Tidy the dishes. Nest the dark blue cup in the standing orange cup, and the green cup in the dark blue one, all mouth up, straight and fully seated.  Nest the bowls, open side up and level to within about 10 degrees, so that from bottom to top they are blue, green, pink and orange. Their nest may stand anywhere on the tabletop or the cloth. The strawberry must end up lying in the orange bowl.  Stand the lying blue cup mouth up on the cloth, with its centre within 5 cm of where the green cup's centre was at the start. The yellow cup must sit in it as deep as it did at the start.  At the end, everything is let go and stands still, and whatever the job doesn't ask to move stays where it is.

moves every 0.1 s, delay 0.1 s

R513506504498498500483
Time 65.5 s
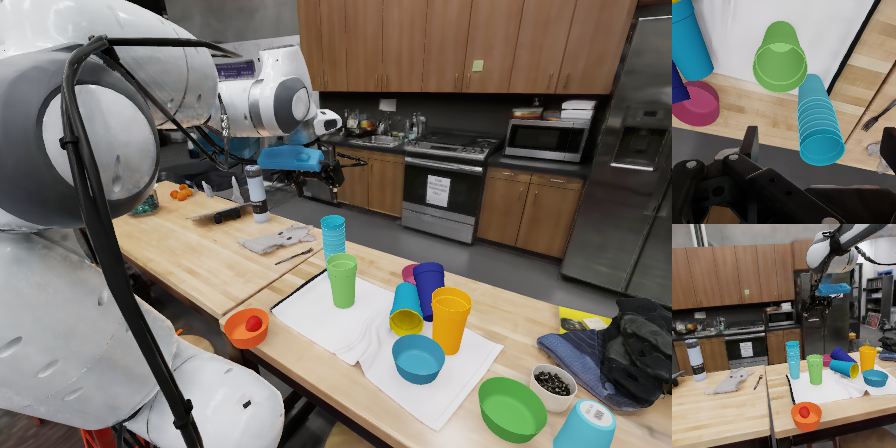C526 R486574438512596526408502538088e443510307

R525512508495497500483
R537520511493495501468
R544523515491494501478
R546525517490493501465
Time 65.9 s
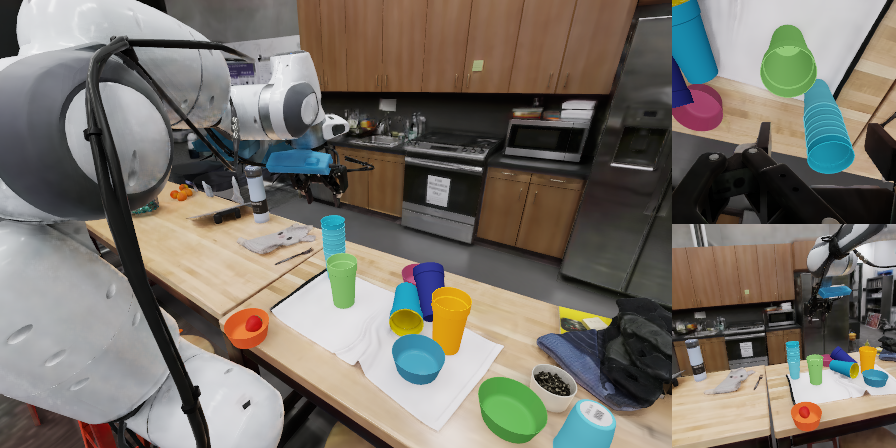C526 R491578439511597522407503536068e445509311

R545526518489492500471
R543525518489492500481
R542525517488492501491
R542524516488491501500
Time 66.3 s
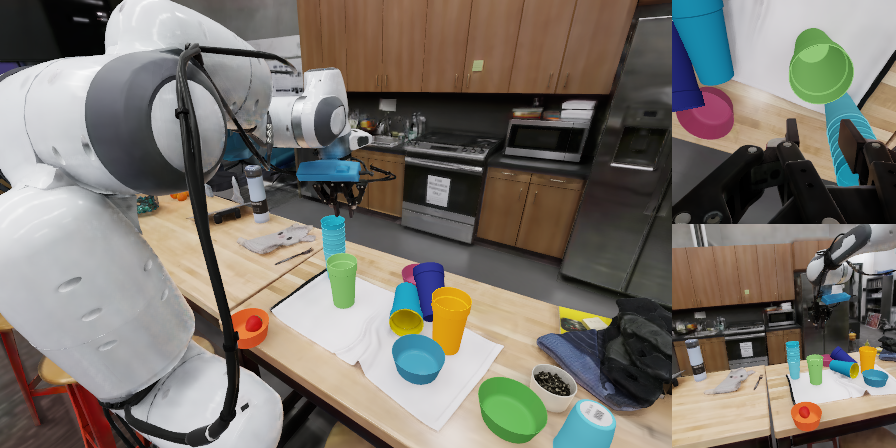C526 R503588442510598514405505530036e452509322

R542524516487491501500
R542525516487491501500
R542526516487491501500
R542526516487491501500
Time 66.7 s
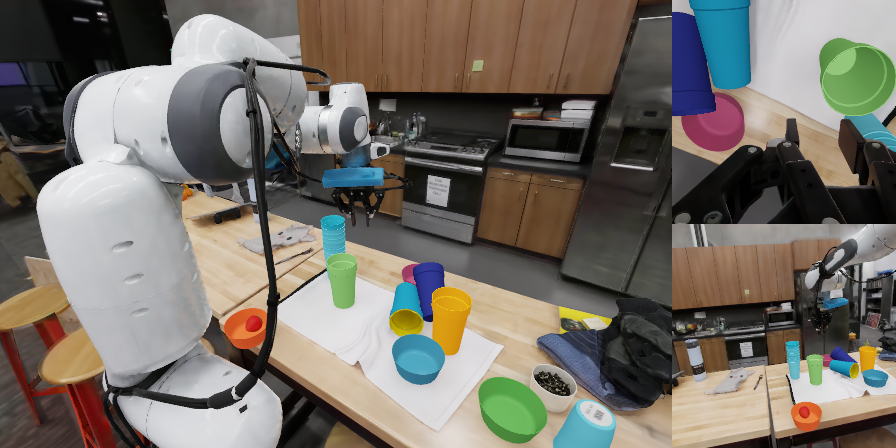C526 R514597446508600504403507522036e460511335

R542526516487491501500
R542527516488492501500
R542527517488492501500
R542528516488492501500
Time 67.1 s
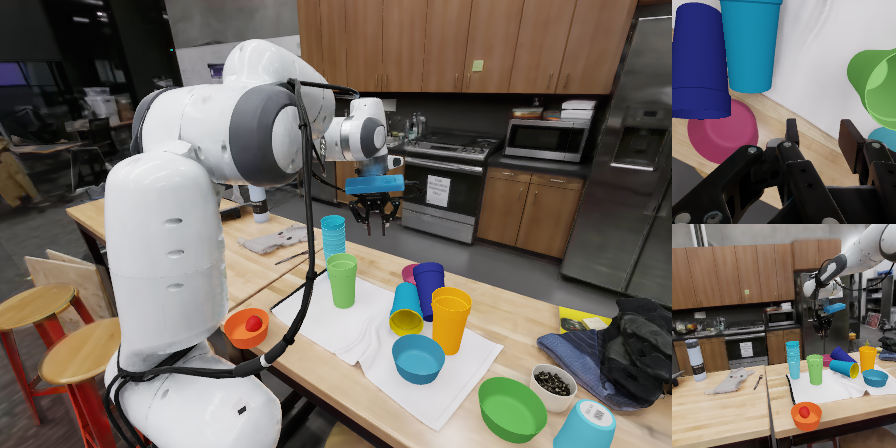C526 R525606449507599493401508513036e468517347

R542528516488492501500
R542528516488492501500
R542528516488492501500
R539527515489492501500
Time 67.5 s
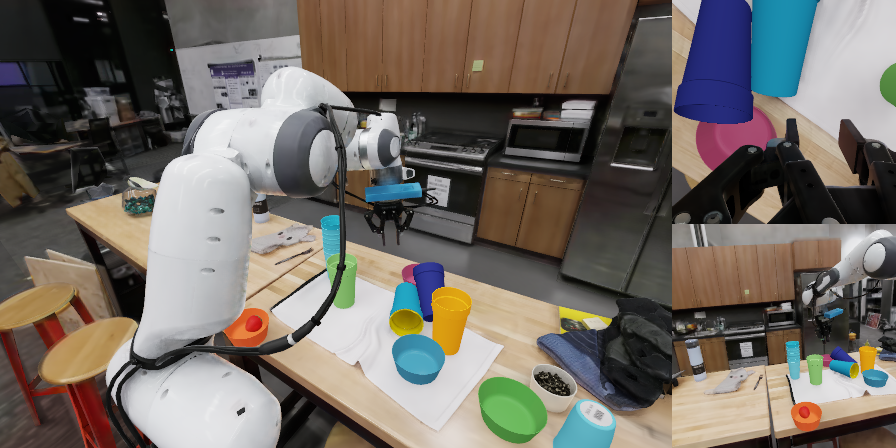C526 R535616451507598483400508505036e475525359

R535524514491493501500
R530520512492495501500
R522511509494496501500
R518507508495497500500
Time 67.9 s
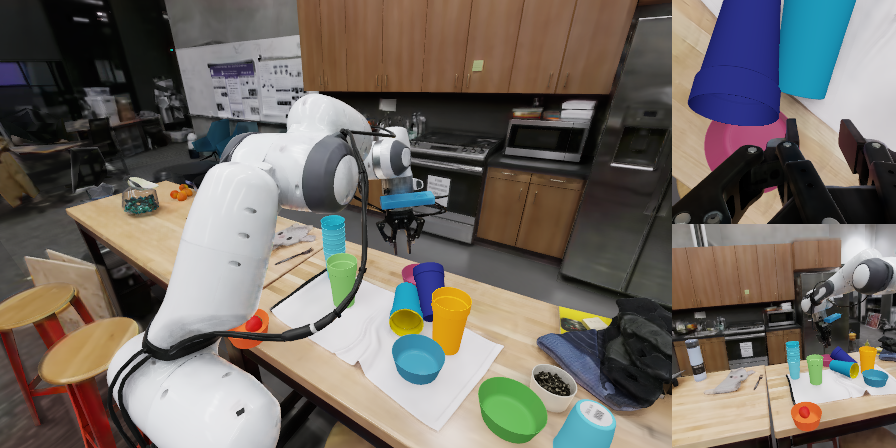C526 R544626454507596474400507499036e482535368

R516505506496497500500
R514505504496497500500
R513505503497497500500
R512505503497498500500
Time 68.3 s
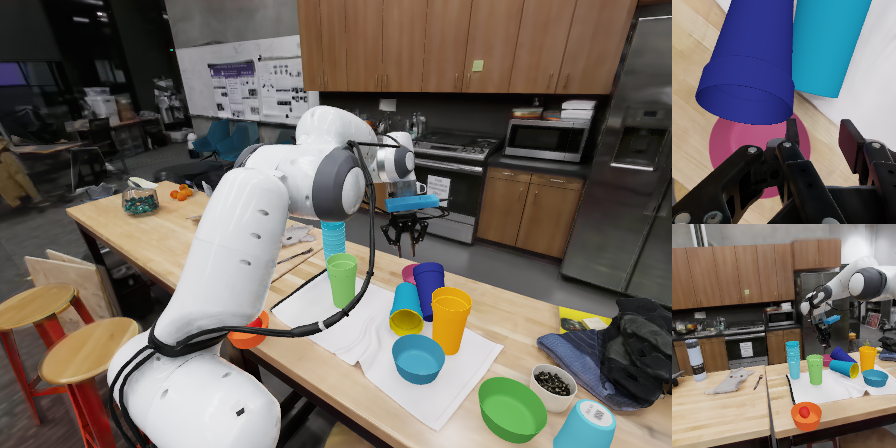C526 R547629456507596472400507497036e484539372

R512504502497498500500
R512504502497498500500
R512504502497498500500
R510501501497498500500
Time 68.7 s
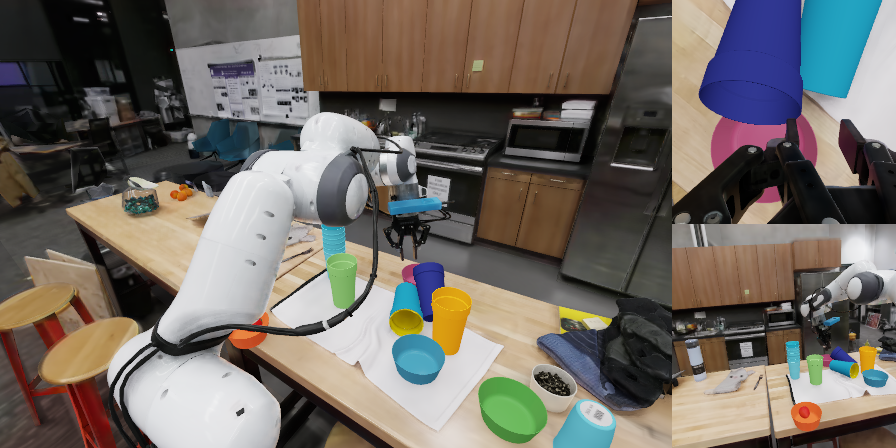C526 R548631456507595471400506496036e485542373

R508499501498498499500
R507497501
R506495500
R505495501
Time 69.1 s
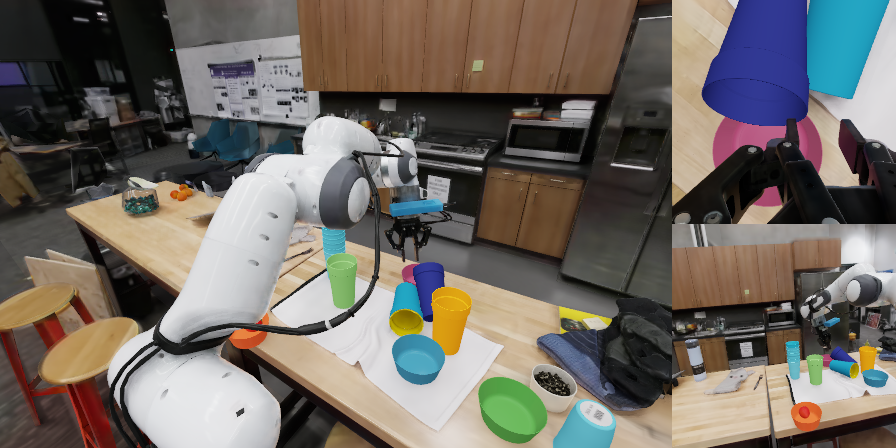C526 R549632456508595470400506495036e486543374

R505495501
R504496500
R503498500
hold
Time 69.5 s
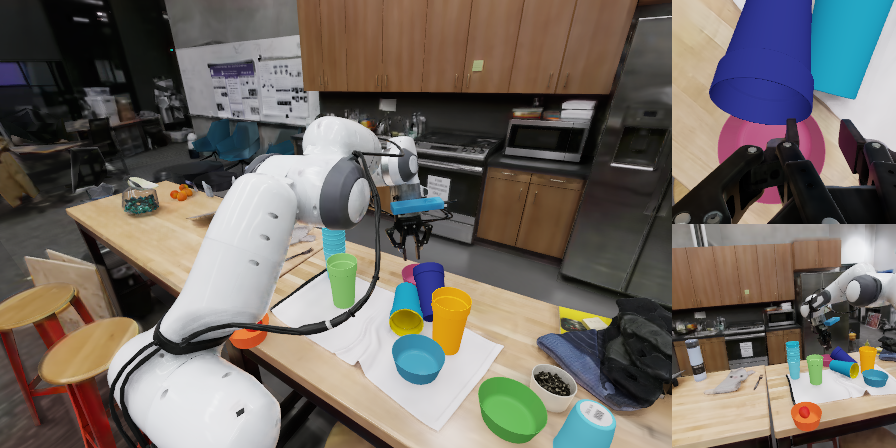C526 R550631456508595470400507494036e486544374

hold
hold
hold
hold
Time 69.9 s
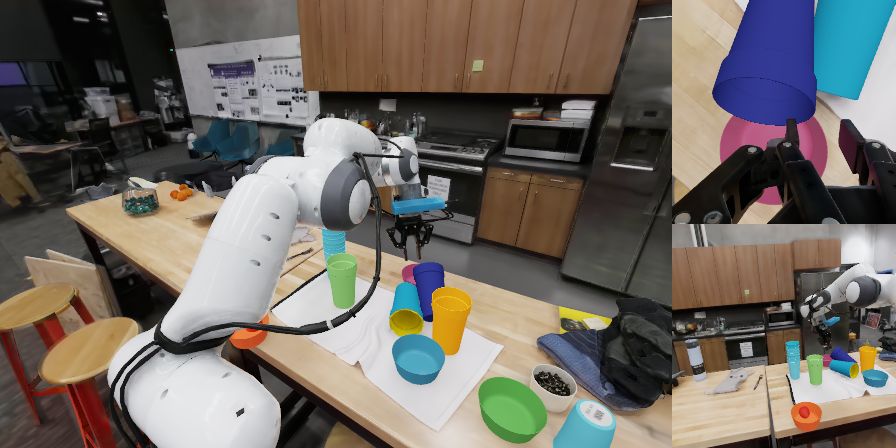C526 R551631456508595470400507494036e486544375

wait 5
R501512494501499500500
R503524488503498500500
R504531487503498500500
R504533485
R501525487
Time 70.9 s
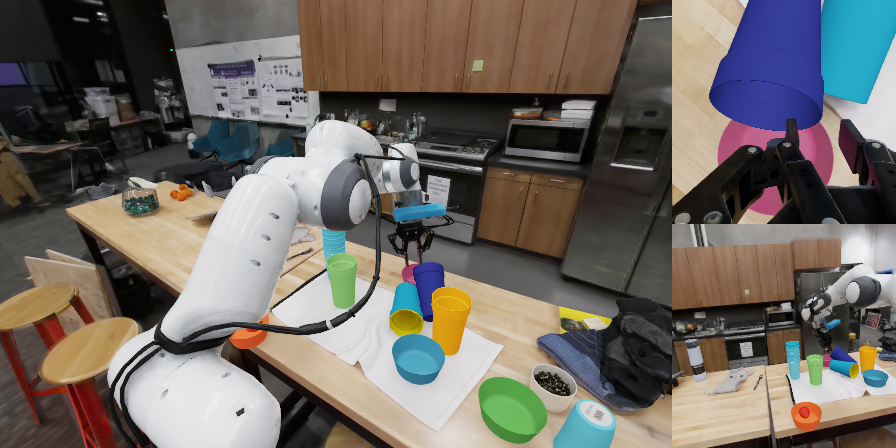C526 R552638454509595470401507493036e487545375

R500517490
R499509493
R498504495
R498501496502500500464
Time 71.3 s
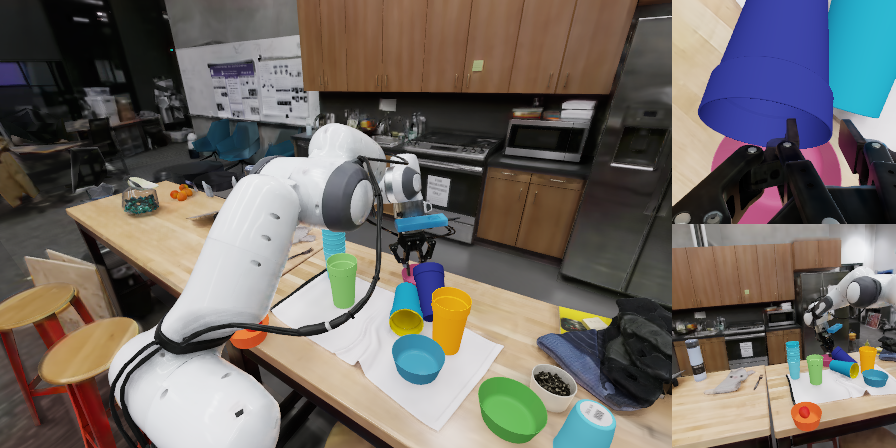C526 R552642453509595470401507493036e487545374

R498500497502500500464
R498500497502500500467
R498500497502500500477
R498500496502500500487
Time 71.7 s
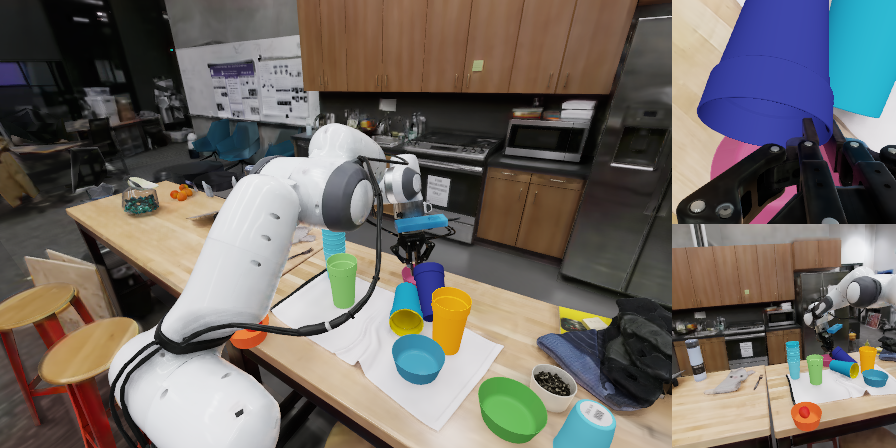C526 R553642453509595470401507492009e487544374

R496501497502500500495
R495503497501500501495
R495502498
R496500499
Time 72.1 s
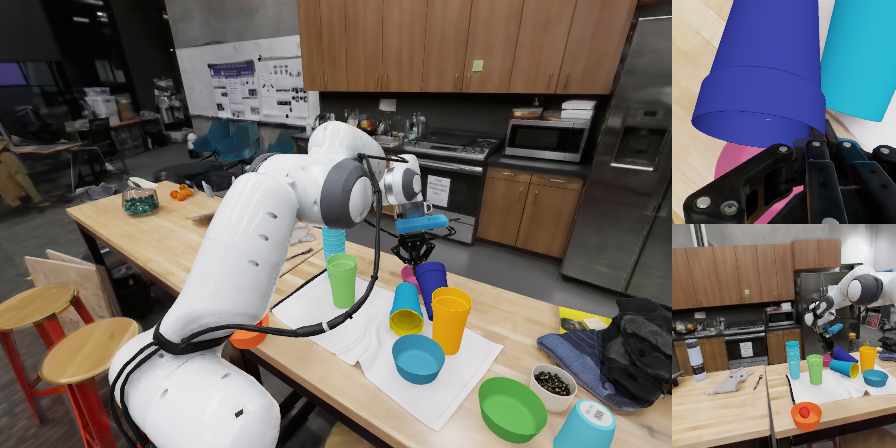C526 R553642452510595471401508492004e487543373

R497500501
R498500501
hold
R499496501
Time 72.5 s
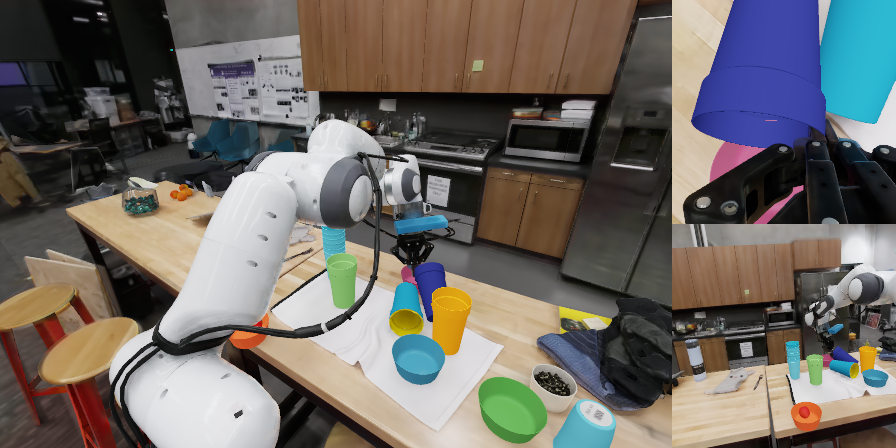C526 R552642451509595471401507492004e487542372

R499491501
R505475502503501500496
R511459503507501500496
R515450501514501500496
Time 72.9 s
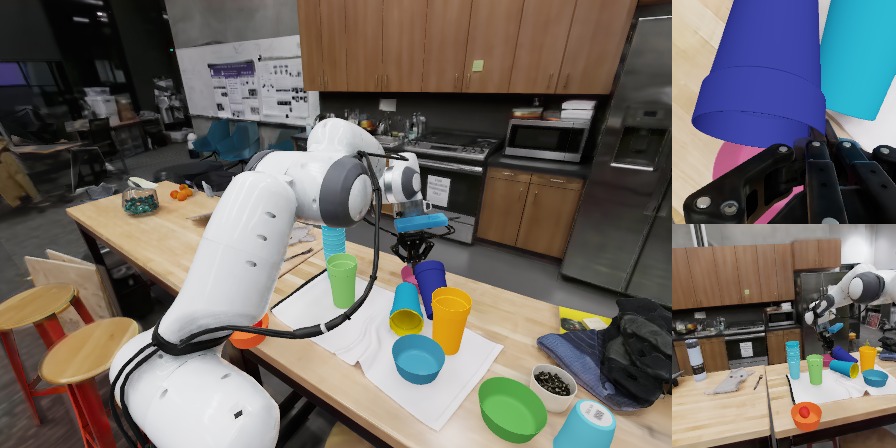C526 R553638452510596474401508493004e486540370

R516446500520500500496
R514448494523499500496
R511450488524499500496
R506453484525499500496
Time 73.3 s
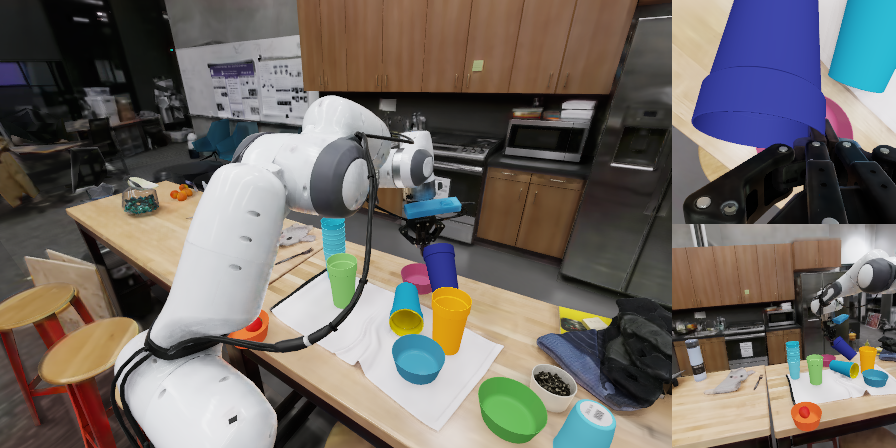C526 R559622454511599496401511496004e485531361

R503454481525499499496
R501455478524499499496
R499456475524498498496
R497457472523498498496
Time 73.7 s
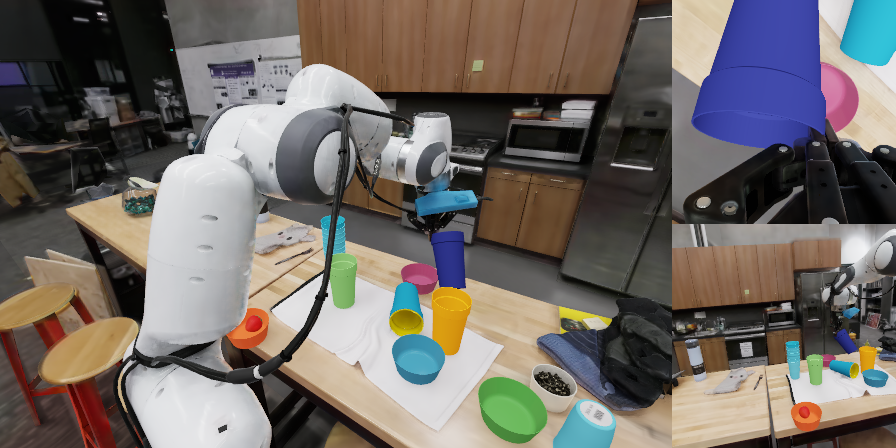C526 R562610451512598519401512499004e480521349

R496458470522498498496
R494460467521498498496
R493461465521498498496
R490459457522499497496
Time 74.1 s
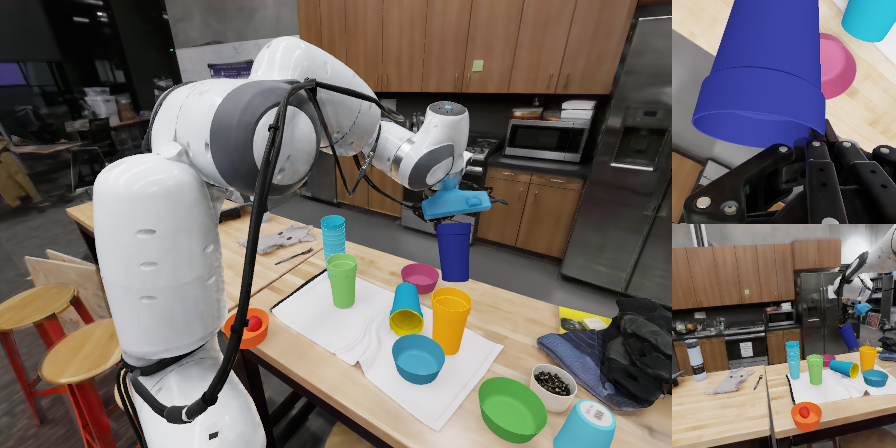C526 R562598443512590541401513502004e470514336

R488457449523499497496
R486463446519499497496
R485469446516499497496
R485474451513498497496
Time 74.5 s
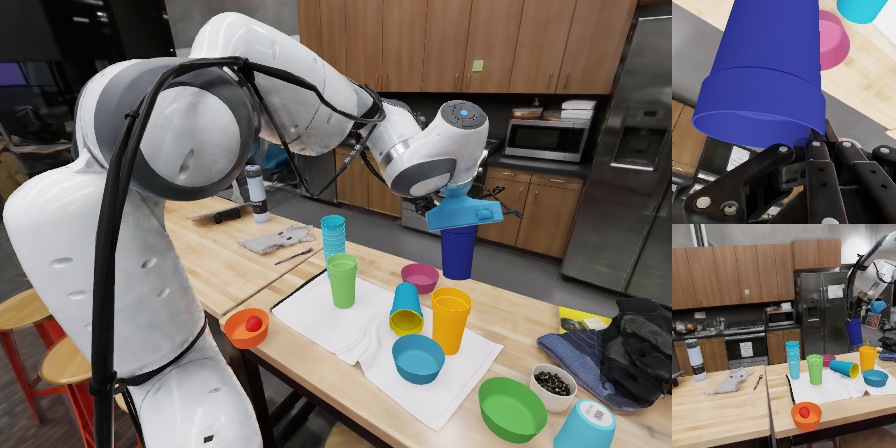C526 R559586427514578561401513506004e457510323

R485482457511498498496
R486488464508497498496
R487491471506497499496
R490492483505496500496
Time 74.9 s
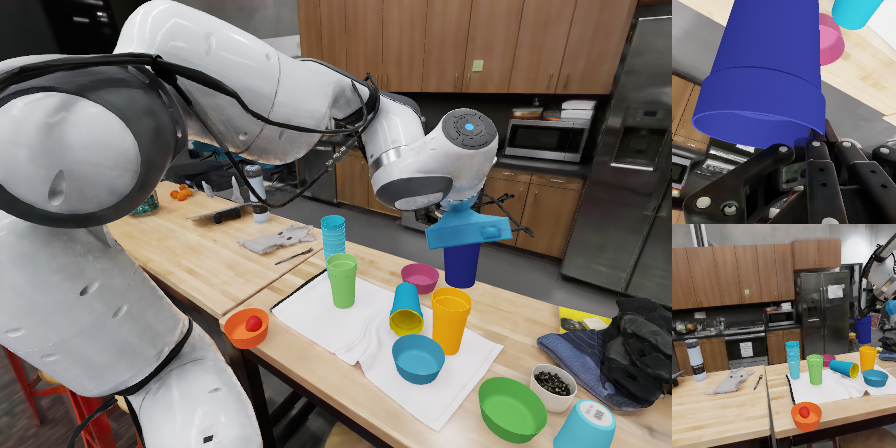C526 R556584414517573566401515508004e448509314

R492494489504496500496
R494496492504496500496
R496498493503497500496
R497497494503497500496
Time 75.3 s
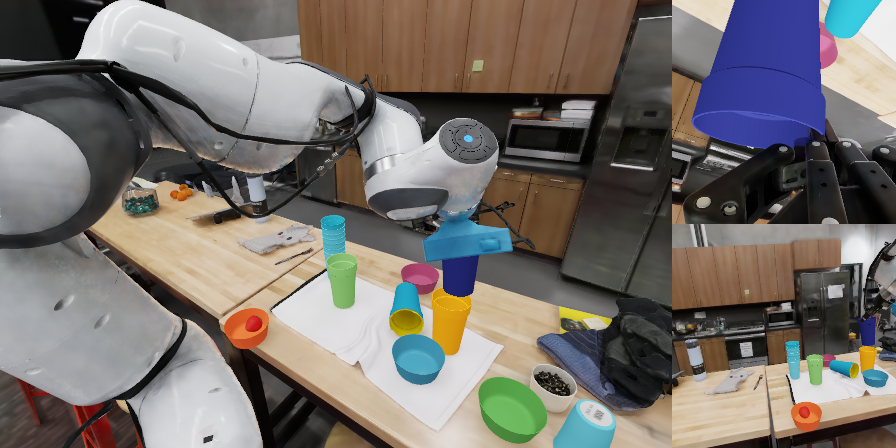C526 R554585409516572568401515508004e444509310

R498496496503497500496
R499495496503497500496
R499494496503497499496
R499494497503497499496
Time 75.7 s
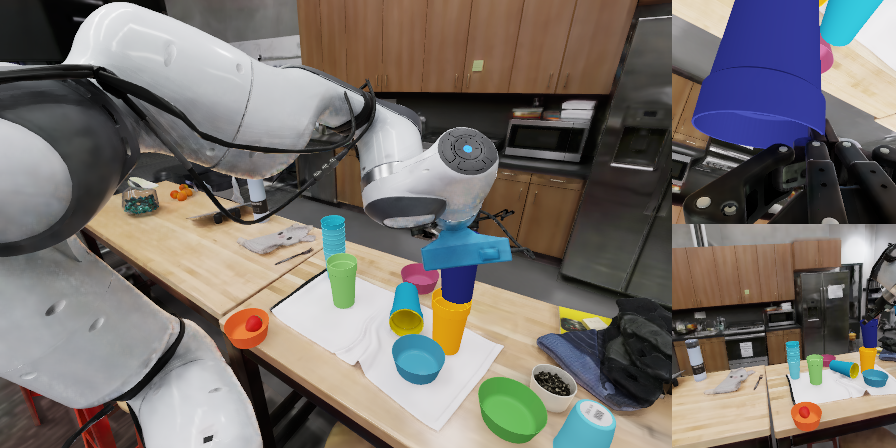C526 R553587406516572568401514508004e443510309

R500492499503497499496
R501491501503497499496
R503490503503497499496
R503490504503497499496
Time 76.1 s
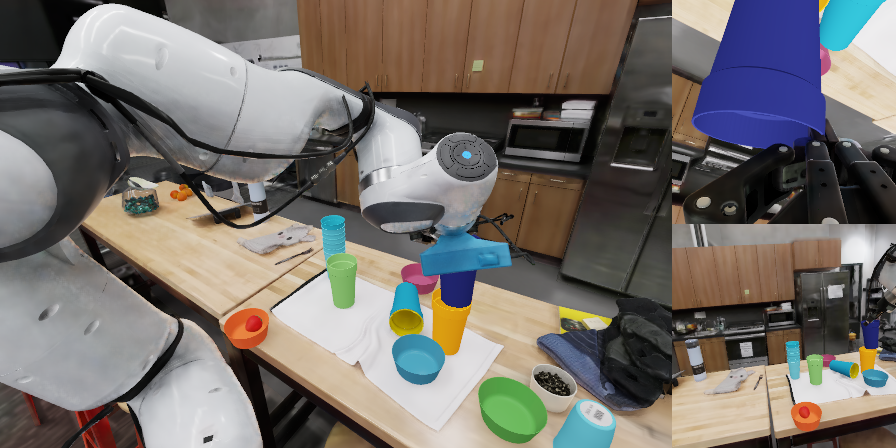C526 R552588405516572568401514508004e442510308

R504490505503497500496
R504490505503497500496
R503490505503497500496
R503491506
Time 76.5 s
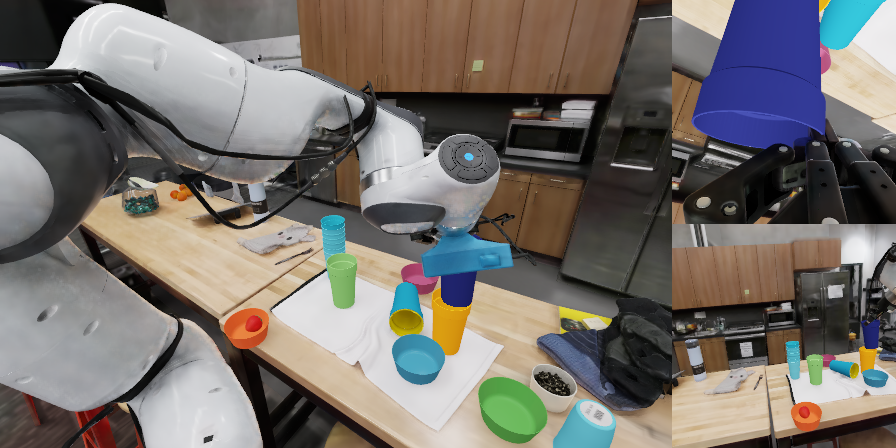C526 R552587404515571569401515507004e442510307

R502493506
R502497505
R502500503
R502502501
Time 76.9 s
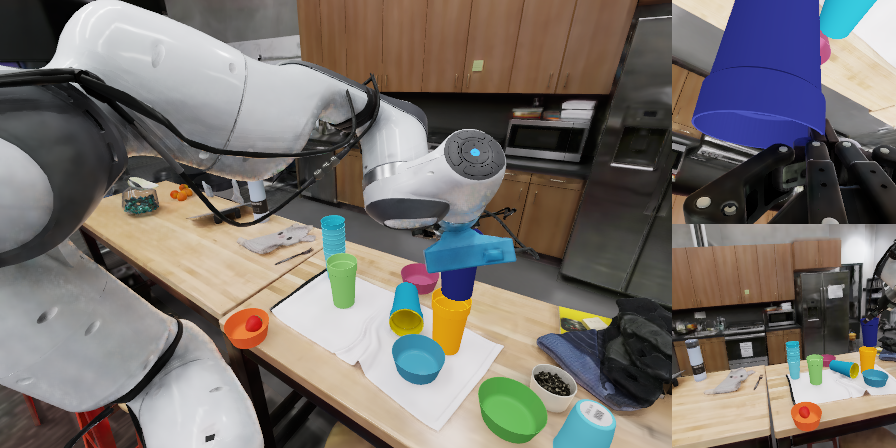C526 R552585406514569571401515505004e443510307

R502503500
R502503500
R502502500
hold
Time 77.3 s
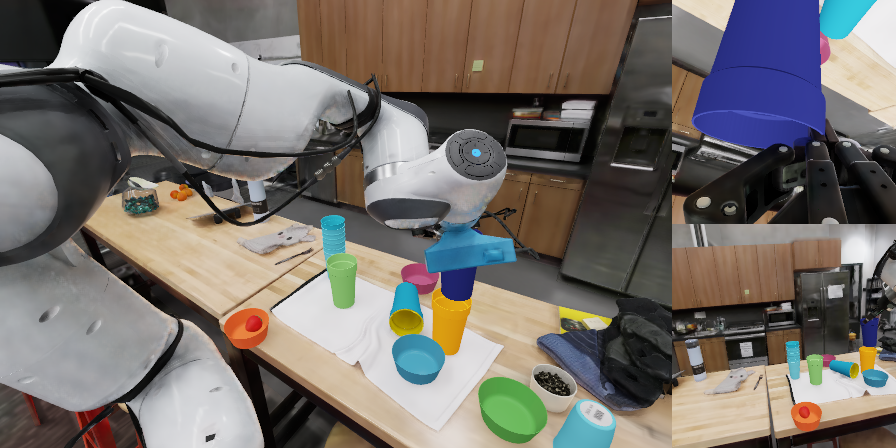C526 R552585406514570570401515505004e443510307

hold
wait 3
R499503500501500501496
R498507501502500502496
R497510502503500503496
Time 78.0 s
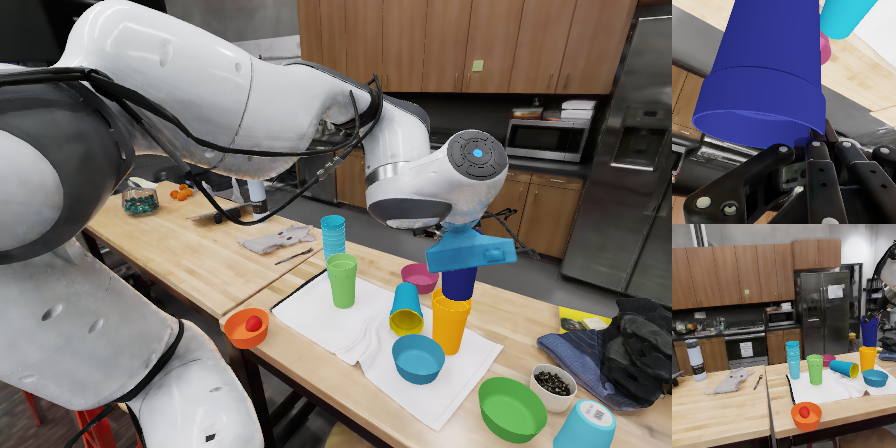C526 R553585406514569571401514506004e444510308

R496512502503500504496
R497526501502500503496
R498538499
R498543498
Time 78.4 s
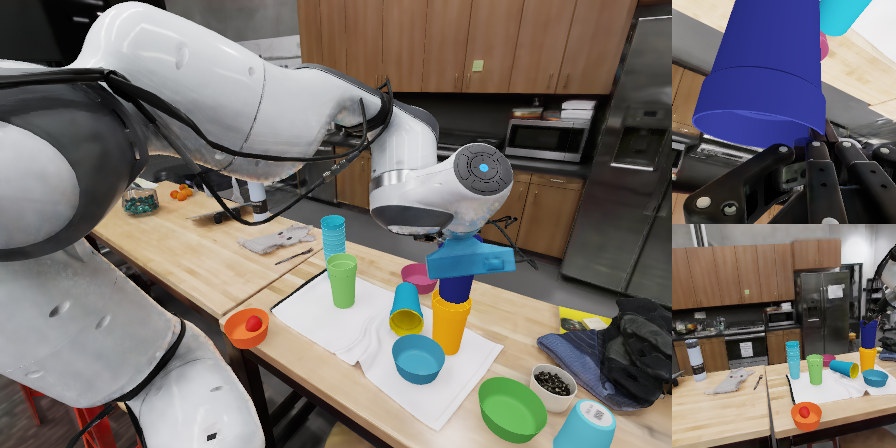C526 R553589407512567573401511506004e446509309

R499549497
R499551497
R499548497498502498496
R499550497498502498496
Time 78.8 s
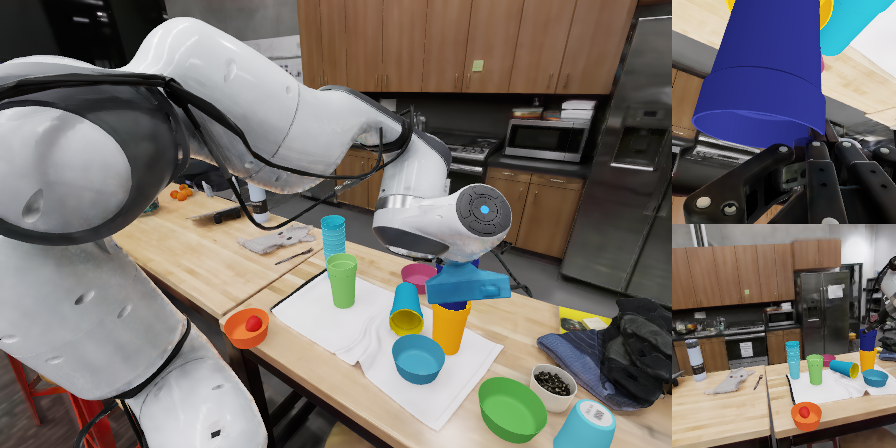C526 R553602407510567574401509505004e452509312

R498551497498502498496
R498548496
R499539495
R499530495
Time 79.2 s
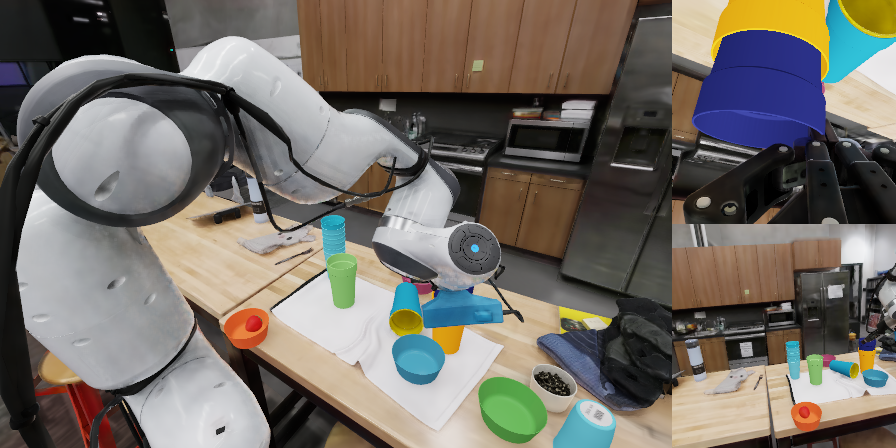C526 R553615407511566574401510506004e458509317

R499520495
R499513496
R499508496
R499505496
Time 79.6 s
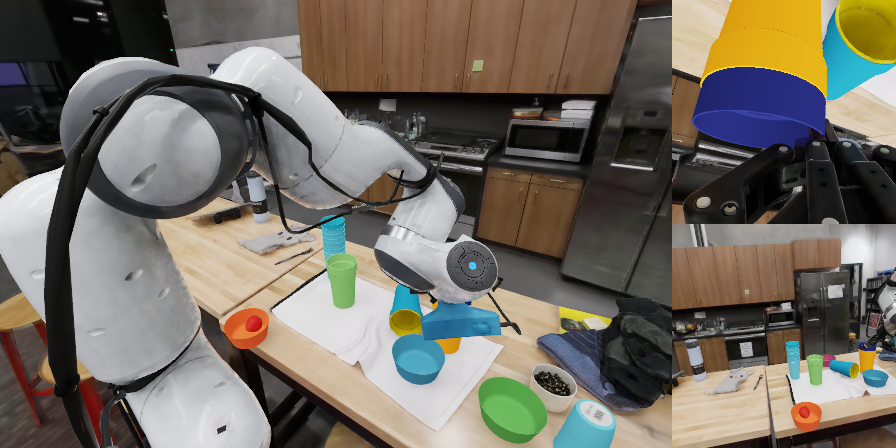C526 R553620407511567574401510506004e461510320

R499505496498501499524
R499505496498501499524
R499505496498501500522
R498504497499501500512
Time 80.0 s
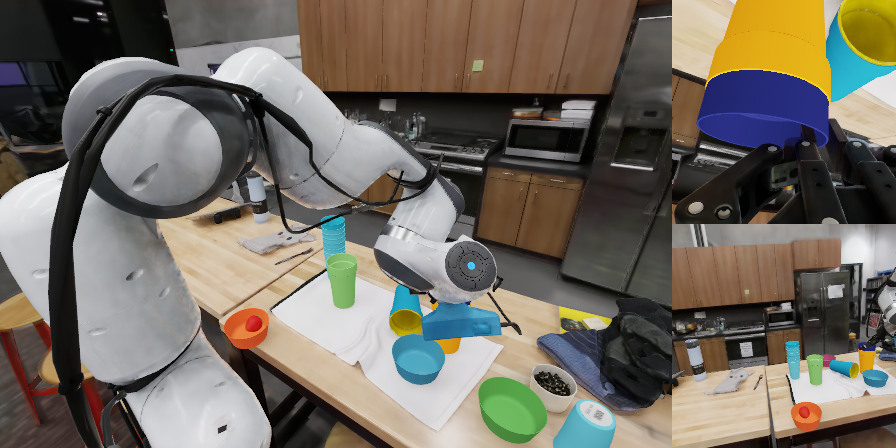C526 R553621407512567573401511506020e461510320

R497503498
R497501498
R498500499
hold
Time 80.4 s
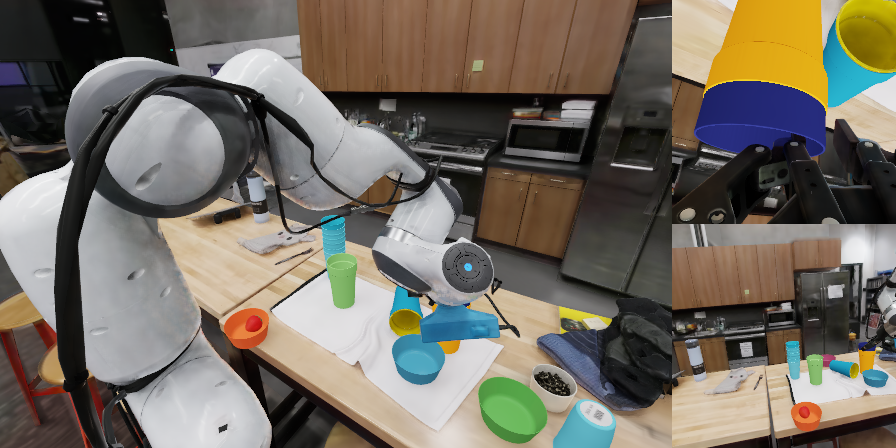C526 R552622406512568572401511507028e461510320

R500498500
R500498500
R499498500
R499498500
R499486500
R499474500
R488469506496498499500
R477469512492496499500
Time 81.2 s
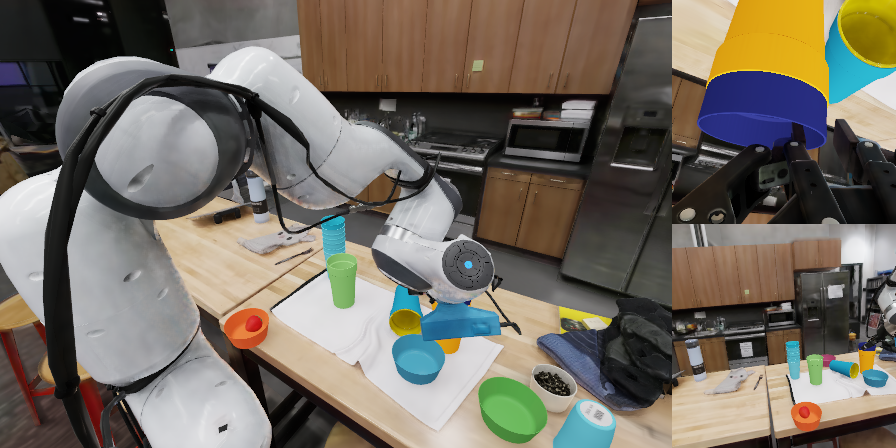C526 R553618406512568573401512505028e459509319

R464476519489495499500
R456485523487495499500
R453493523485494499500
R453498521484494498500
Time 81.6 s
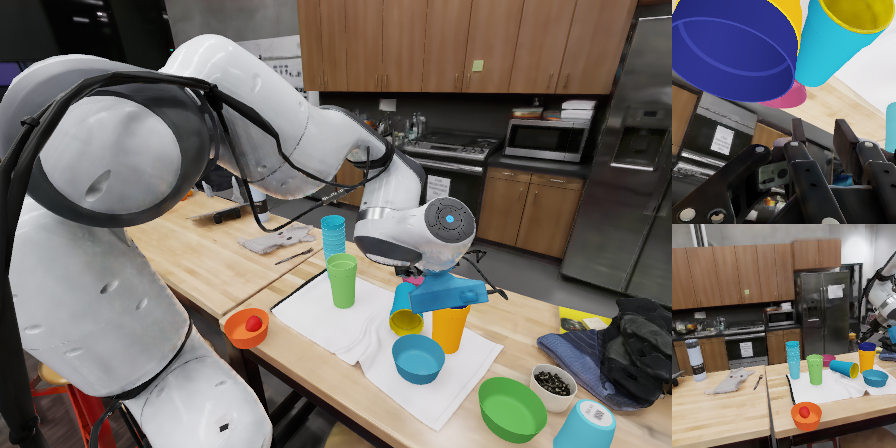C526 R544612412509574567401515498028e453509315

R456499520483494498500
R457501519483495497506
R459501519483495497506
R460503518482495496500
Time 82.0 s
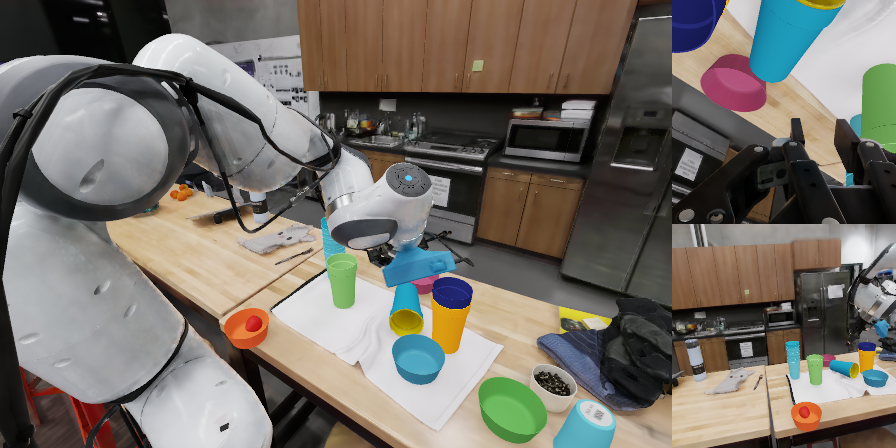C526 R528611421506584554403517484034e448509315

R461504517482495497500
R461504517481494497500
R462503518481494498500
R463503520481495498500
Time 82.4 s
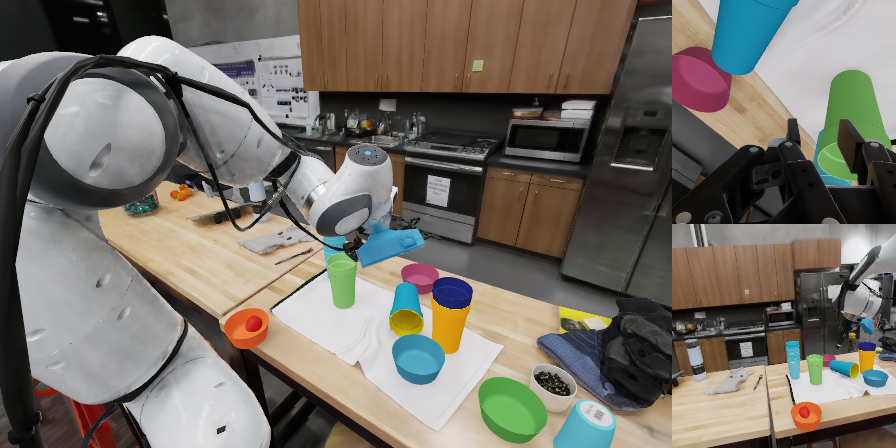C526 R516612427506591542405519474034e445509316

R464504522481495498500
R465506523481495498500
R467509525482495498500
R471510524483496499500
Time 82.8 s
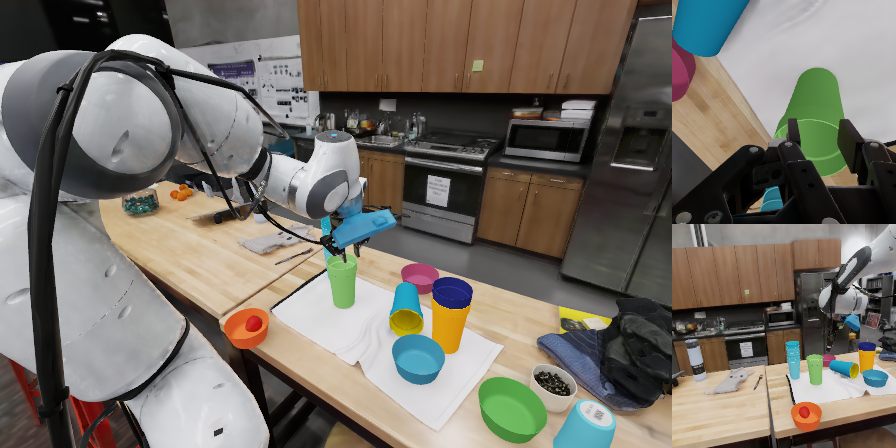C526 R501613434508596526410518461034e443509320

R476510522485498499500
R482509520487499499500
R490507515490501500500
R493508512491501500500
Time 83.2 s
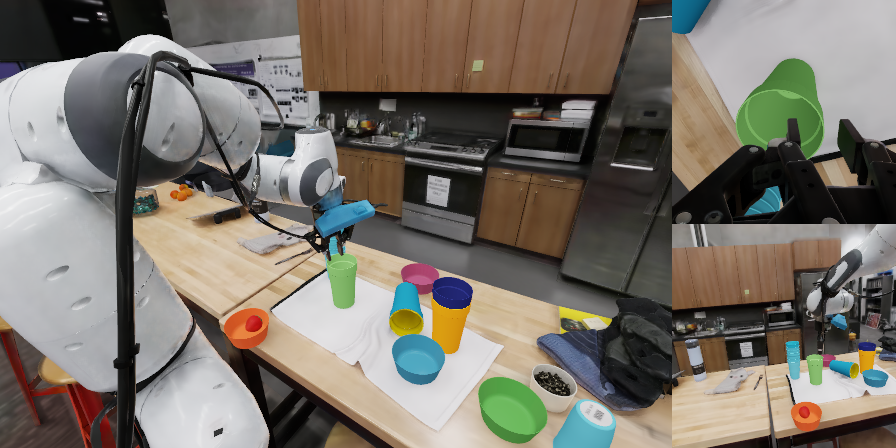C526 R493614438508598517412515455034e445509325

R496508510492502500500
R496509509493502499500
R496508508493502499500
R496508507494502499500
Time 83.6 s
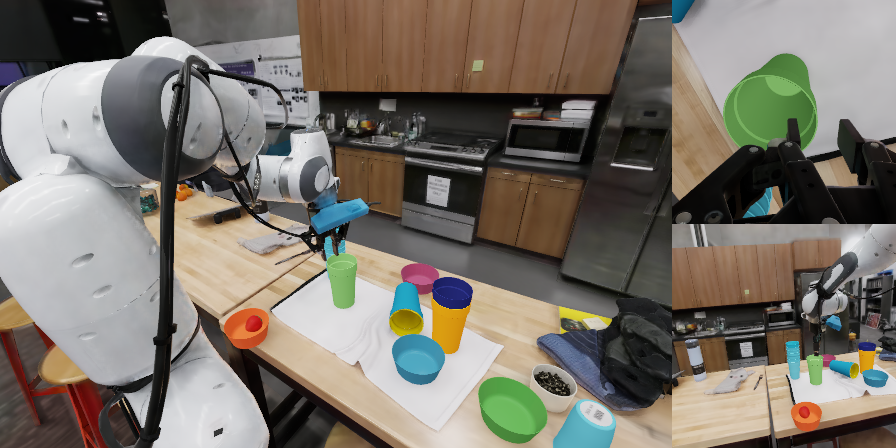C526 R490616441509599512413514452034e448510328

R497507507494502500500
R497506507494502500500
R497506506494502500500
R499504505495503499500
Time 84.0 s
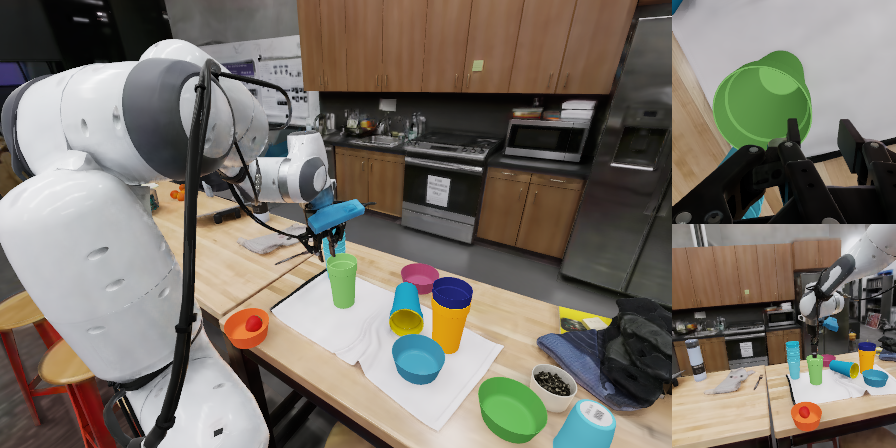C526 R488618442509599509414512450034e450510330

R501503504495503499500
R502502503496504499500
R502501503496504500500
R503501502497504500500
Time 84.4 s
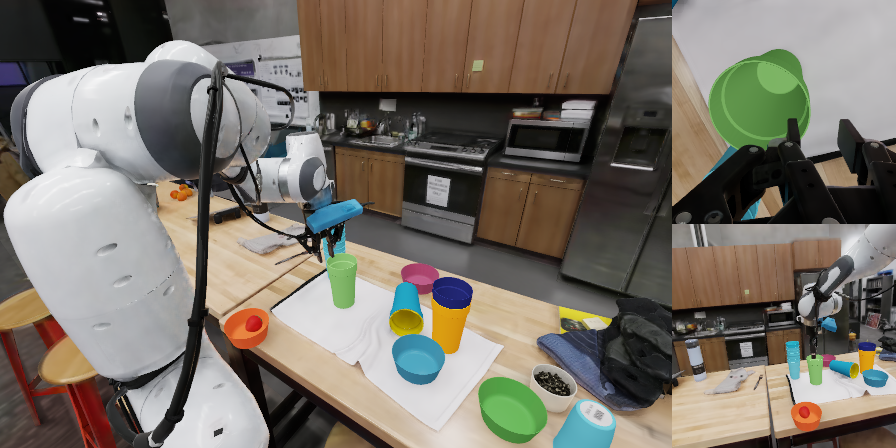C526 R487619443509599508414512450034e451510331

R503501502497503500500
R503501502497503500500
R502501502498502500500
R502501501
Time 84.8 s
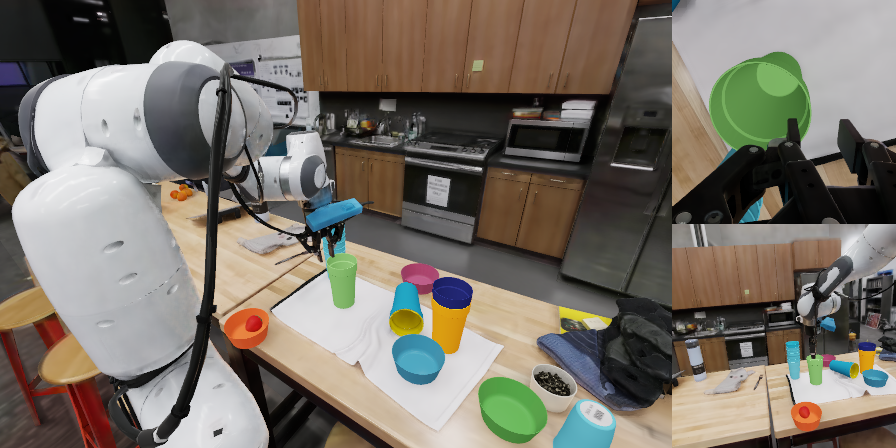C526 R488619443509599506413511451034e452510332

hold
hold
hold
hold
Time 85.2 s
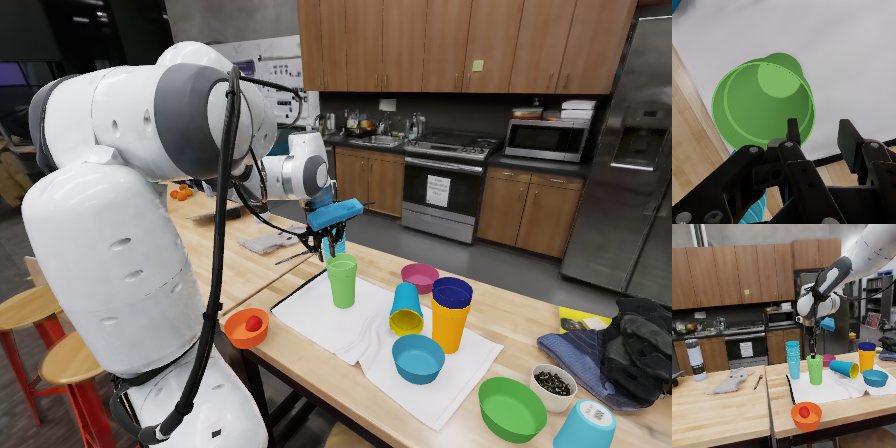C526 R488619444509599505413511452034e453511333

hold
hold
hold
hold
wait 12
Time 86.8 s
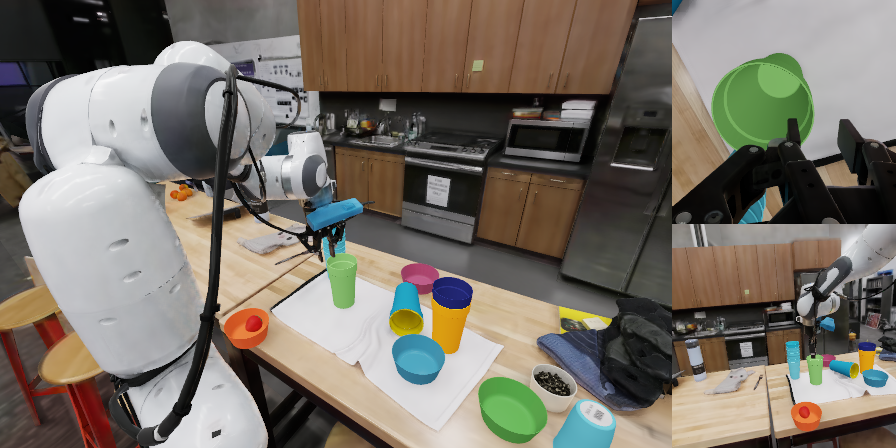C526 R488619443510599505413511452034e453510333

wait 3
R502511502
R503523503
R504530504
R504535507
R504531508
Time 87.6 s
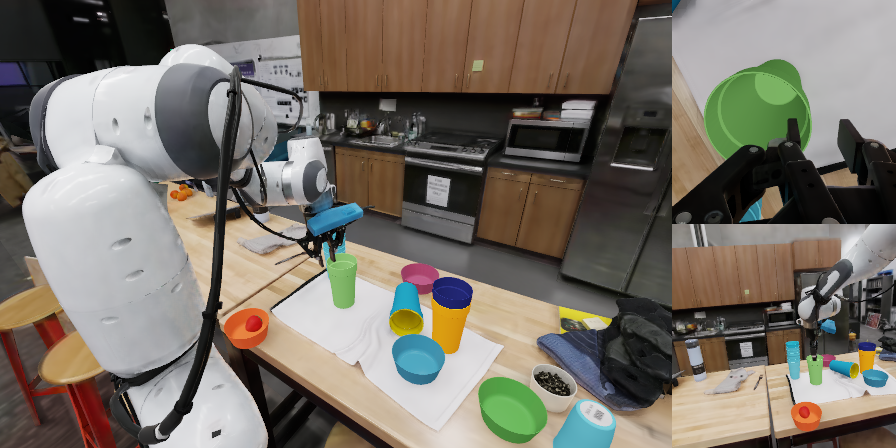C526 R488624442510599504414511451034e454511334

R504525509
R503516509
R503510509
R502506508502502500465
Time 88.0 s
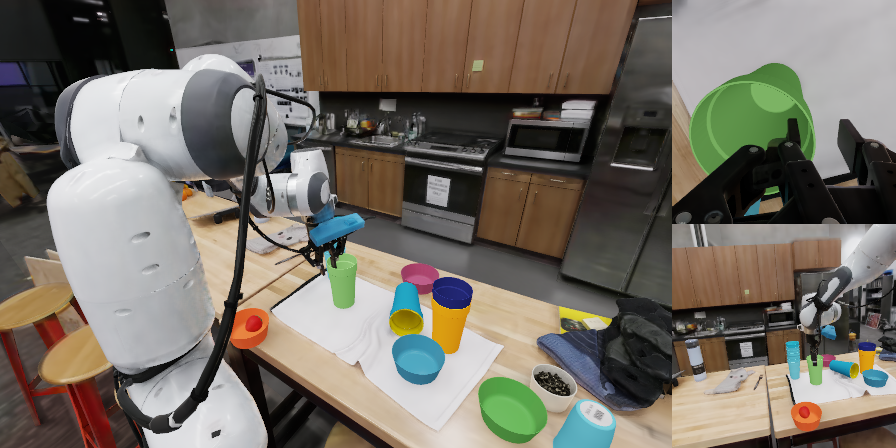C526 R489629442510599504414510450034e456511337

R502504508502502500465
R502504508502502500469
R502504507502502500479
R502505506501501500489
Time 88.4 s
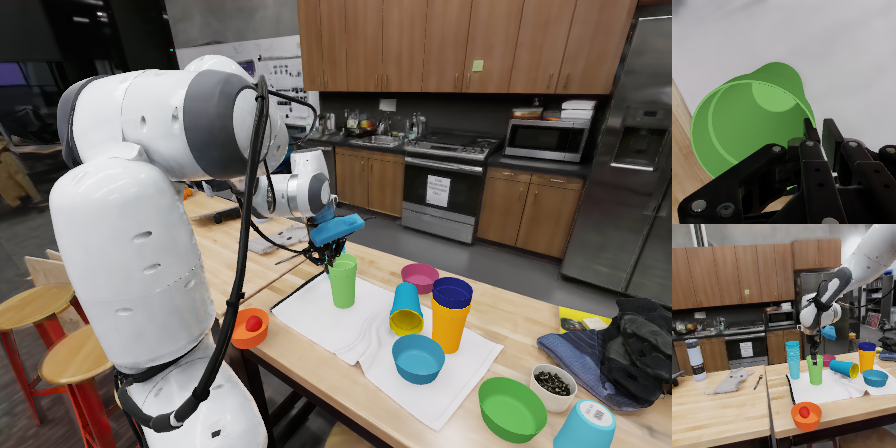C526 R489630443510599504413511451007e457512337

R501504504
R501504504
R500504503
R500504503
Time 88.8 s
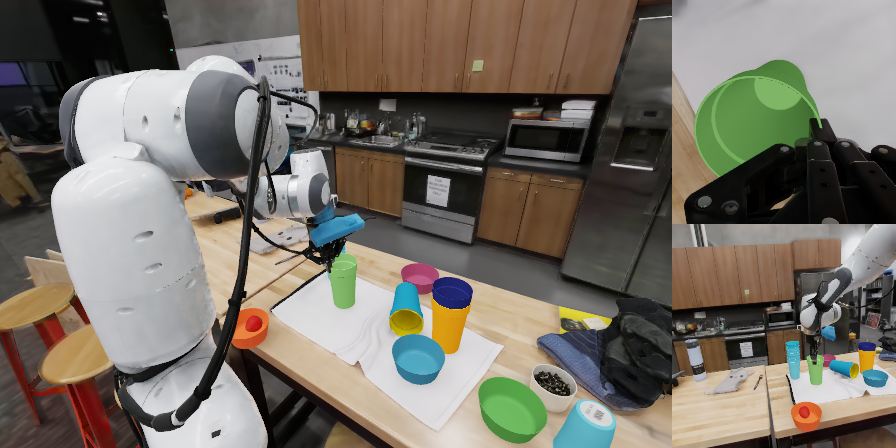C526 R490630444511599505413512452003e457512337

R500504503
R500504503
R500504503
R499499502
R499494502
R499491501
R499488501
R499474501
R499460500499501501497
R503449495499502502497
R507442490499503501497
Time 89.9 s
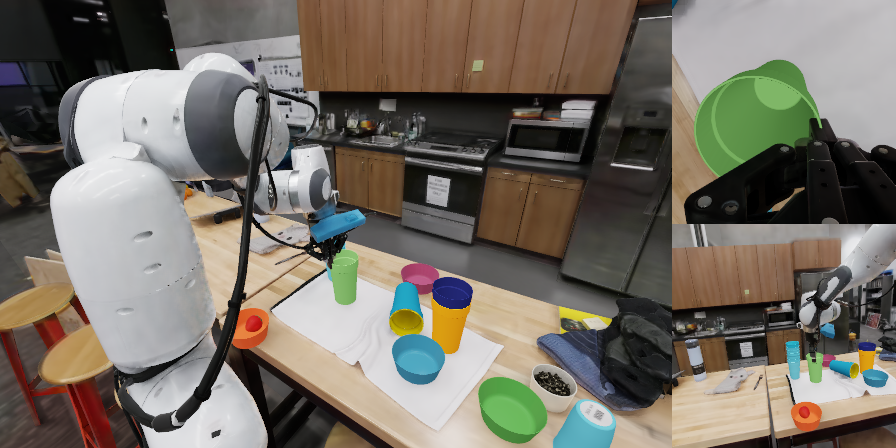C526 R491626445511599505412512454003e456511336

R517437481499503501497
R525435474499503501497
R533436467499504502497
R537439464500505502497
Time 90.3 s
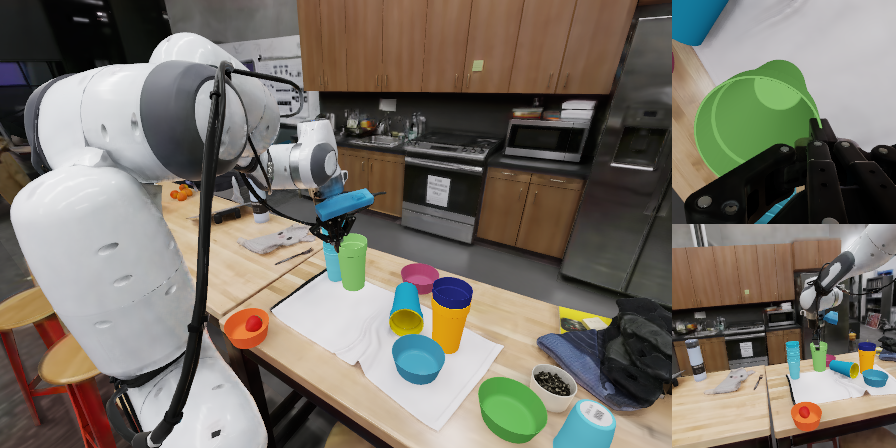C526 R498611441512599504410513459003e452510331

R540444462500505502497
R540448462500505503497
R535455465500504503497
R531461469500503503497
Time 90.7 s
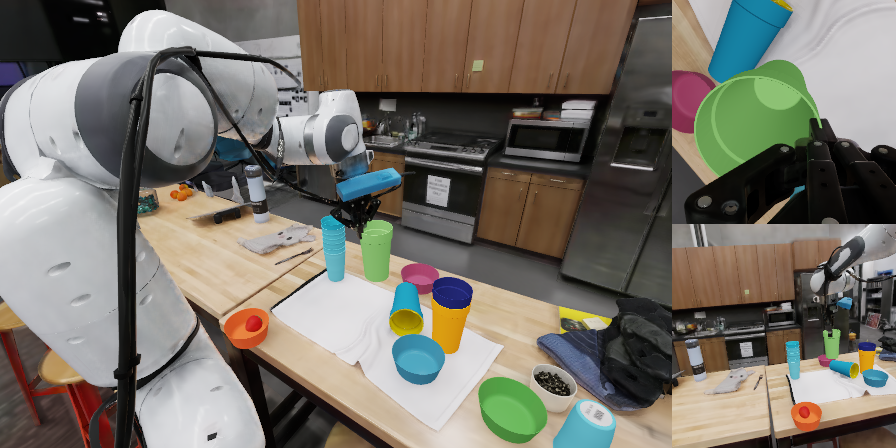C526 R513596431513599503406513467003e448509325

R526466473500503503497
R525469474500502504497
R525470474500502504497
R526471474500502503497
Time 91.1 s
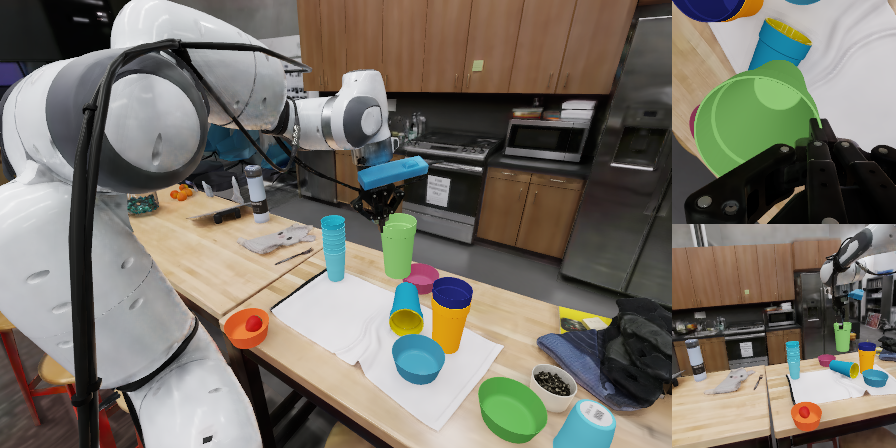C526 R526588422513599502404513475003e449509323

R527472474500502503497
R528473473500501503497
R529474473500501503497
R530478474500501502497
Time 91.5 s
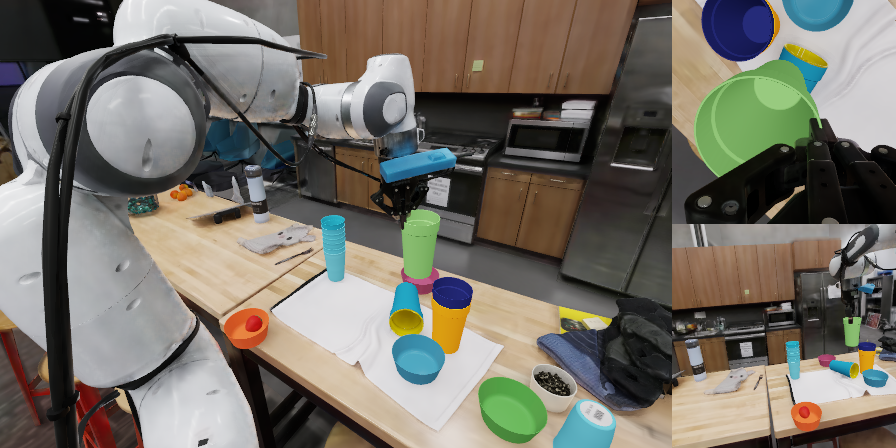C526 R536583415512599502403512480003e450509323

R529482477500500502497
R525486480500500502497
R520488484
R513489489499498502497
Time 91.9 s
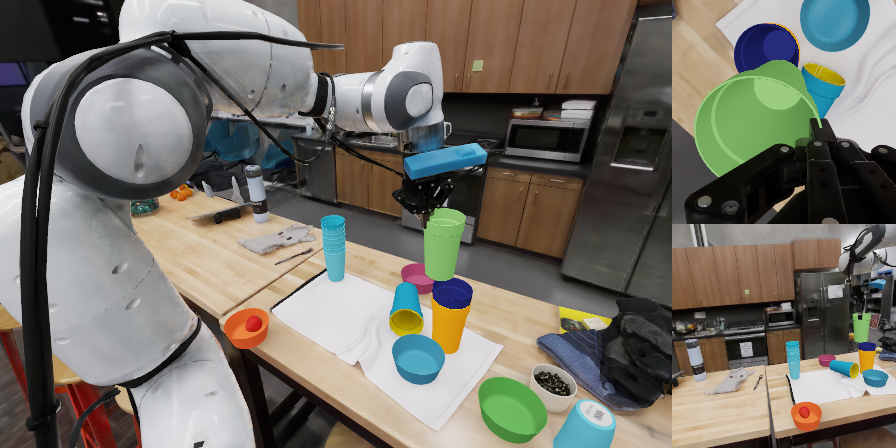C526 R546580408512599503402513485003e451509322

R509493492499497502497
R506496494499497502497
R505498494499497502497
R504498495499497502497
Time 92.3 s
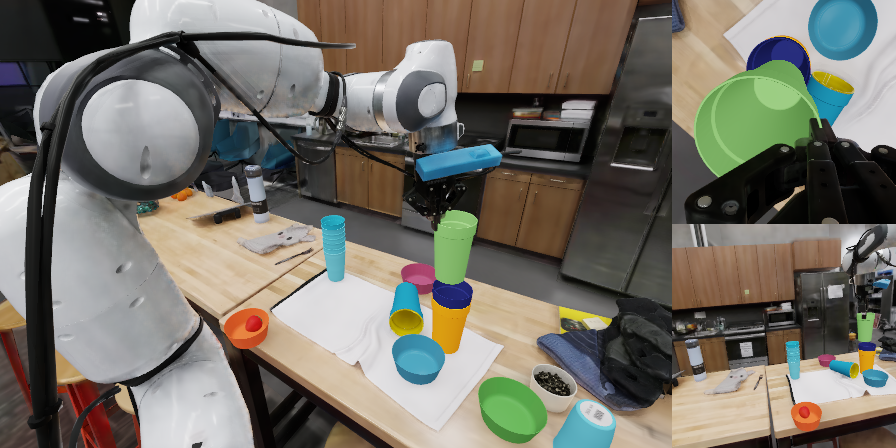C526 R550580405512599502402512487003e453509323

R504498495500497502497
R504497496500497502497
R505497496500497501497
R504497498500497501497
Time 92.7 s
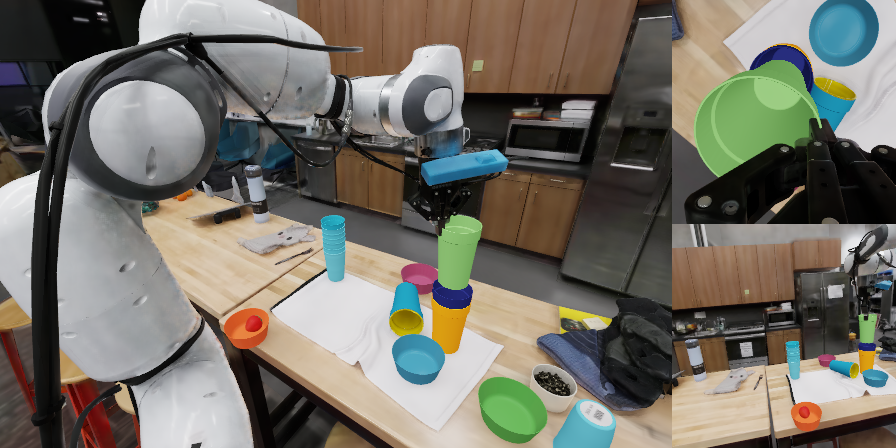C526 R552582403511599501401511488003e454509323

R503495499500496501497
R501494501501496500497
R500492502501496500497
R500491502501496500497
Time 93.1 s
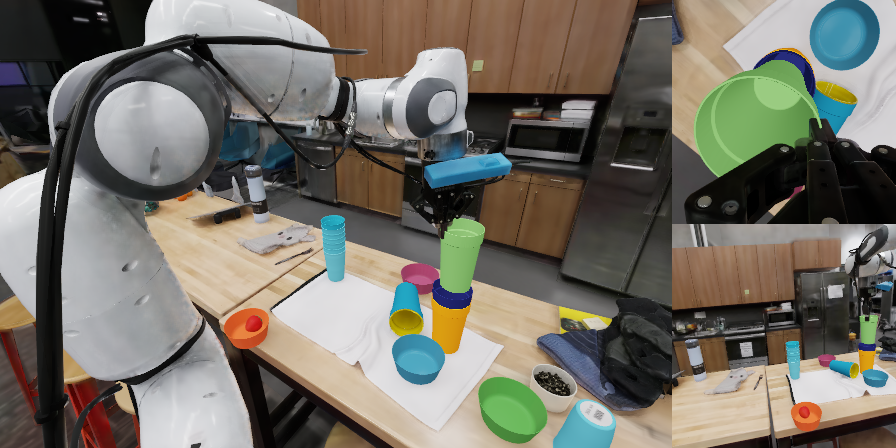C526 R553583402511599500401510488003e455509324

R500492502501496500497
R500492502501496500497
R499493501501496500497
R498495501
R497497500
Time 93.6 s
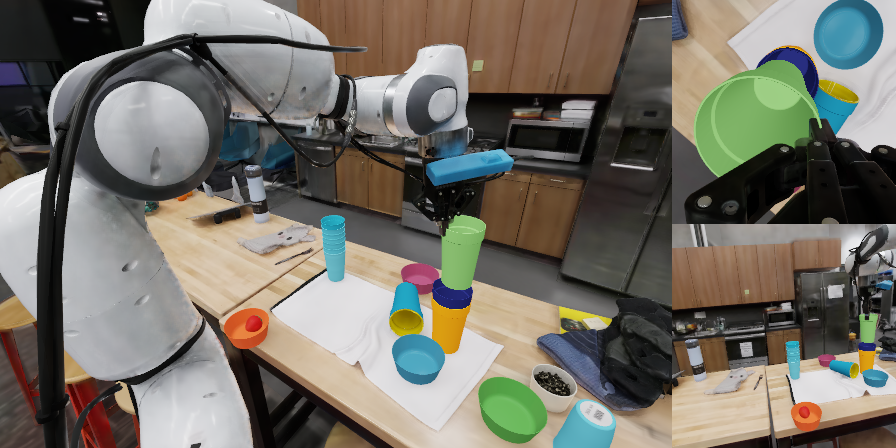C526 R554582403511599501402511485003e455509324

R496498499
R496499499
R496499499
R496499499
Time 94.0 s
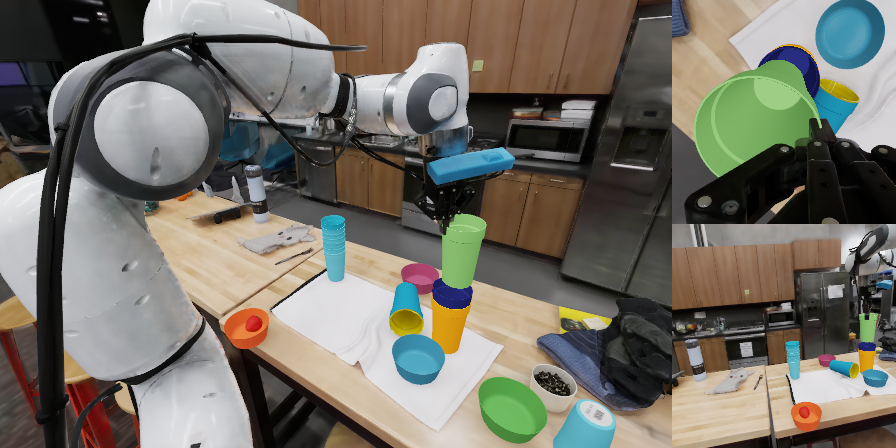C526 R554581403511599502402511484003e455509324

R496499499
R497500499
hold
hold
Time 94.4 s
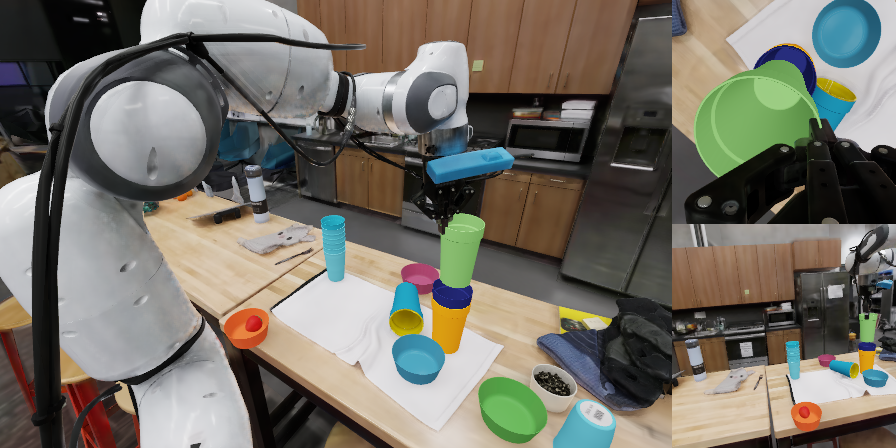C526 R553581403511599502402511484003e455509323

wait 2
R499516500
R498530500
R499544501
R501551502
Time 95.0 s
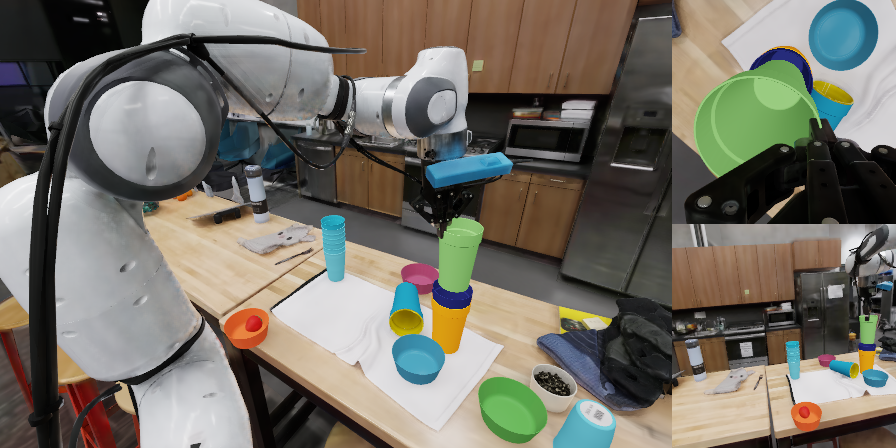C526 R552584402510600501402510484003e455509323

R502544503
R502545504
R503545504
R503539505
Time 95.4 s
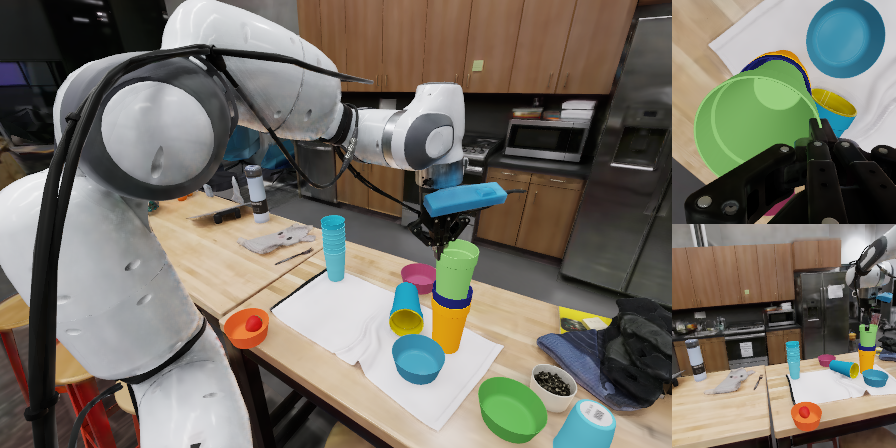C526 R552597401509600501402509484003e456509324

R503542504
R503545505
R503539505
R503532504
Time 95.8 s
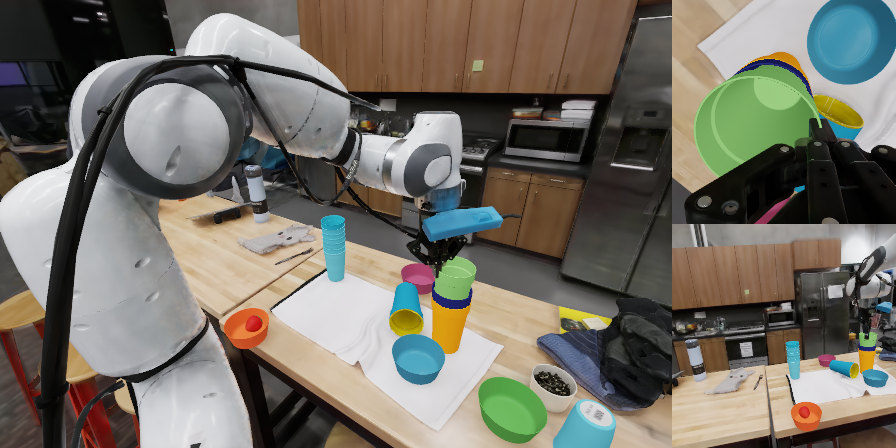C526 R552609401509600502402509484003e458510326

R503524504
R503516504499501497497
R503512504499501497497
R503509504499501497497
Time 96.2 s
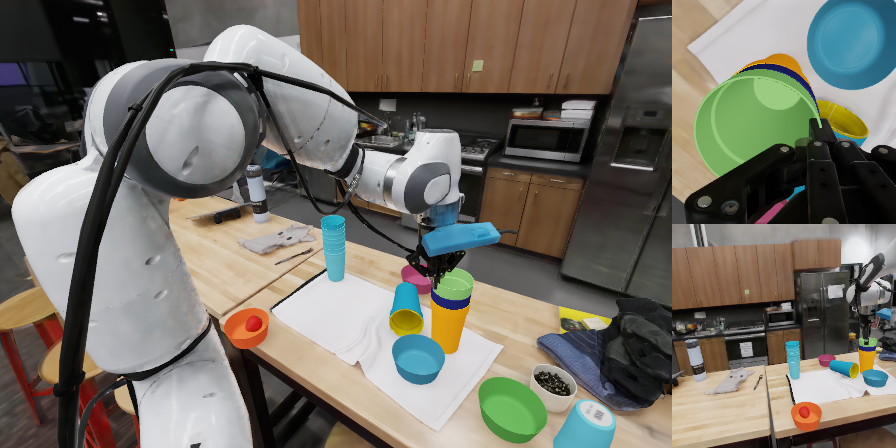C526 R551615401508600502402508483003e461510327

R503507504499502497497
R503506504500502497525
R503506504500502497525
R503506504500502497523
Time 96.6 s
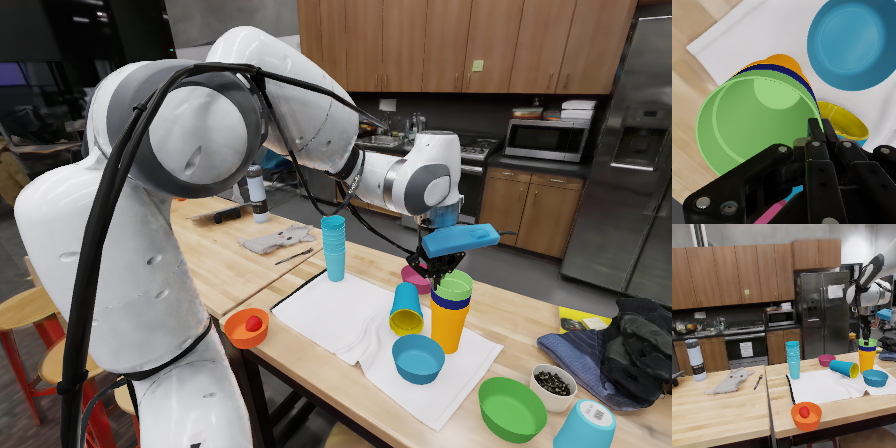C526 R552616402508600502402508483014e461510327

R503505504499502497514
R502505503
R501504503
R501502502
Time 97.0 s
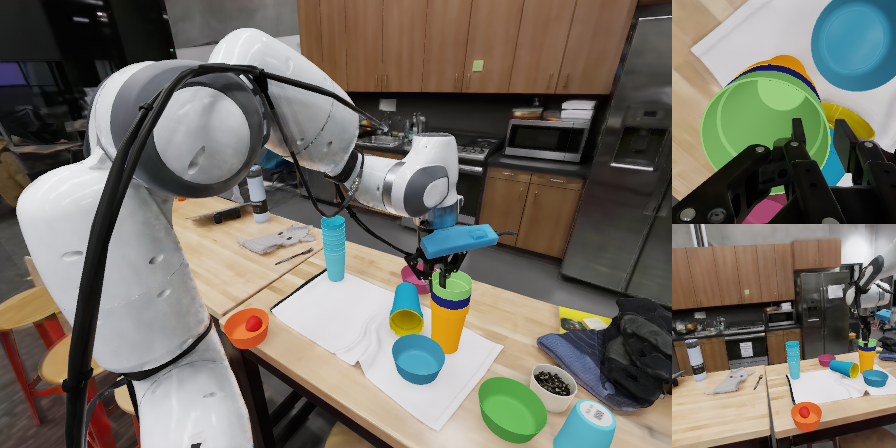C526 R552617402510599501402510485028e461510328

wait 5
R501496500
R501493500
R501480497500501500500
R502466493500502499500
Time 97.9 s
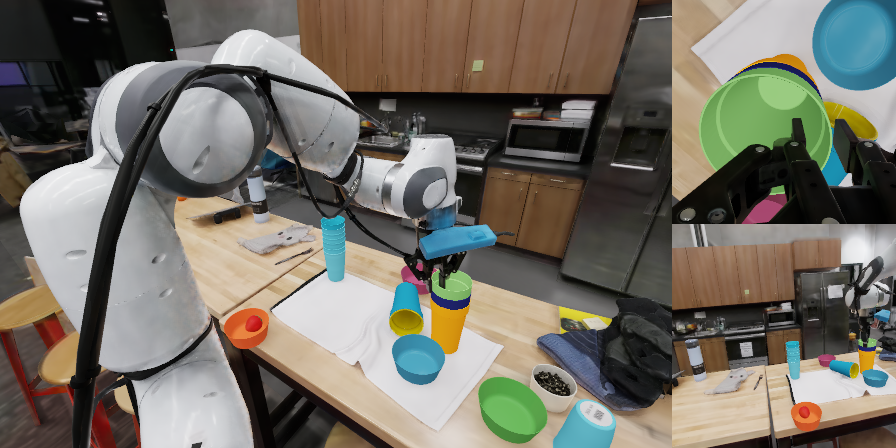C526 R552617403511599501402511485028e461510328

R504467478500507499500
R505473464499510499500
R506487453499514499500
R506499447499515498500
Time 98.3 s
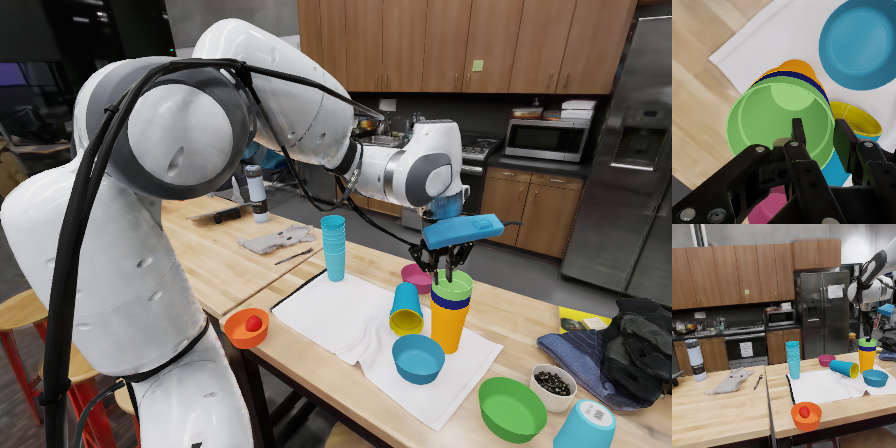C526 R555610399513599501401513491028e459510325

R504511446498517498500
R504517449499517497500
R505520452499517496500
R505525456500517496500
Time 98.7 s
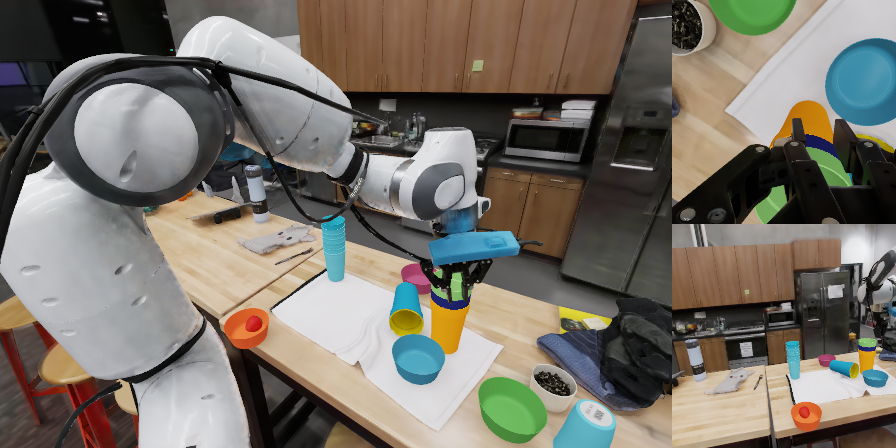C526 R559612384515599497401515508028e456509322

R505528458500518496500
R505530461500518496500
R505535465500518496500
R506539470500517496500
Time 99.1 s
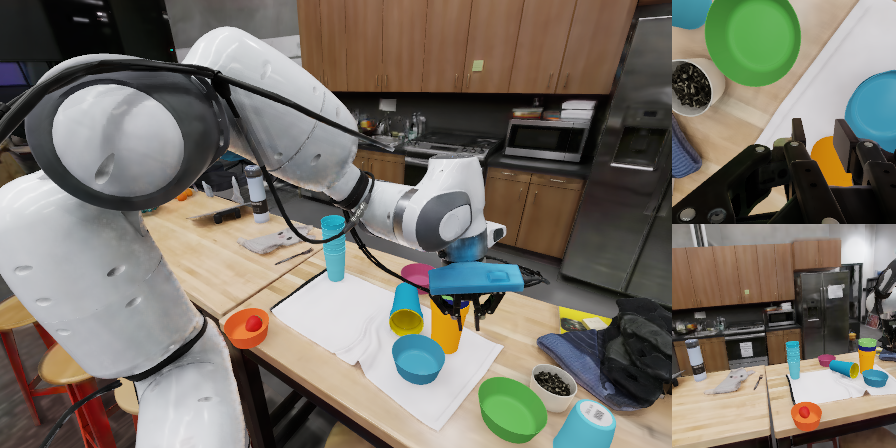C526 R561621373518598493405519525028e456509322

R506540475500516497500
R505532482500512498500
R505528487500510499500
R505524491500508499500
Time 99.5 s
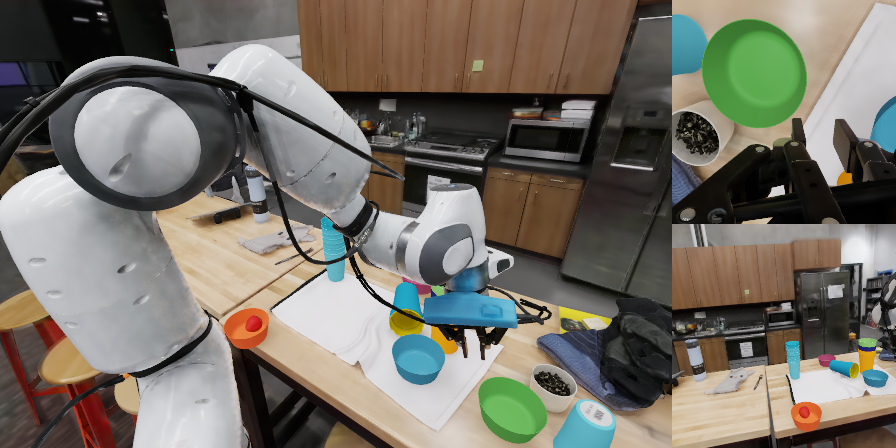C526 R563631366520597490411522539028e460510323

R504522493500507499500
R503521493500507499500
R503518494500506499500
R503515494500505499500
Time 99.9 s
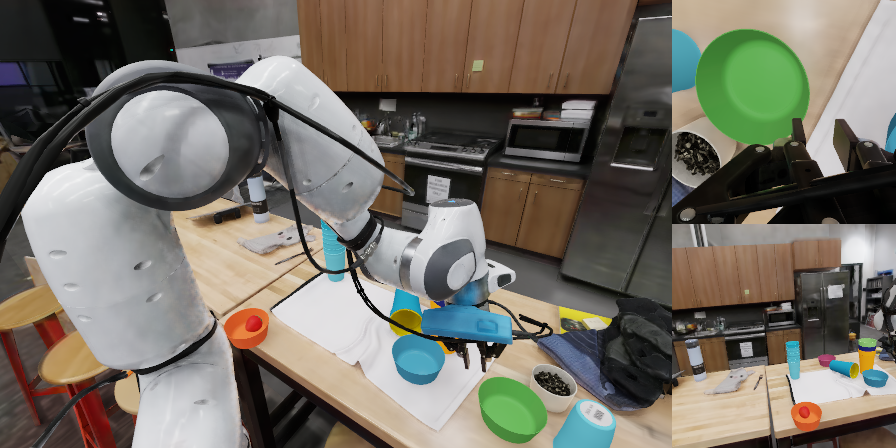C526 R564637365521597489414524545028e464510325

R502513494500504499500
R502512494500503499500
R502511494499503500500
R502511494499503500500
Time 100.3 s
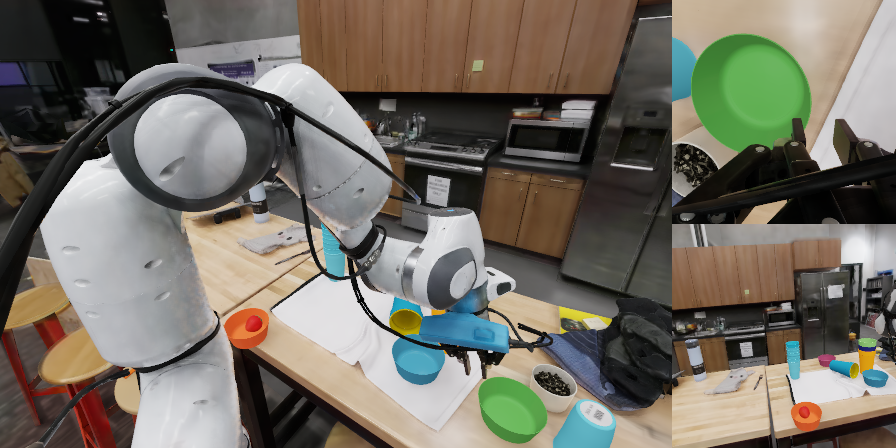C526 R564641364521597488416525548028e467511325

R502508495
R502505496
R502503496
R502501496
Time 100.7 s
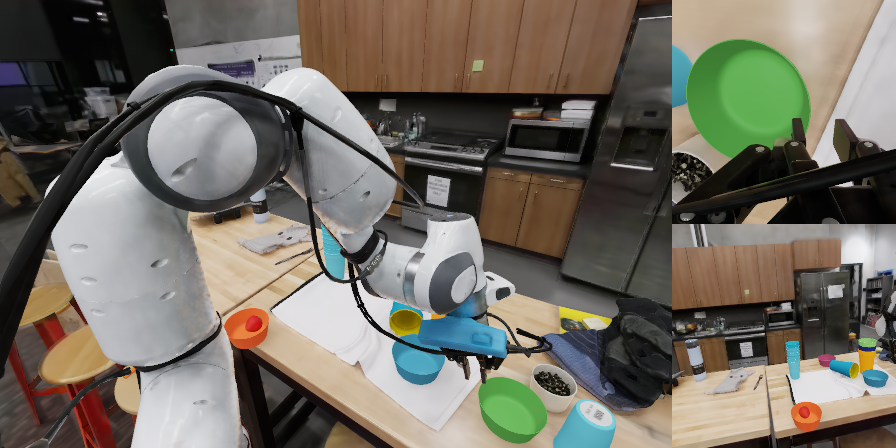C526 R564643363521597487417525549028e469511326

R502501496
R502501496
R502501497
R501501498
hold
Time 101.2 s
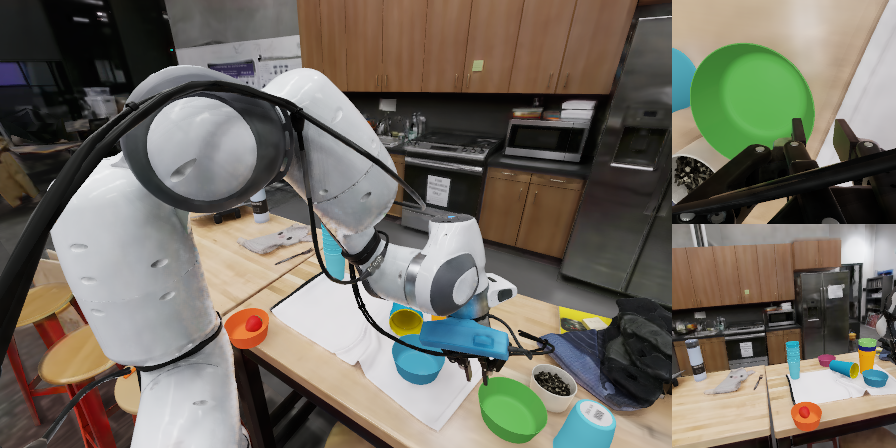C526 R565643362521597487417525550028e469511326

hold
hold
hold
hold
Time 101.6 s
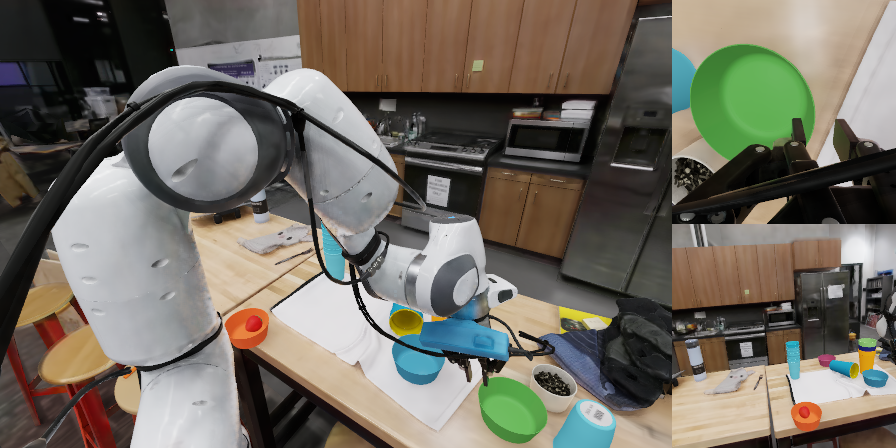C526 R565644362521597487417525550028e469511326

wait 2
R504509500
R508519500501500499500
R509526500
R509529499
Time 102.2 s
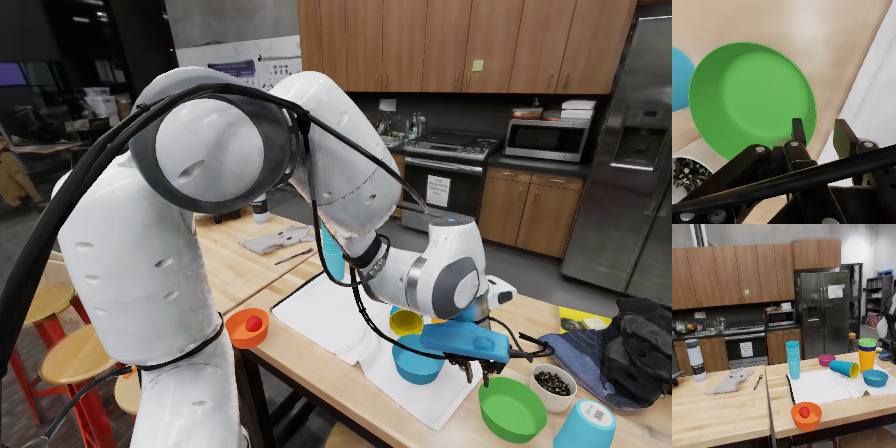C526 R565646362522597487417525550028e471512326

R508525498
R508519498
R508510498
R507504499
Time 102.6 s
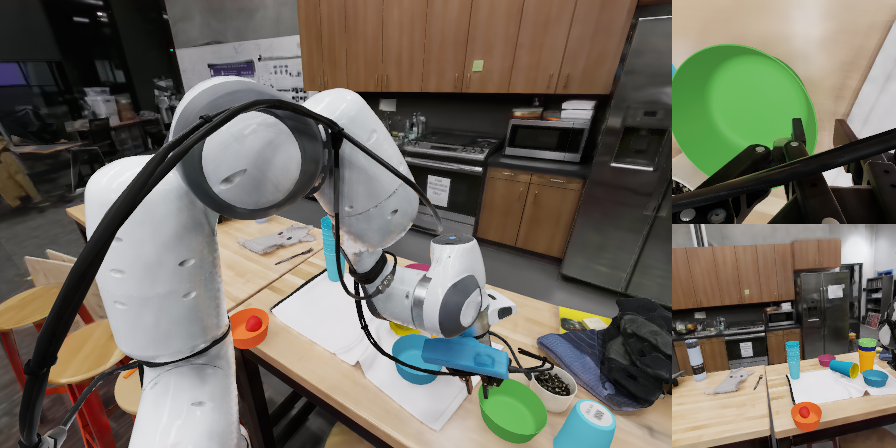C526 R566653362522597488417525550028e477514328

R506500499500501499472
R505499499500501499472
R504499498499500499475
R504499498499500499485
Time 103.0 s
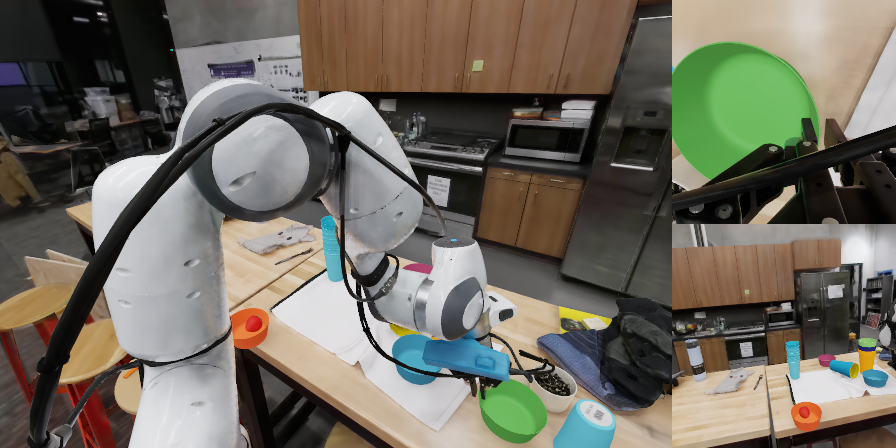C526 R567654362522597488417525550005e478514328

R503500499500500500495
hold
hold
R500500502
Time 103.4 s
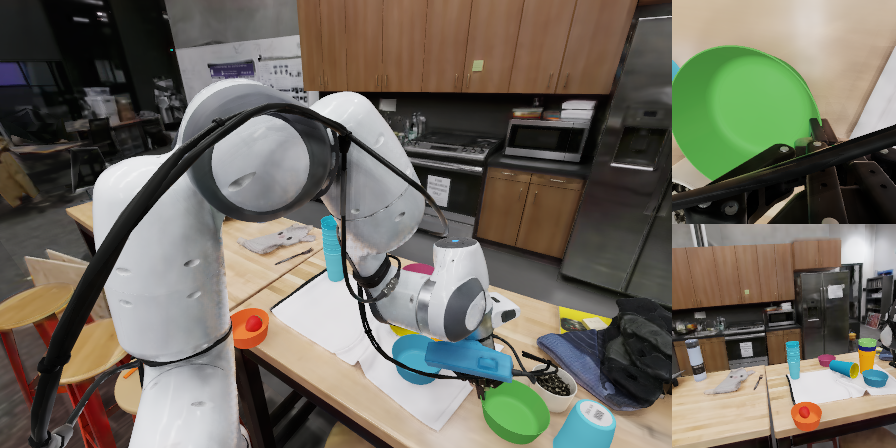C526 R568654361522597488417526550003e478514328

hold
hold
hold
hold
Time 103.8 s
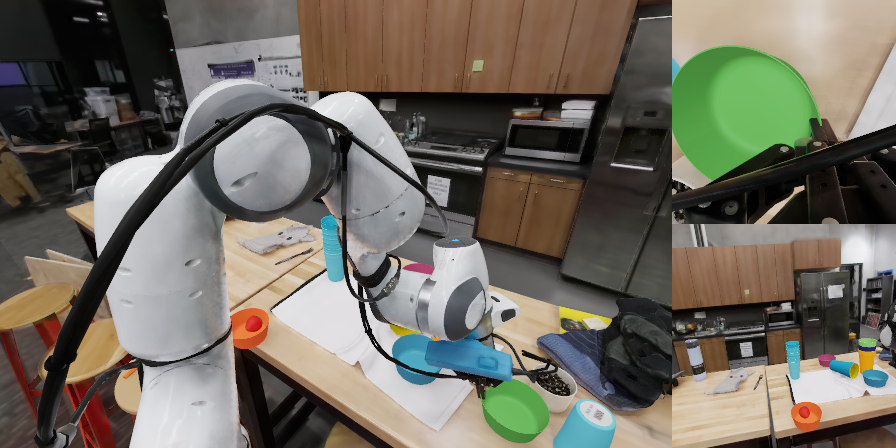C526 R568654362522597488417526550003e479514328

R497497499
R495493498499500501497
R495485498
R495477497
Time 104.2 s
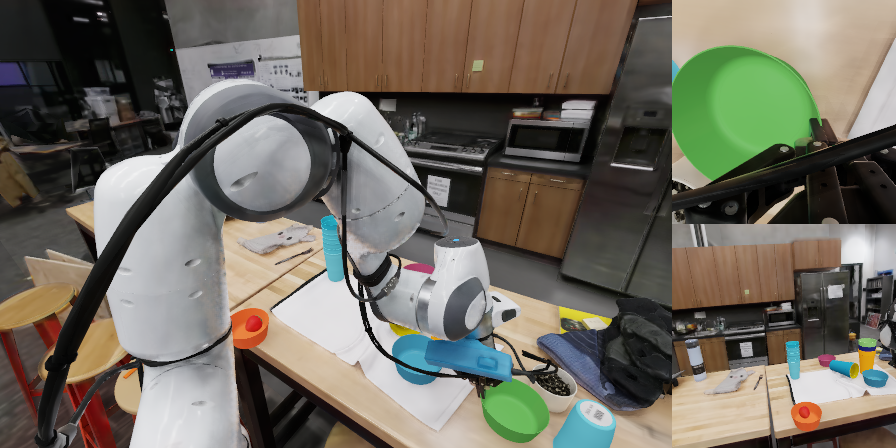C526 R568653362522597489418525551003e478514328

R488466500498498501497
R481457502498497501497
R469458508498496501497
R459462512498495500497
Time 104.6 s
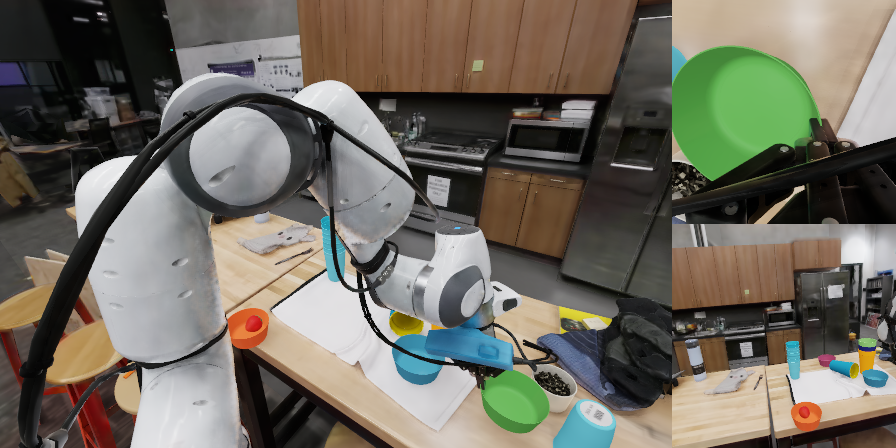C526 R567647364522597489417524551003e473513327

R450470514498495500497
R446476514498494500497
R446480513498495500497
R447483514498495500497
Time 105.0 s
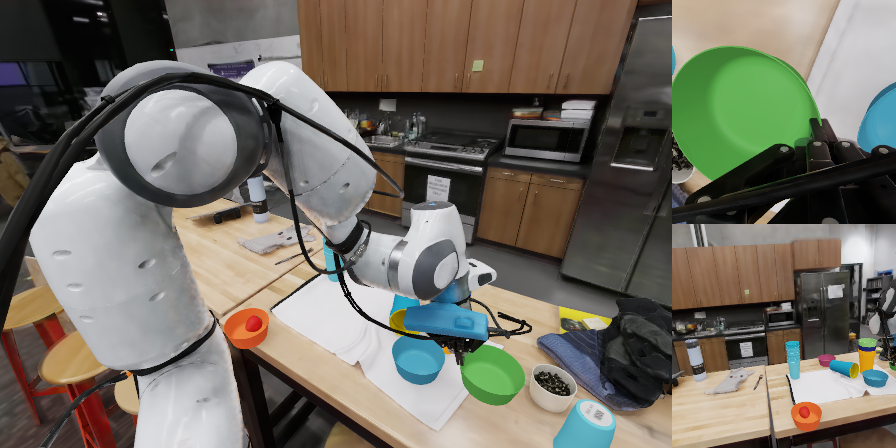C526 R557639372522597490415524546003e462510325

R448485515498496500497
R450487516498496500497
R452490517498497500497
R456492516498498499497
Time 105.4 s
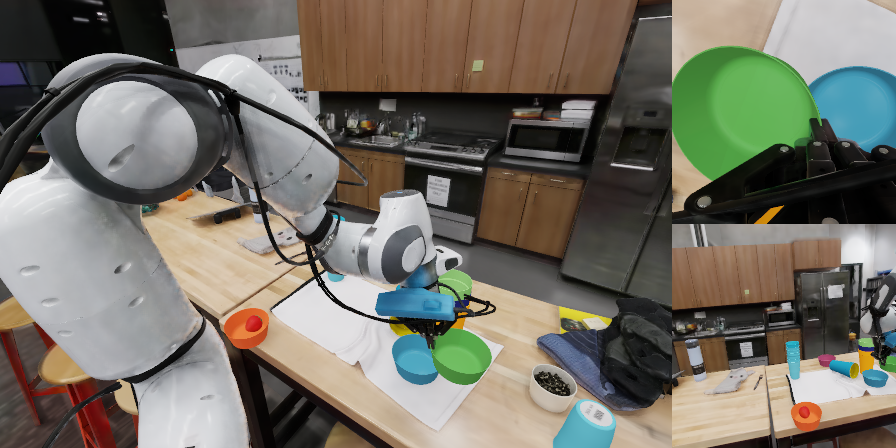C526 R543636381522597492411523539003e454509323

R461494514498498499497
R467495510
R476496503
R482498501498501499497
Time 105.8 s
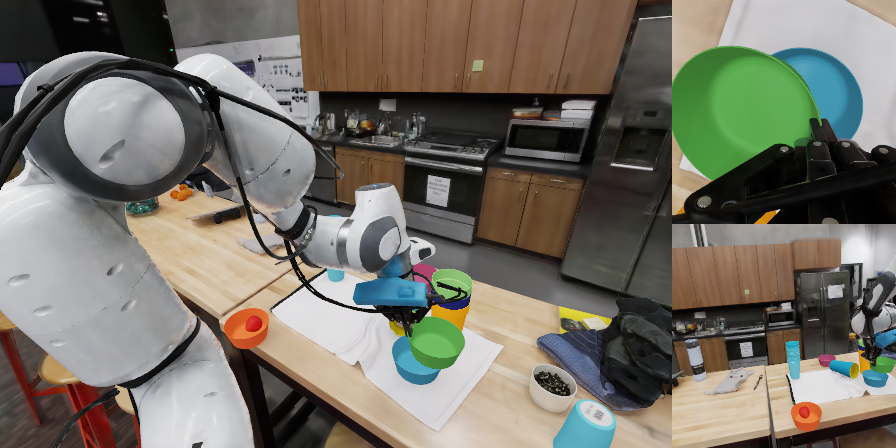C526 R534635387522597493410523536003e450509322

R486500500
R487501500
R488502500498501499497
R488503500
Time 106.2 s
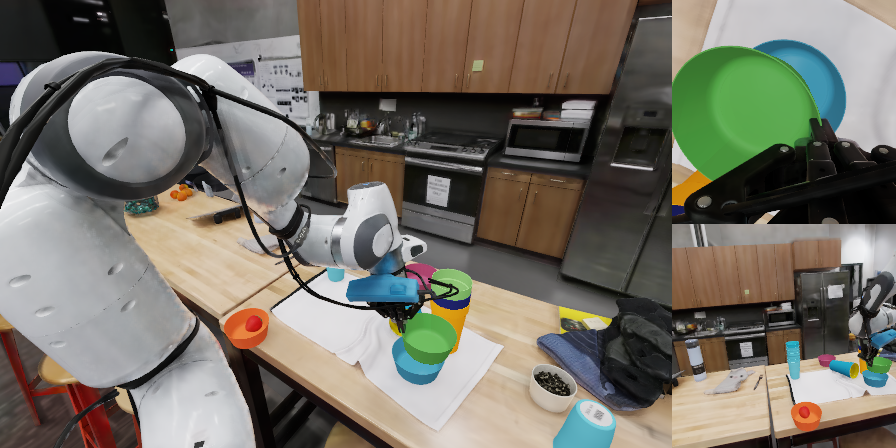C526 R532635390523597493409524535003e449509322

R489504501
R490505501
R491505501498501499497
R493504499
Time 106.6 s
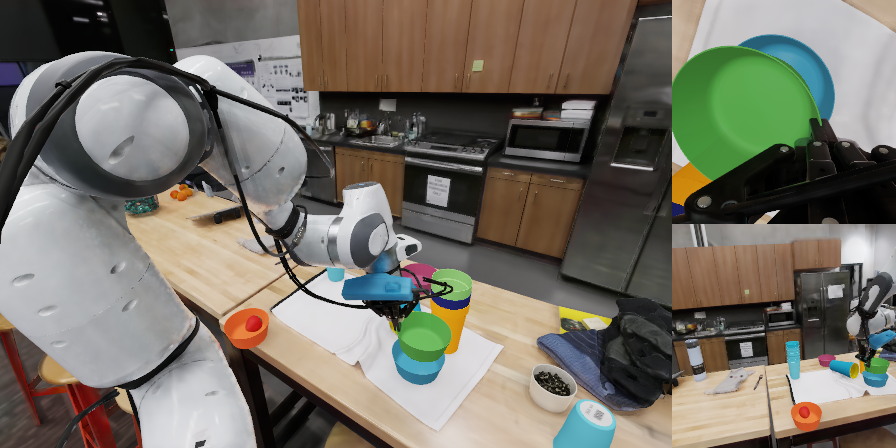C526 R529636392523597493409524535003e449509322

R496502498
R497501497
R498501496
R498501496
R498501496
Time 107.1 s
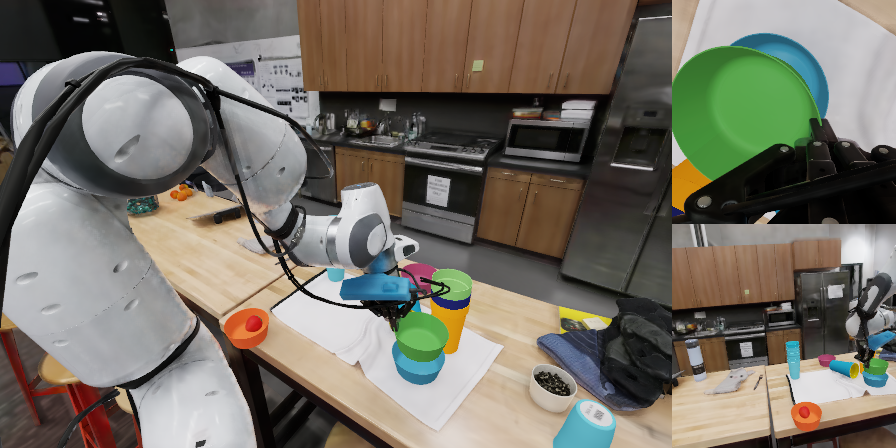C526 R528637392522597493409523534003e449509323

R498501496
R499501495
R501500495
R502499495
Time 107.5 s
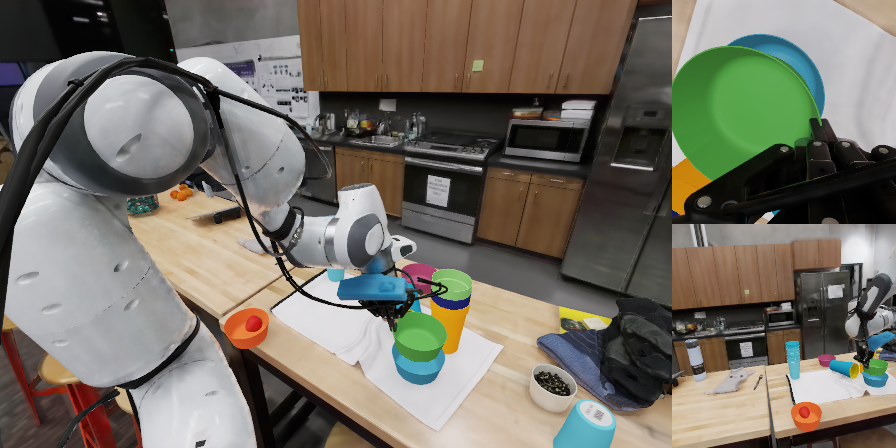C526 R527637392523597492410524535003e449509323

R502498496
R501498498
R500498499
R499498499
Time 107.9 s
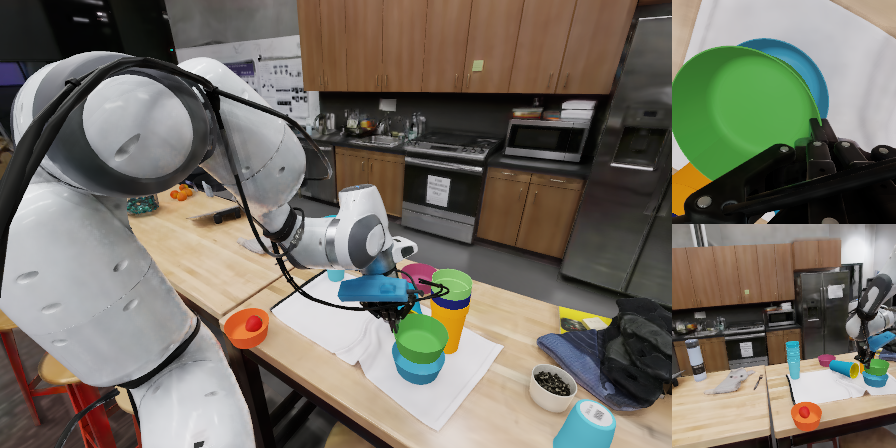C526 R528637392523597491410525535003e449509323

R499498499
hold
hold
hold
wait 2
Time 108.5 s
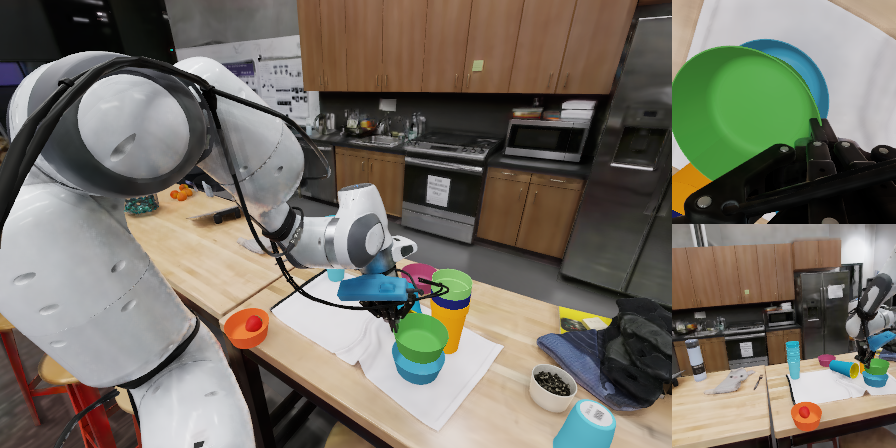C526 R528637391524597491410525535003e449509323

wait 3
R500515503502499500497
R500529504503499499497
R501532505503499499497
R501532505503500500497
R502527507503501501497
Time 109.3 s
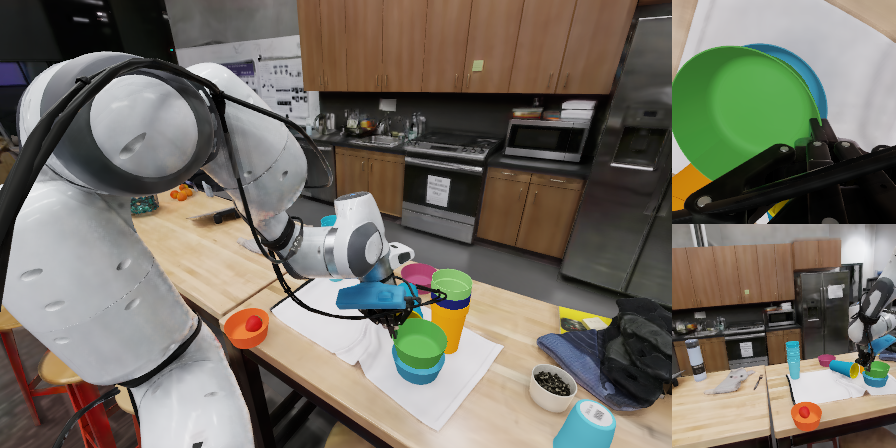C526 R527641391525596492410526534003e451509324

R503523507503501500497
R503518508
R502516507
R502512507
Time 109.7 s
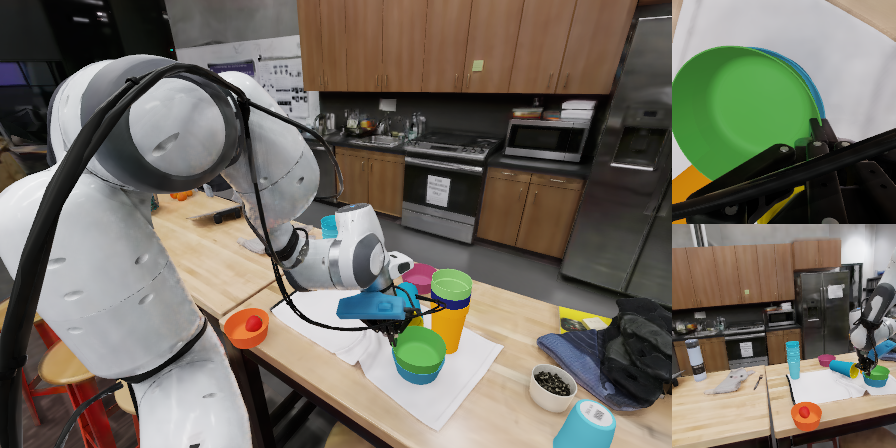C526 R527647391525596492410526534003e455510327

R502509507
R502507507502501501525
R502505507502501501525
R502505507502501501523
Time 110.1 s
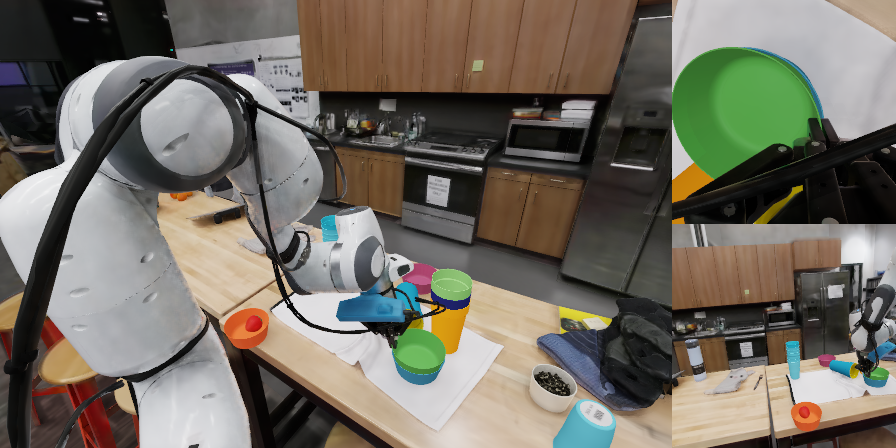C526 R527648391525596492410526534010e456510328

R502505506502501501513
R502504505
R502502504
R502501503
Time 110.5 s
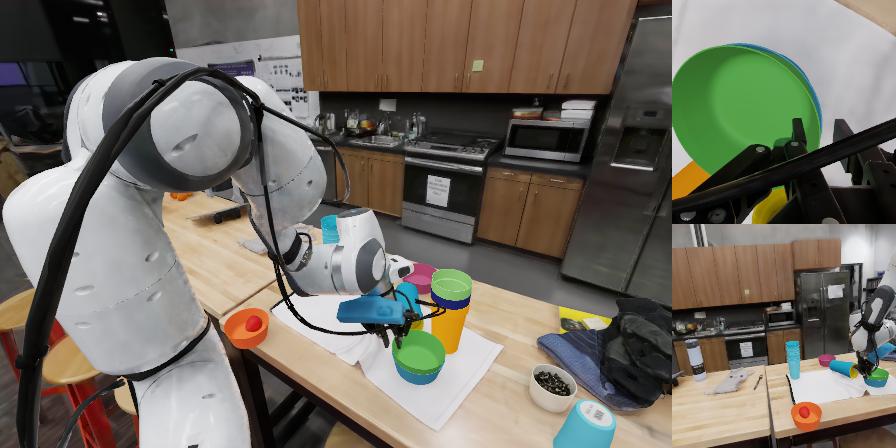C526 R527649392524597494410525536028e457510328

R501499502
hold
hold
hold
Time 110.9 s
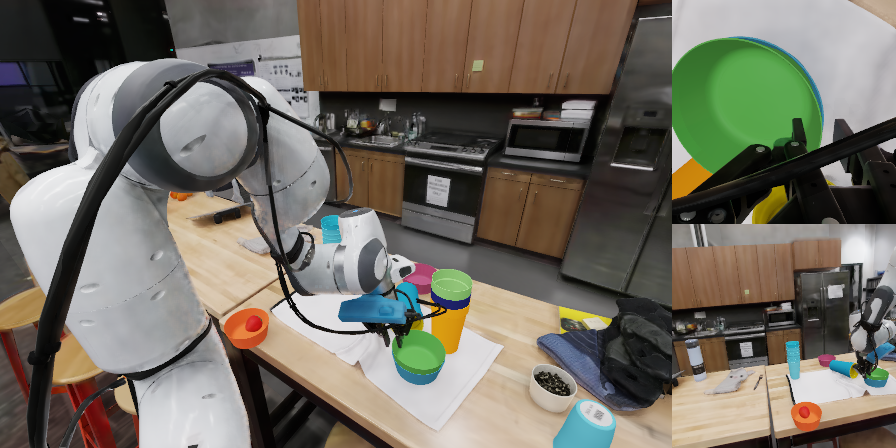C526 R528649393524597494410525536028e458510329

hold
R499497499
R499496499
R496481501500499500500
R493467503
R495461514499496500500
R497459523498494499500
R500467533498493500500
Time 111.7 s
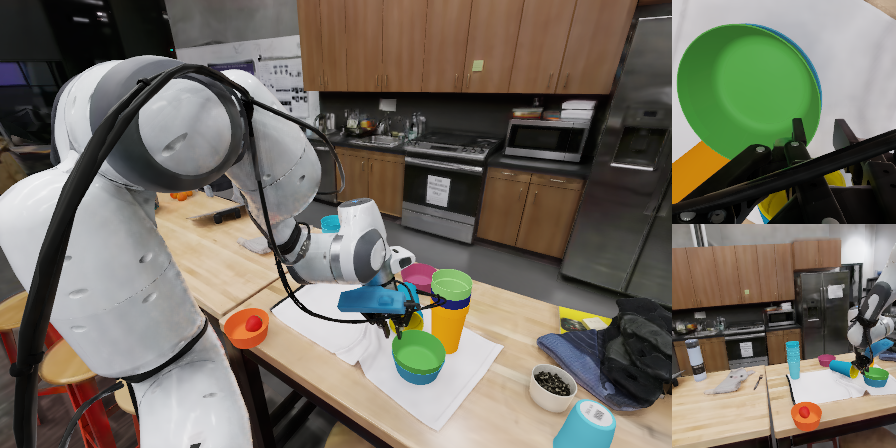C526 R528643396525597495410525536028e455510327

R502477539498492501500
R505487543498492502500
R507495546497492503500
R509500548497491503500
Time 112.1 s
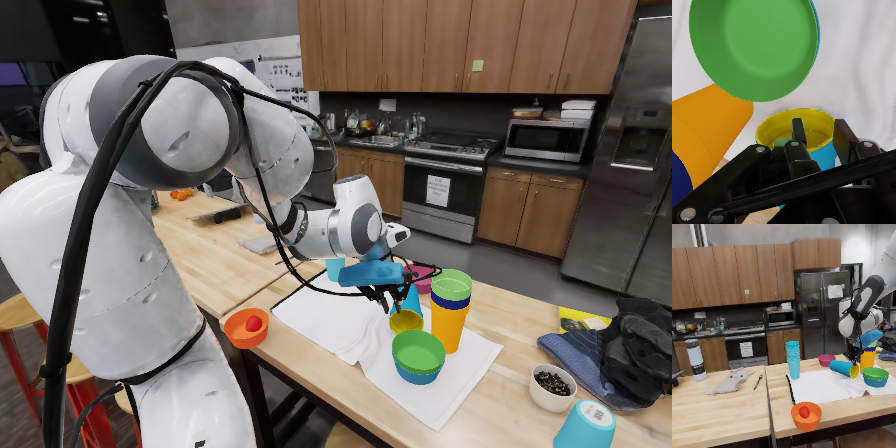C526 R529635407527596497409527532028e455510328

R512503549496491503500
R513504550496491503500
R514505550496491502500
R514506550496491502500
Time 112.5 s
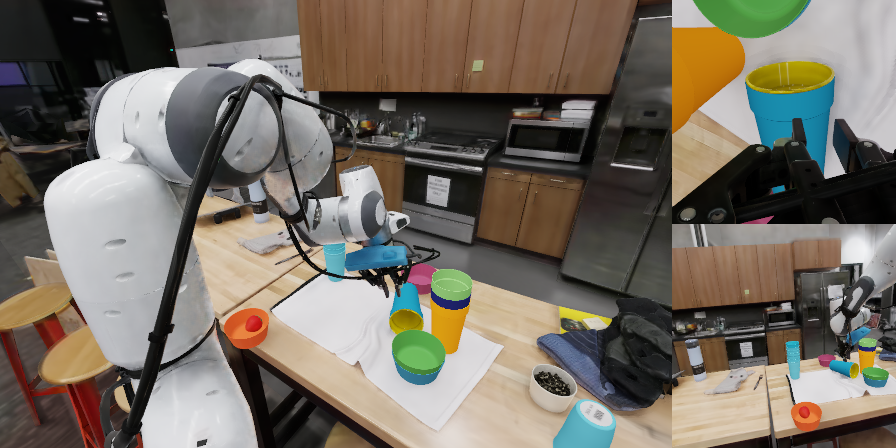C526 R532634421526596498407526525028e463512335

R514507550496490502500
R514508550496491502500
R515509550496491501500
R515510550496490501500
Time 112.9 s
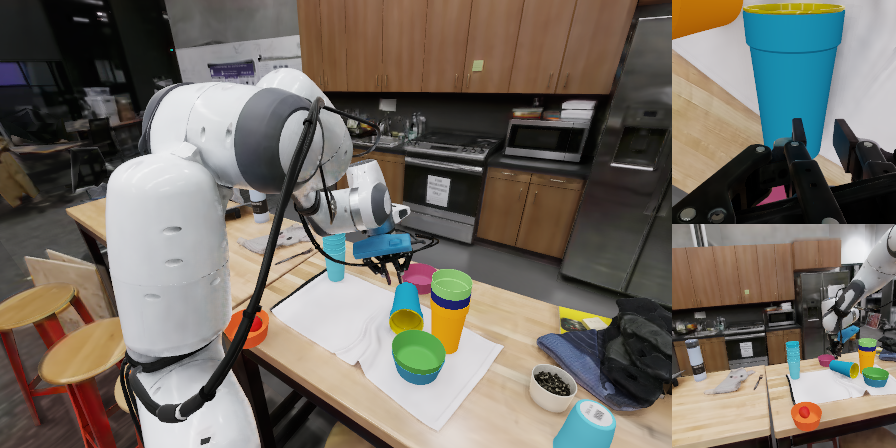C526 R535635435526597499405525519028e472516343

R515510550496490501500
R516512549496491501500
R515513546496491501500
R514513541496492501500
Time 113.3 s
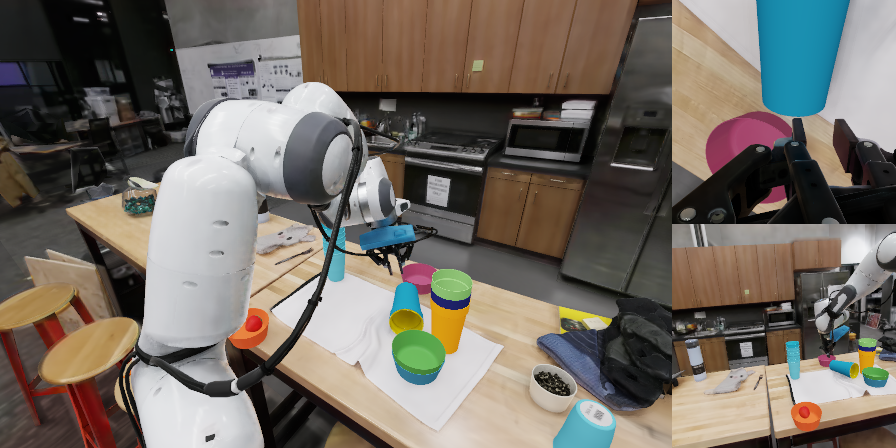C526 R538637449525597500404525512028e480522351

R513512534496493500500
R511509524496494500500
R509509518497494500500
R509509514497495499500
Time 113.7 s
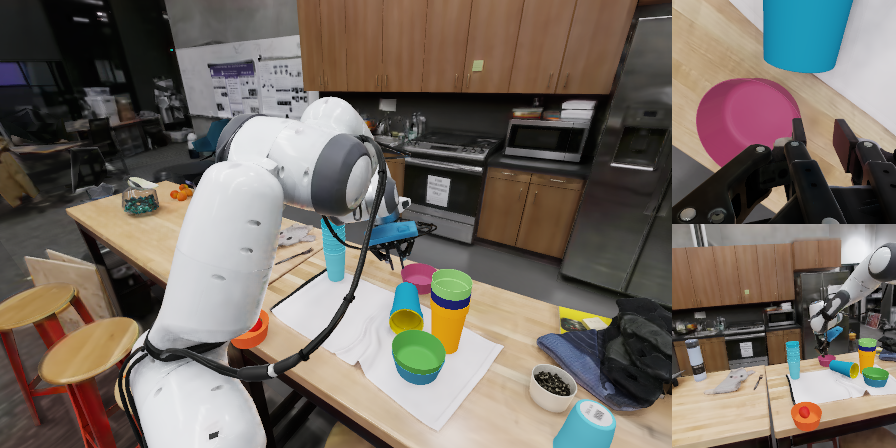C526 R541639459524597501403524509028e485528357

R508509512496495499500
R507509510496495499500
R506508509496495499500
R506508508496495499500
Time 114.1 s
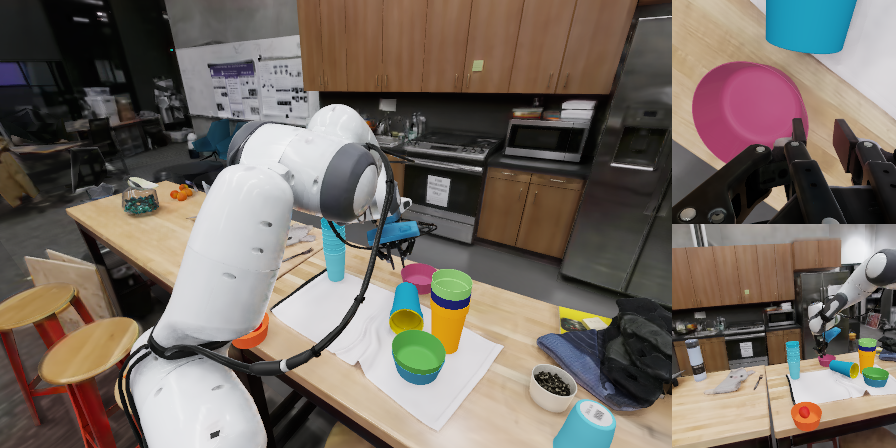C526 R542641463524597501403524507028e487531360

R506507508496495499500
R506507507496495499500
R506505505496496499500
R505504502496496499500
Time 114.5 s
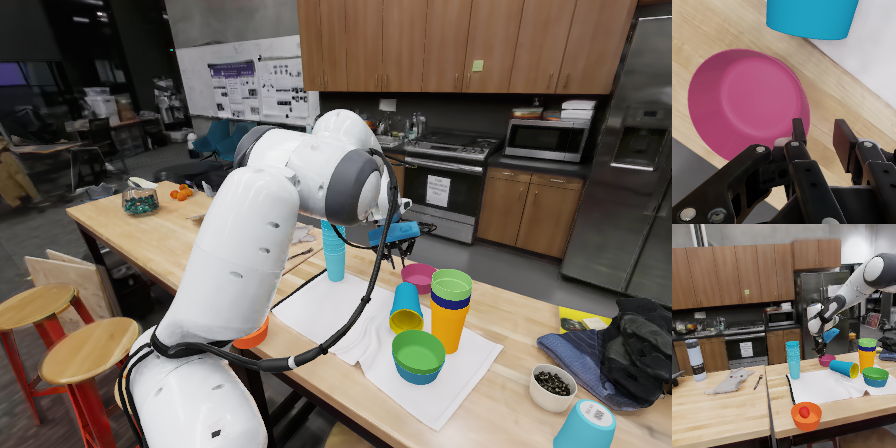C526 R543643465524597502403523506028e489533362

R504503500496496498500
R504502499496496498500
R503502498496496498500
R503501498497496499500
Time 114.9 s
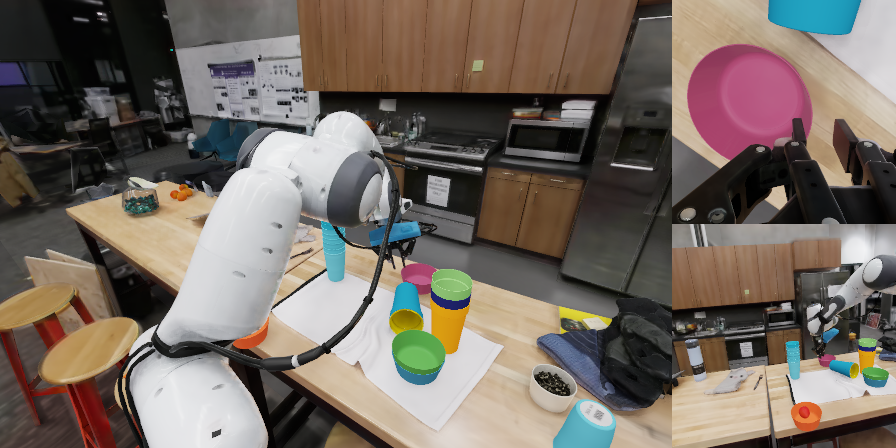C526 R543644466524597501403524505028e489534363

R502501499497497499500
hold
hold
hold
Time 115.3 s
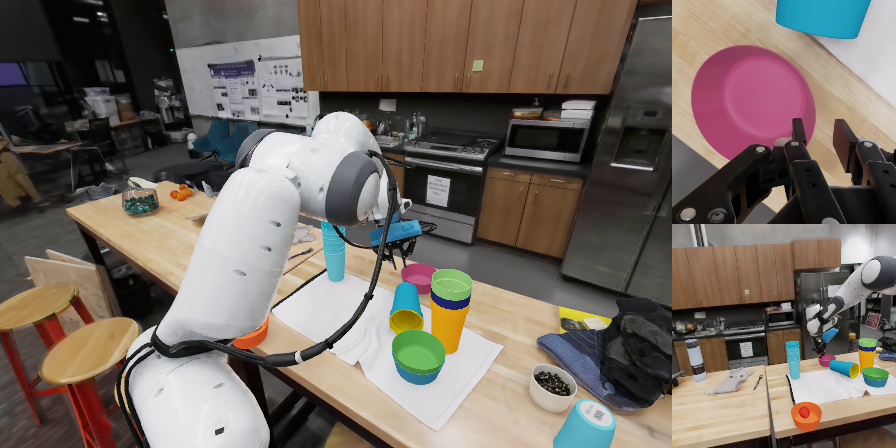C526 R544644466525597499403525502028e489535364

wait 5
R503510502
R506519504501500499500
R508526505
R509529506
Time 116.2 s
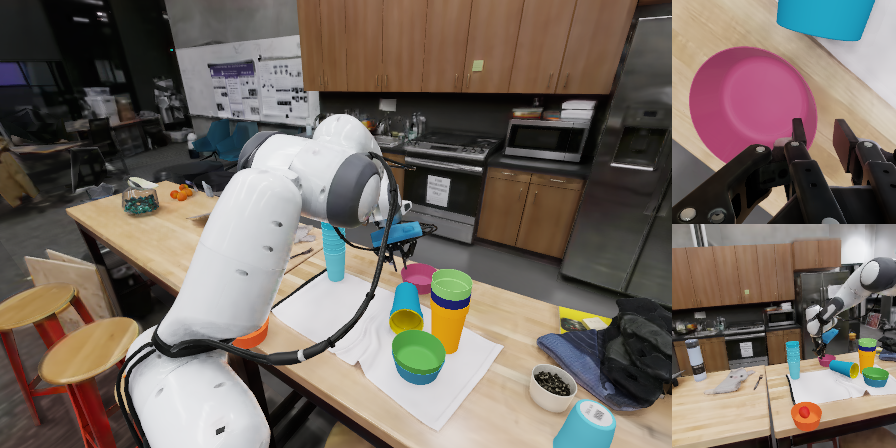C526 R545646465525597498403525501028e489536364

R507525507503500499500
R506519507503501499500
R504511507503501499500
R502504507503501499500
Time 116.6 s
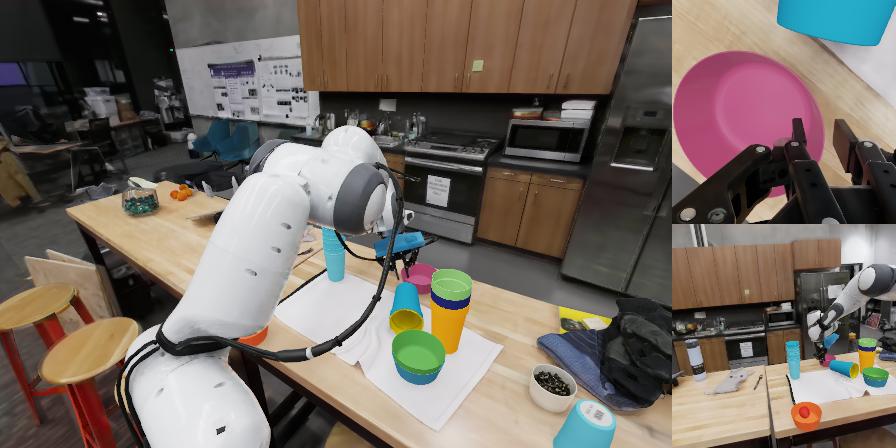C526 R546654465524597498403524500028e491539366

R501500507503501498472
R501499506503501498472
R501500505503501498476
R501500504503501499486
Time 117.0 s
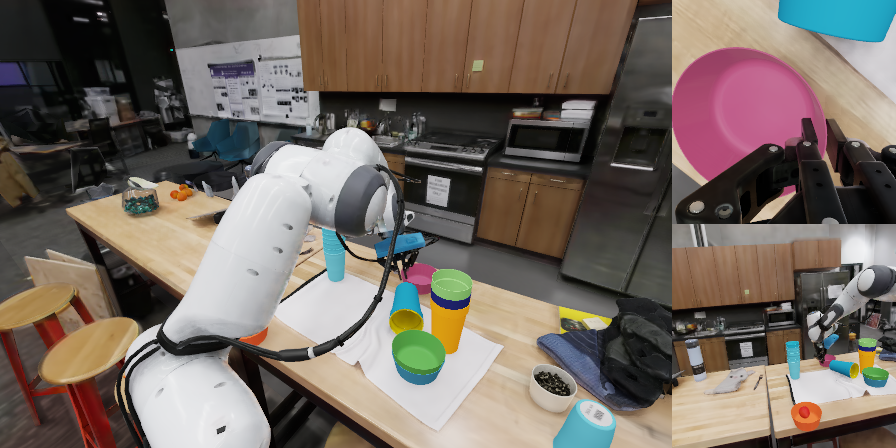C526 R547654466525597499403525500009e492540367

R500501503502502499495
hold
hold
hold
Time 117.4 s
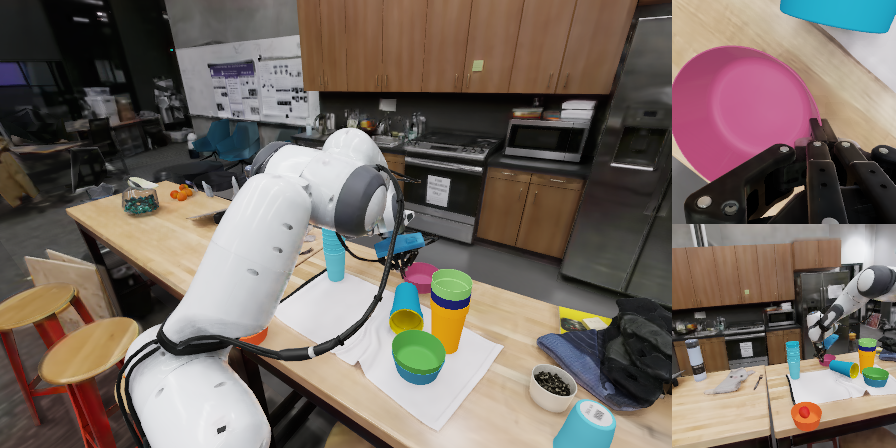C526 R547654467526597500403526502003e492540367

hold
R499501499
R499501499
R499501499
R498498497
R496494495499500501497
R496484495
R496474495
R492460495
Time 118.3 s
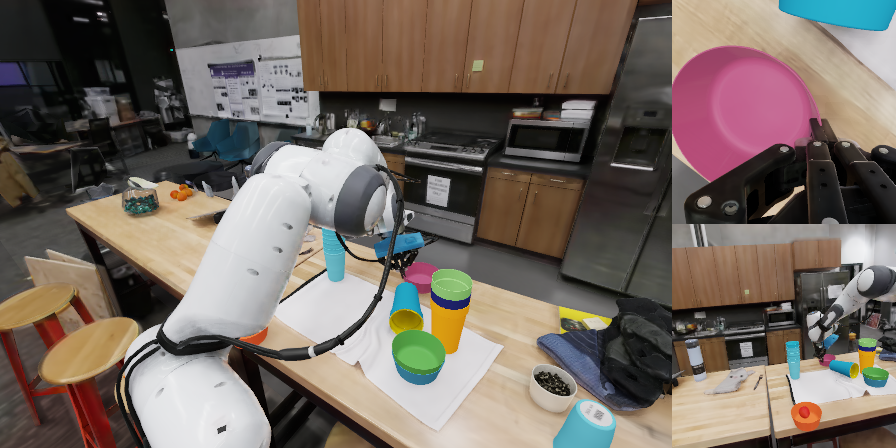C526 R547654468526597500403526502003e491540367

R488449495
R478445490498500502497
R471445485497500502497
R459449474497501502497
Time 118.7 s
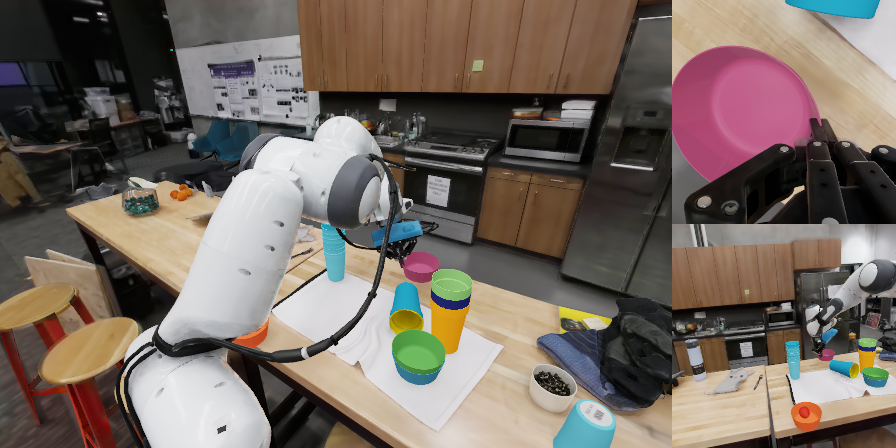C526 R545641469527596502404527504003e487534364

R449451464497502502497
R447459457497503502497
R448465453497505502497
R452471452497506501497
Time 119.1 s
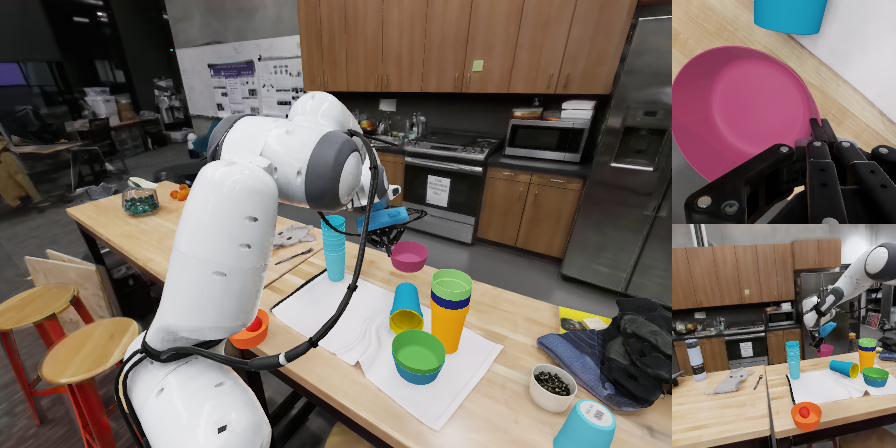C526 R534631464526597501404526506003e481527358

R456476450497507501497
R458479449497507501497
R459480449497507501497
R463482446498508501497
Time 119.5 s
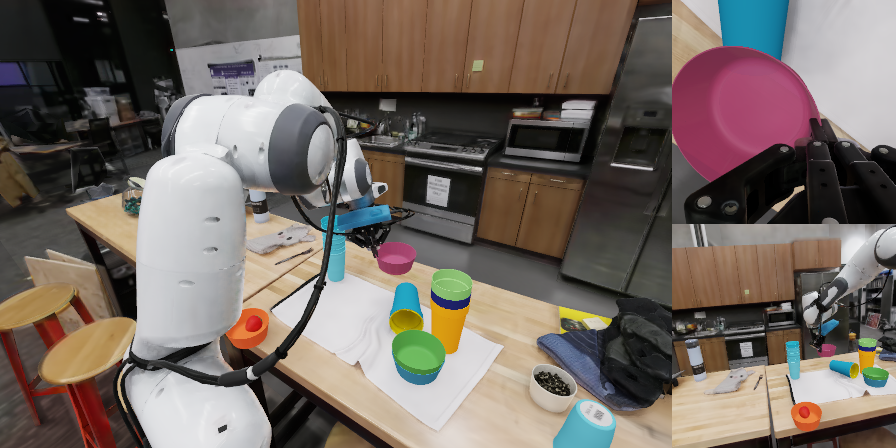C526 R521626453525597499404525512003e471518348

R466484443498510500497
R469485442498510500497
R475488440499511500497
R480490439499512500497
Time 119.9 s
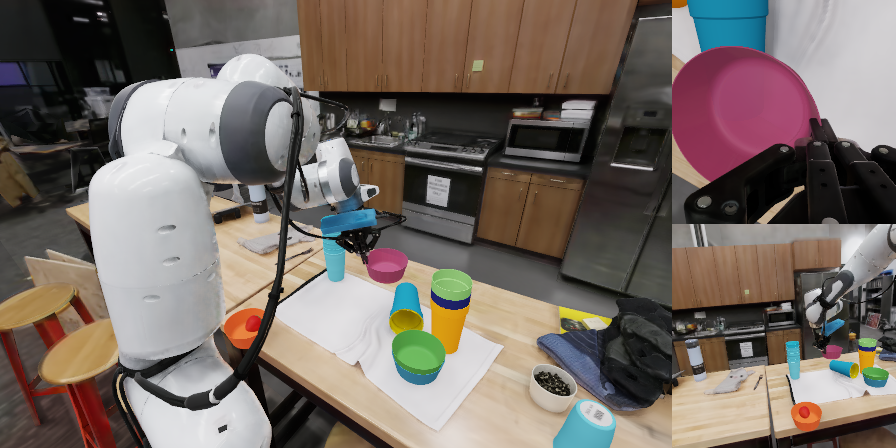C526 R515624442524597496405525520003e463513341

R485491438499512500497
R494494438499513500497
R501496439500514500497
R505498441500514500497
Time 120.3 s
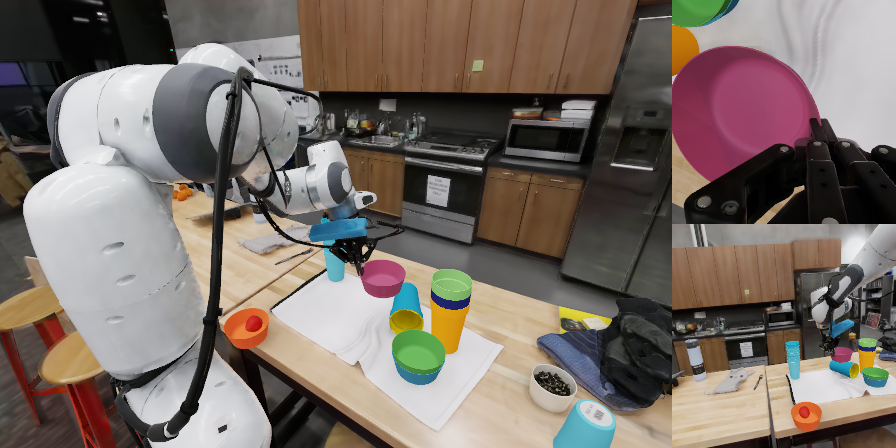C526 R512623425524597491409525532003e455510331

R510501444501515500497
R514503447501515500497
R517504450501515500497
R520507454501514500497
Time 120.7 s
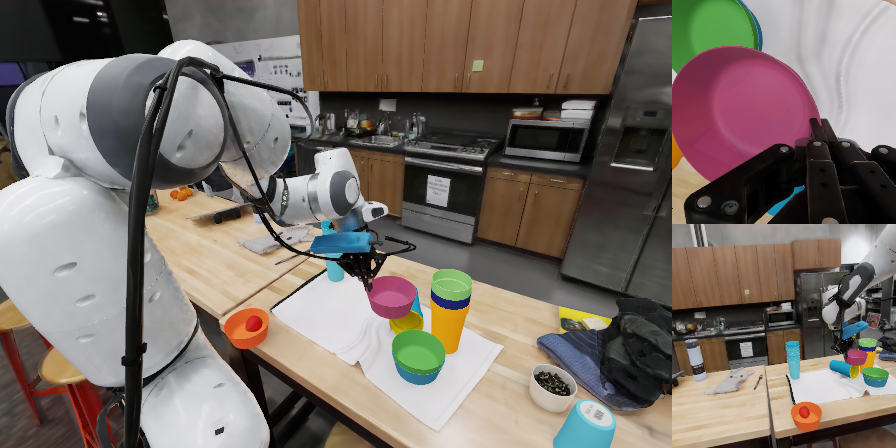C526 R516625412522597488414525544003e451509325

R521508461501513500497
R519508467501512500497
R517506473501510500497
R511503481500507500497
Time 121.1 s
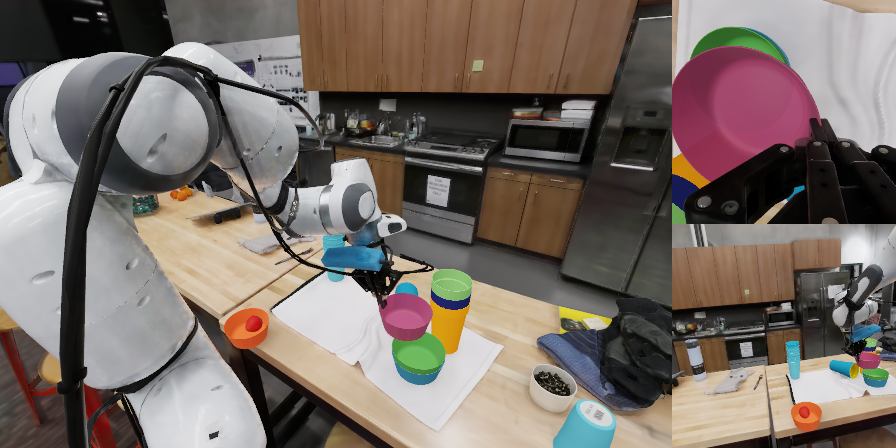C526 R524629400520597486421525557003e450509323

R509503487500505500497
R509504491500504499497
R509506493500503499497
R510507494499503500497
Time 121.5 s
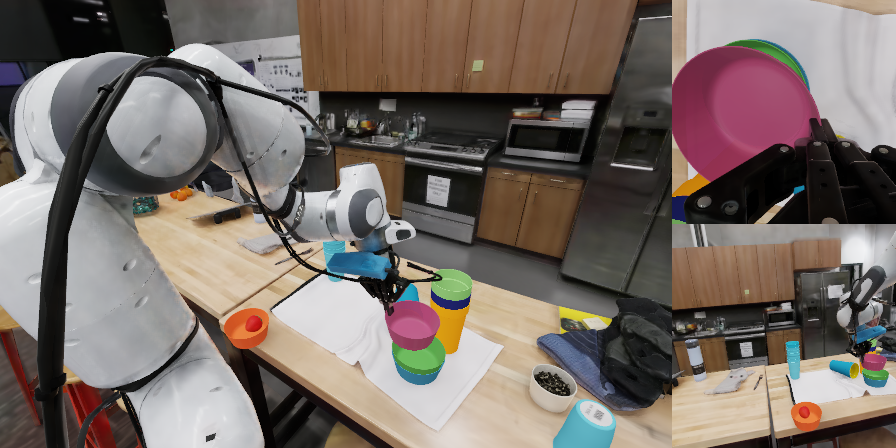C526 R526630397519597485424524560003e451509323

R510507495
R510506496499502500497
R511505497499502500497
R511504497499503499497
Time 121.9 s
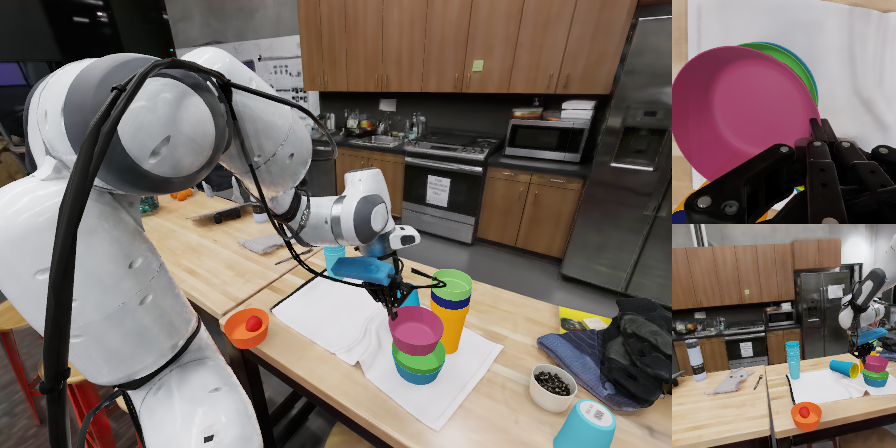C526 R528632396519597485426524563003e452509324

R509502498
R507500499
R505499500
R505498500
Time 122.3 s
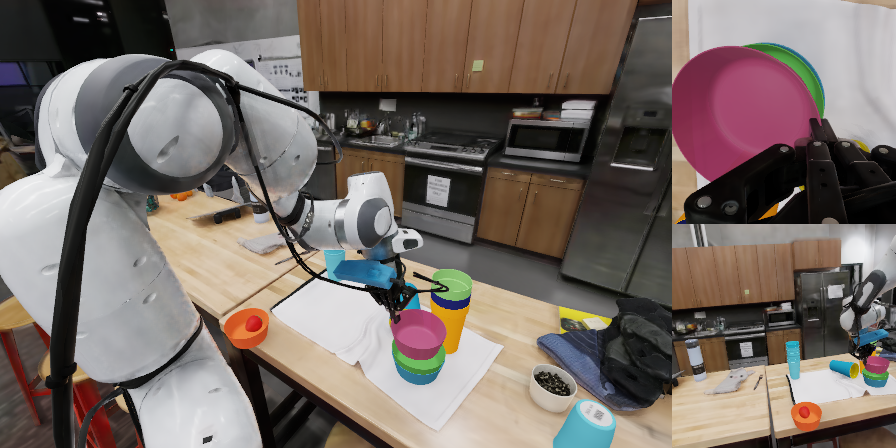C526 R529634395519597485427524564003e454509325

R504497501
R503498501
hold
hold
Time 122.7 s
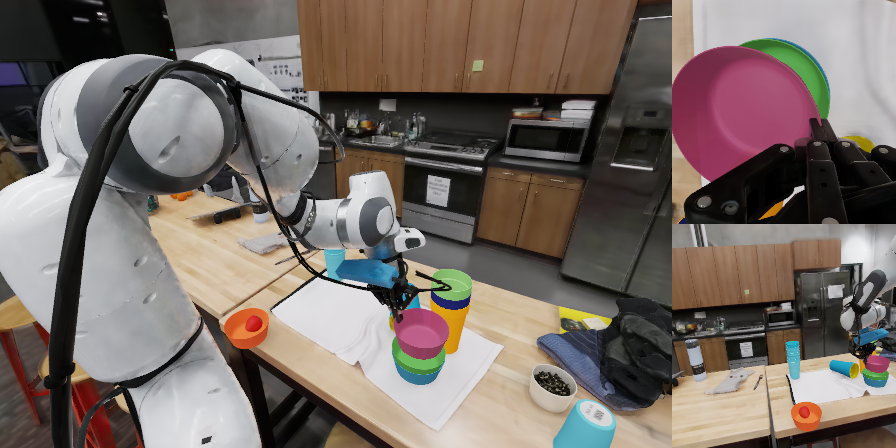C526 R531633395519597485428525565003e454509325

hold
R498499499
R498499498
R499499498
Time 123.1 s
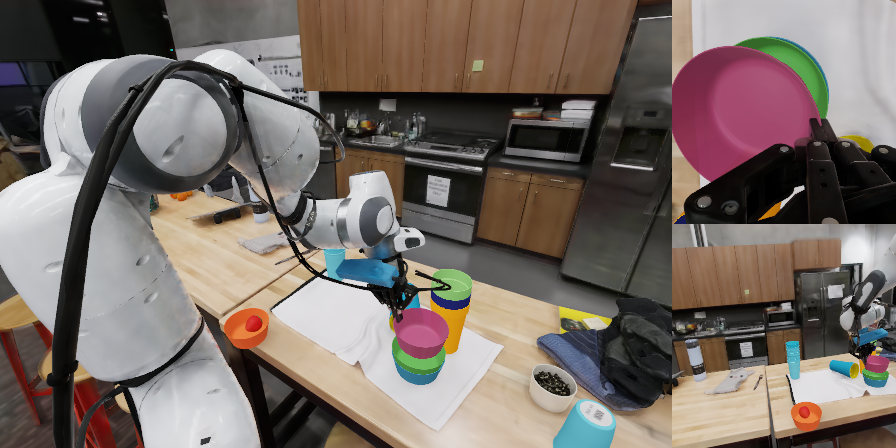C526 R530633396519597484427525564003e454509326

hold
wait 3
R500514501
R500528502500499499497
R499532502
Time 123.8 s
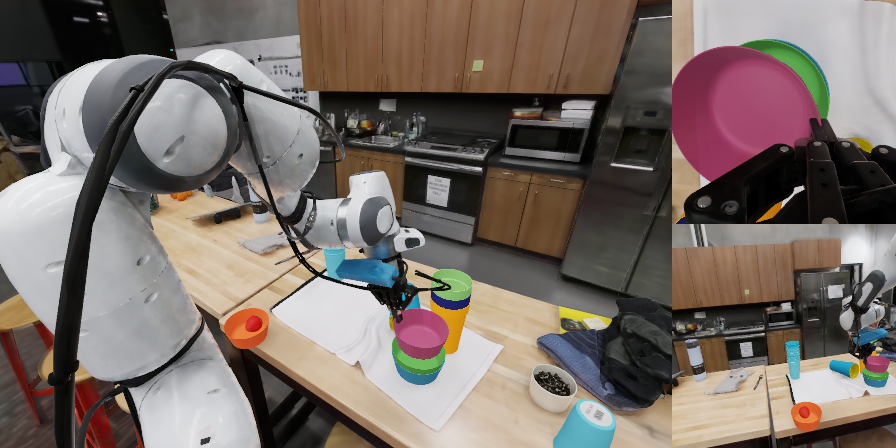C526 R530634395519597483427526564003e455510326

R498532503
R498527503
R498522503
R499517502
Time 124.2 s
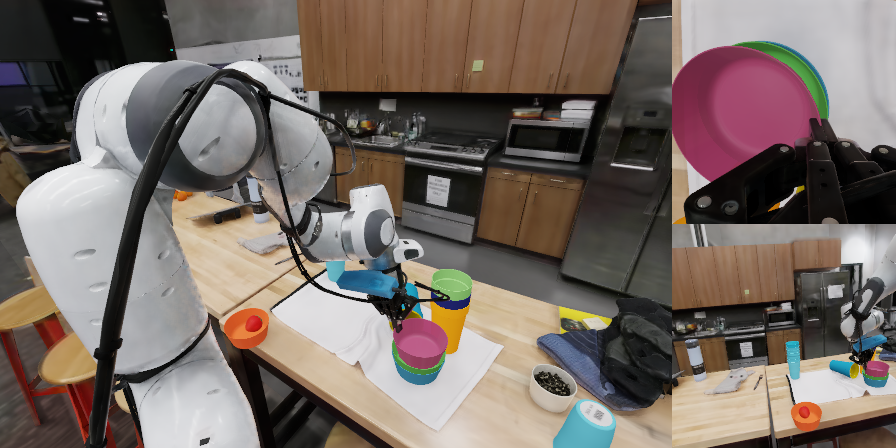C526 R531642395519596482427527563003e460510330

R498514502
R498510502
R497508502
R497506501502500500525
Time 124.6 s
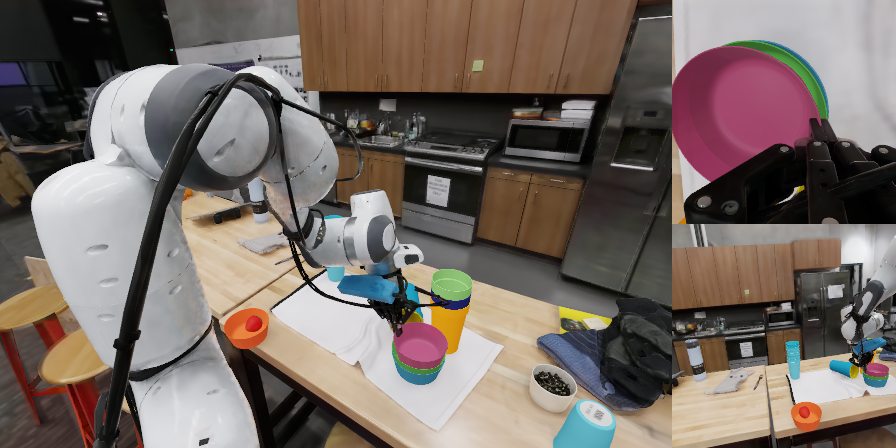C526 R531644395519596482427527563003e462511331

R498505501502500500525
R498505501502500499523
R498505501502500499513
R497505501
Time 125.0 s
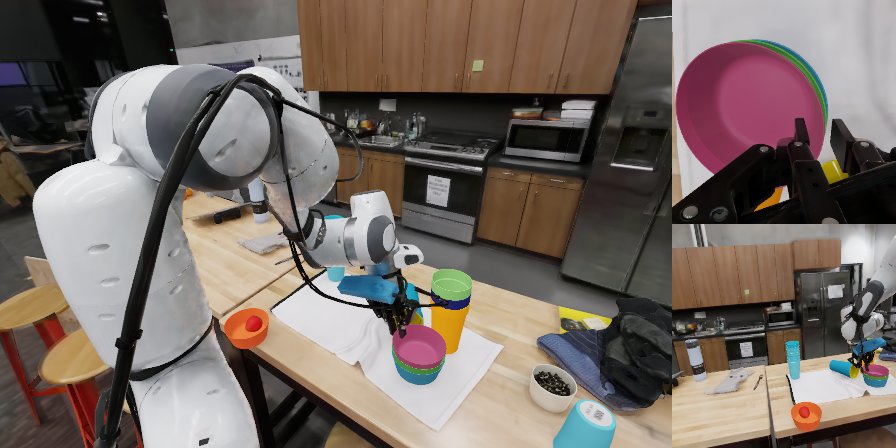C526 R531644396520596482427526563028e462511331

R497504500
R498502500
hold
hold
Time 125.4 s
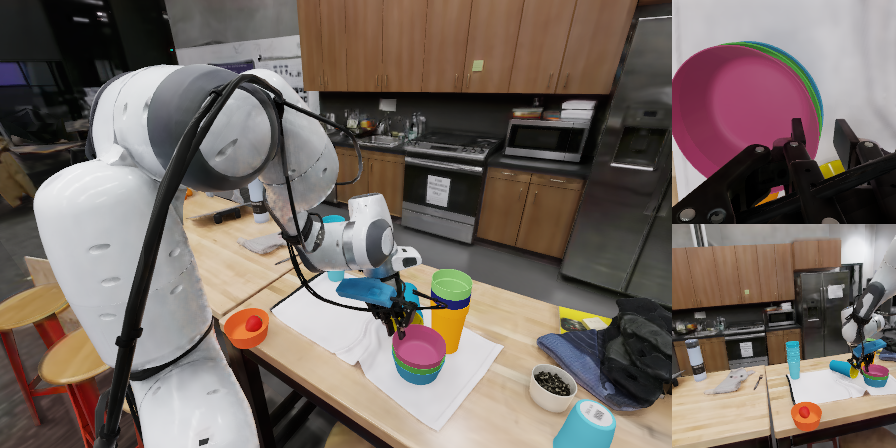C526 R530646396520597483427526563028e462511331

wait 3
R497486502
R494472504
R480469508
R467469510500499501500
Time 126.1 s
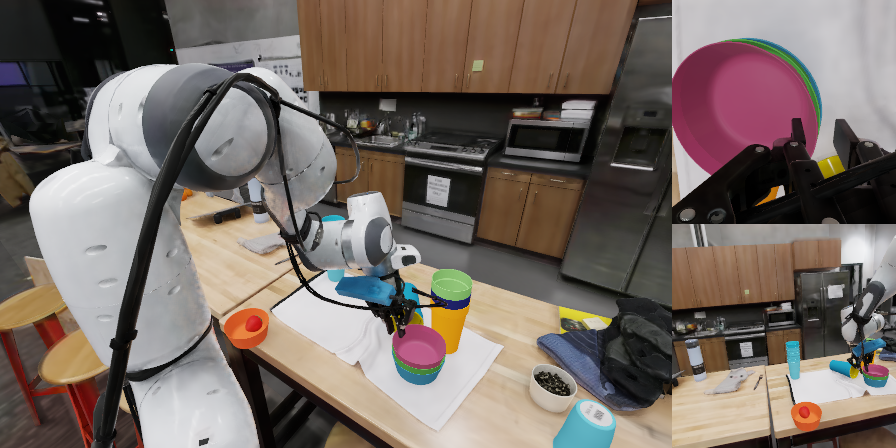C526 R530644397521596484427526563028e460511330

R454476511
R447483510499498502500
R445489507
R445492506499499502500
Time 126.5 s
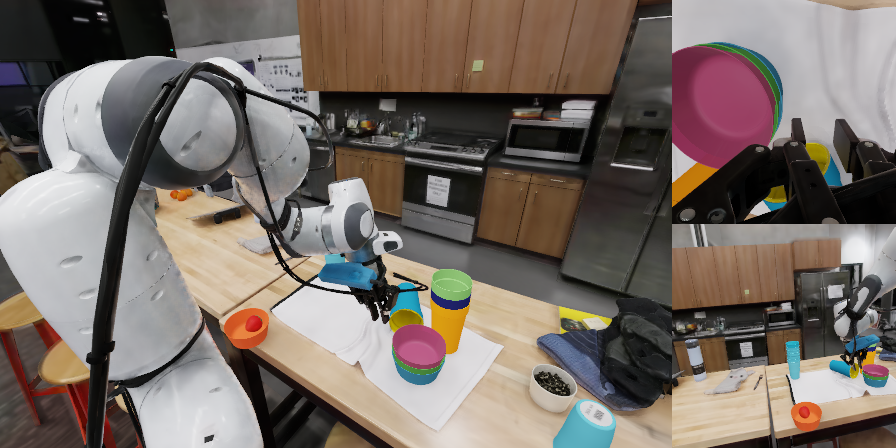C526 R517638402521597485426526562028e453510327

R446493506499499502500
R446493506
R446493506499499502500
R446494506499499502500
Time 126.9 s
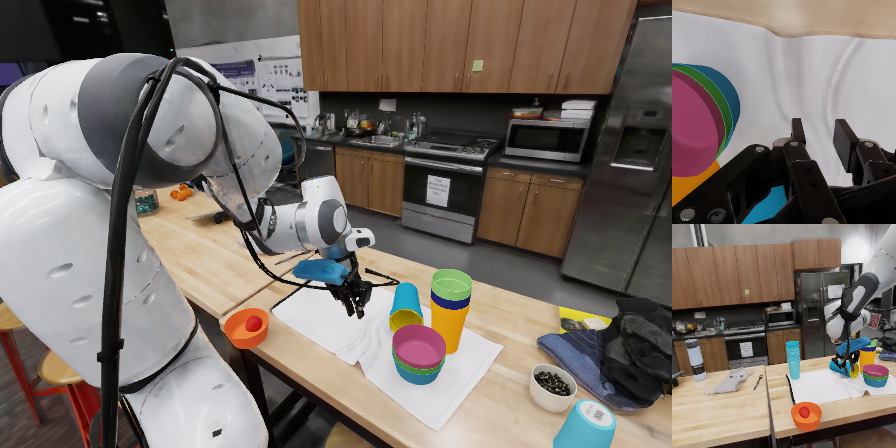C526 R503637406521597485424526560028e448509325

R447494506499498501500
R447495506
R447495506499499501500
R447496506499499502500
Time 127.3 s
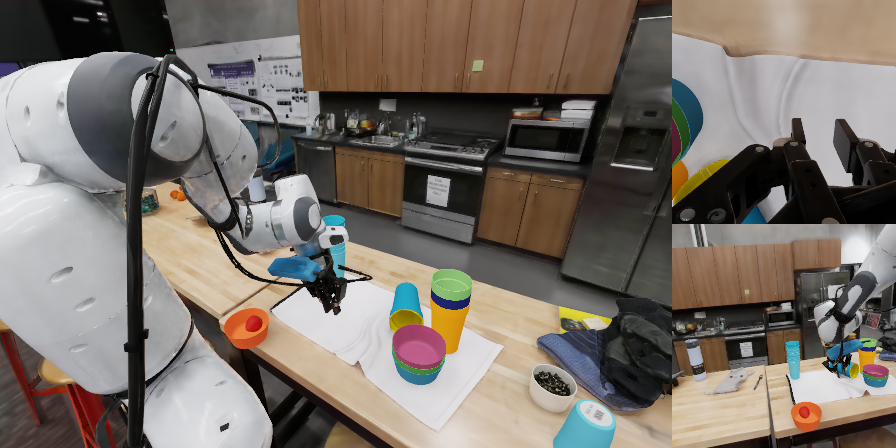C526 R490637409522597486423526558028e445509323

R447496506
R447496506498499502500
R447496507498499502500
R447496508498498502500
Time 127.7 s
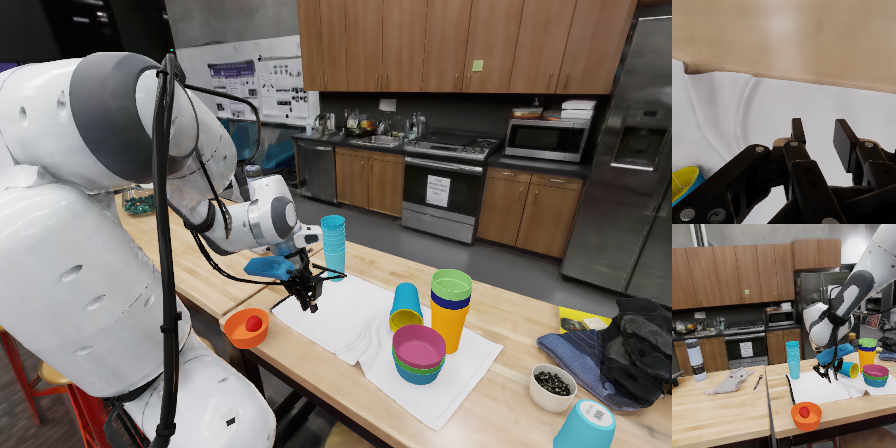C526 R474638412522597487422526557028e442510322

R447496510
R447496512498499502500
R446498513498499503500
R444500513498499503500
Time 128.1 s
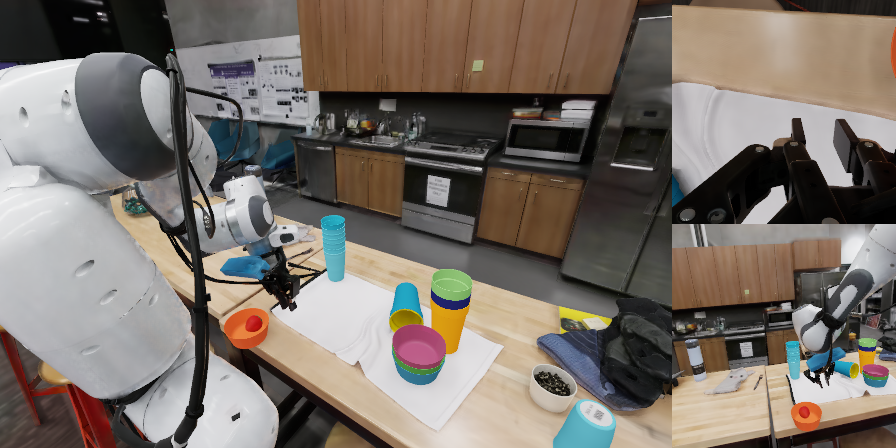C526 R460638415524596489420526555028e441510323

R444501513497499504500
R444502513497499504500
R445502514496499504500
R445503514496499503500
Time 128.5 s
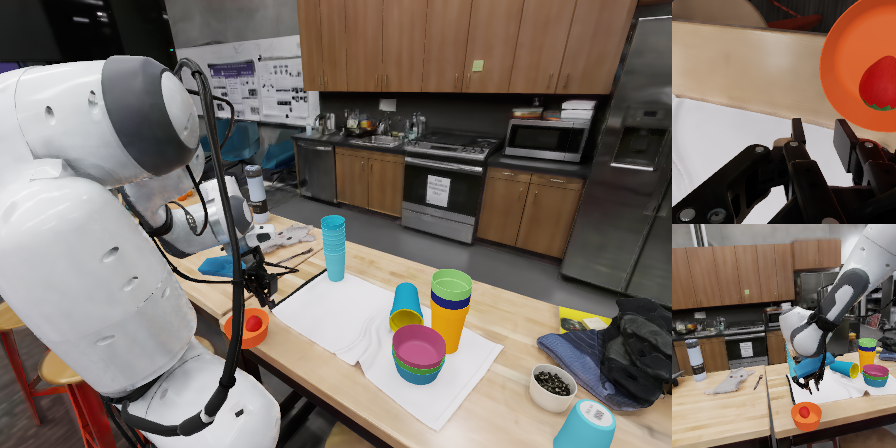C526 R446639419523597490419525553028e441510326

R446504514496499503500
R450505513496499502500
R456505512496499502500
R463504510496500502500
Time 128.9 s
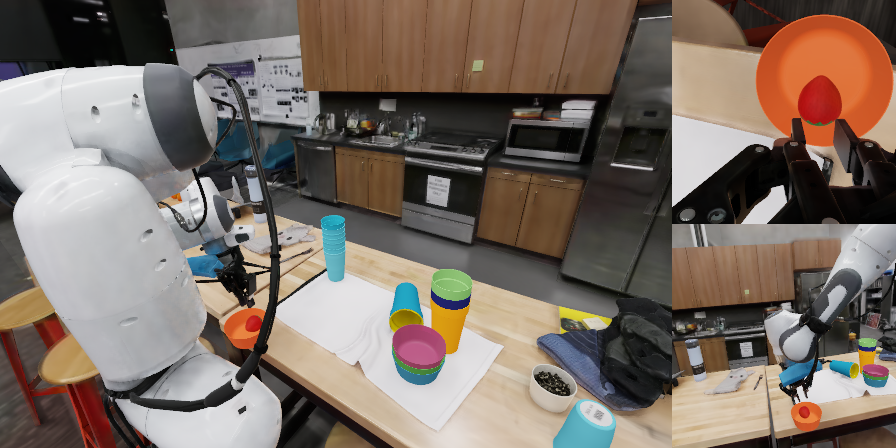C526 R433640422523597490418524552028e443511331

R474502507496500501500
R478503506496500501500
R481503505496500501500
R482503504497500501500
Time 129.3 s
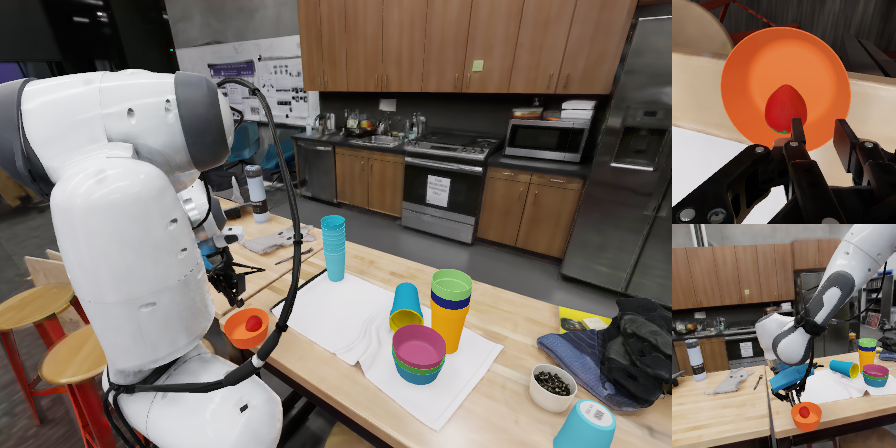C526 R426642424522597490418524551028e446511337

R483503503497500500500
R485503503497500500500
R485502502497500500500
R486502502497500500500
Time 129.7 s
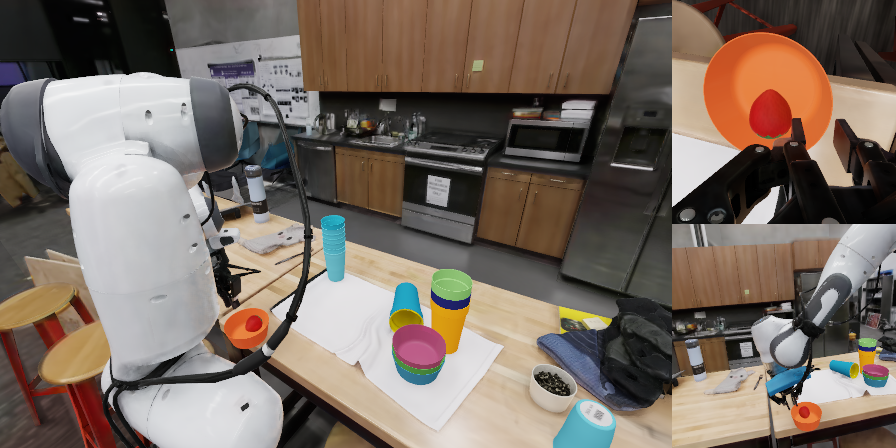C526 R423643425521597490417524551028e447512340

R486502502497500500500
R489501502497500500500
R492499501497500500500
R494498501497500500500
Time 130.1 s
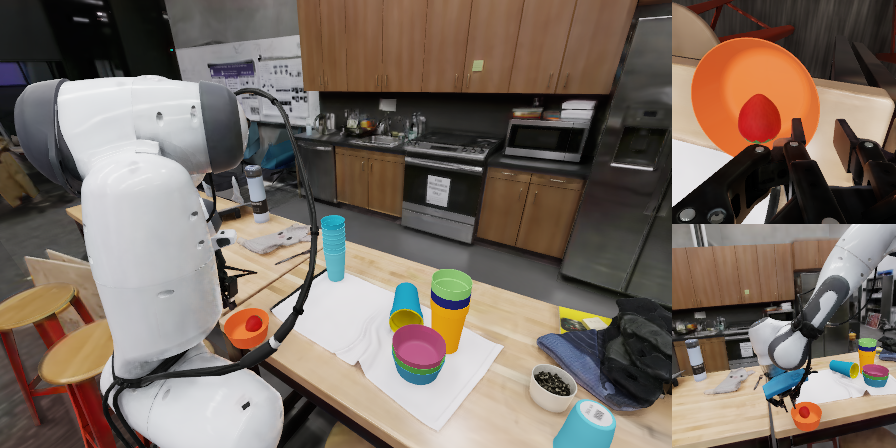C526 R420644425521597490417523551028e448513342

R495498501497500500500
R496497500497500500500
R496498500497500500500
R496498500
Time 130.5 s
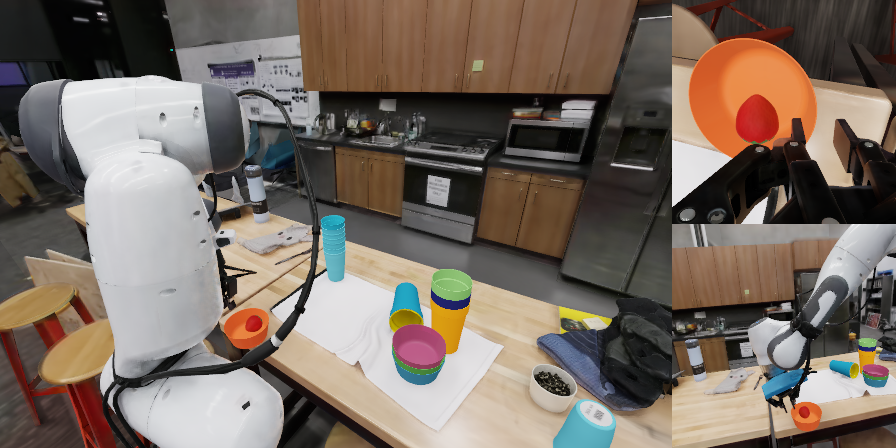C526 R420644426521597489417524551028e448513343

R497499500
hold
hold
hold
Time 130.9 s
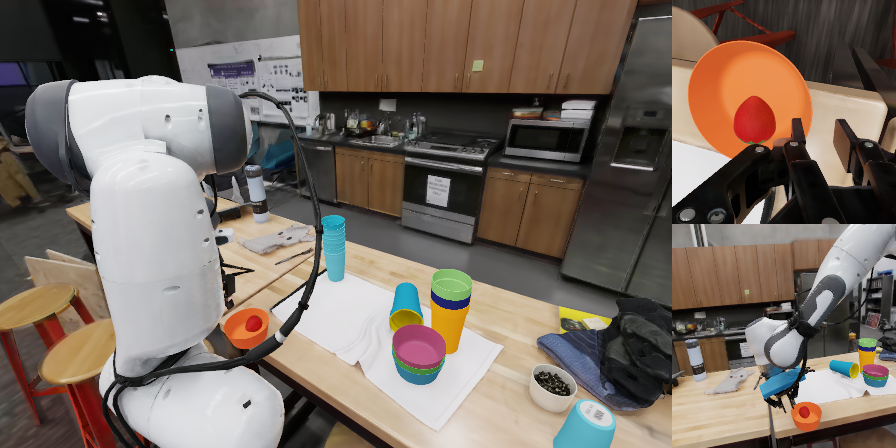C526 R419644426521597488417525550028e448514344

hold
hold
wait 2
R503501503500508500500
R507502506500515500500
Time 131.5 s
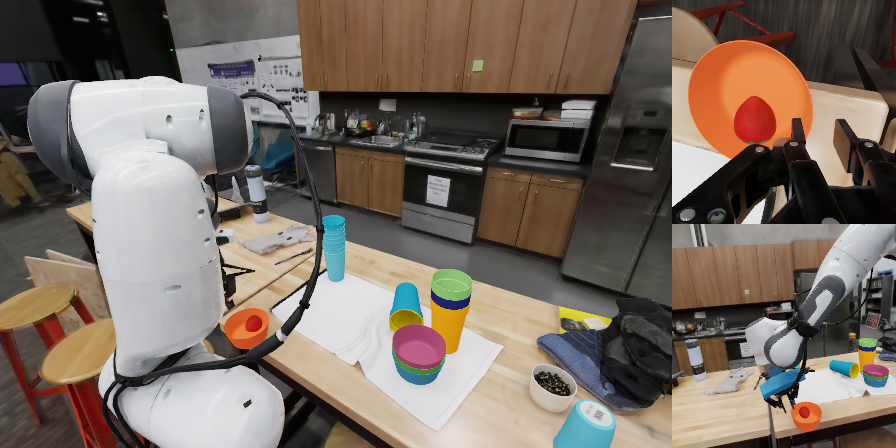C526 R419644426521597487418525552028e449514345

R509504508499521500500
R509507509499524501500
R505513507499518501500
R503519504500510501500
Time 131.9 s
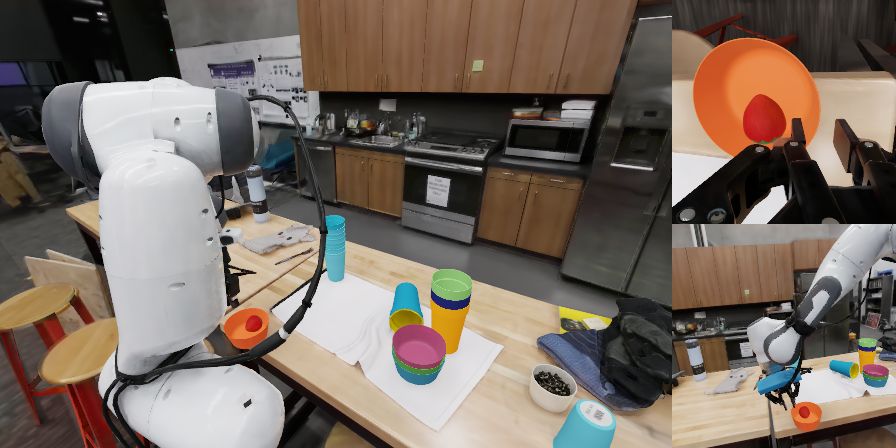C526 R423645428519597484429525566028e450515347

R500523501500504501500
R499526502
R499524503
R500521502503500501500
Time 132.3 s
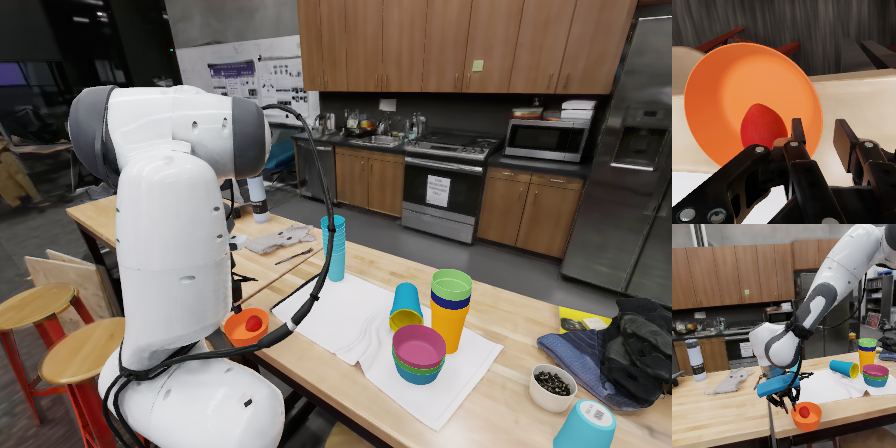C526 R423650427518597481433526570028e453516351

R500515503503500501500
R500509502503500501500
R500505502503499500472
R500504502503499500472
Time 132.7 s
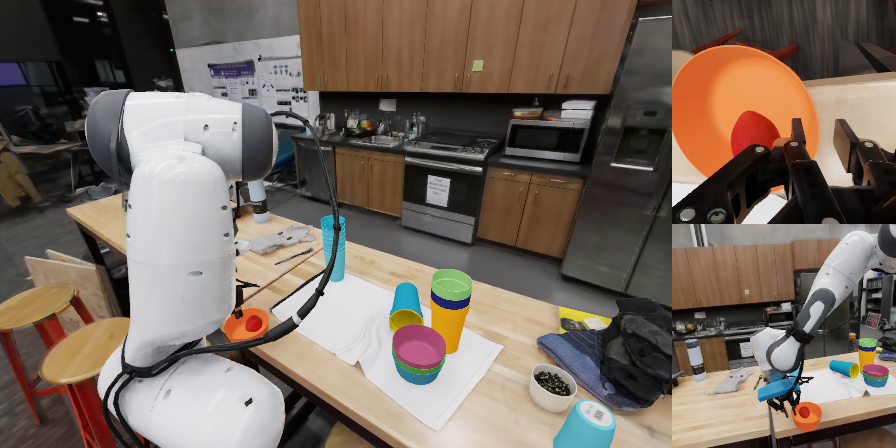C526 R423654427516597480433526570027e454518354

R500503502503499500475
R501503502503499500485
R501503500503499500495
R501503500
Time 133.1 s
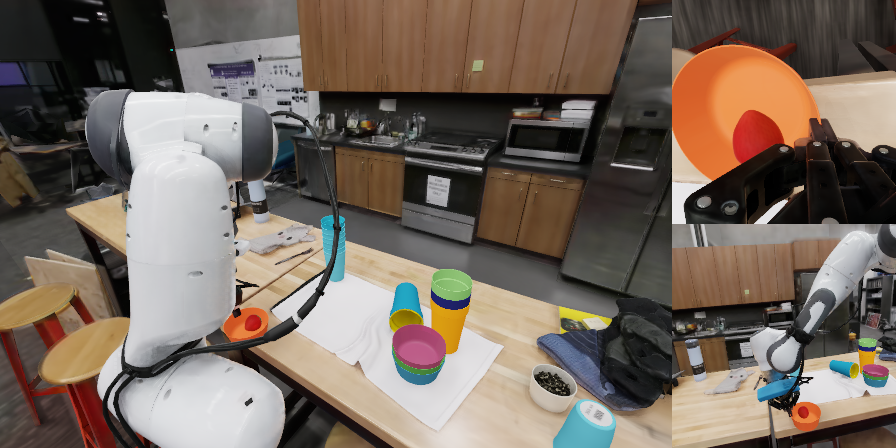C526 R423654428517597481433525570003e454518354

R501503500
R501503500
R501503500
R501503500
R501503500
R501503500
R502499497501500500497
R502495495
R503483495
R503471495
R515465491
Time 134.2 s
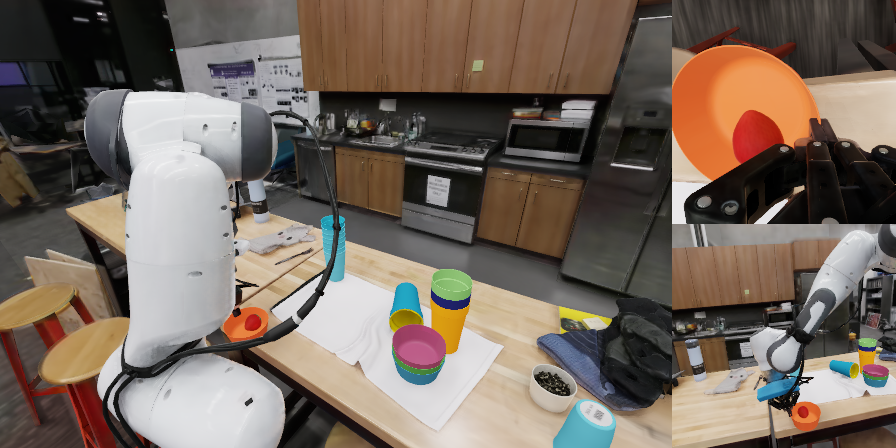C526 R423653428516597482434524571003e453517353

R529463486
R542468481499497499497
R550473478499497498497
R552478476499498499497
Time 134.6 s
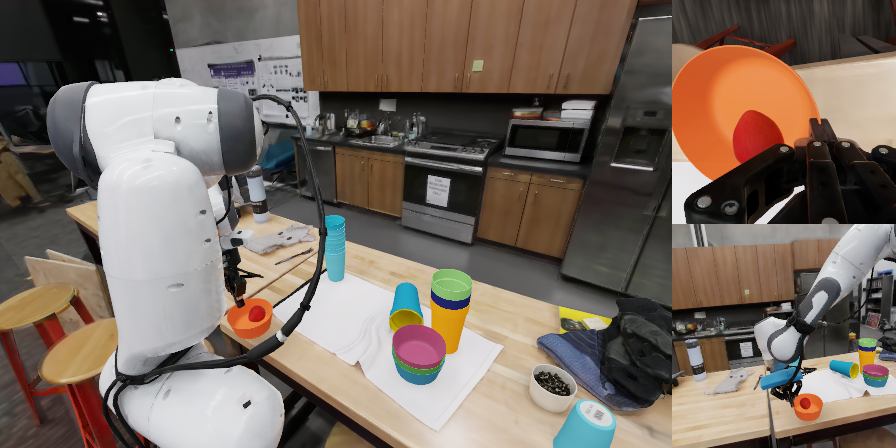C526 R429645428516597483434523571003e451514345

R553481475
R552482476
R551482476
R550483477
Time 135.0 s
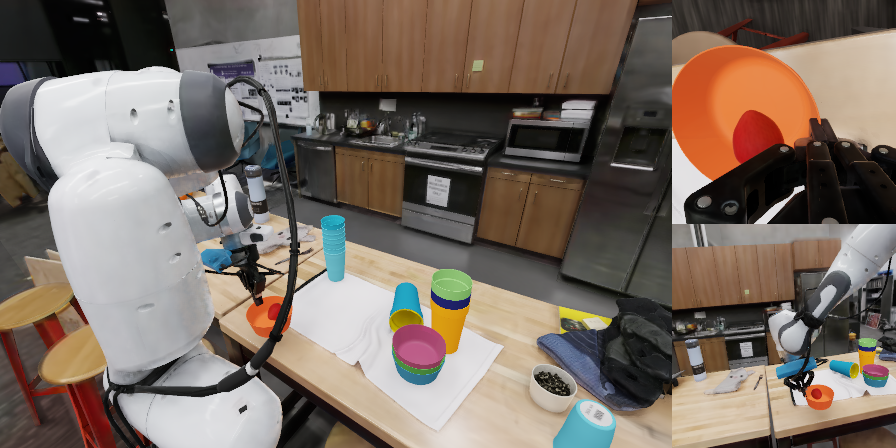C526 R443641423517597482435524572003e448511336

R549484477
R549485477
R548486477
R548487477
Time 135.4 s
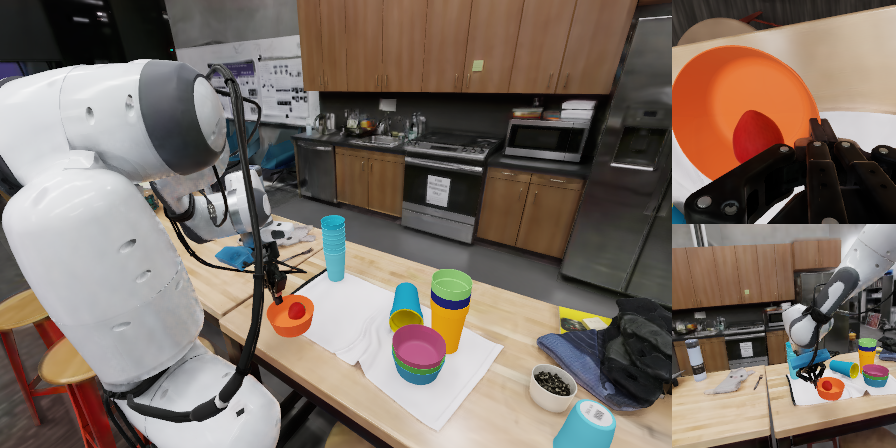C526 R458637419517597482435524572003e446510329

R547487478
R547488478
R547488479
R547489479499497500497
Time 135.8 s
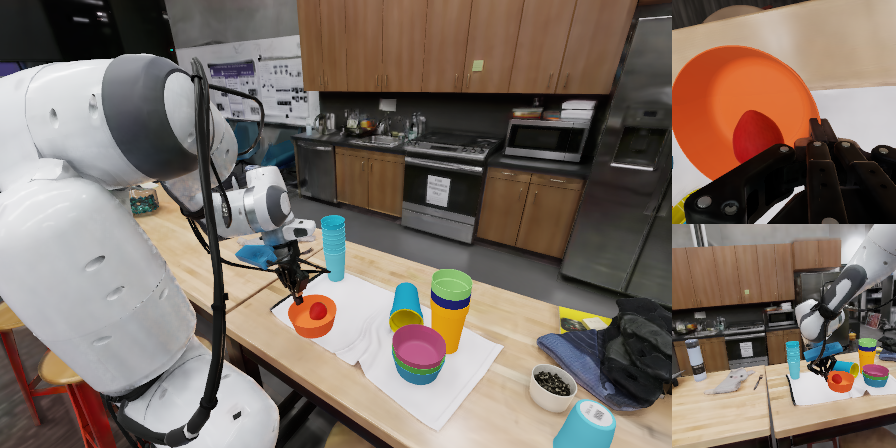C526 R472634415517597482435525572003e445509325

R548489479499497500497
R548489479499497500497
R549490479499497500497
R550490479499497499497
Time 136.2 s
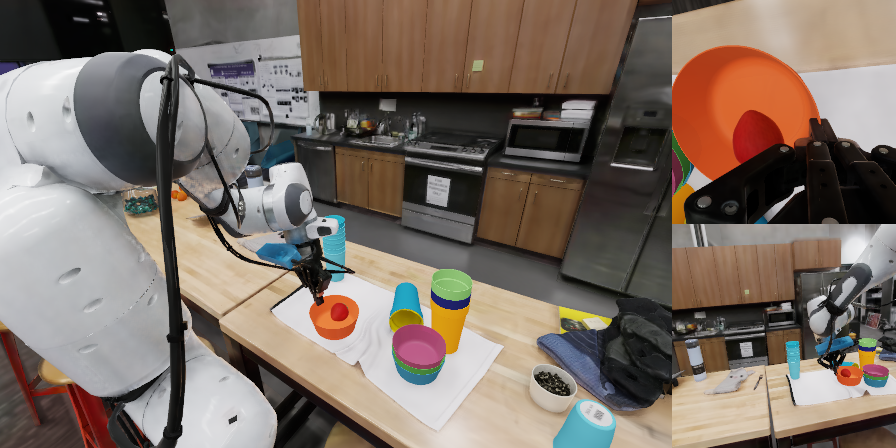C526 R486632411516597482435524572003e445509322

R550491479499496499497
R549491480499496499497
R549491481500496499497
R549491483500497499497
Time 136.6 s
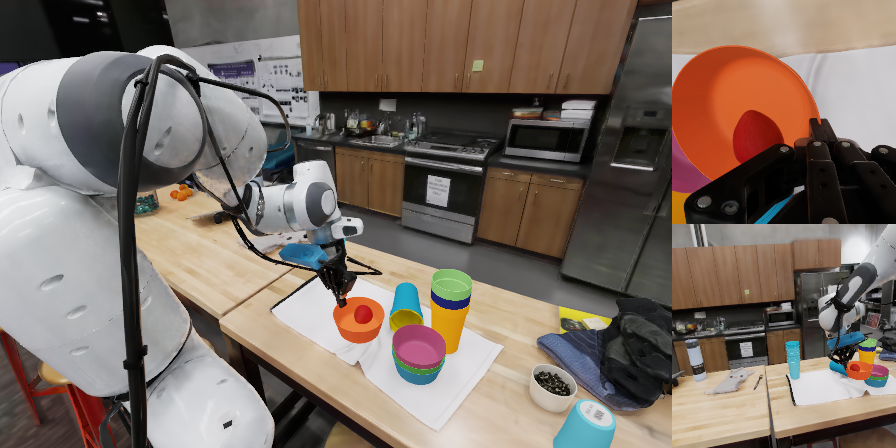C526 R500630405516597481435525572003e447509321

R550491485500497500497
R550492486500496500497
R548494488500496500497
R543496490500496500497
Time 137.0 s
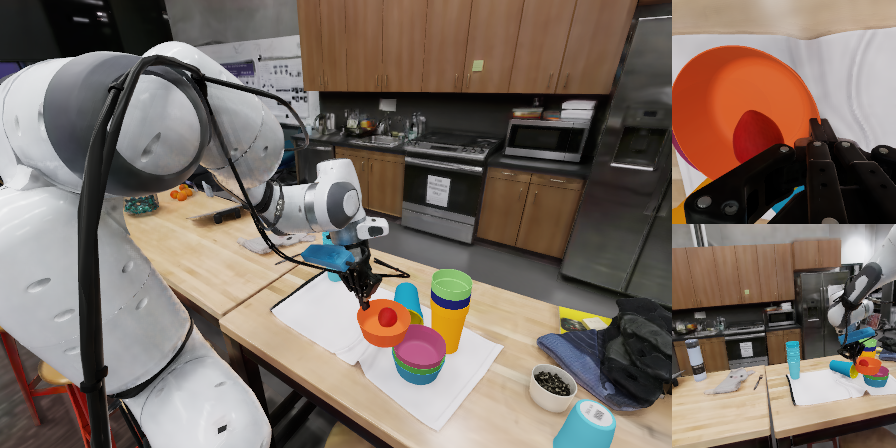C526 R513628400517597482435525572003e448509321

R537498493499497500497
R527499497499497500497
R523501499499497500497
R520503499500496501497
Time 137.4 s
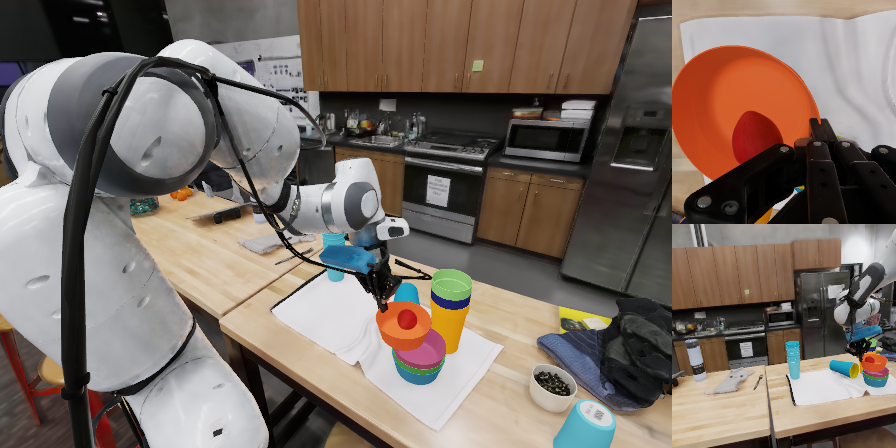C526 R522627397517597482435525572003e450509322

R520503499500496501497
R519503498499496501497
R518502498499497500497
R517502499499497500497
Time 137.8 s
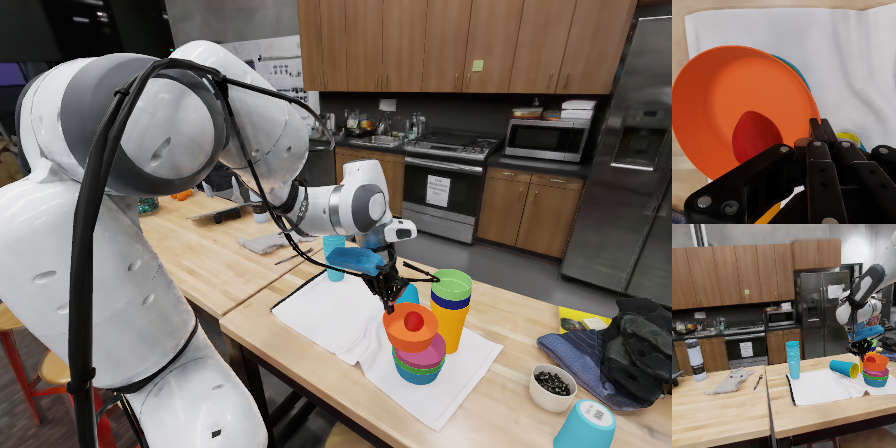C526 R526628396517597482435525572003e452509323

R517502499500497500497
R517502499500497500497
R514501499500496500497
R512501500499496500497
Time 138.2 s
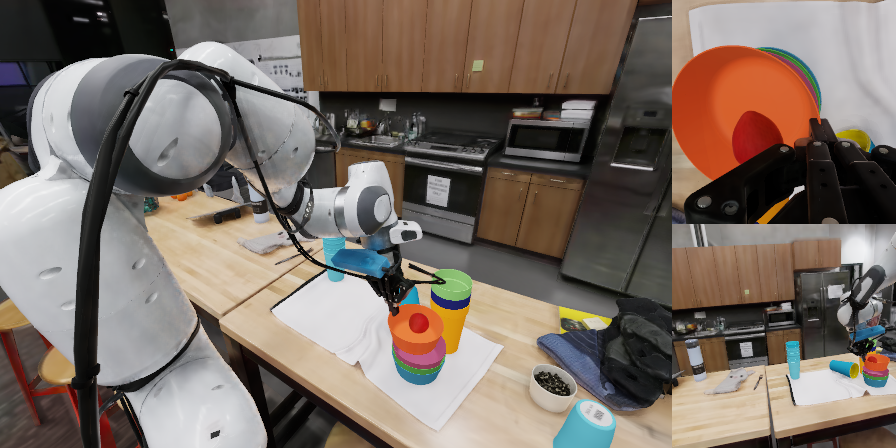C526 R529629396517597482435525572003e453509324

R509500500499496500497
R508499501499497500497
R508499501499497501497
R508499501499497501497
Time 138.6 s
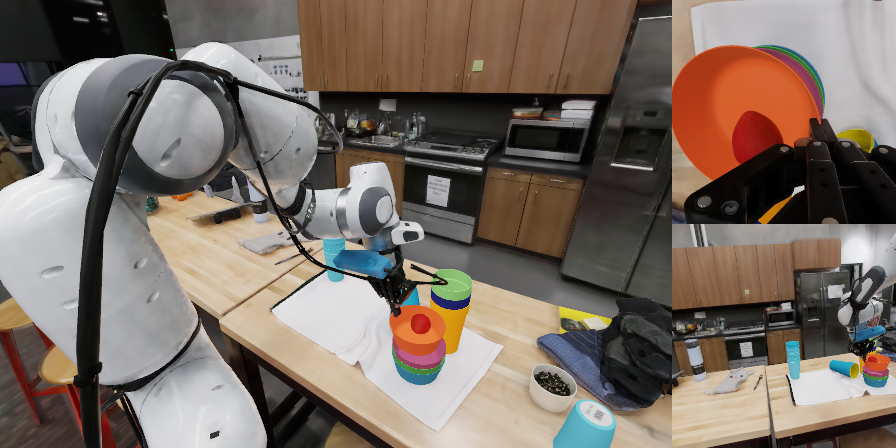C526 R529629396517597482435525572003e454509324

R507500500
R504500500
hold
hold
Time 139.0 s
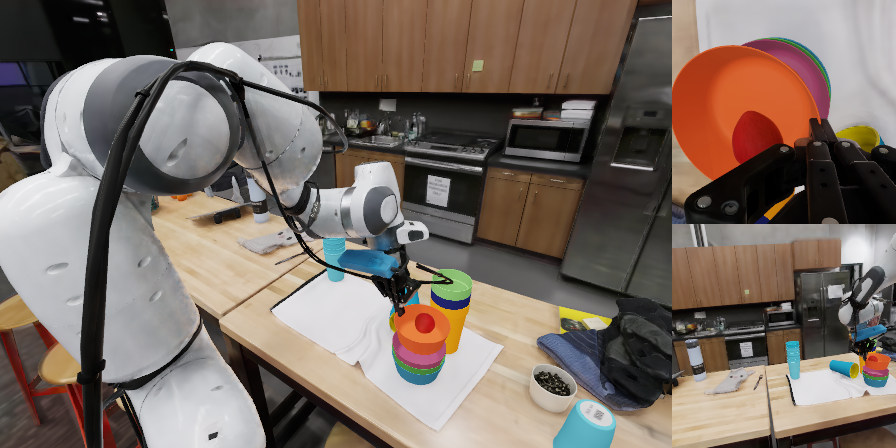C526 R532629396517597482433525570003e455509325

R498499500
R498499499
R498499499
R499499498
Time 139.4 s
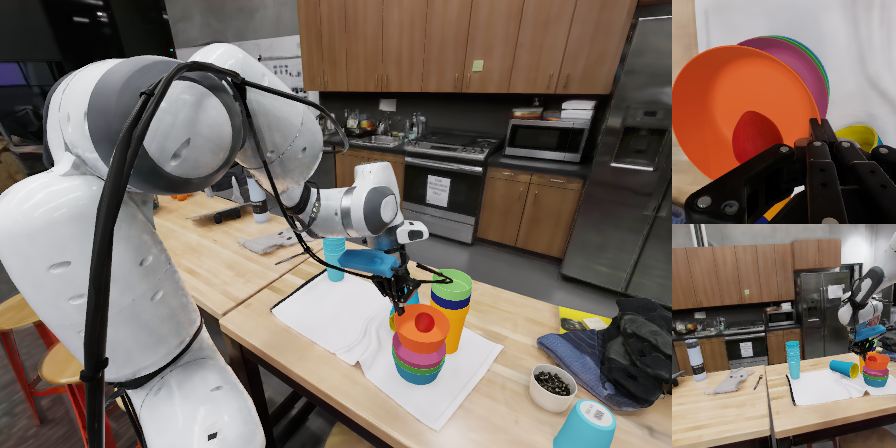C526 R531629397517597482432525570003e455509325

R499499498
R499499498
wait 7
R500514501
R500528502501500499497
R500532502
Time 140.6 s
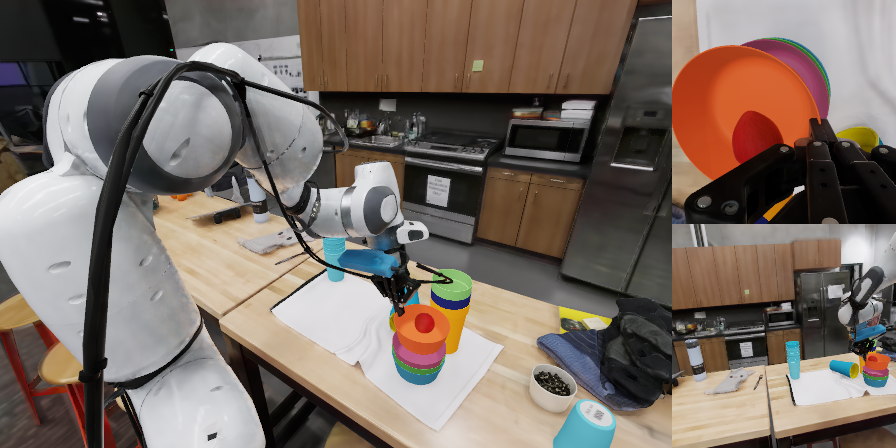C526 R531630396517597481432525569003e456510326

R500533502
R500529502
R501525503
R501521503
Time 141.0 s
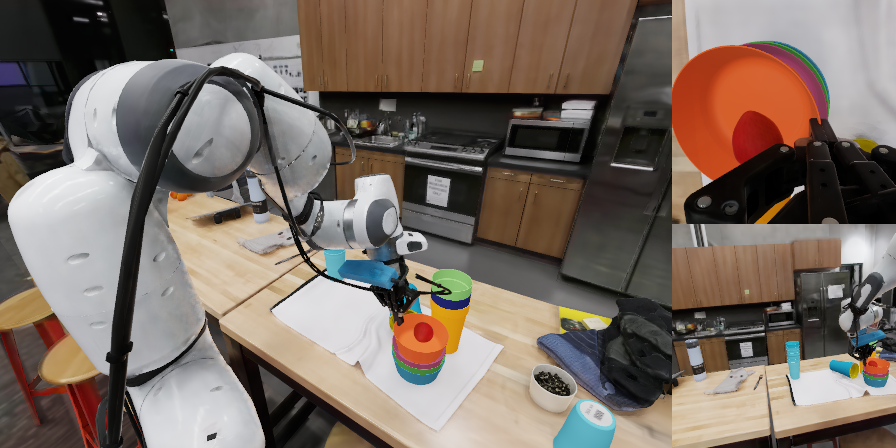C526 R531636396517597481432525569003e459510328

R501518503
R500514503
R500511502
R500509502502501499525
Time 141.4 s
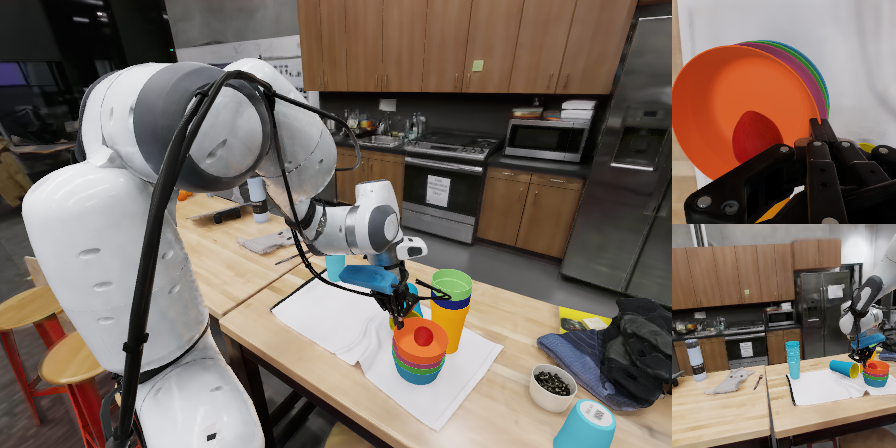C526 R531639396517597481432525569003e461510330

R500508502502501499525
R499508501502501499523
R499506501501500499513
R499504500
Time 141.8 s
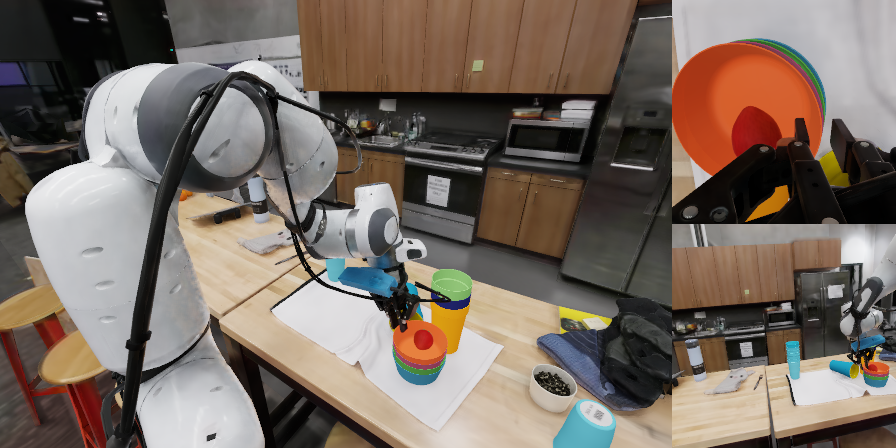C526 R531641396517597482433525570026e461511330

hold
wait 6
R499492501
R498486503
R498473508501497499500
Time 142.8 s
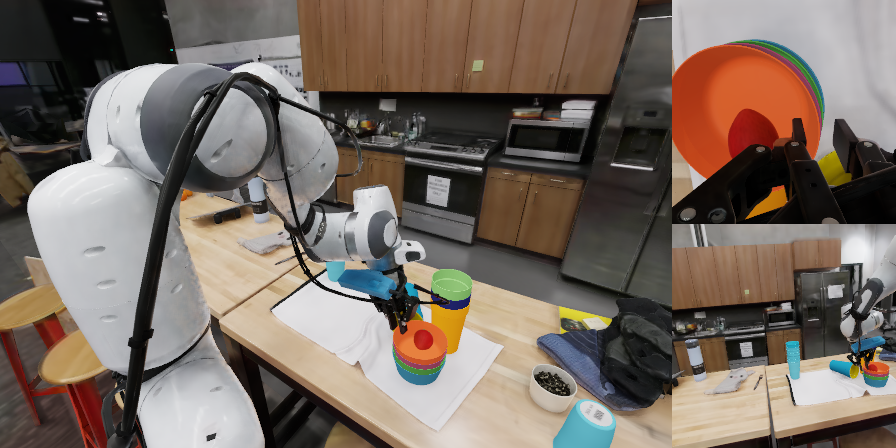C526 R531642397518597483433525570028e461511330

R497461513501493499500
R498458523501487498521
R498460531501481498521
R499470539502477497537
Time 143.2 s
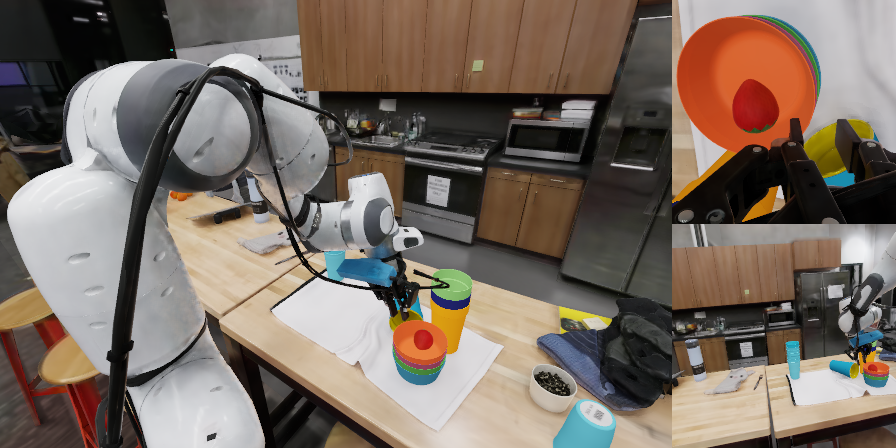C526 R532634402523596487429526565036e458510328

R501479543501474497528
R506493546502472496539
R510504547502471495530
R512518542502473496521
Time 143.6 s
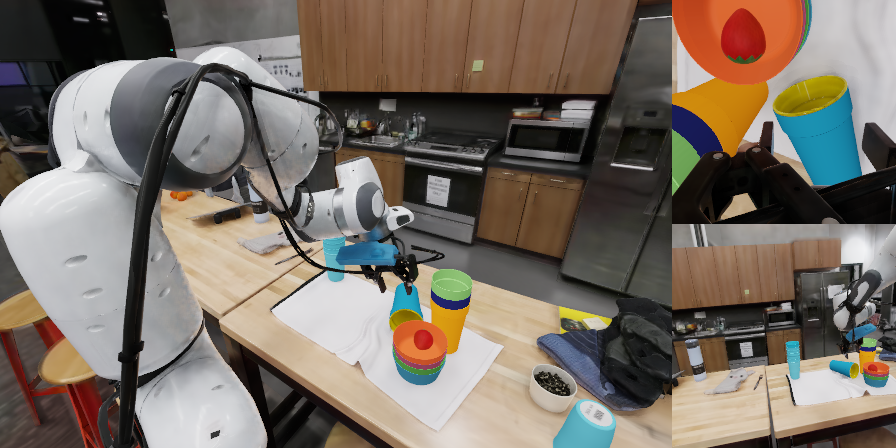C526 R533627413531595496417529548072e457510328

R512526535501476497511
R511528528501480498500
R510520519500486499500
R511516512500489499500
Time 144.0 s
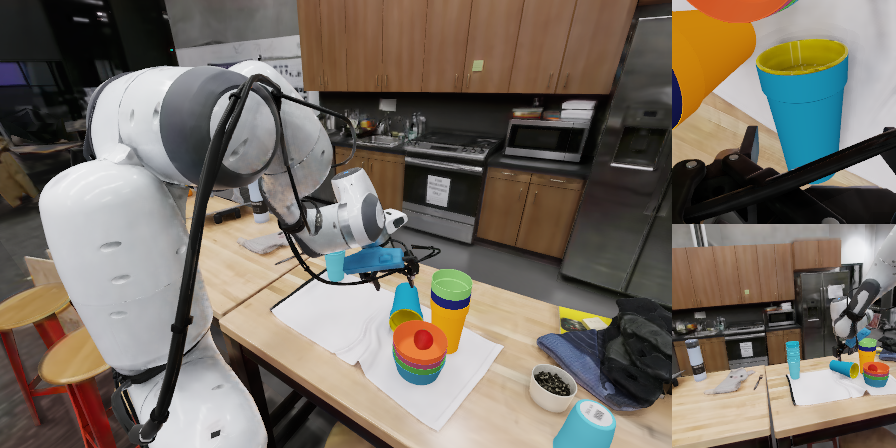C526 R534634423535594506410531529088e463511333

R512513509500490499500
R512512507500491498500
R511512506500492499500
R509512505500493499500
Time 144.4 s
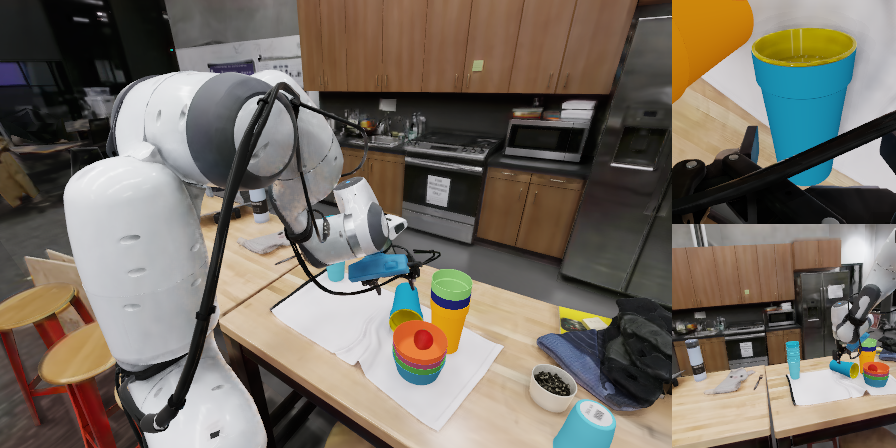C526 R535638425535593509408533523088e466512336

R509511504500493499500
R509510504499493499500
R508510503499494499500
R508507503499495499500
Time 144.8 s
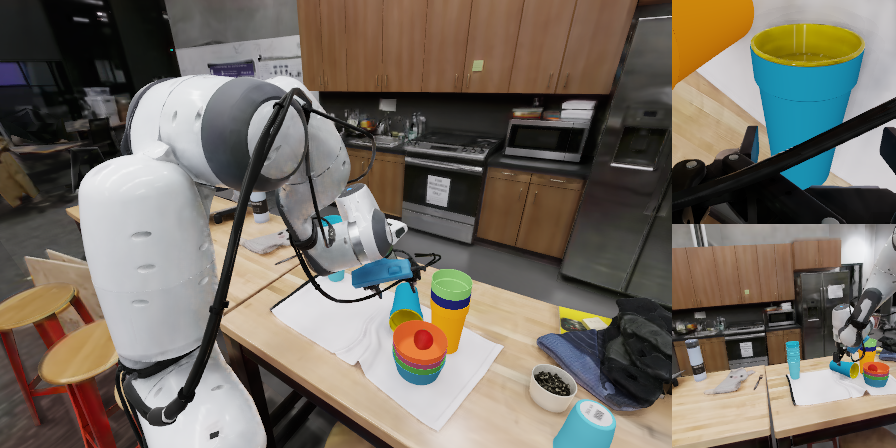C526 R536641426536593512408533519088e468513337

R507505503500496499500
R507502502
R507501502
R507500501
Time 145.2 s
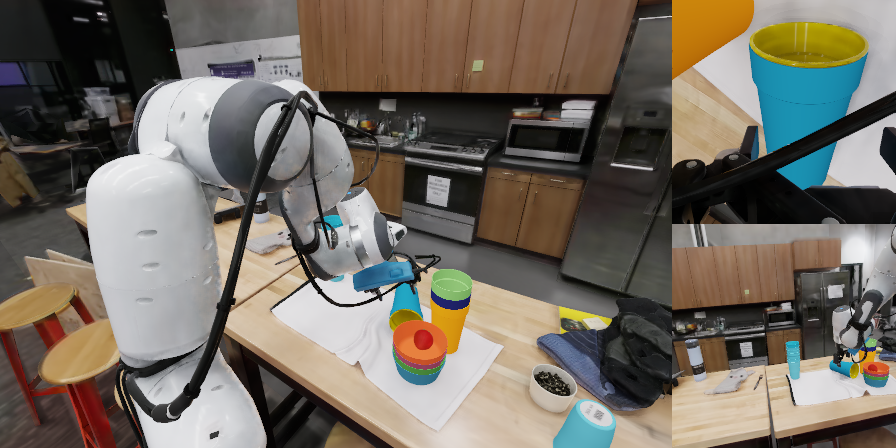C526 R536642426536592513407534516088e469514338

R506500501
R505501501
R504501502
R502501503
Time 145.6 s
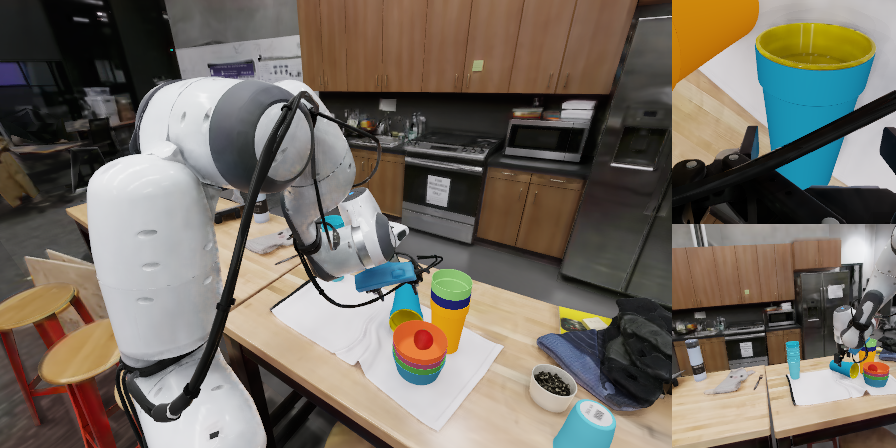C526 R537642426536592513407534516088e470514338

R500500503
R499500502
hold
hold
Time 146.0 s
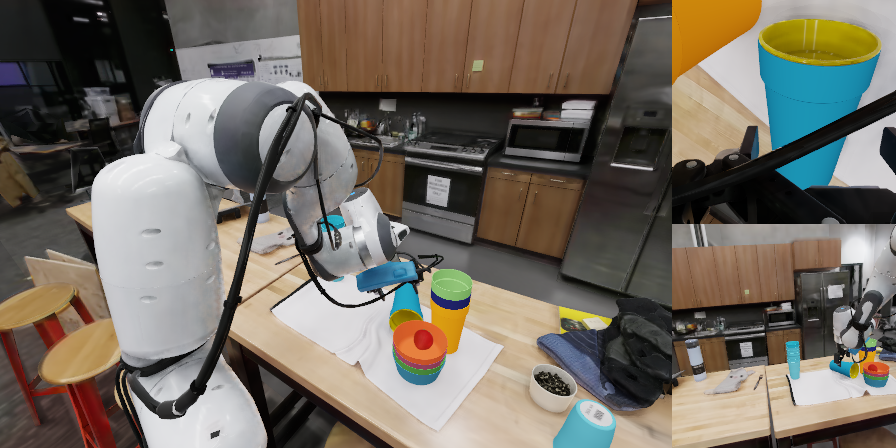C526 R538642427536592513407534515088e470514339

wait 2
R504508502
R509517504
R512526507
R513532509
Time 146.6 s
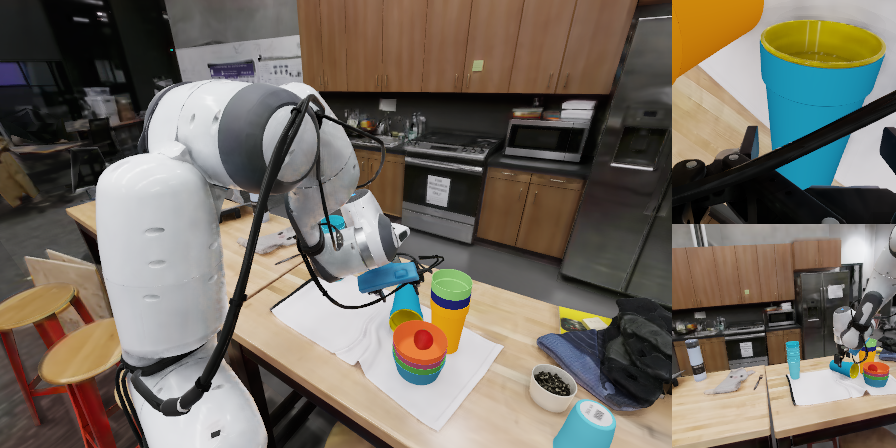C526 R539644426536592513407535513088e472515340

R512533510
R510531510502502501500
R508524509502503501500
R506518508502503500500
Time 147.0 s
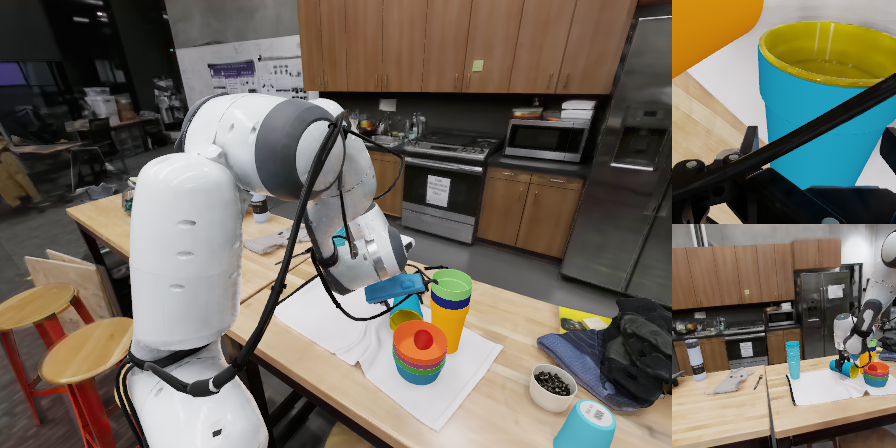C526 R542653428536593512407534512088e478519345

R504510507502503500500
R502505506502503500500
R500501504502503500460
R499499503502503500460
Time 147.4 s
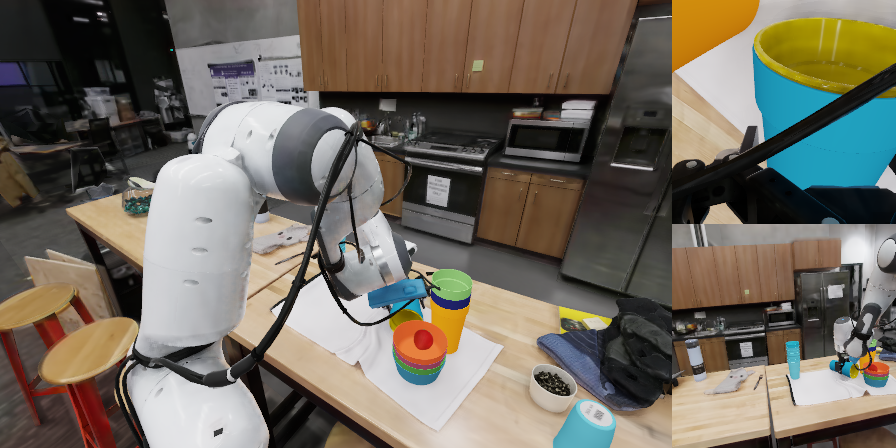C526 R544657429535593512407534512087e481521348

R499499502502503500460
R499500502502503500460
R499500502502502500460
R498500502501501500460
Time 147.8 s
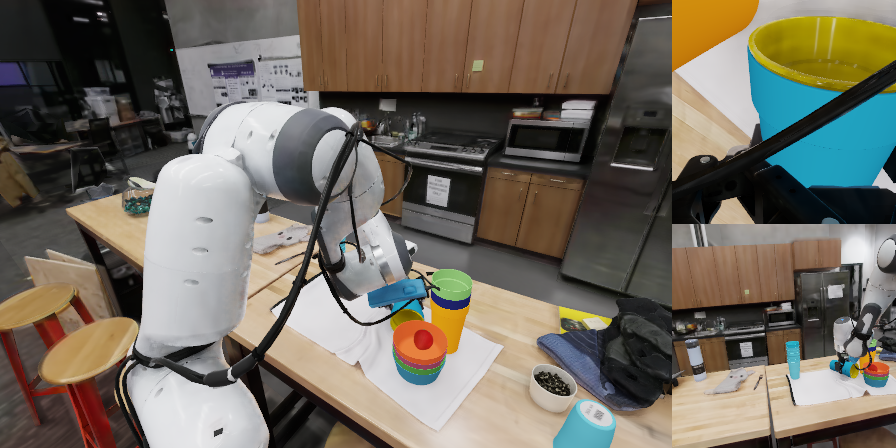C526 R544657429536592513407534514078e481521348

hold
hold
hold
hold
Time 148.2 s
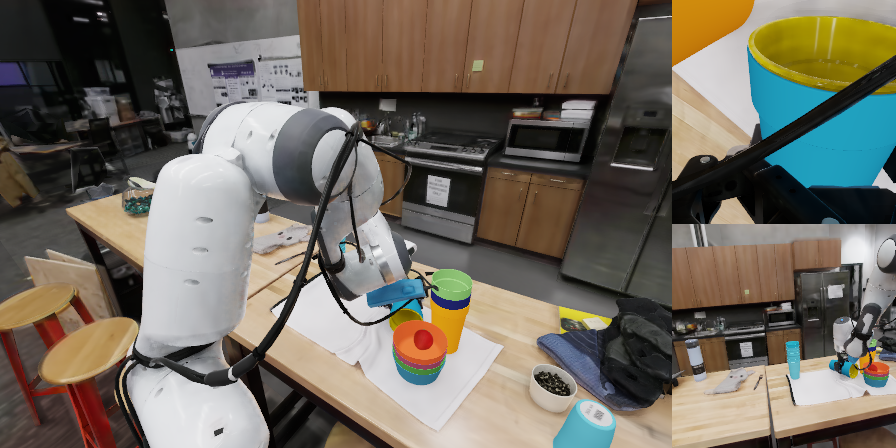C526 R544657429536592513407534515078e481521348

R499497497
R498494495499500500490
R498488496
R498481497
R496468502495497497490
R494456507491492494490
R492452511486487491490
R489451515483484488490
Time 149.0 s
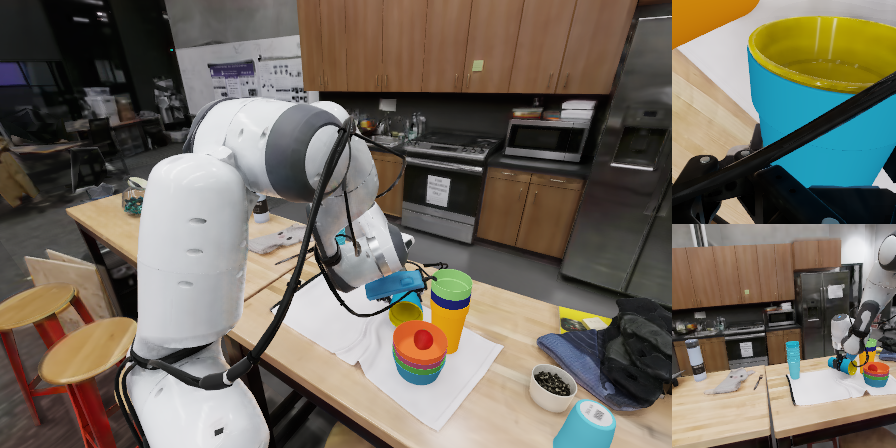C526 R543651432538592512408537511078e478520347

R487456515481482487490
R487460516480481486490
R489463515480480486490
R490464514480480486490
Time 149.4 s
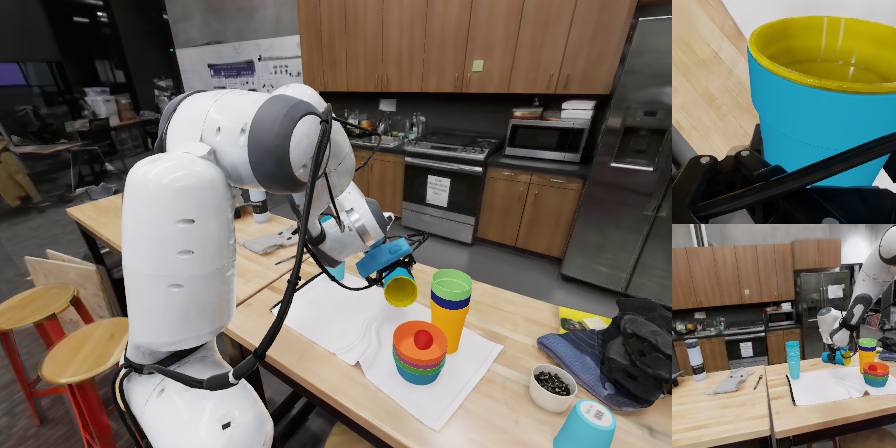C526 R539640439549587505413549490078e472517346

R490465513480481486490
R489465512479481486490
R487466512479481486490
R485466511479481486490
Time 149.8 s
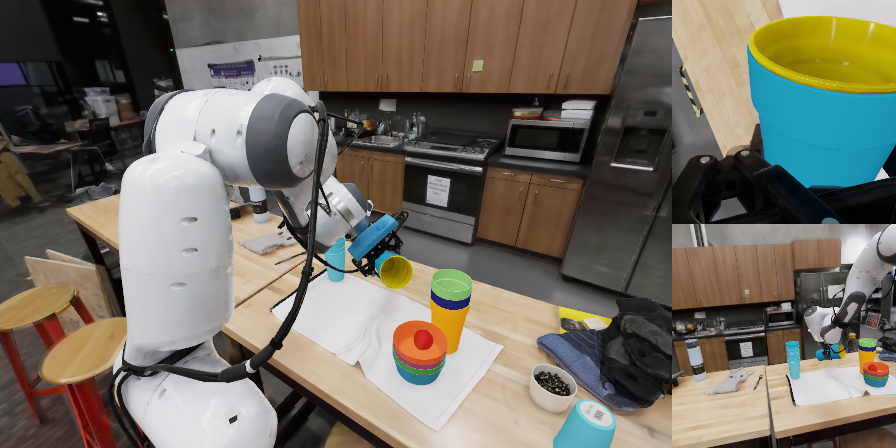C526 R534631445561579501427557463078e468517348

R483467509479481485490
R481469507479481485490
R479470505479481485490
R477471502479481486490
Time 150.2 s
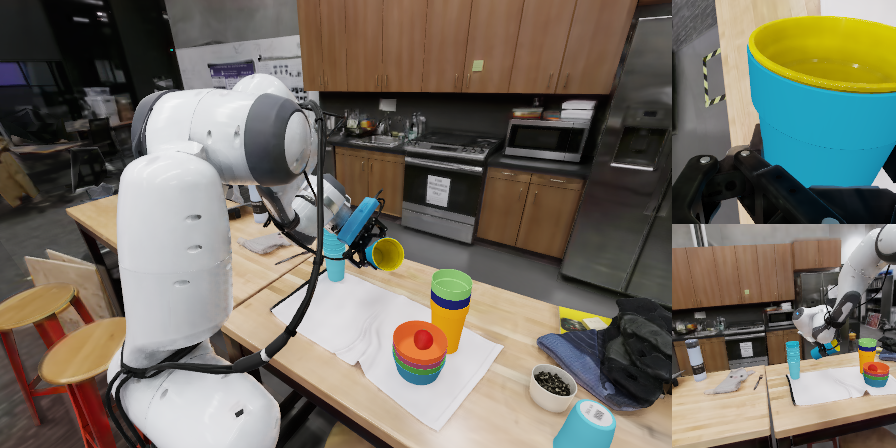C526 R528624450572569501445558441078e465517350

R476473499479481486490
R475475496479482485490
R474480491478482485490
R473484487478482485490
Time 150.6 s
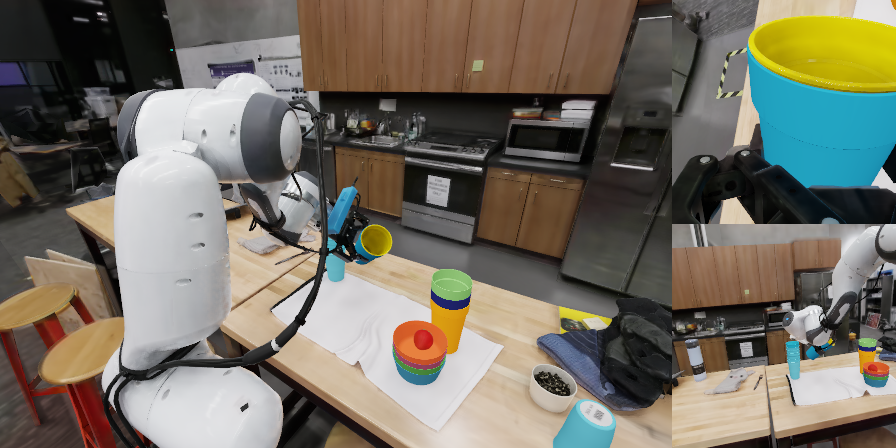C526 R521619454580560504463554425078e462517350

R472489483478482485490
R473493481479482485490
R475498480479482484490
R477502480479482484490
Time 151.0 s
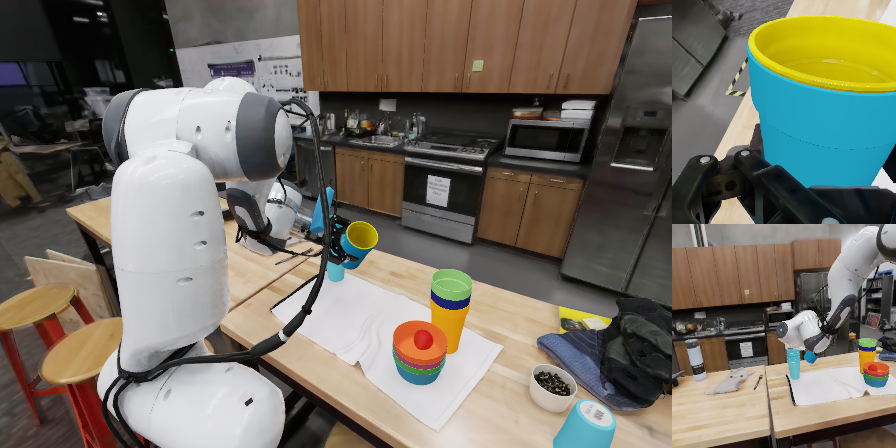C526 R512619453586550510485544411078e459516351

R480508481478482484490
R483512483478482484490
R486517487479483484490
R490520490481485485490
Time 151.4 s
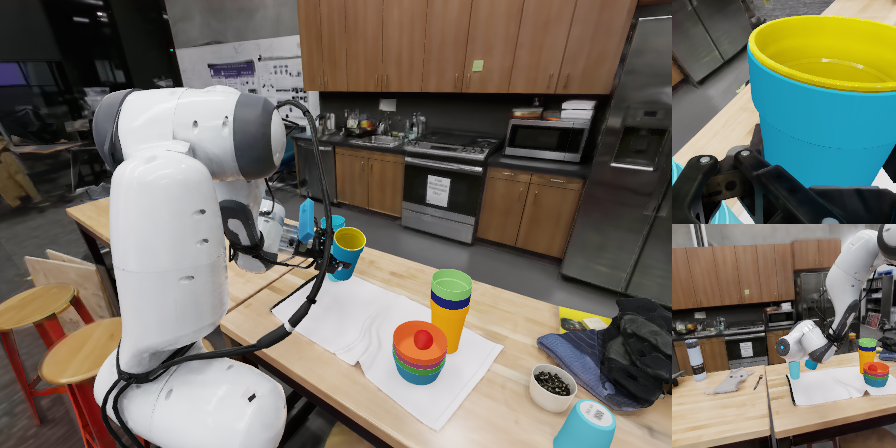C526 R505624451590540519508528404078e457517351

R493518492483488487490
R496515494486491489490
R498511495488493491490
R500507495490495492490
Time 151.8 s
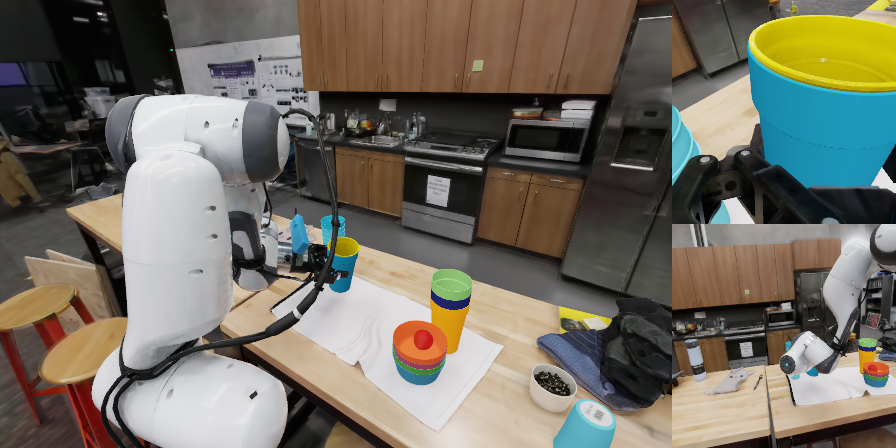C526 R502631451590533527523515404078e458519356

R501504495491496492490
R501503495491496493490
R501503495491496493490
R501503494491497493490
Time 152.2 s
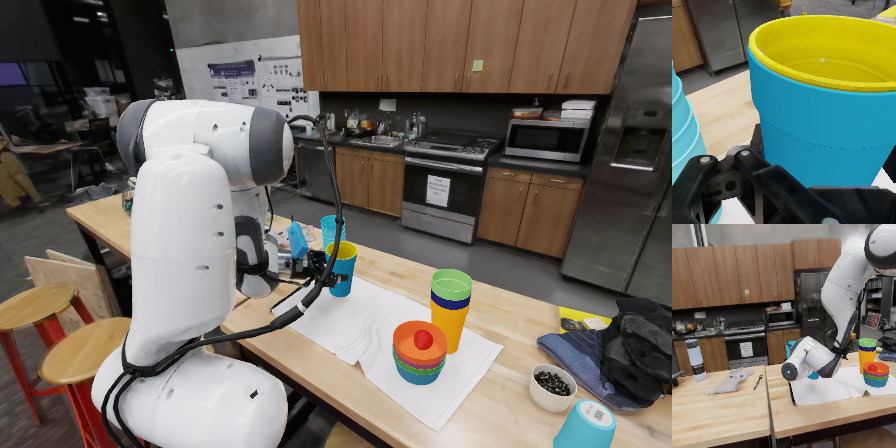C526 R501634451590531530529509405078e458521359

R502502493492497493490
R502499493494499494490
R503497493495500495490
R503494493496500496490
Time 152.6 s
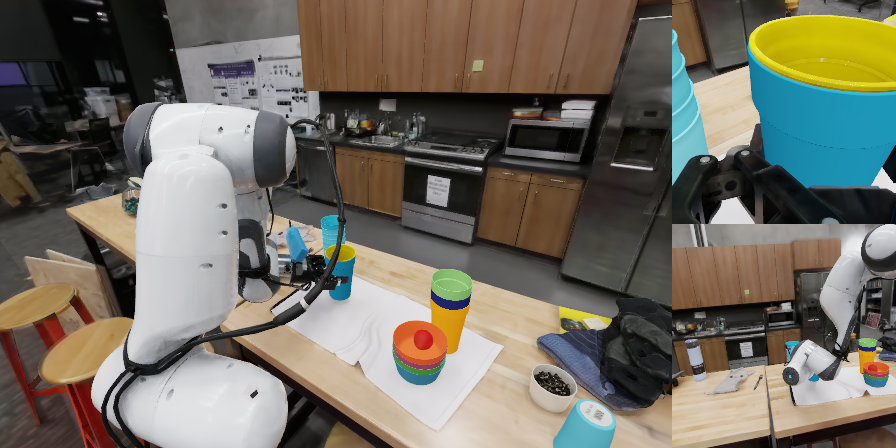C526 R501637452590529532532505405078e459522360

R503493493496500496490
R504493493496501496490
R504493493496501496490
R503494493497501497490
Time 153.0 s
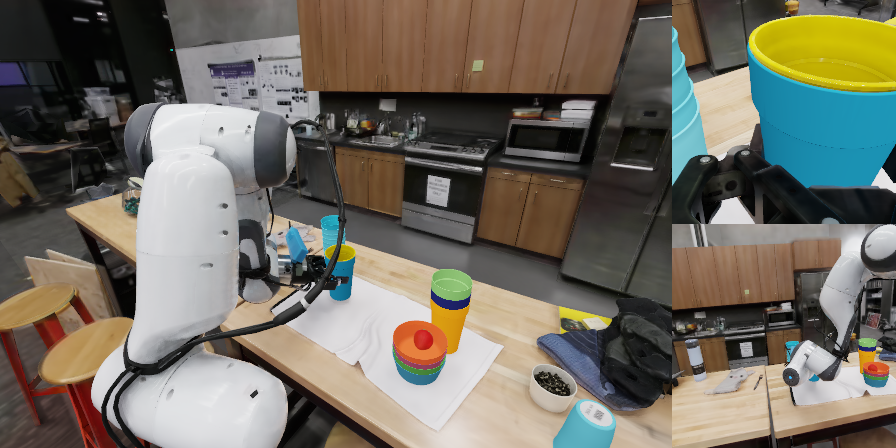C526 R501636452590529532533503406078e459522361

R501496494497501498490
R500497495
R499497496
R499497497
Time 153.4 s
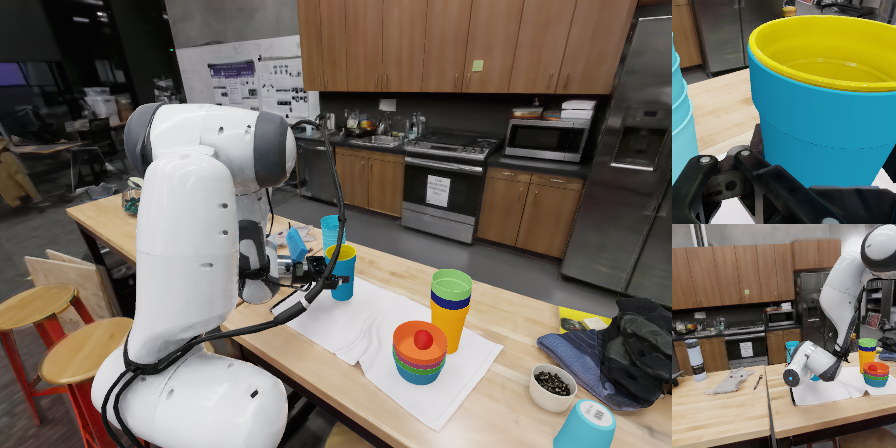C526 R502636451591527531533500405078e459522361

R499497498
R499497499
R499498499
hold
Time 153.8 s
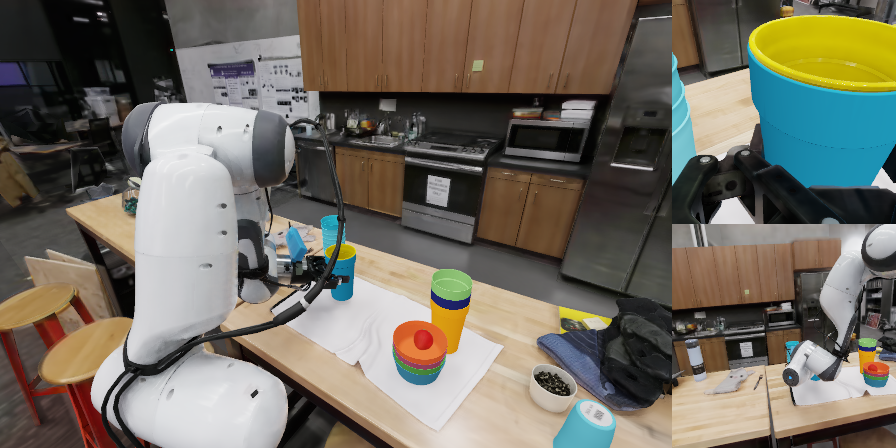C526 R502635450591527530532500405078e458521360

hold
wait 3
R502508502
R504515504501499499490
R504517504
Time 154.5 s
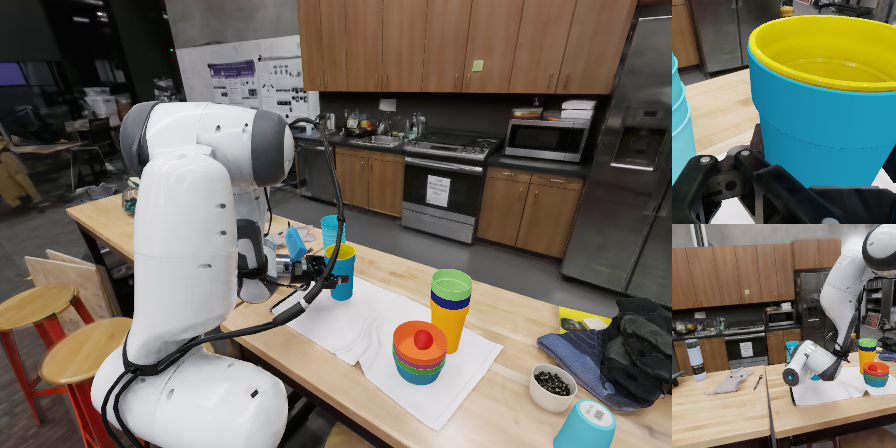C526 R501635450591527530532499405078e458522360

R504518504
R505519505
R505519506
R505517507
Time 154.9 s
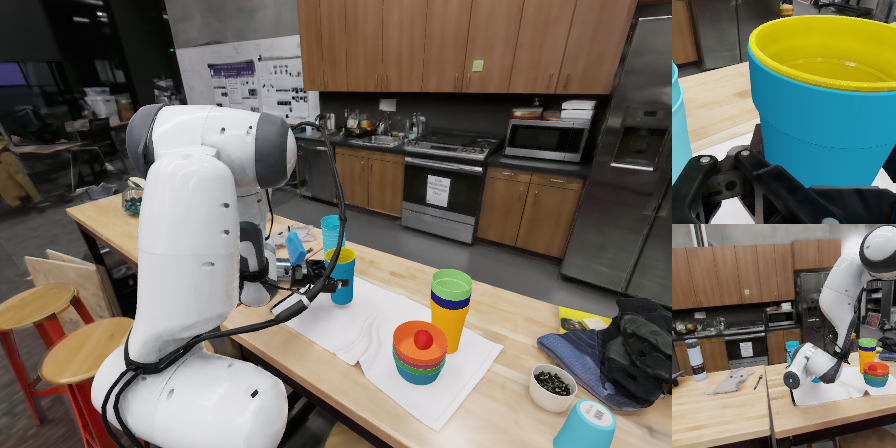C526 R501638449591527530532497405078e459523362

R505515508503500499490
R505512508503500499490
R504510510503500499490
R504508510504500500490
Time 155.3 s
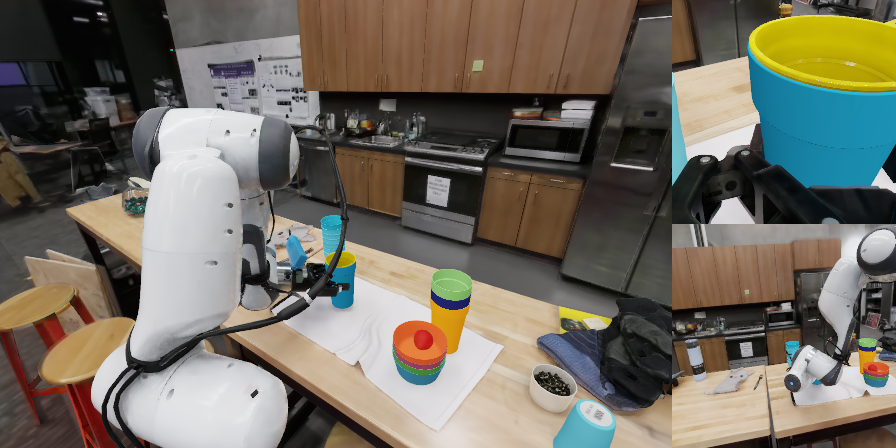C526 R502641448591527530532497405078e459524363

R504507511504500500490
R504507510504500500514
R503507510504500500510
R503507508503500500510
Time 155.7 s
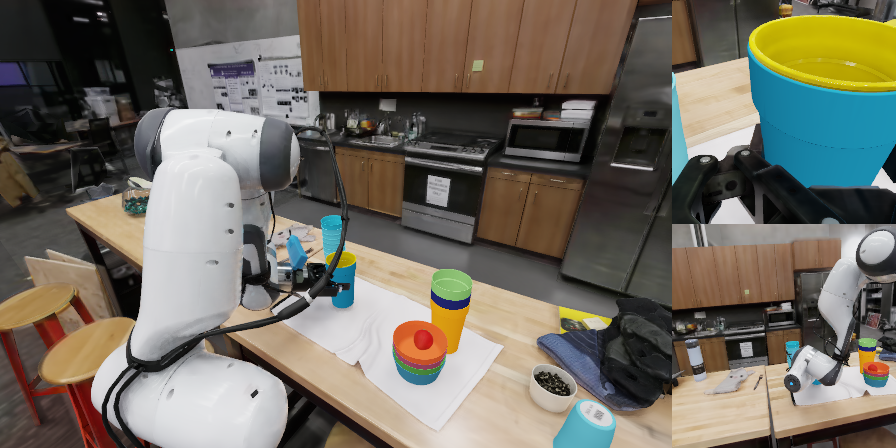C526 R502641449592527530532498405083e460524364

R502506506502500500505
R500504503
R499502501
hold
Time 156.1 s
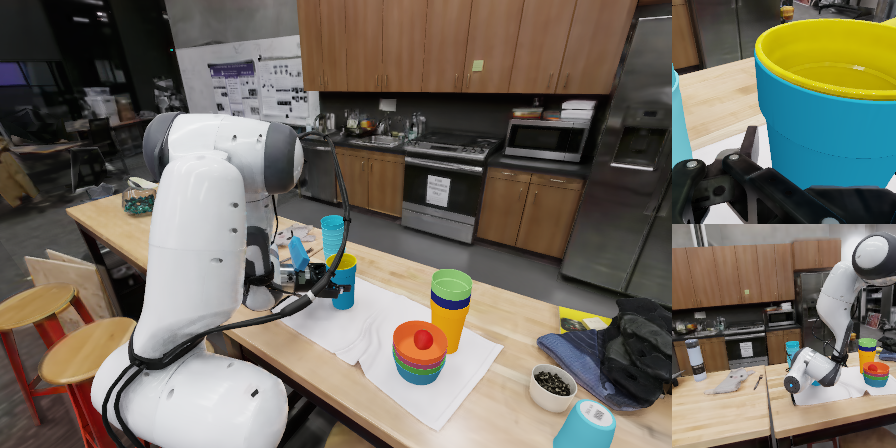C526 R503643451592526531532500405088e460526366

R499499499
R499498499
R500498499
R500498499
R499500497499500500500
R497502496498500501500
R496501495
R494500495
R491499493
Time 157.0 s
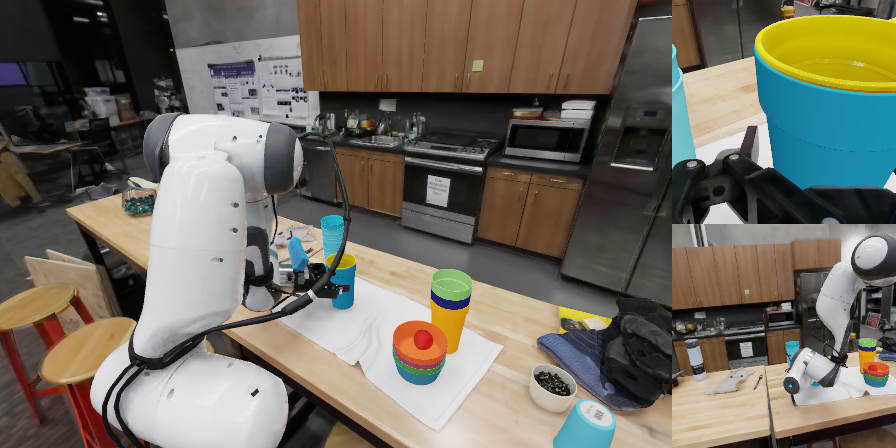C526 R502643451591526531532500405088e460526367

R488498492
R484497489
R481494487
R472488483
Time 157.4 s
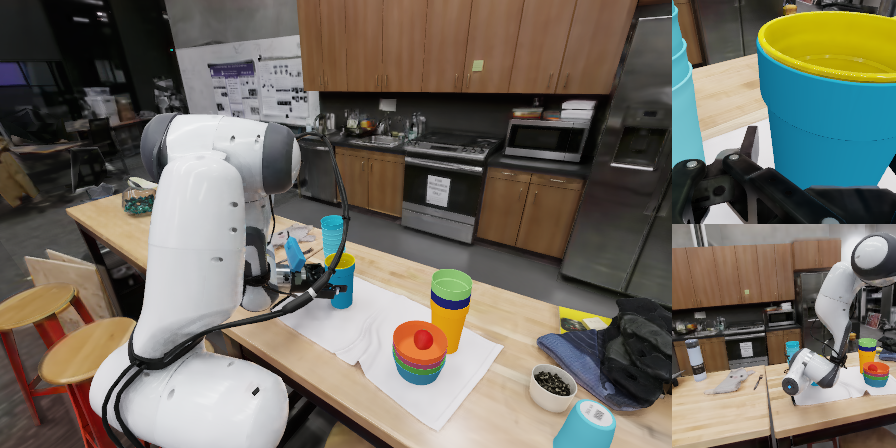C526 R500643451591527531533500405088e459526367

R464482479
R466469479
R471458480
R481442483
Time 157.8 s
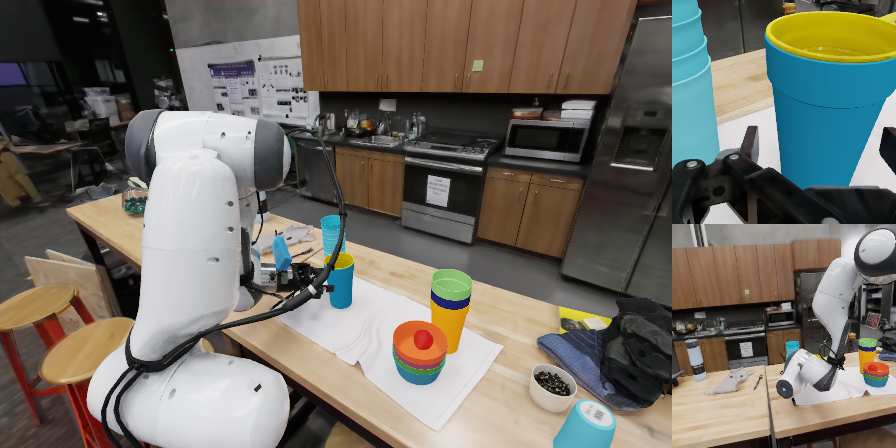C526 R490640449591527531532501405088e455524364

R489430484
R495444485497500500500
R497464486497499500500
R499485486496499501500
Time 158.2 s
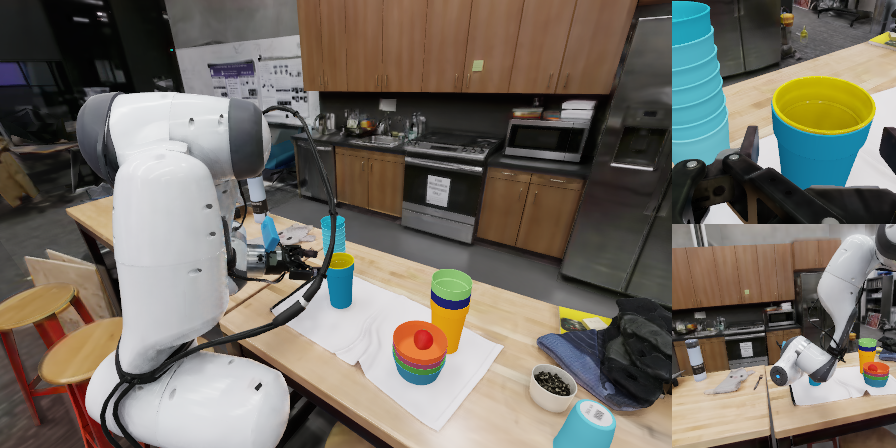C526 R486623448592525531531502405088e452517353

R499499488495499501500
R499504490495499502500
R499503492496499502500
R499500493497500502500
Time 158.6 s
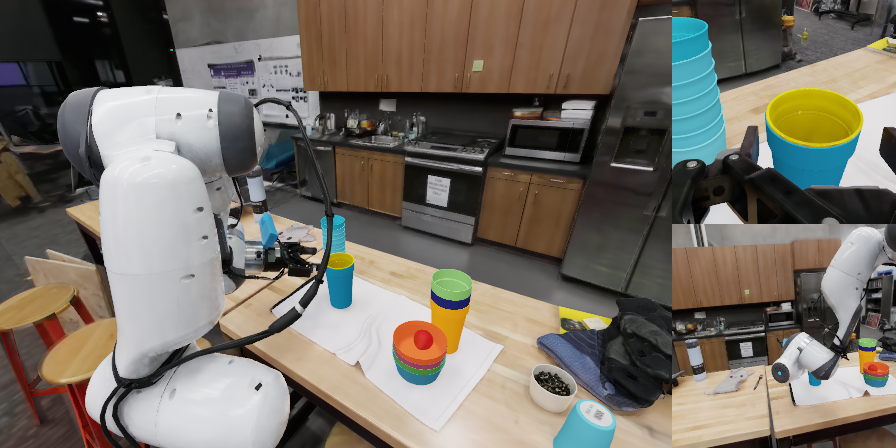C526 R486621446592526531532501405088e451515349

R500498495
R501497497
R501498499
hold
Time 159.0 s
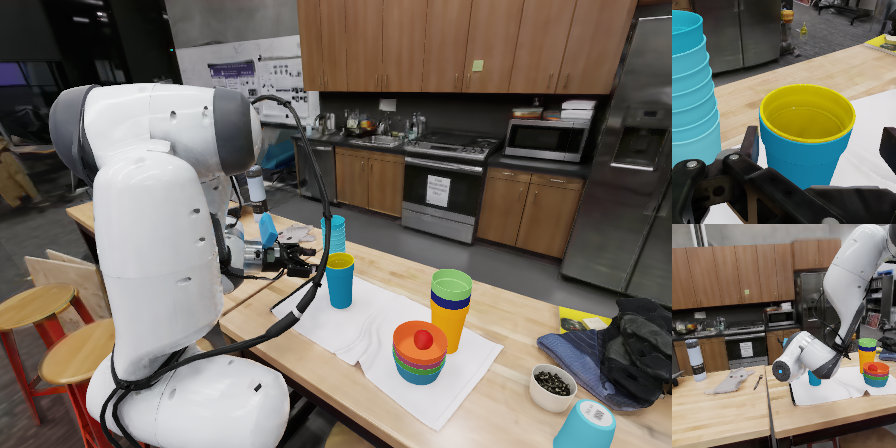C526 R486621445591527531532499405088e450515347

hold
hold
R500502501
R500502501
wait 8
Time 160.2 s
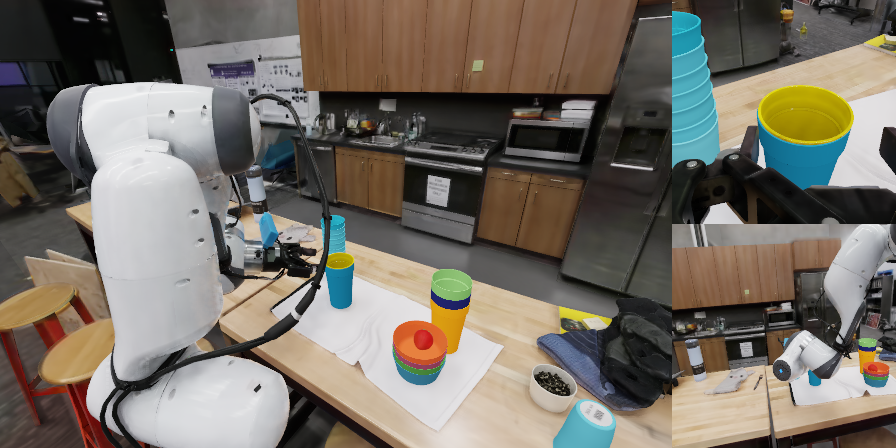C526 R486621444591528531532499405088e450514347

hold
hold
hold
R500499502
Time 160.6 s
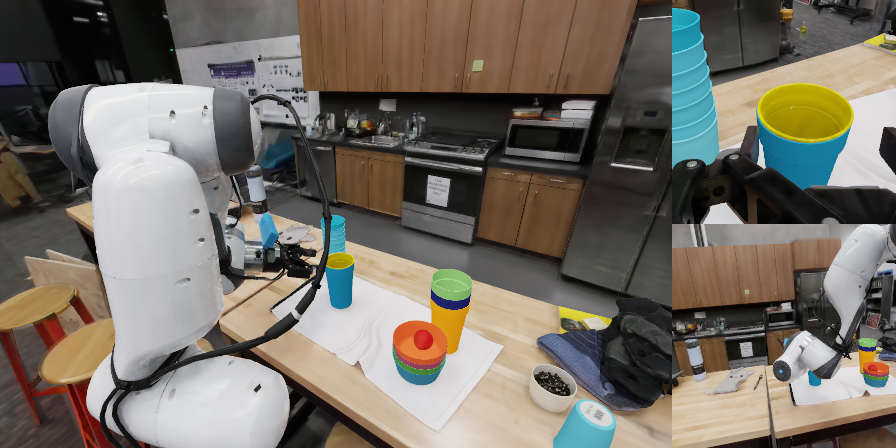C526 R486621444591528530532499405088e450515347

R500499502
R500499502
hold
hold
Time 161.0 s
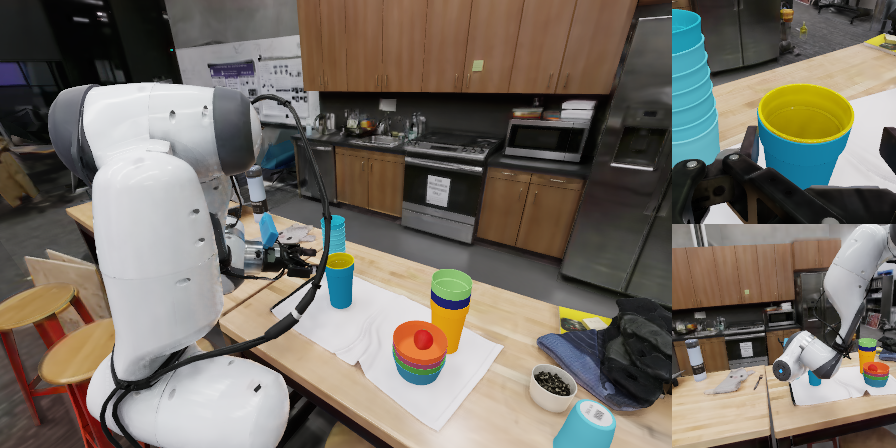C526 R486621444591528531532499405088e450515347

hold
hold
hold
hold
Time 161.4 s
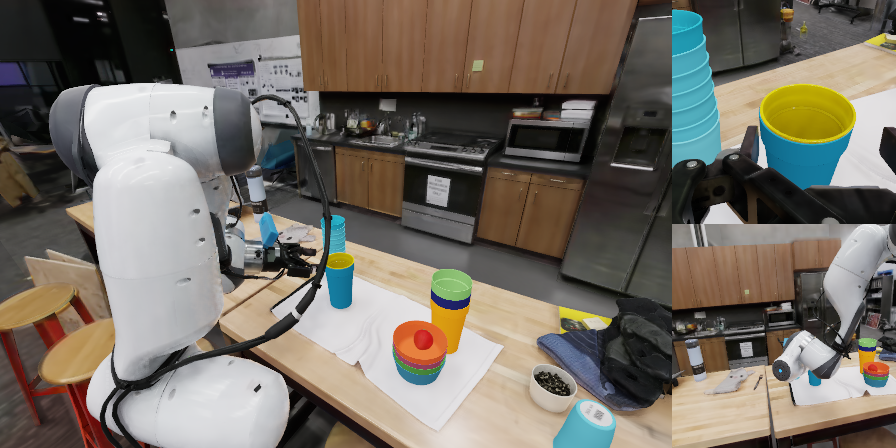C526 R486621445591528531532499405088e450515347

hold
hold
hold
hold
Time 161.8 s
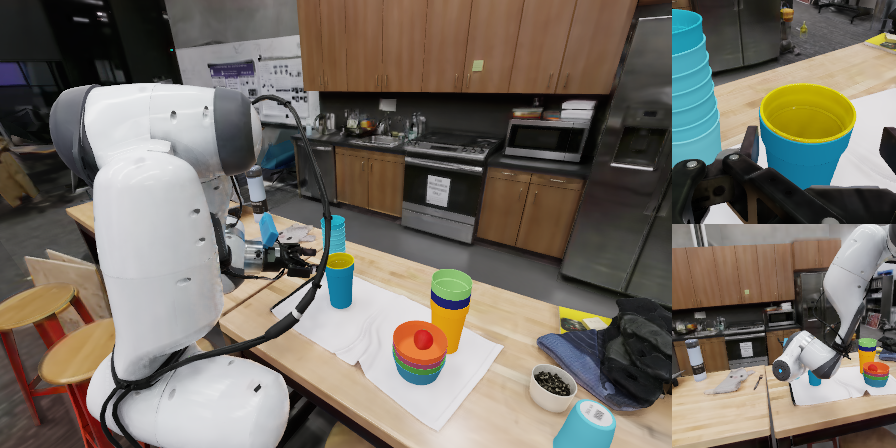C526 R486621445591528530532499405088e450515347

done
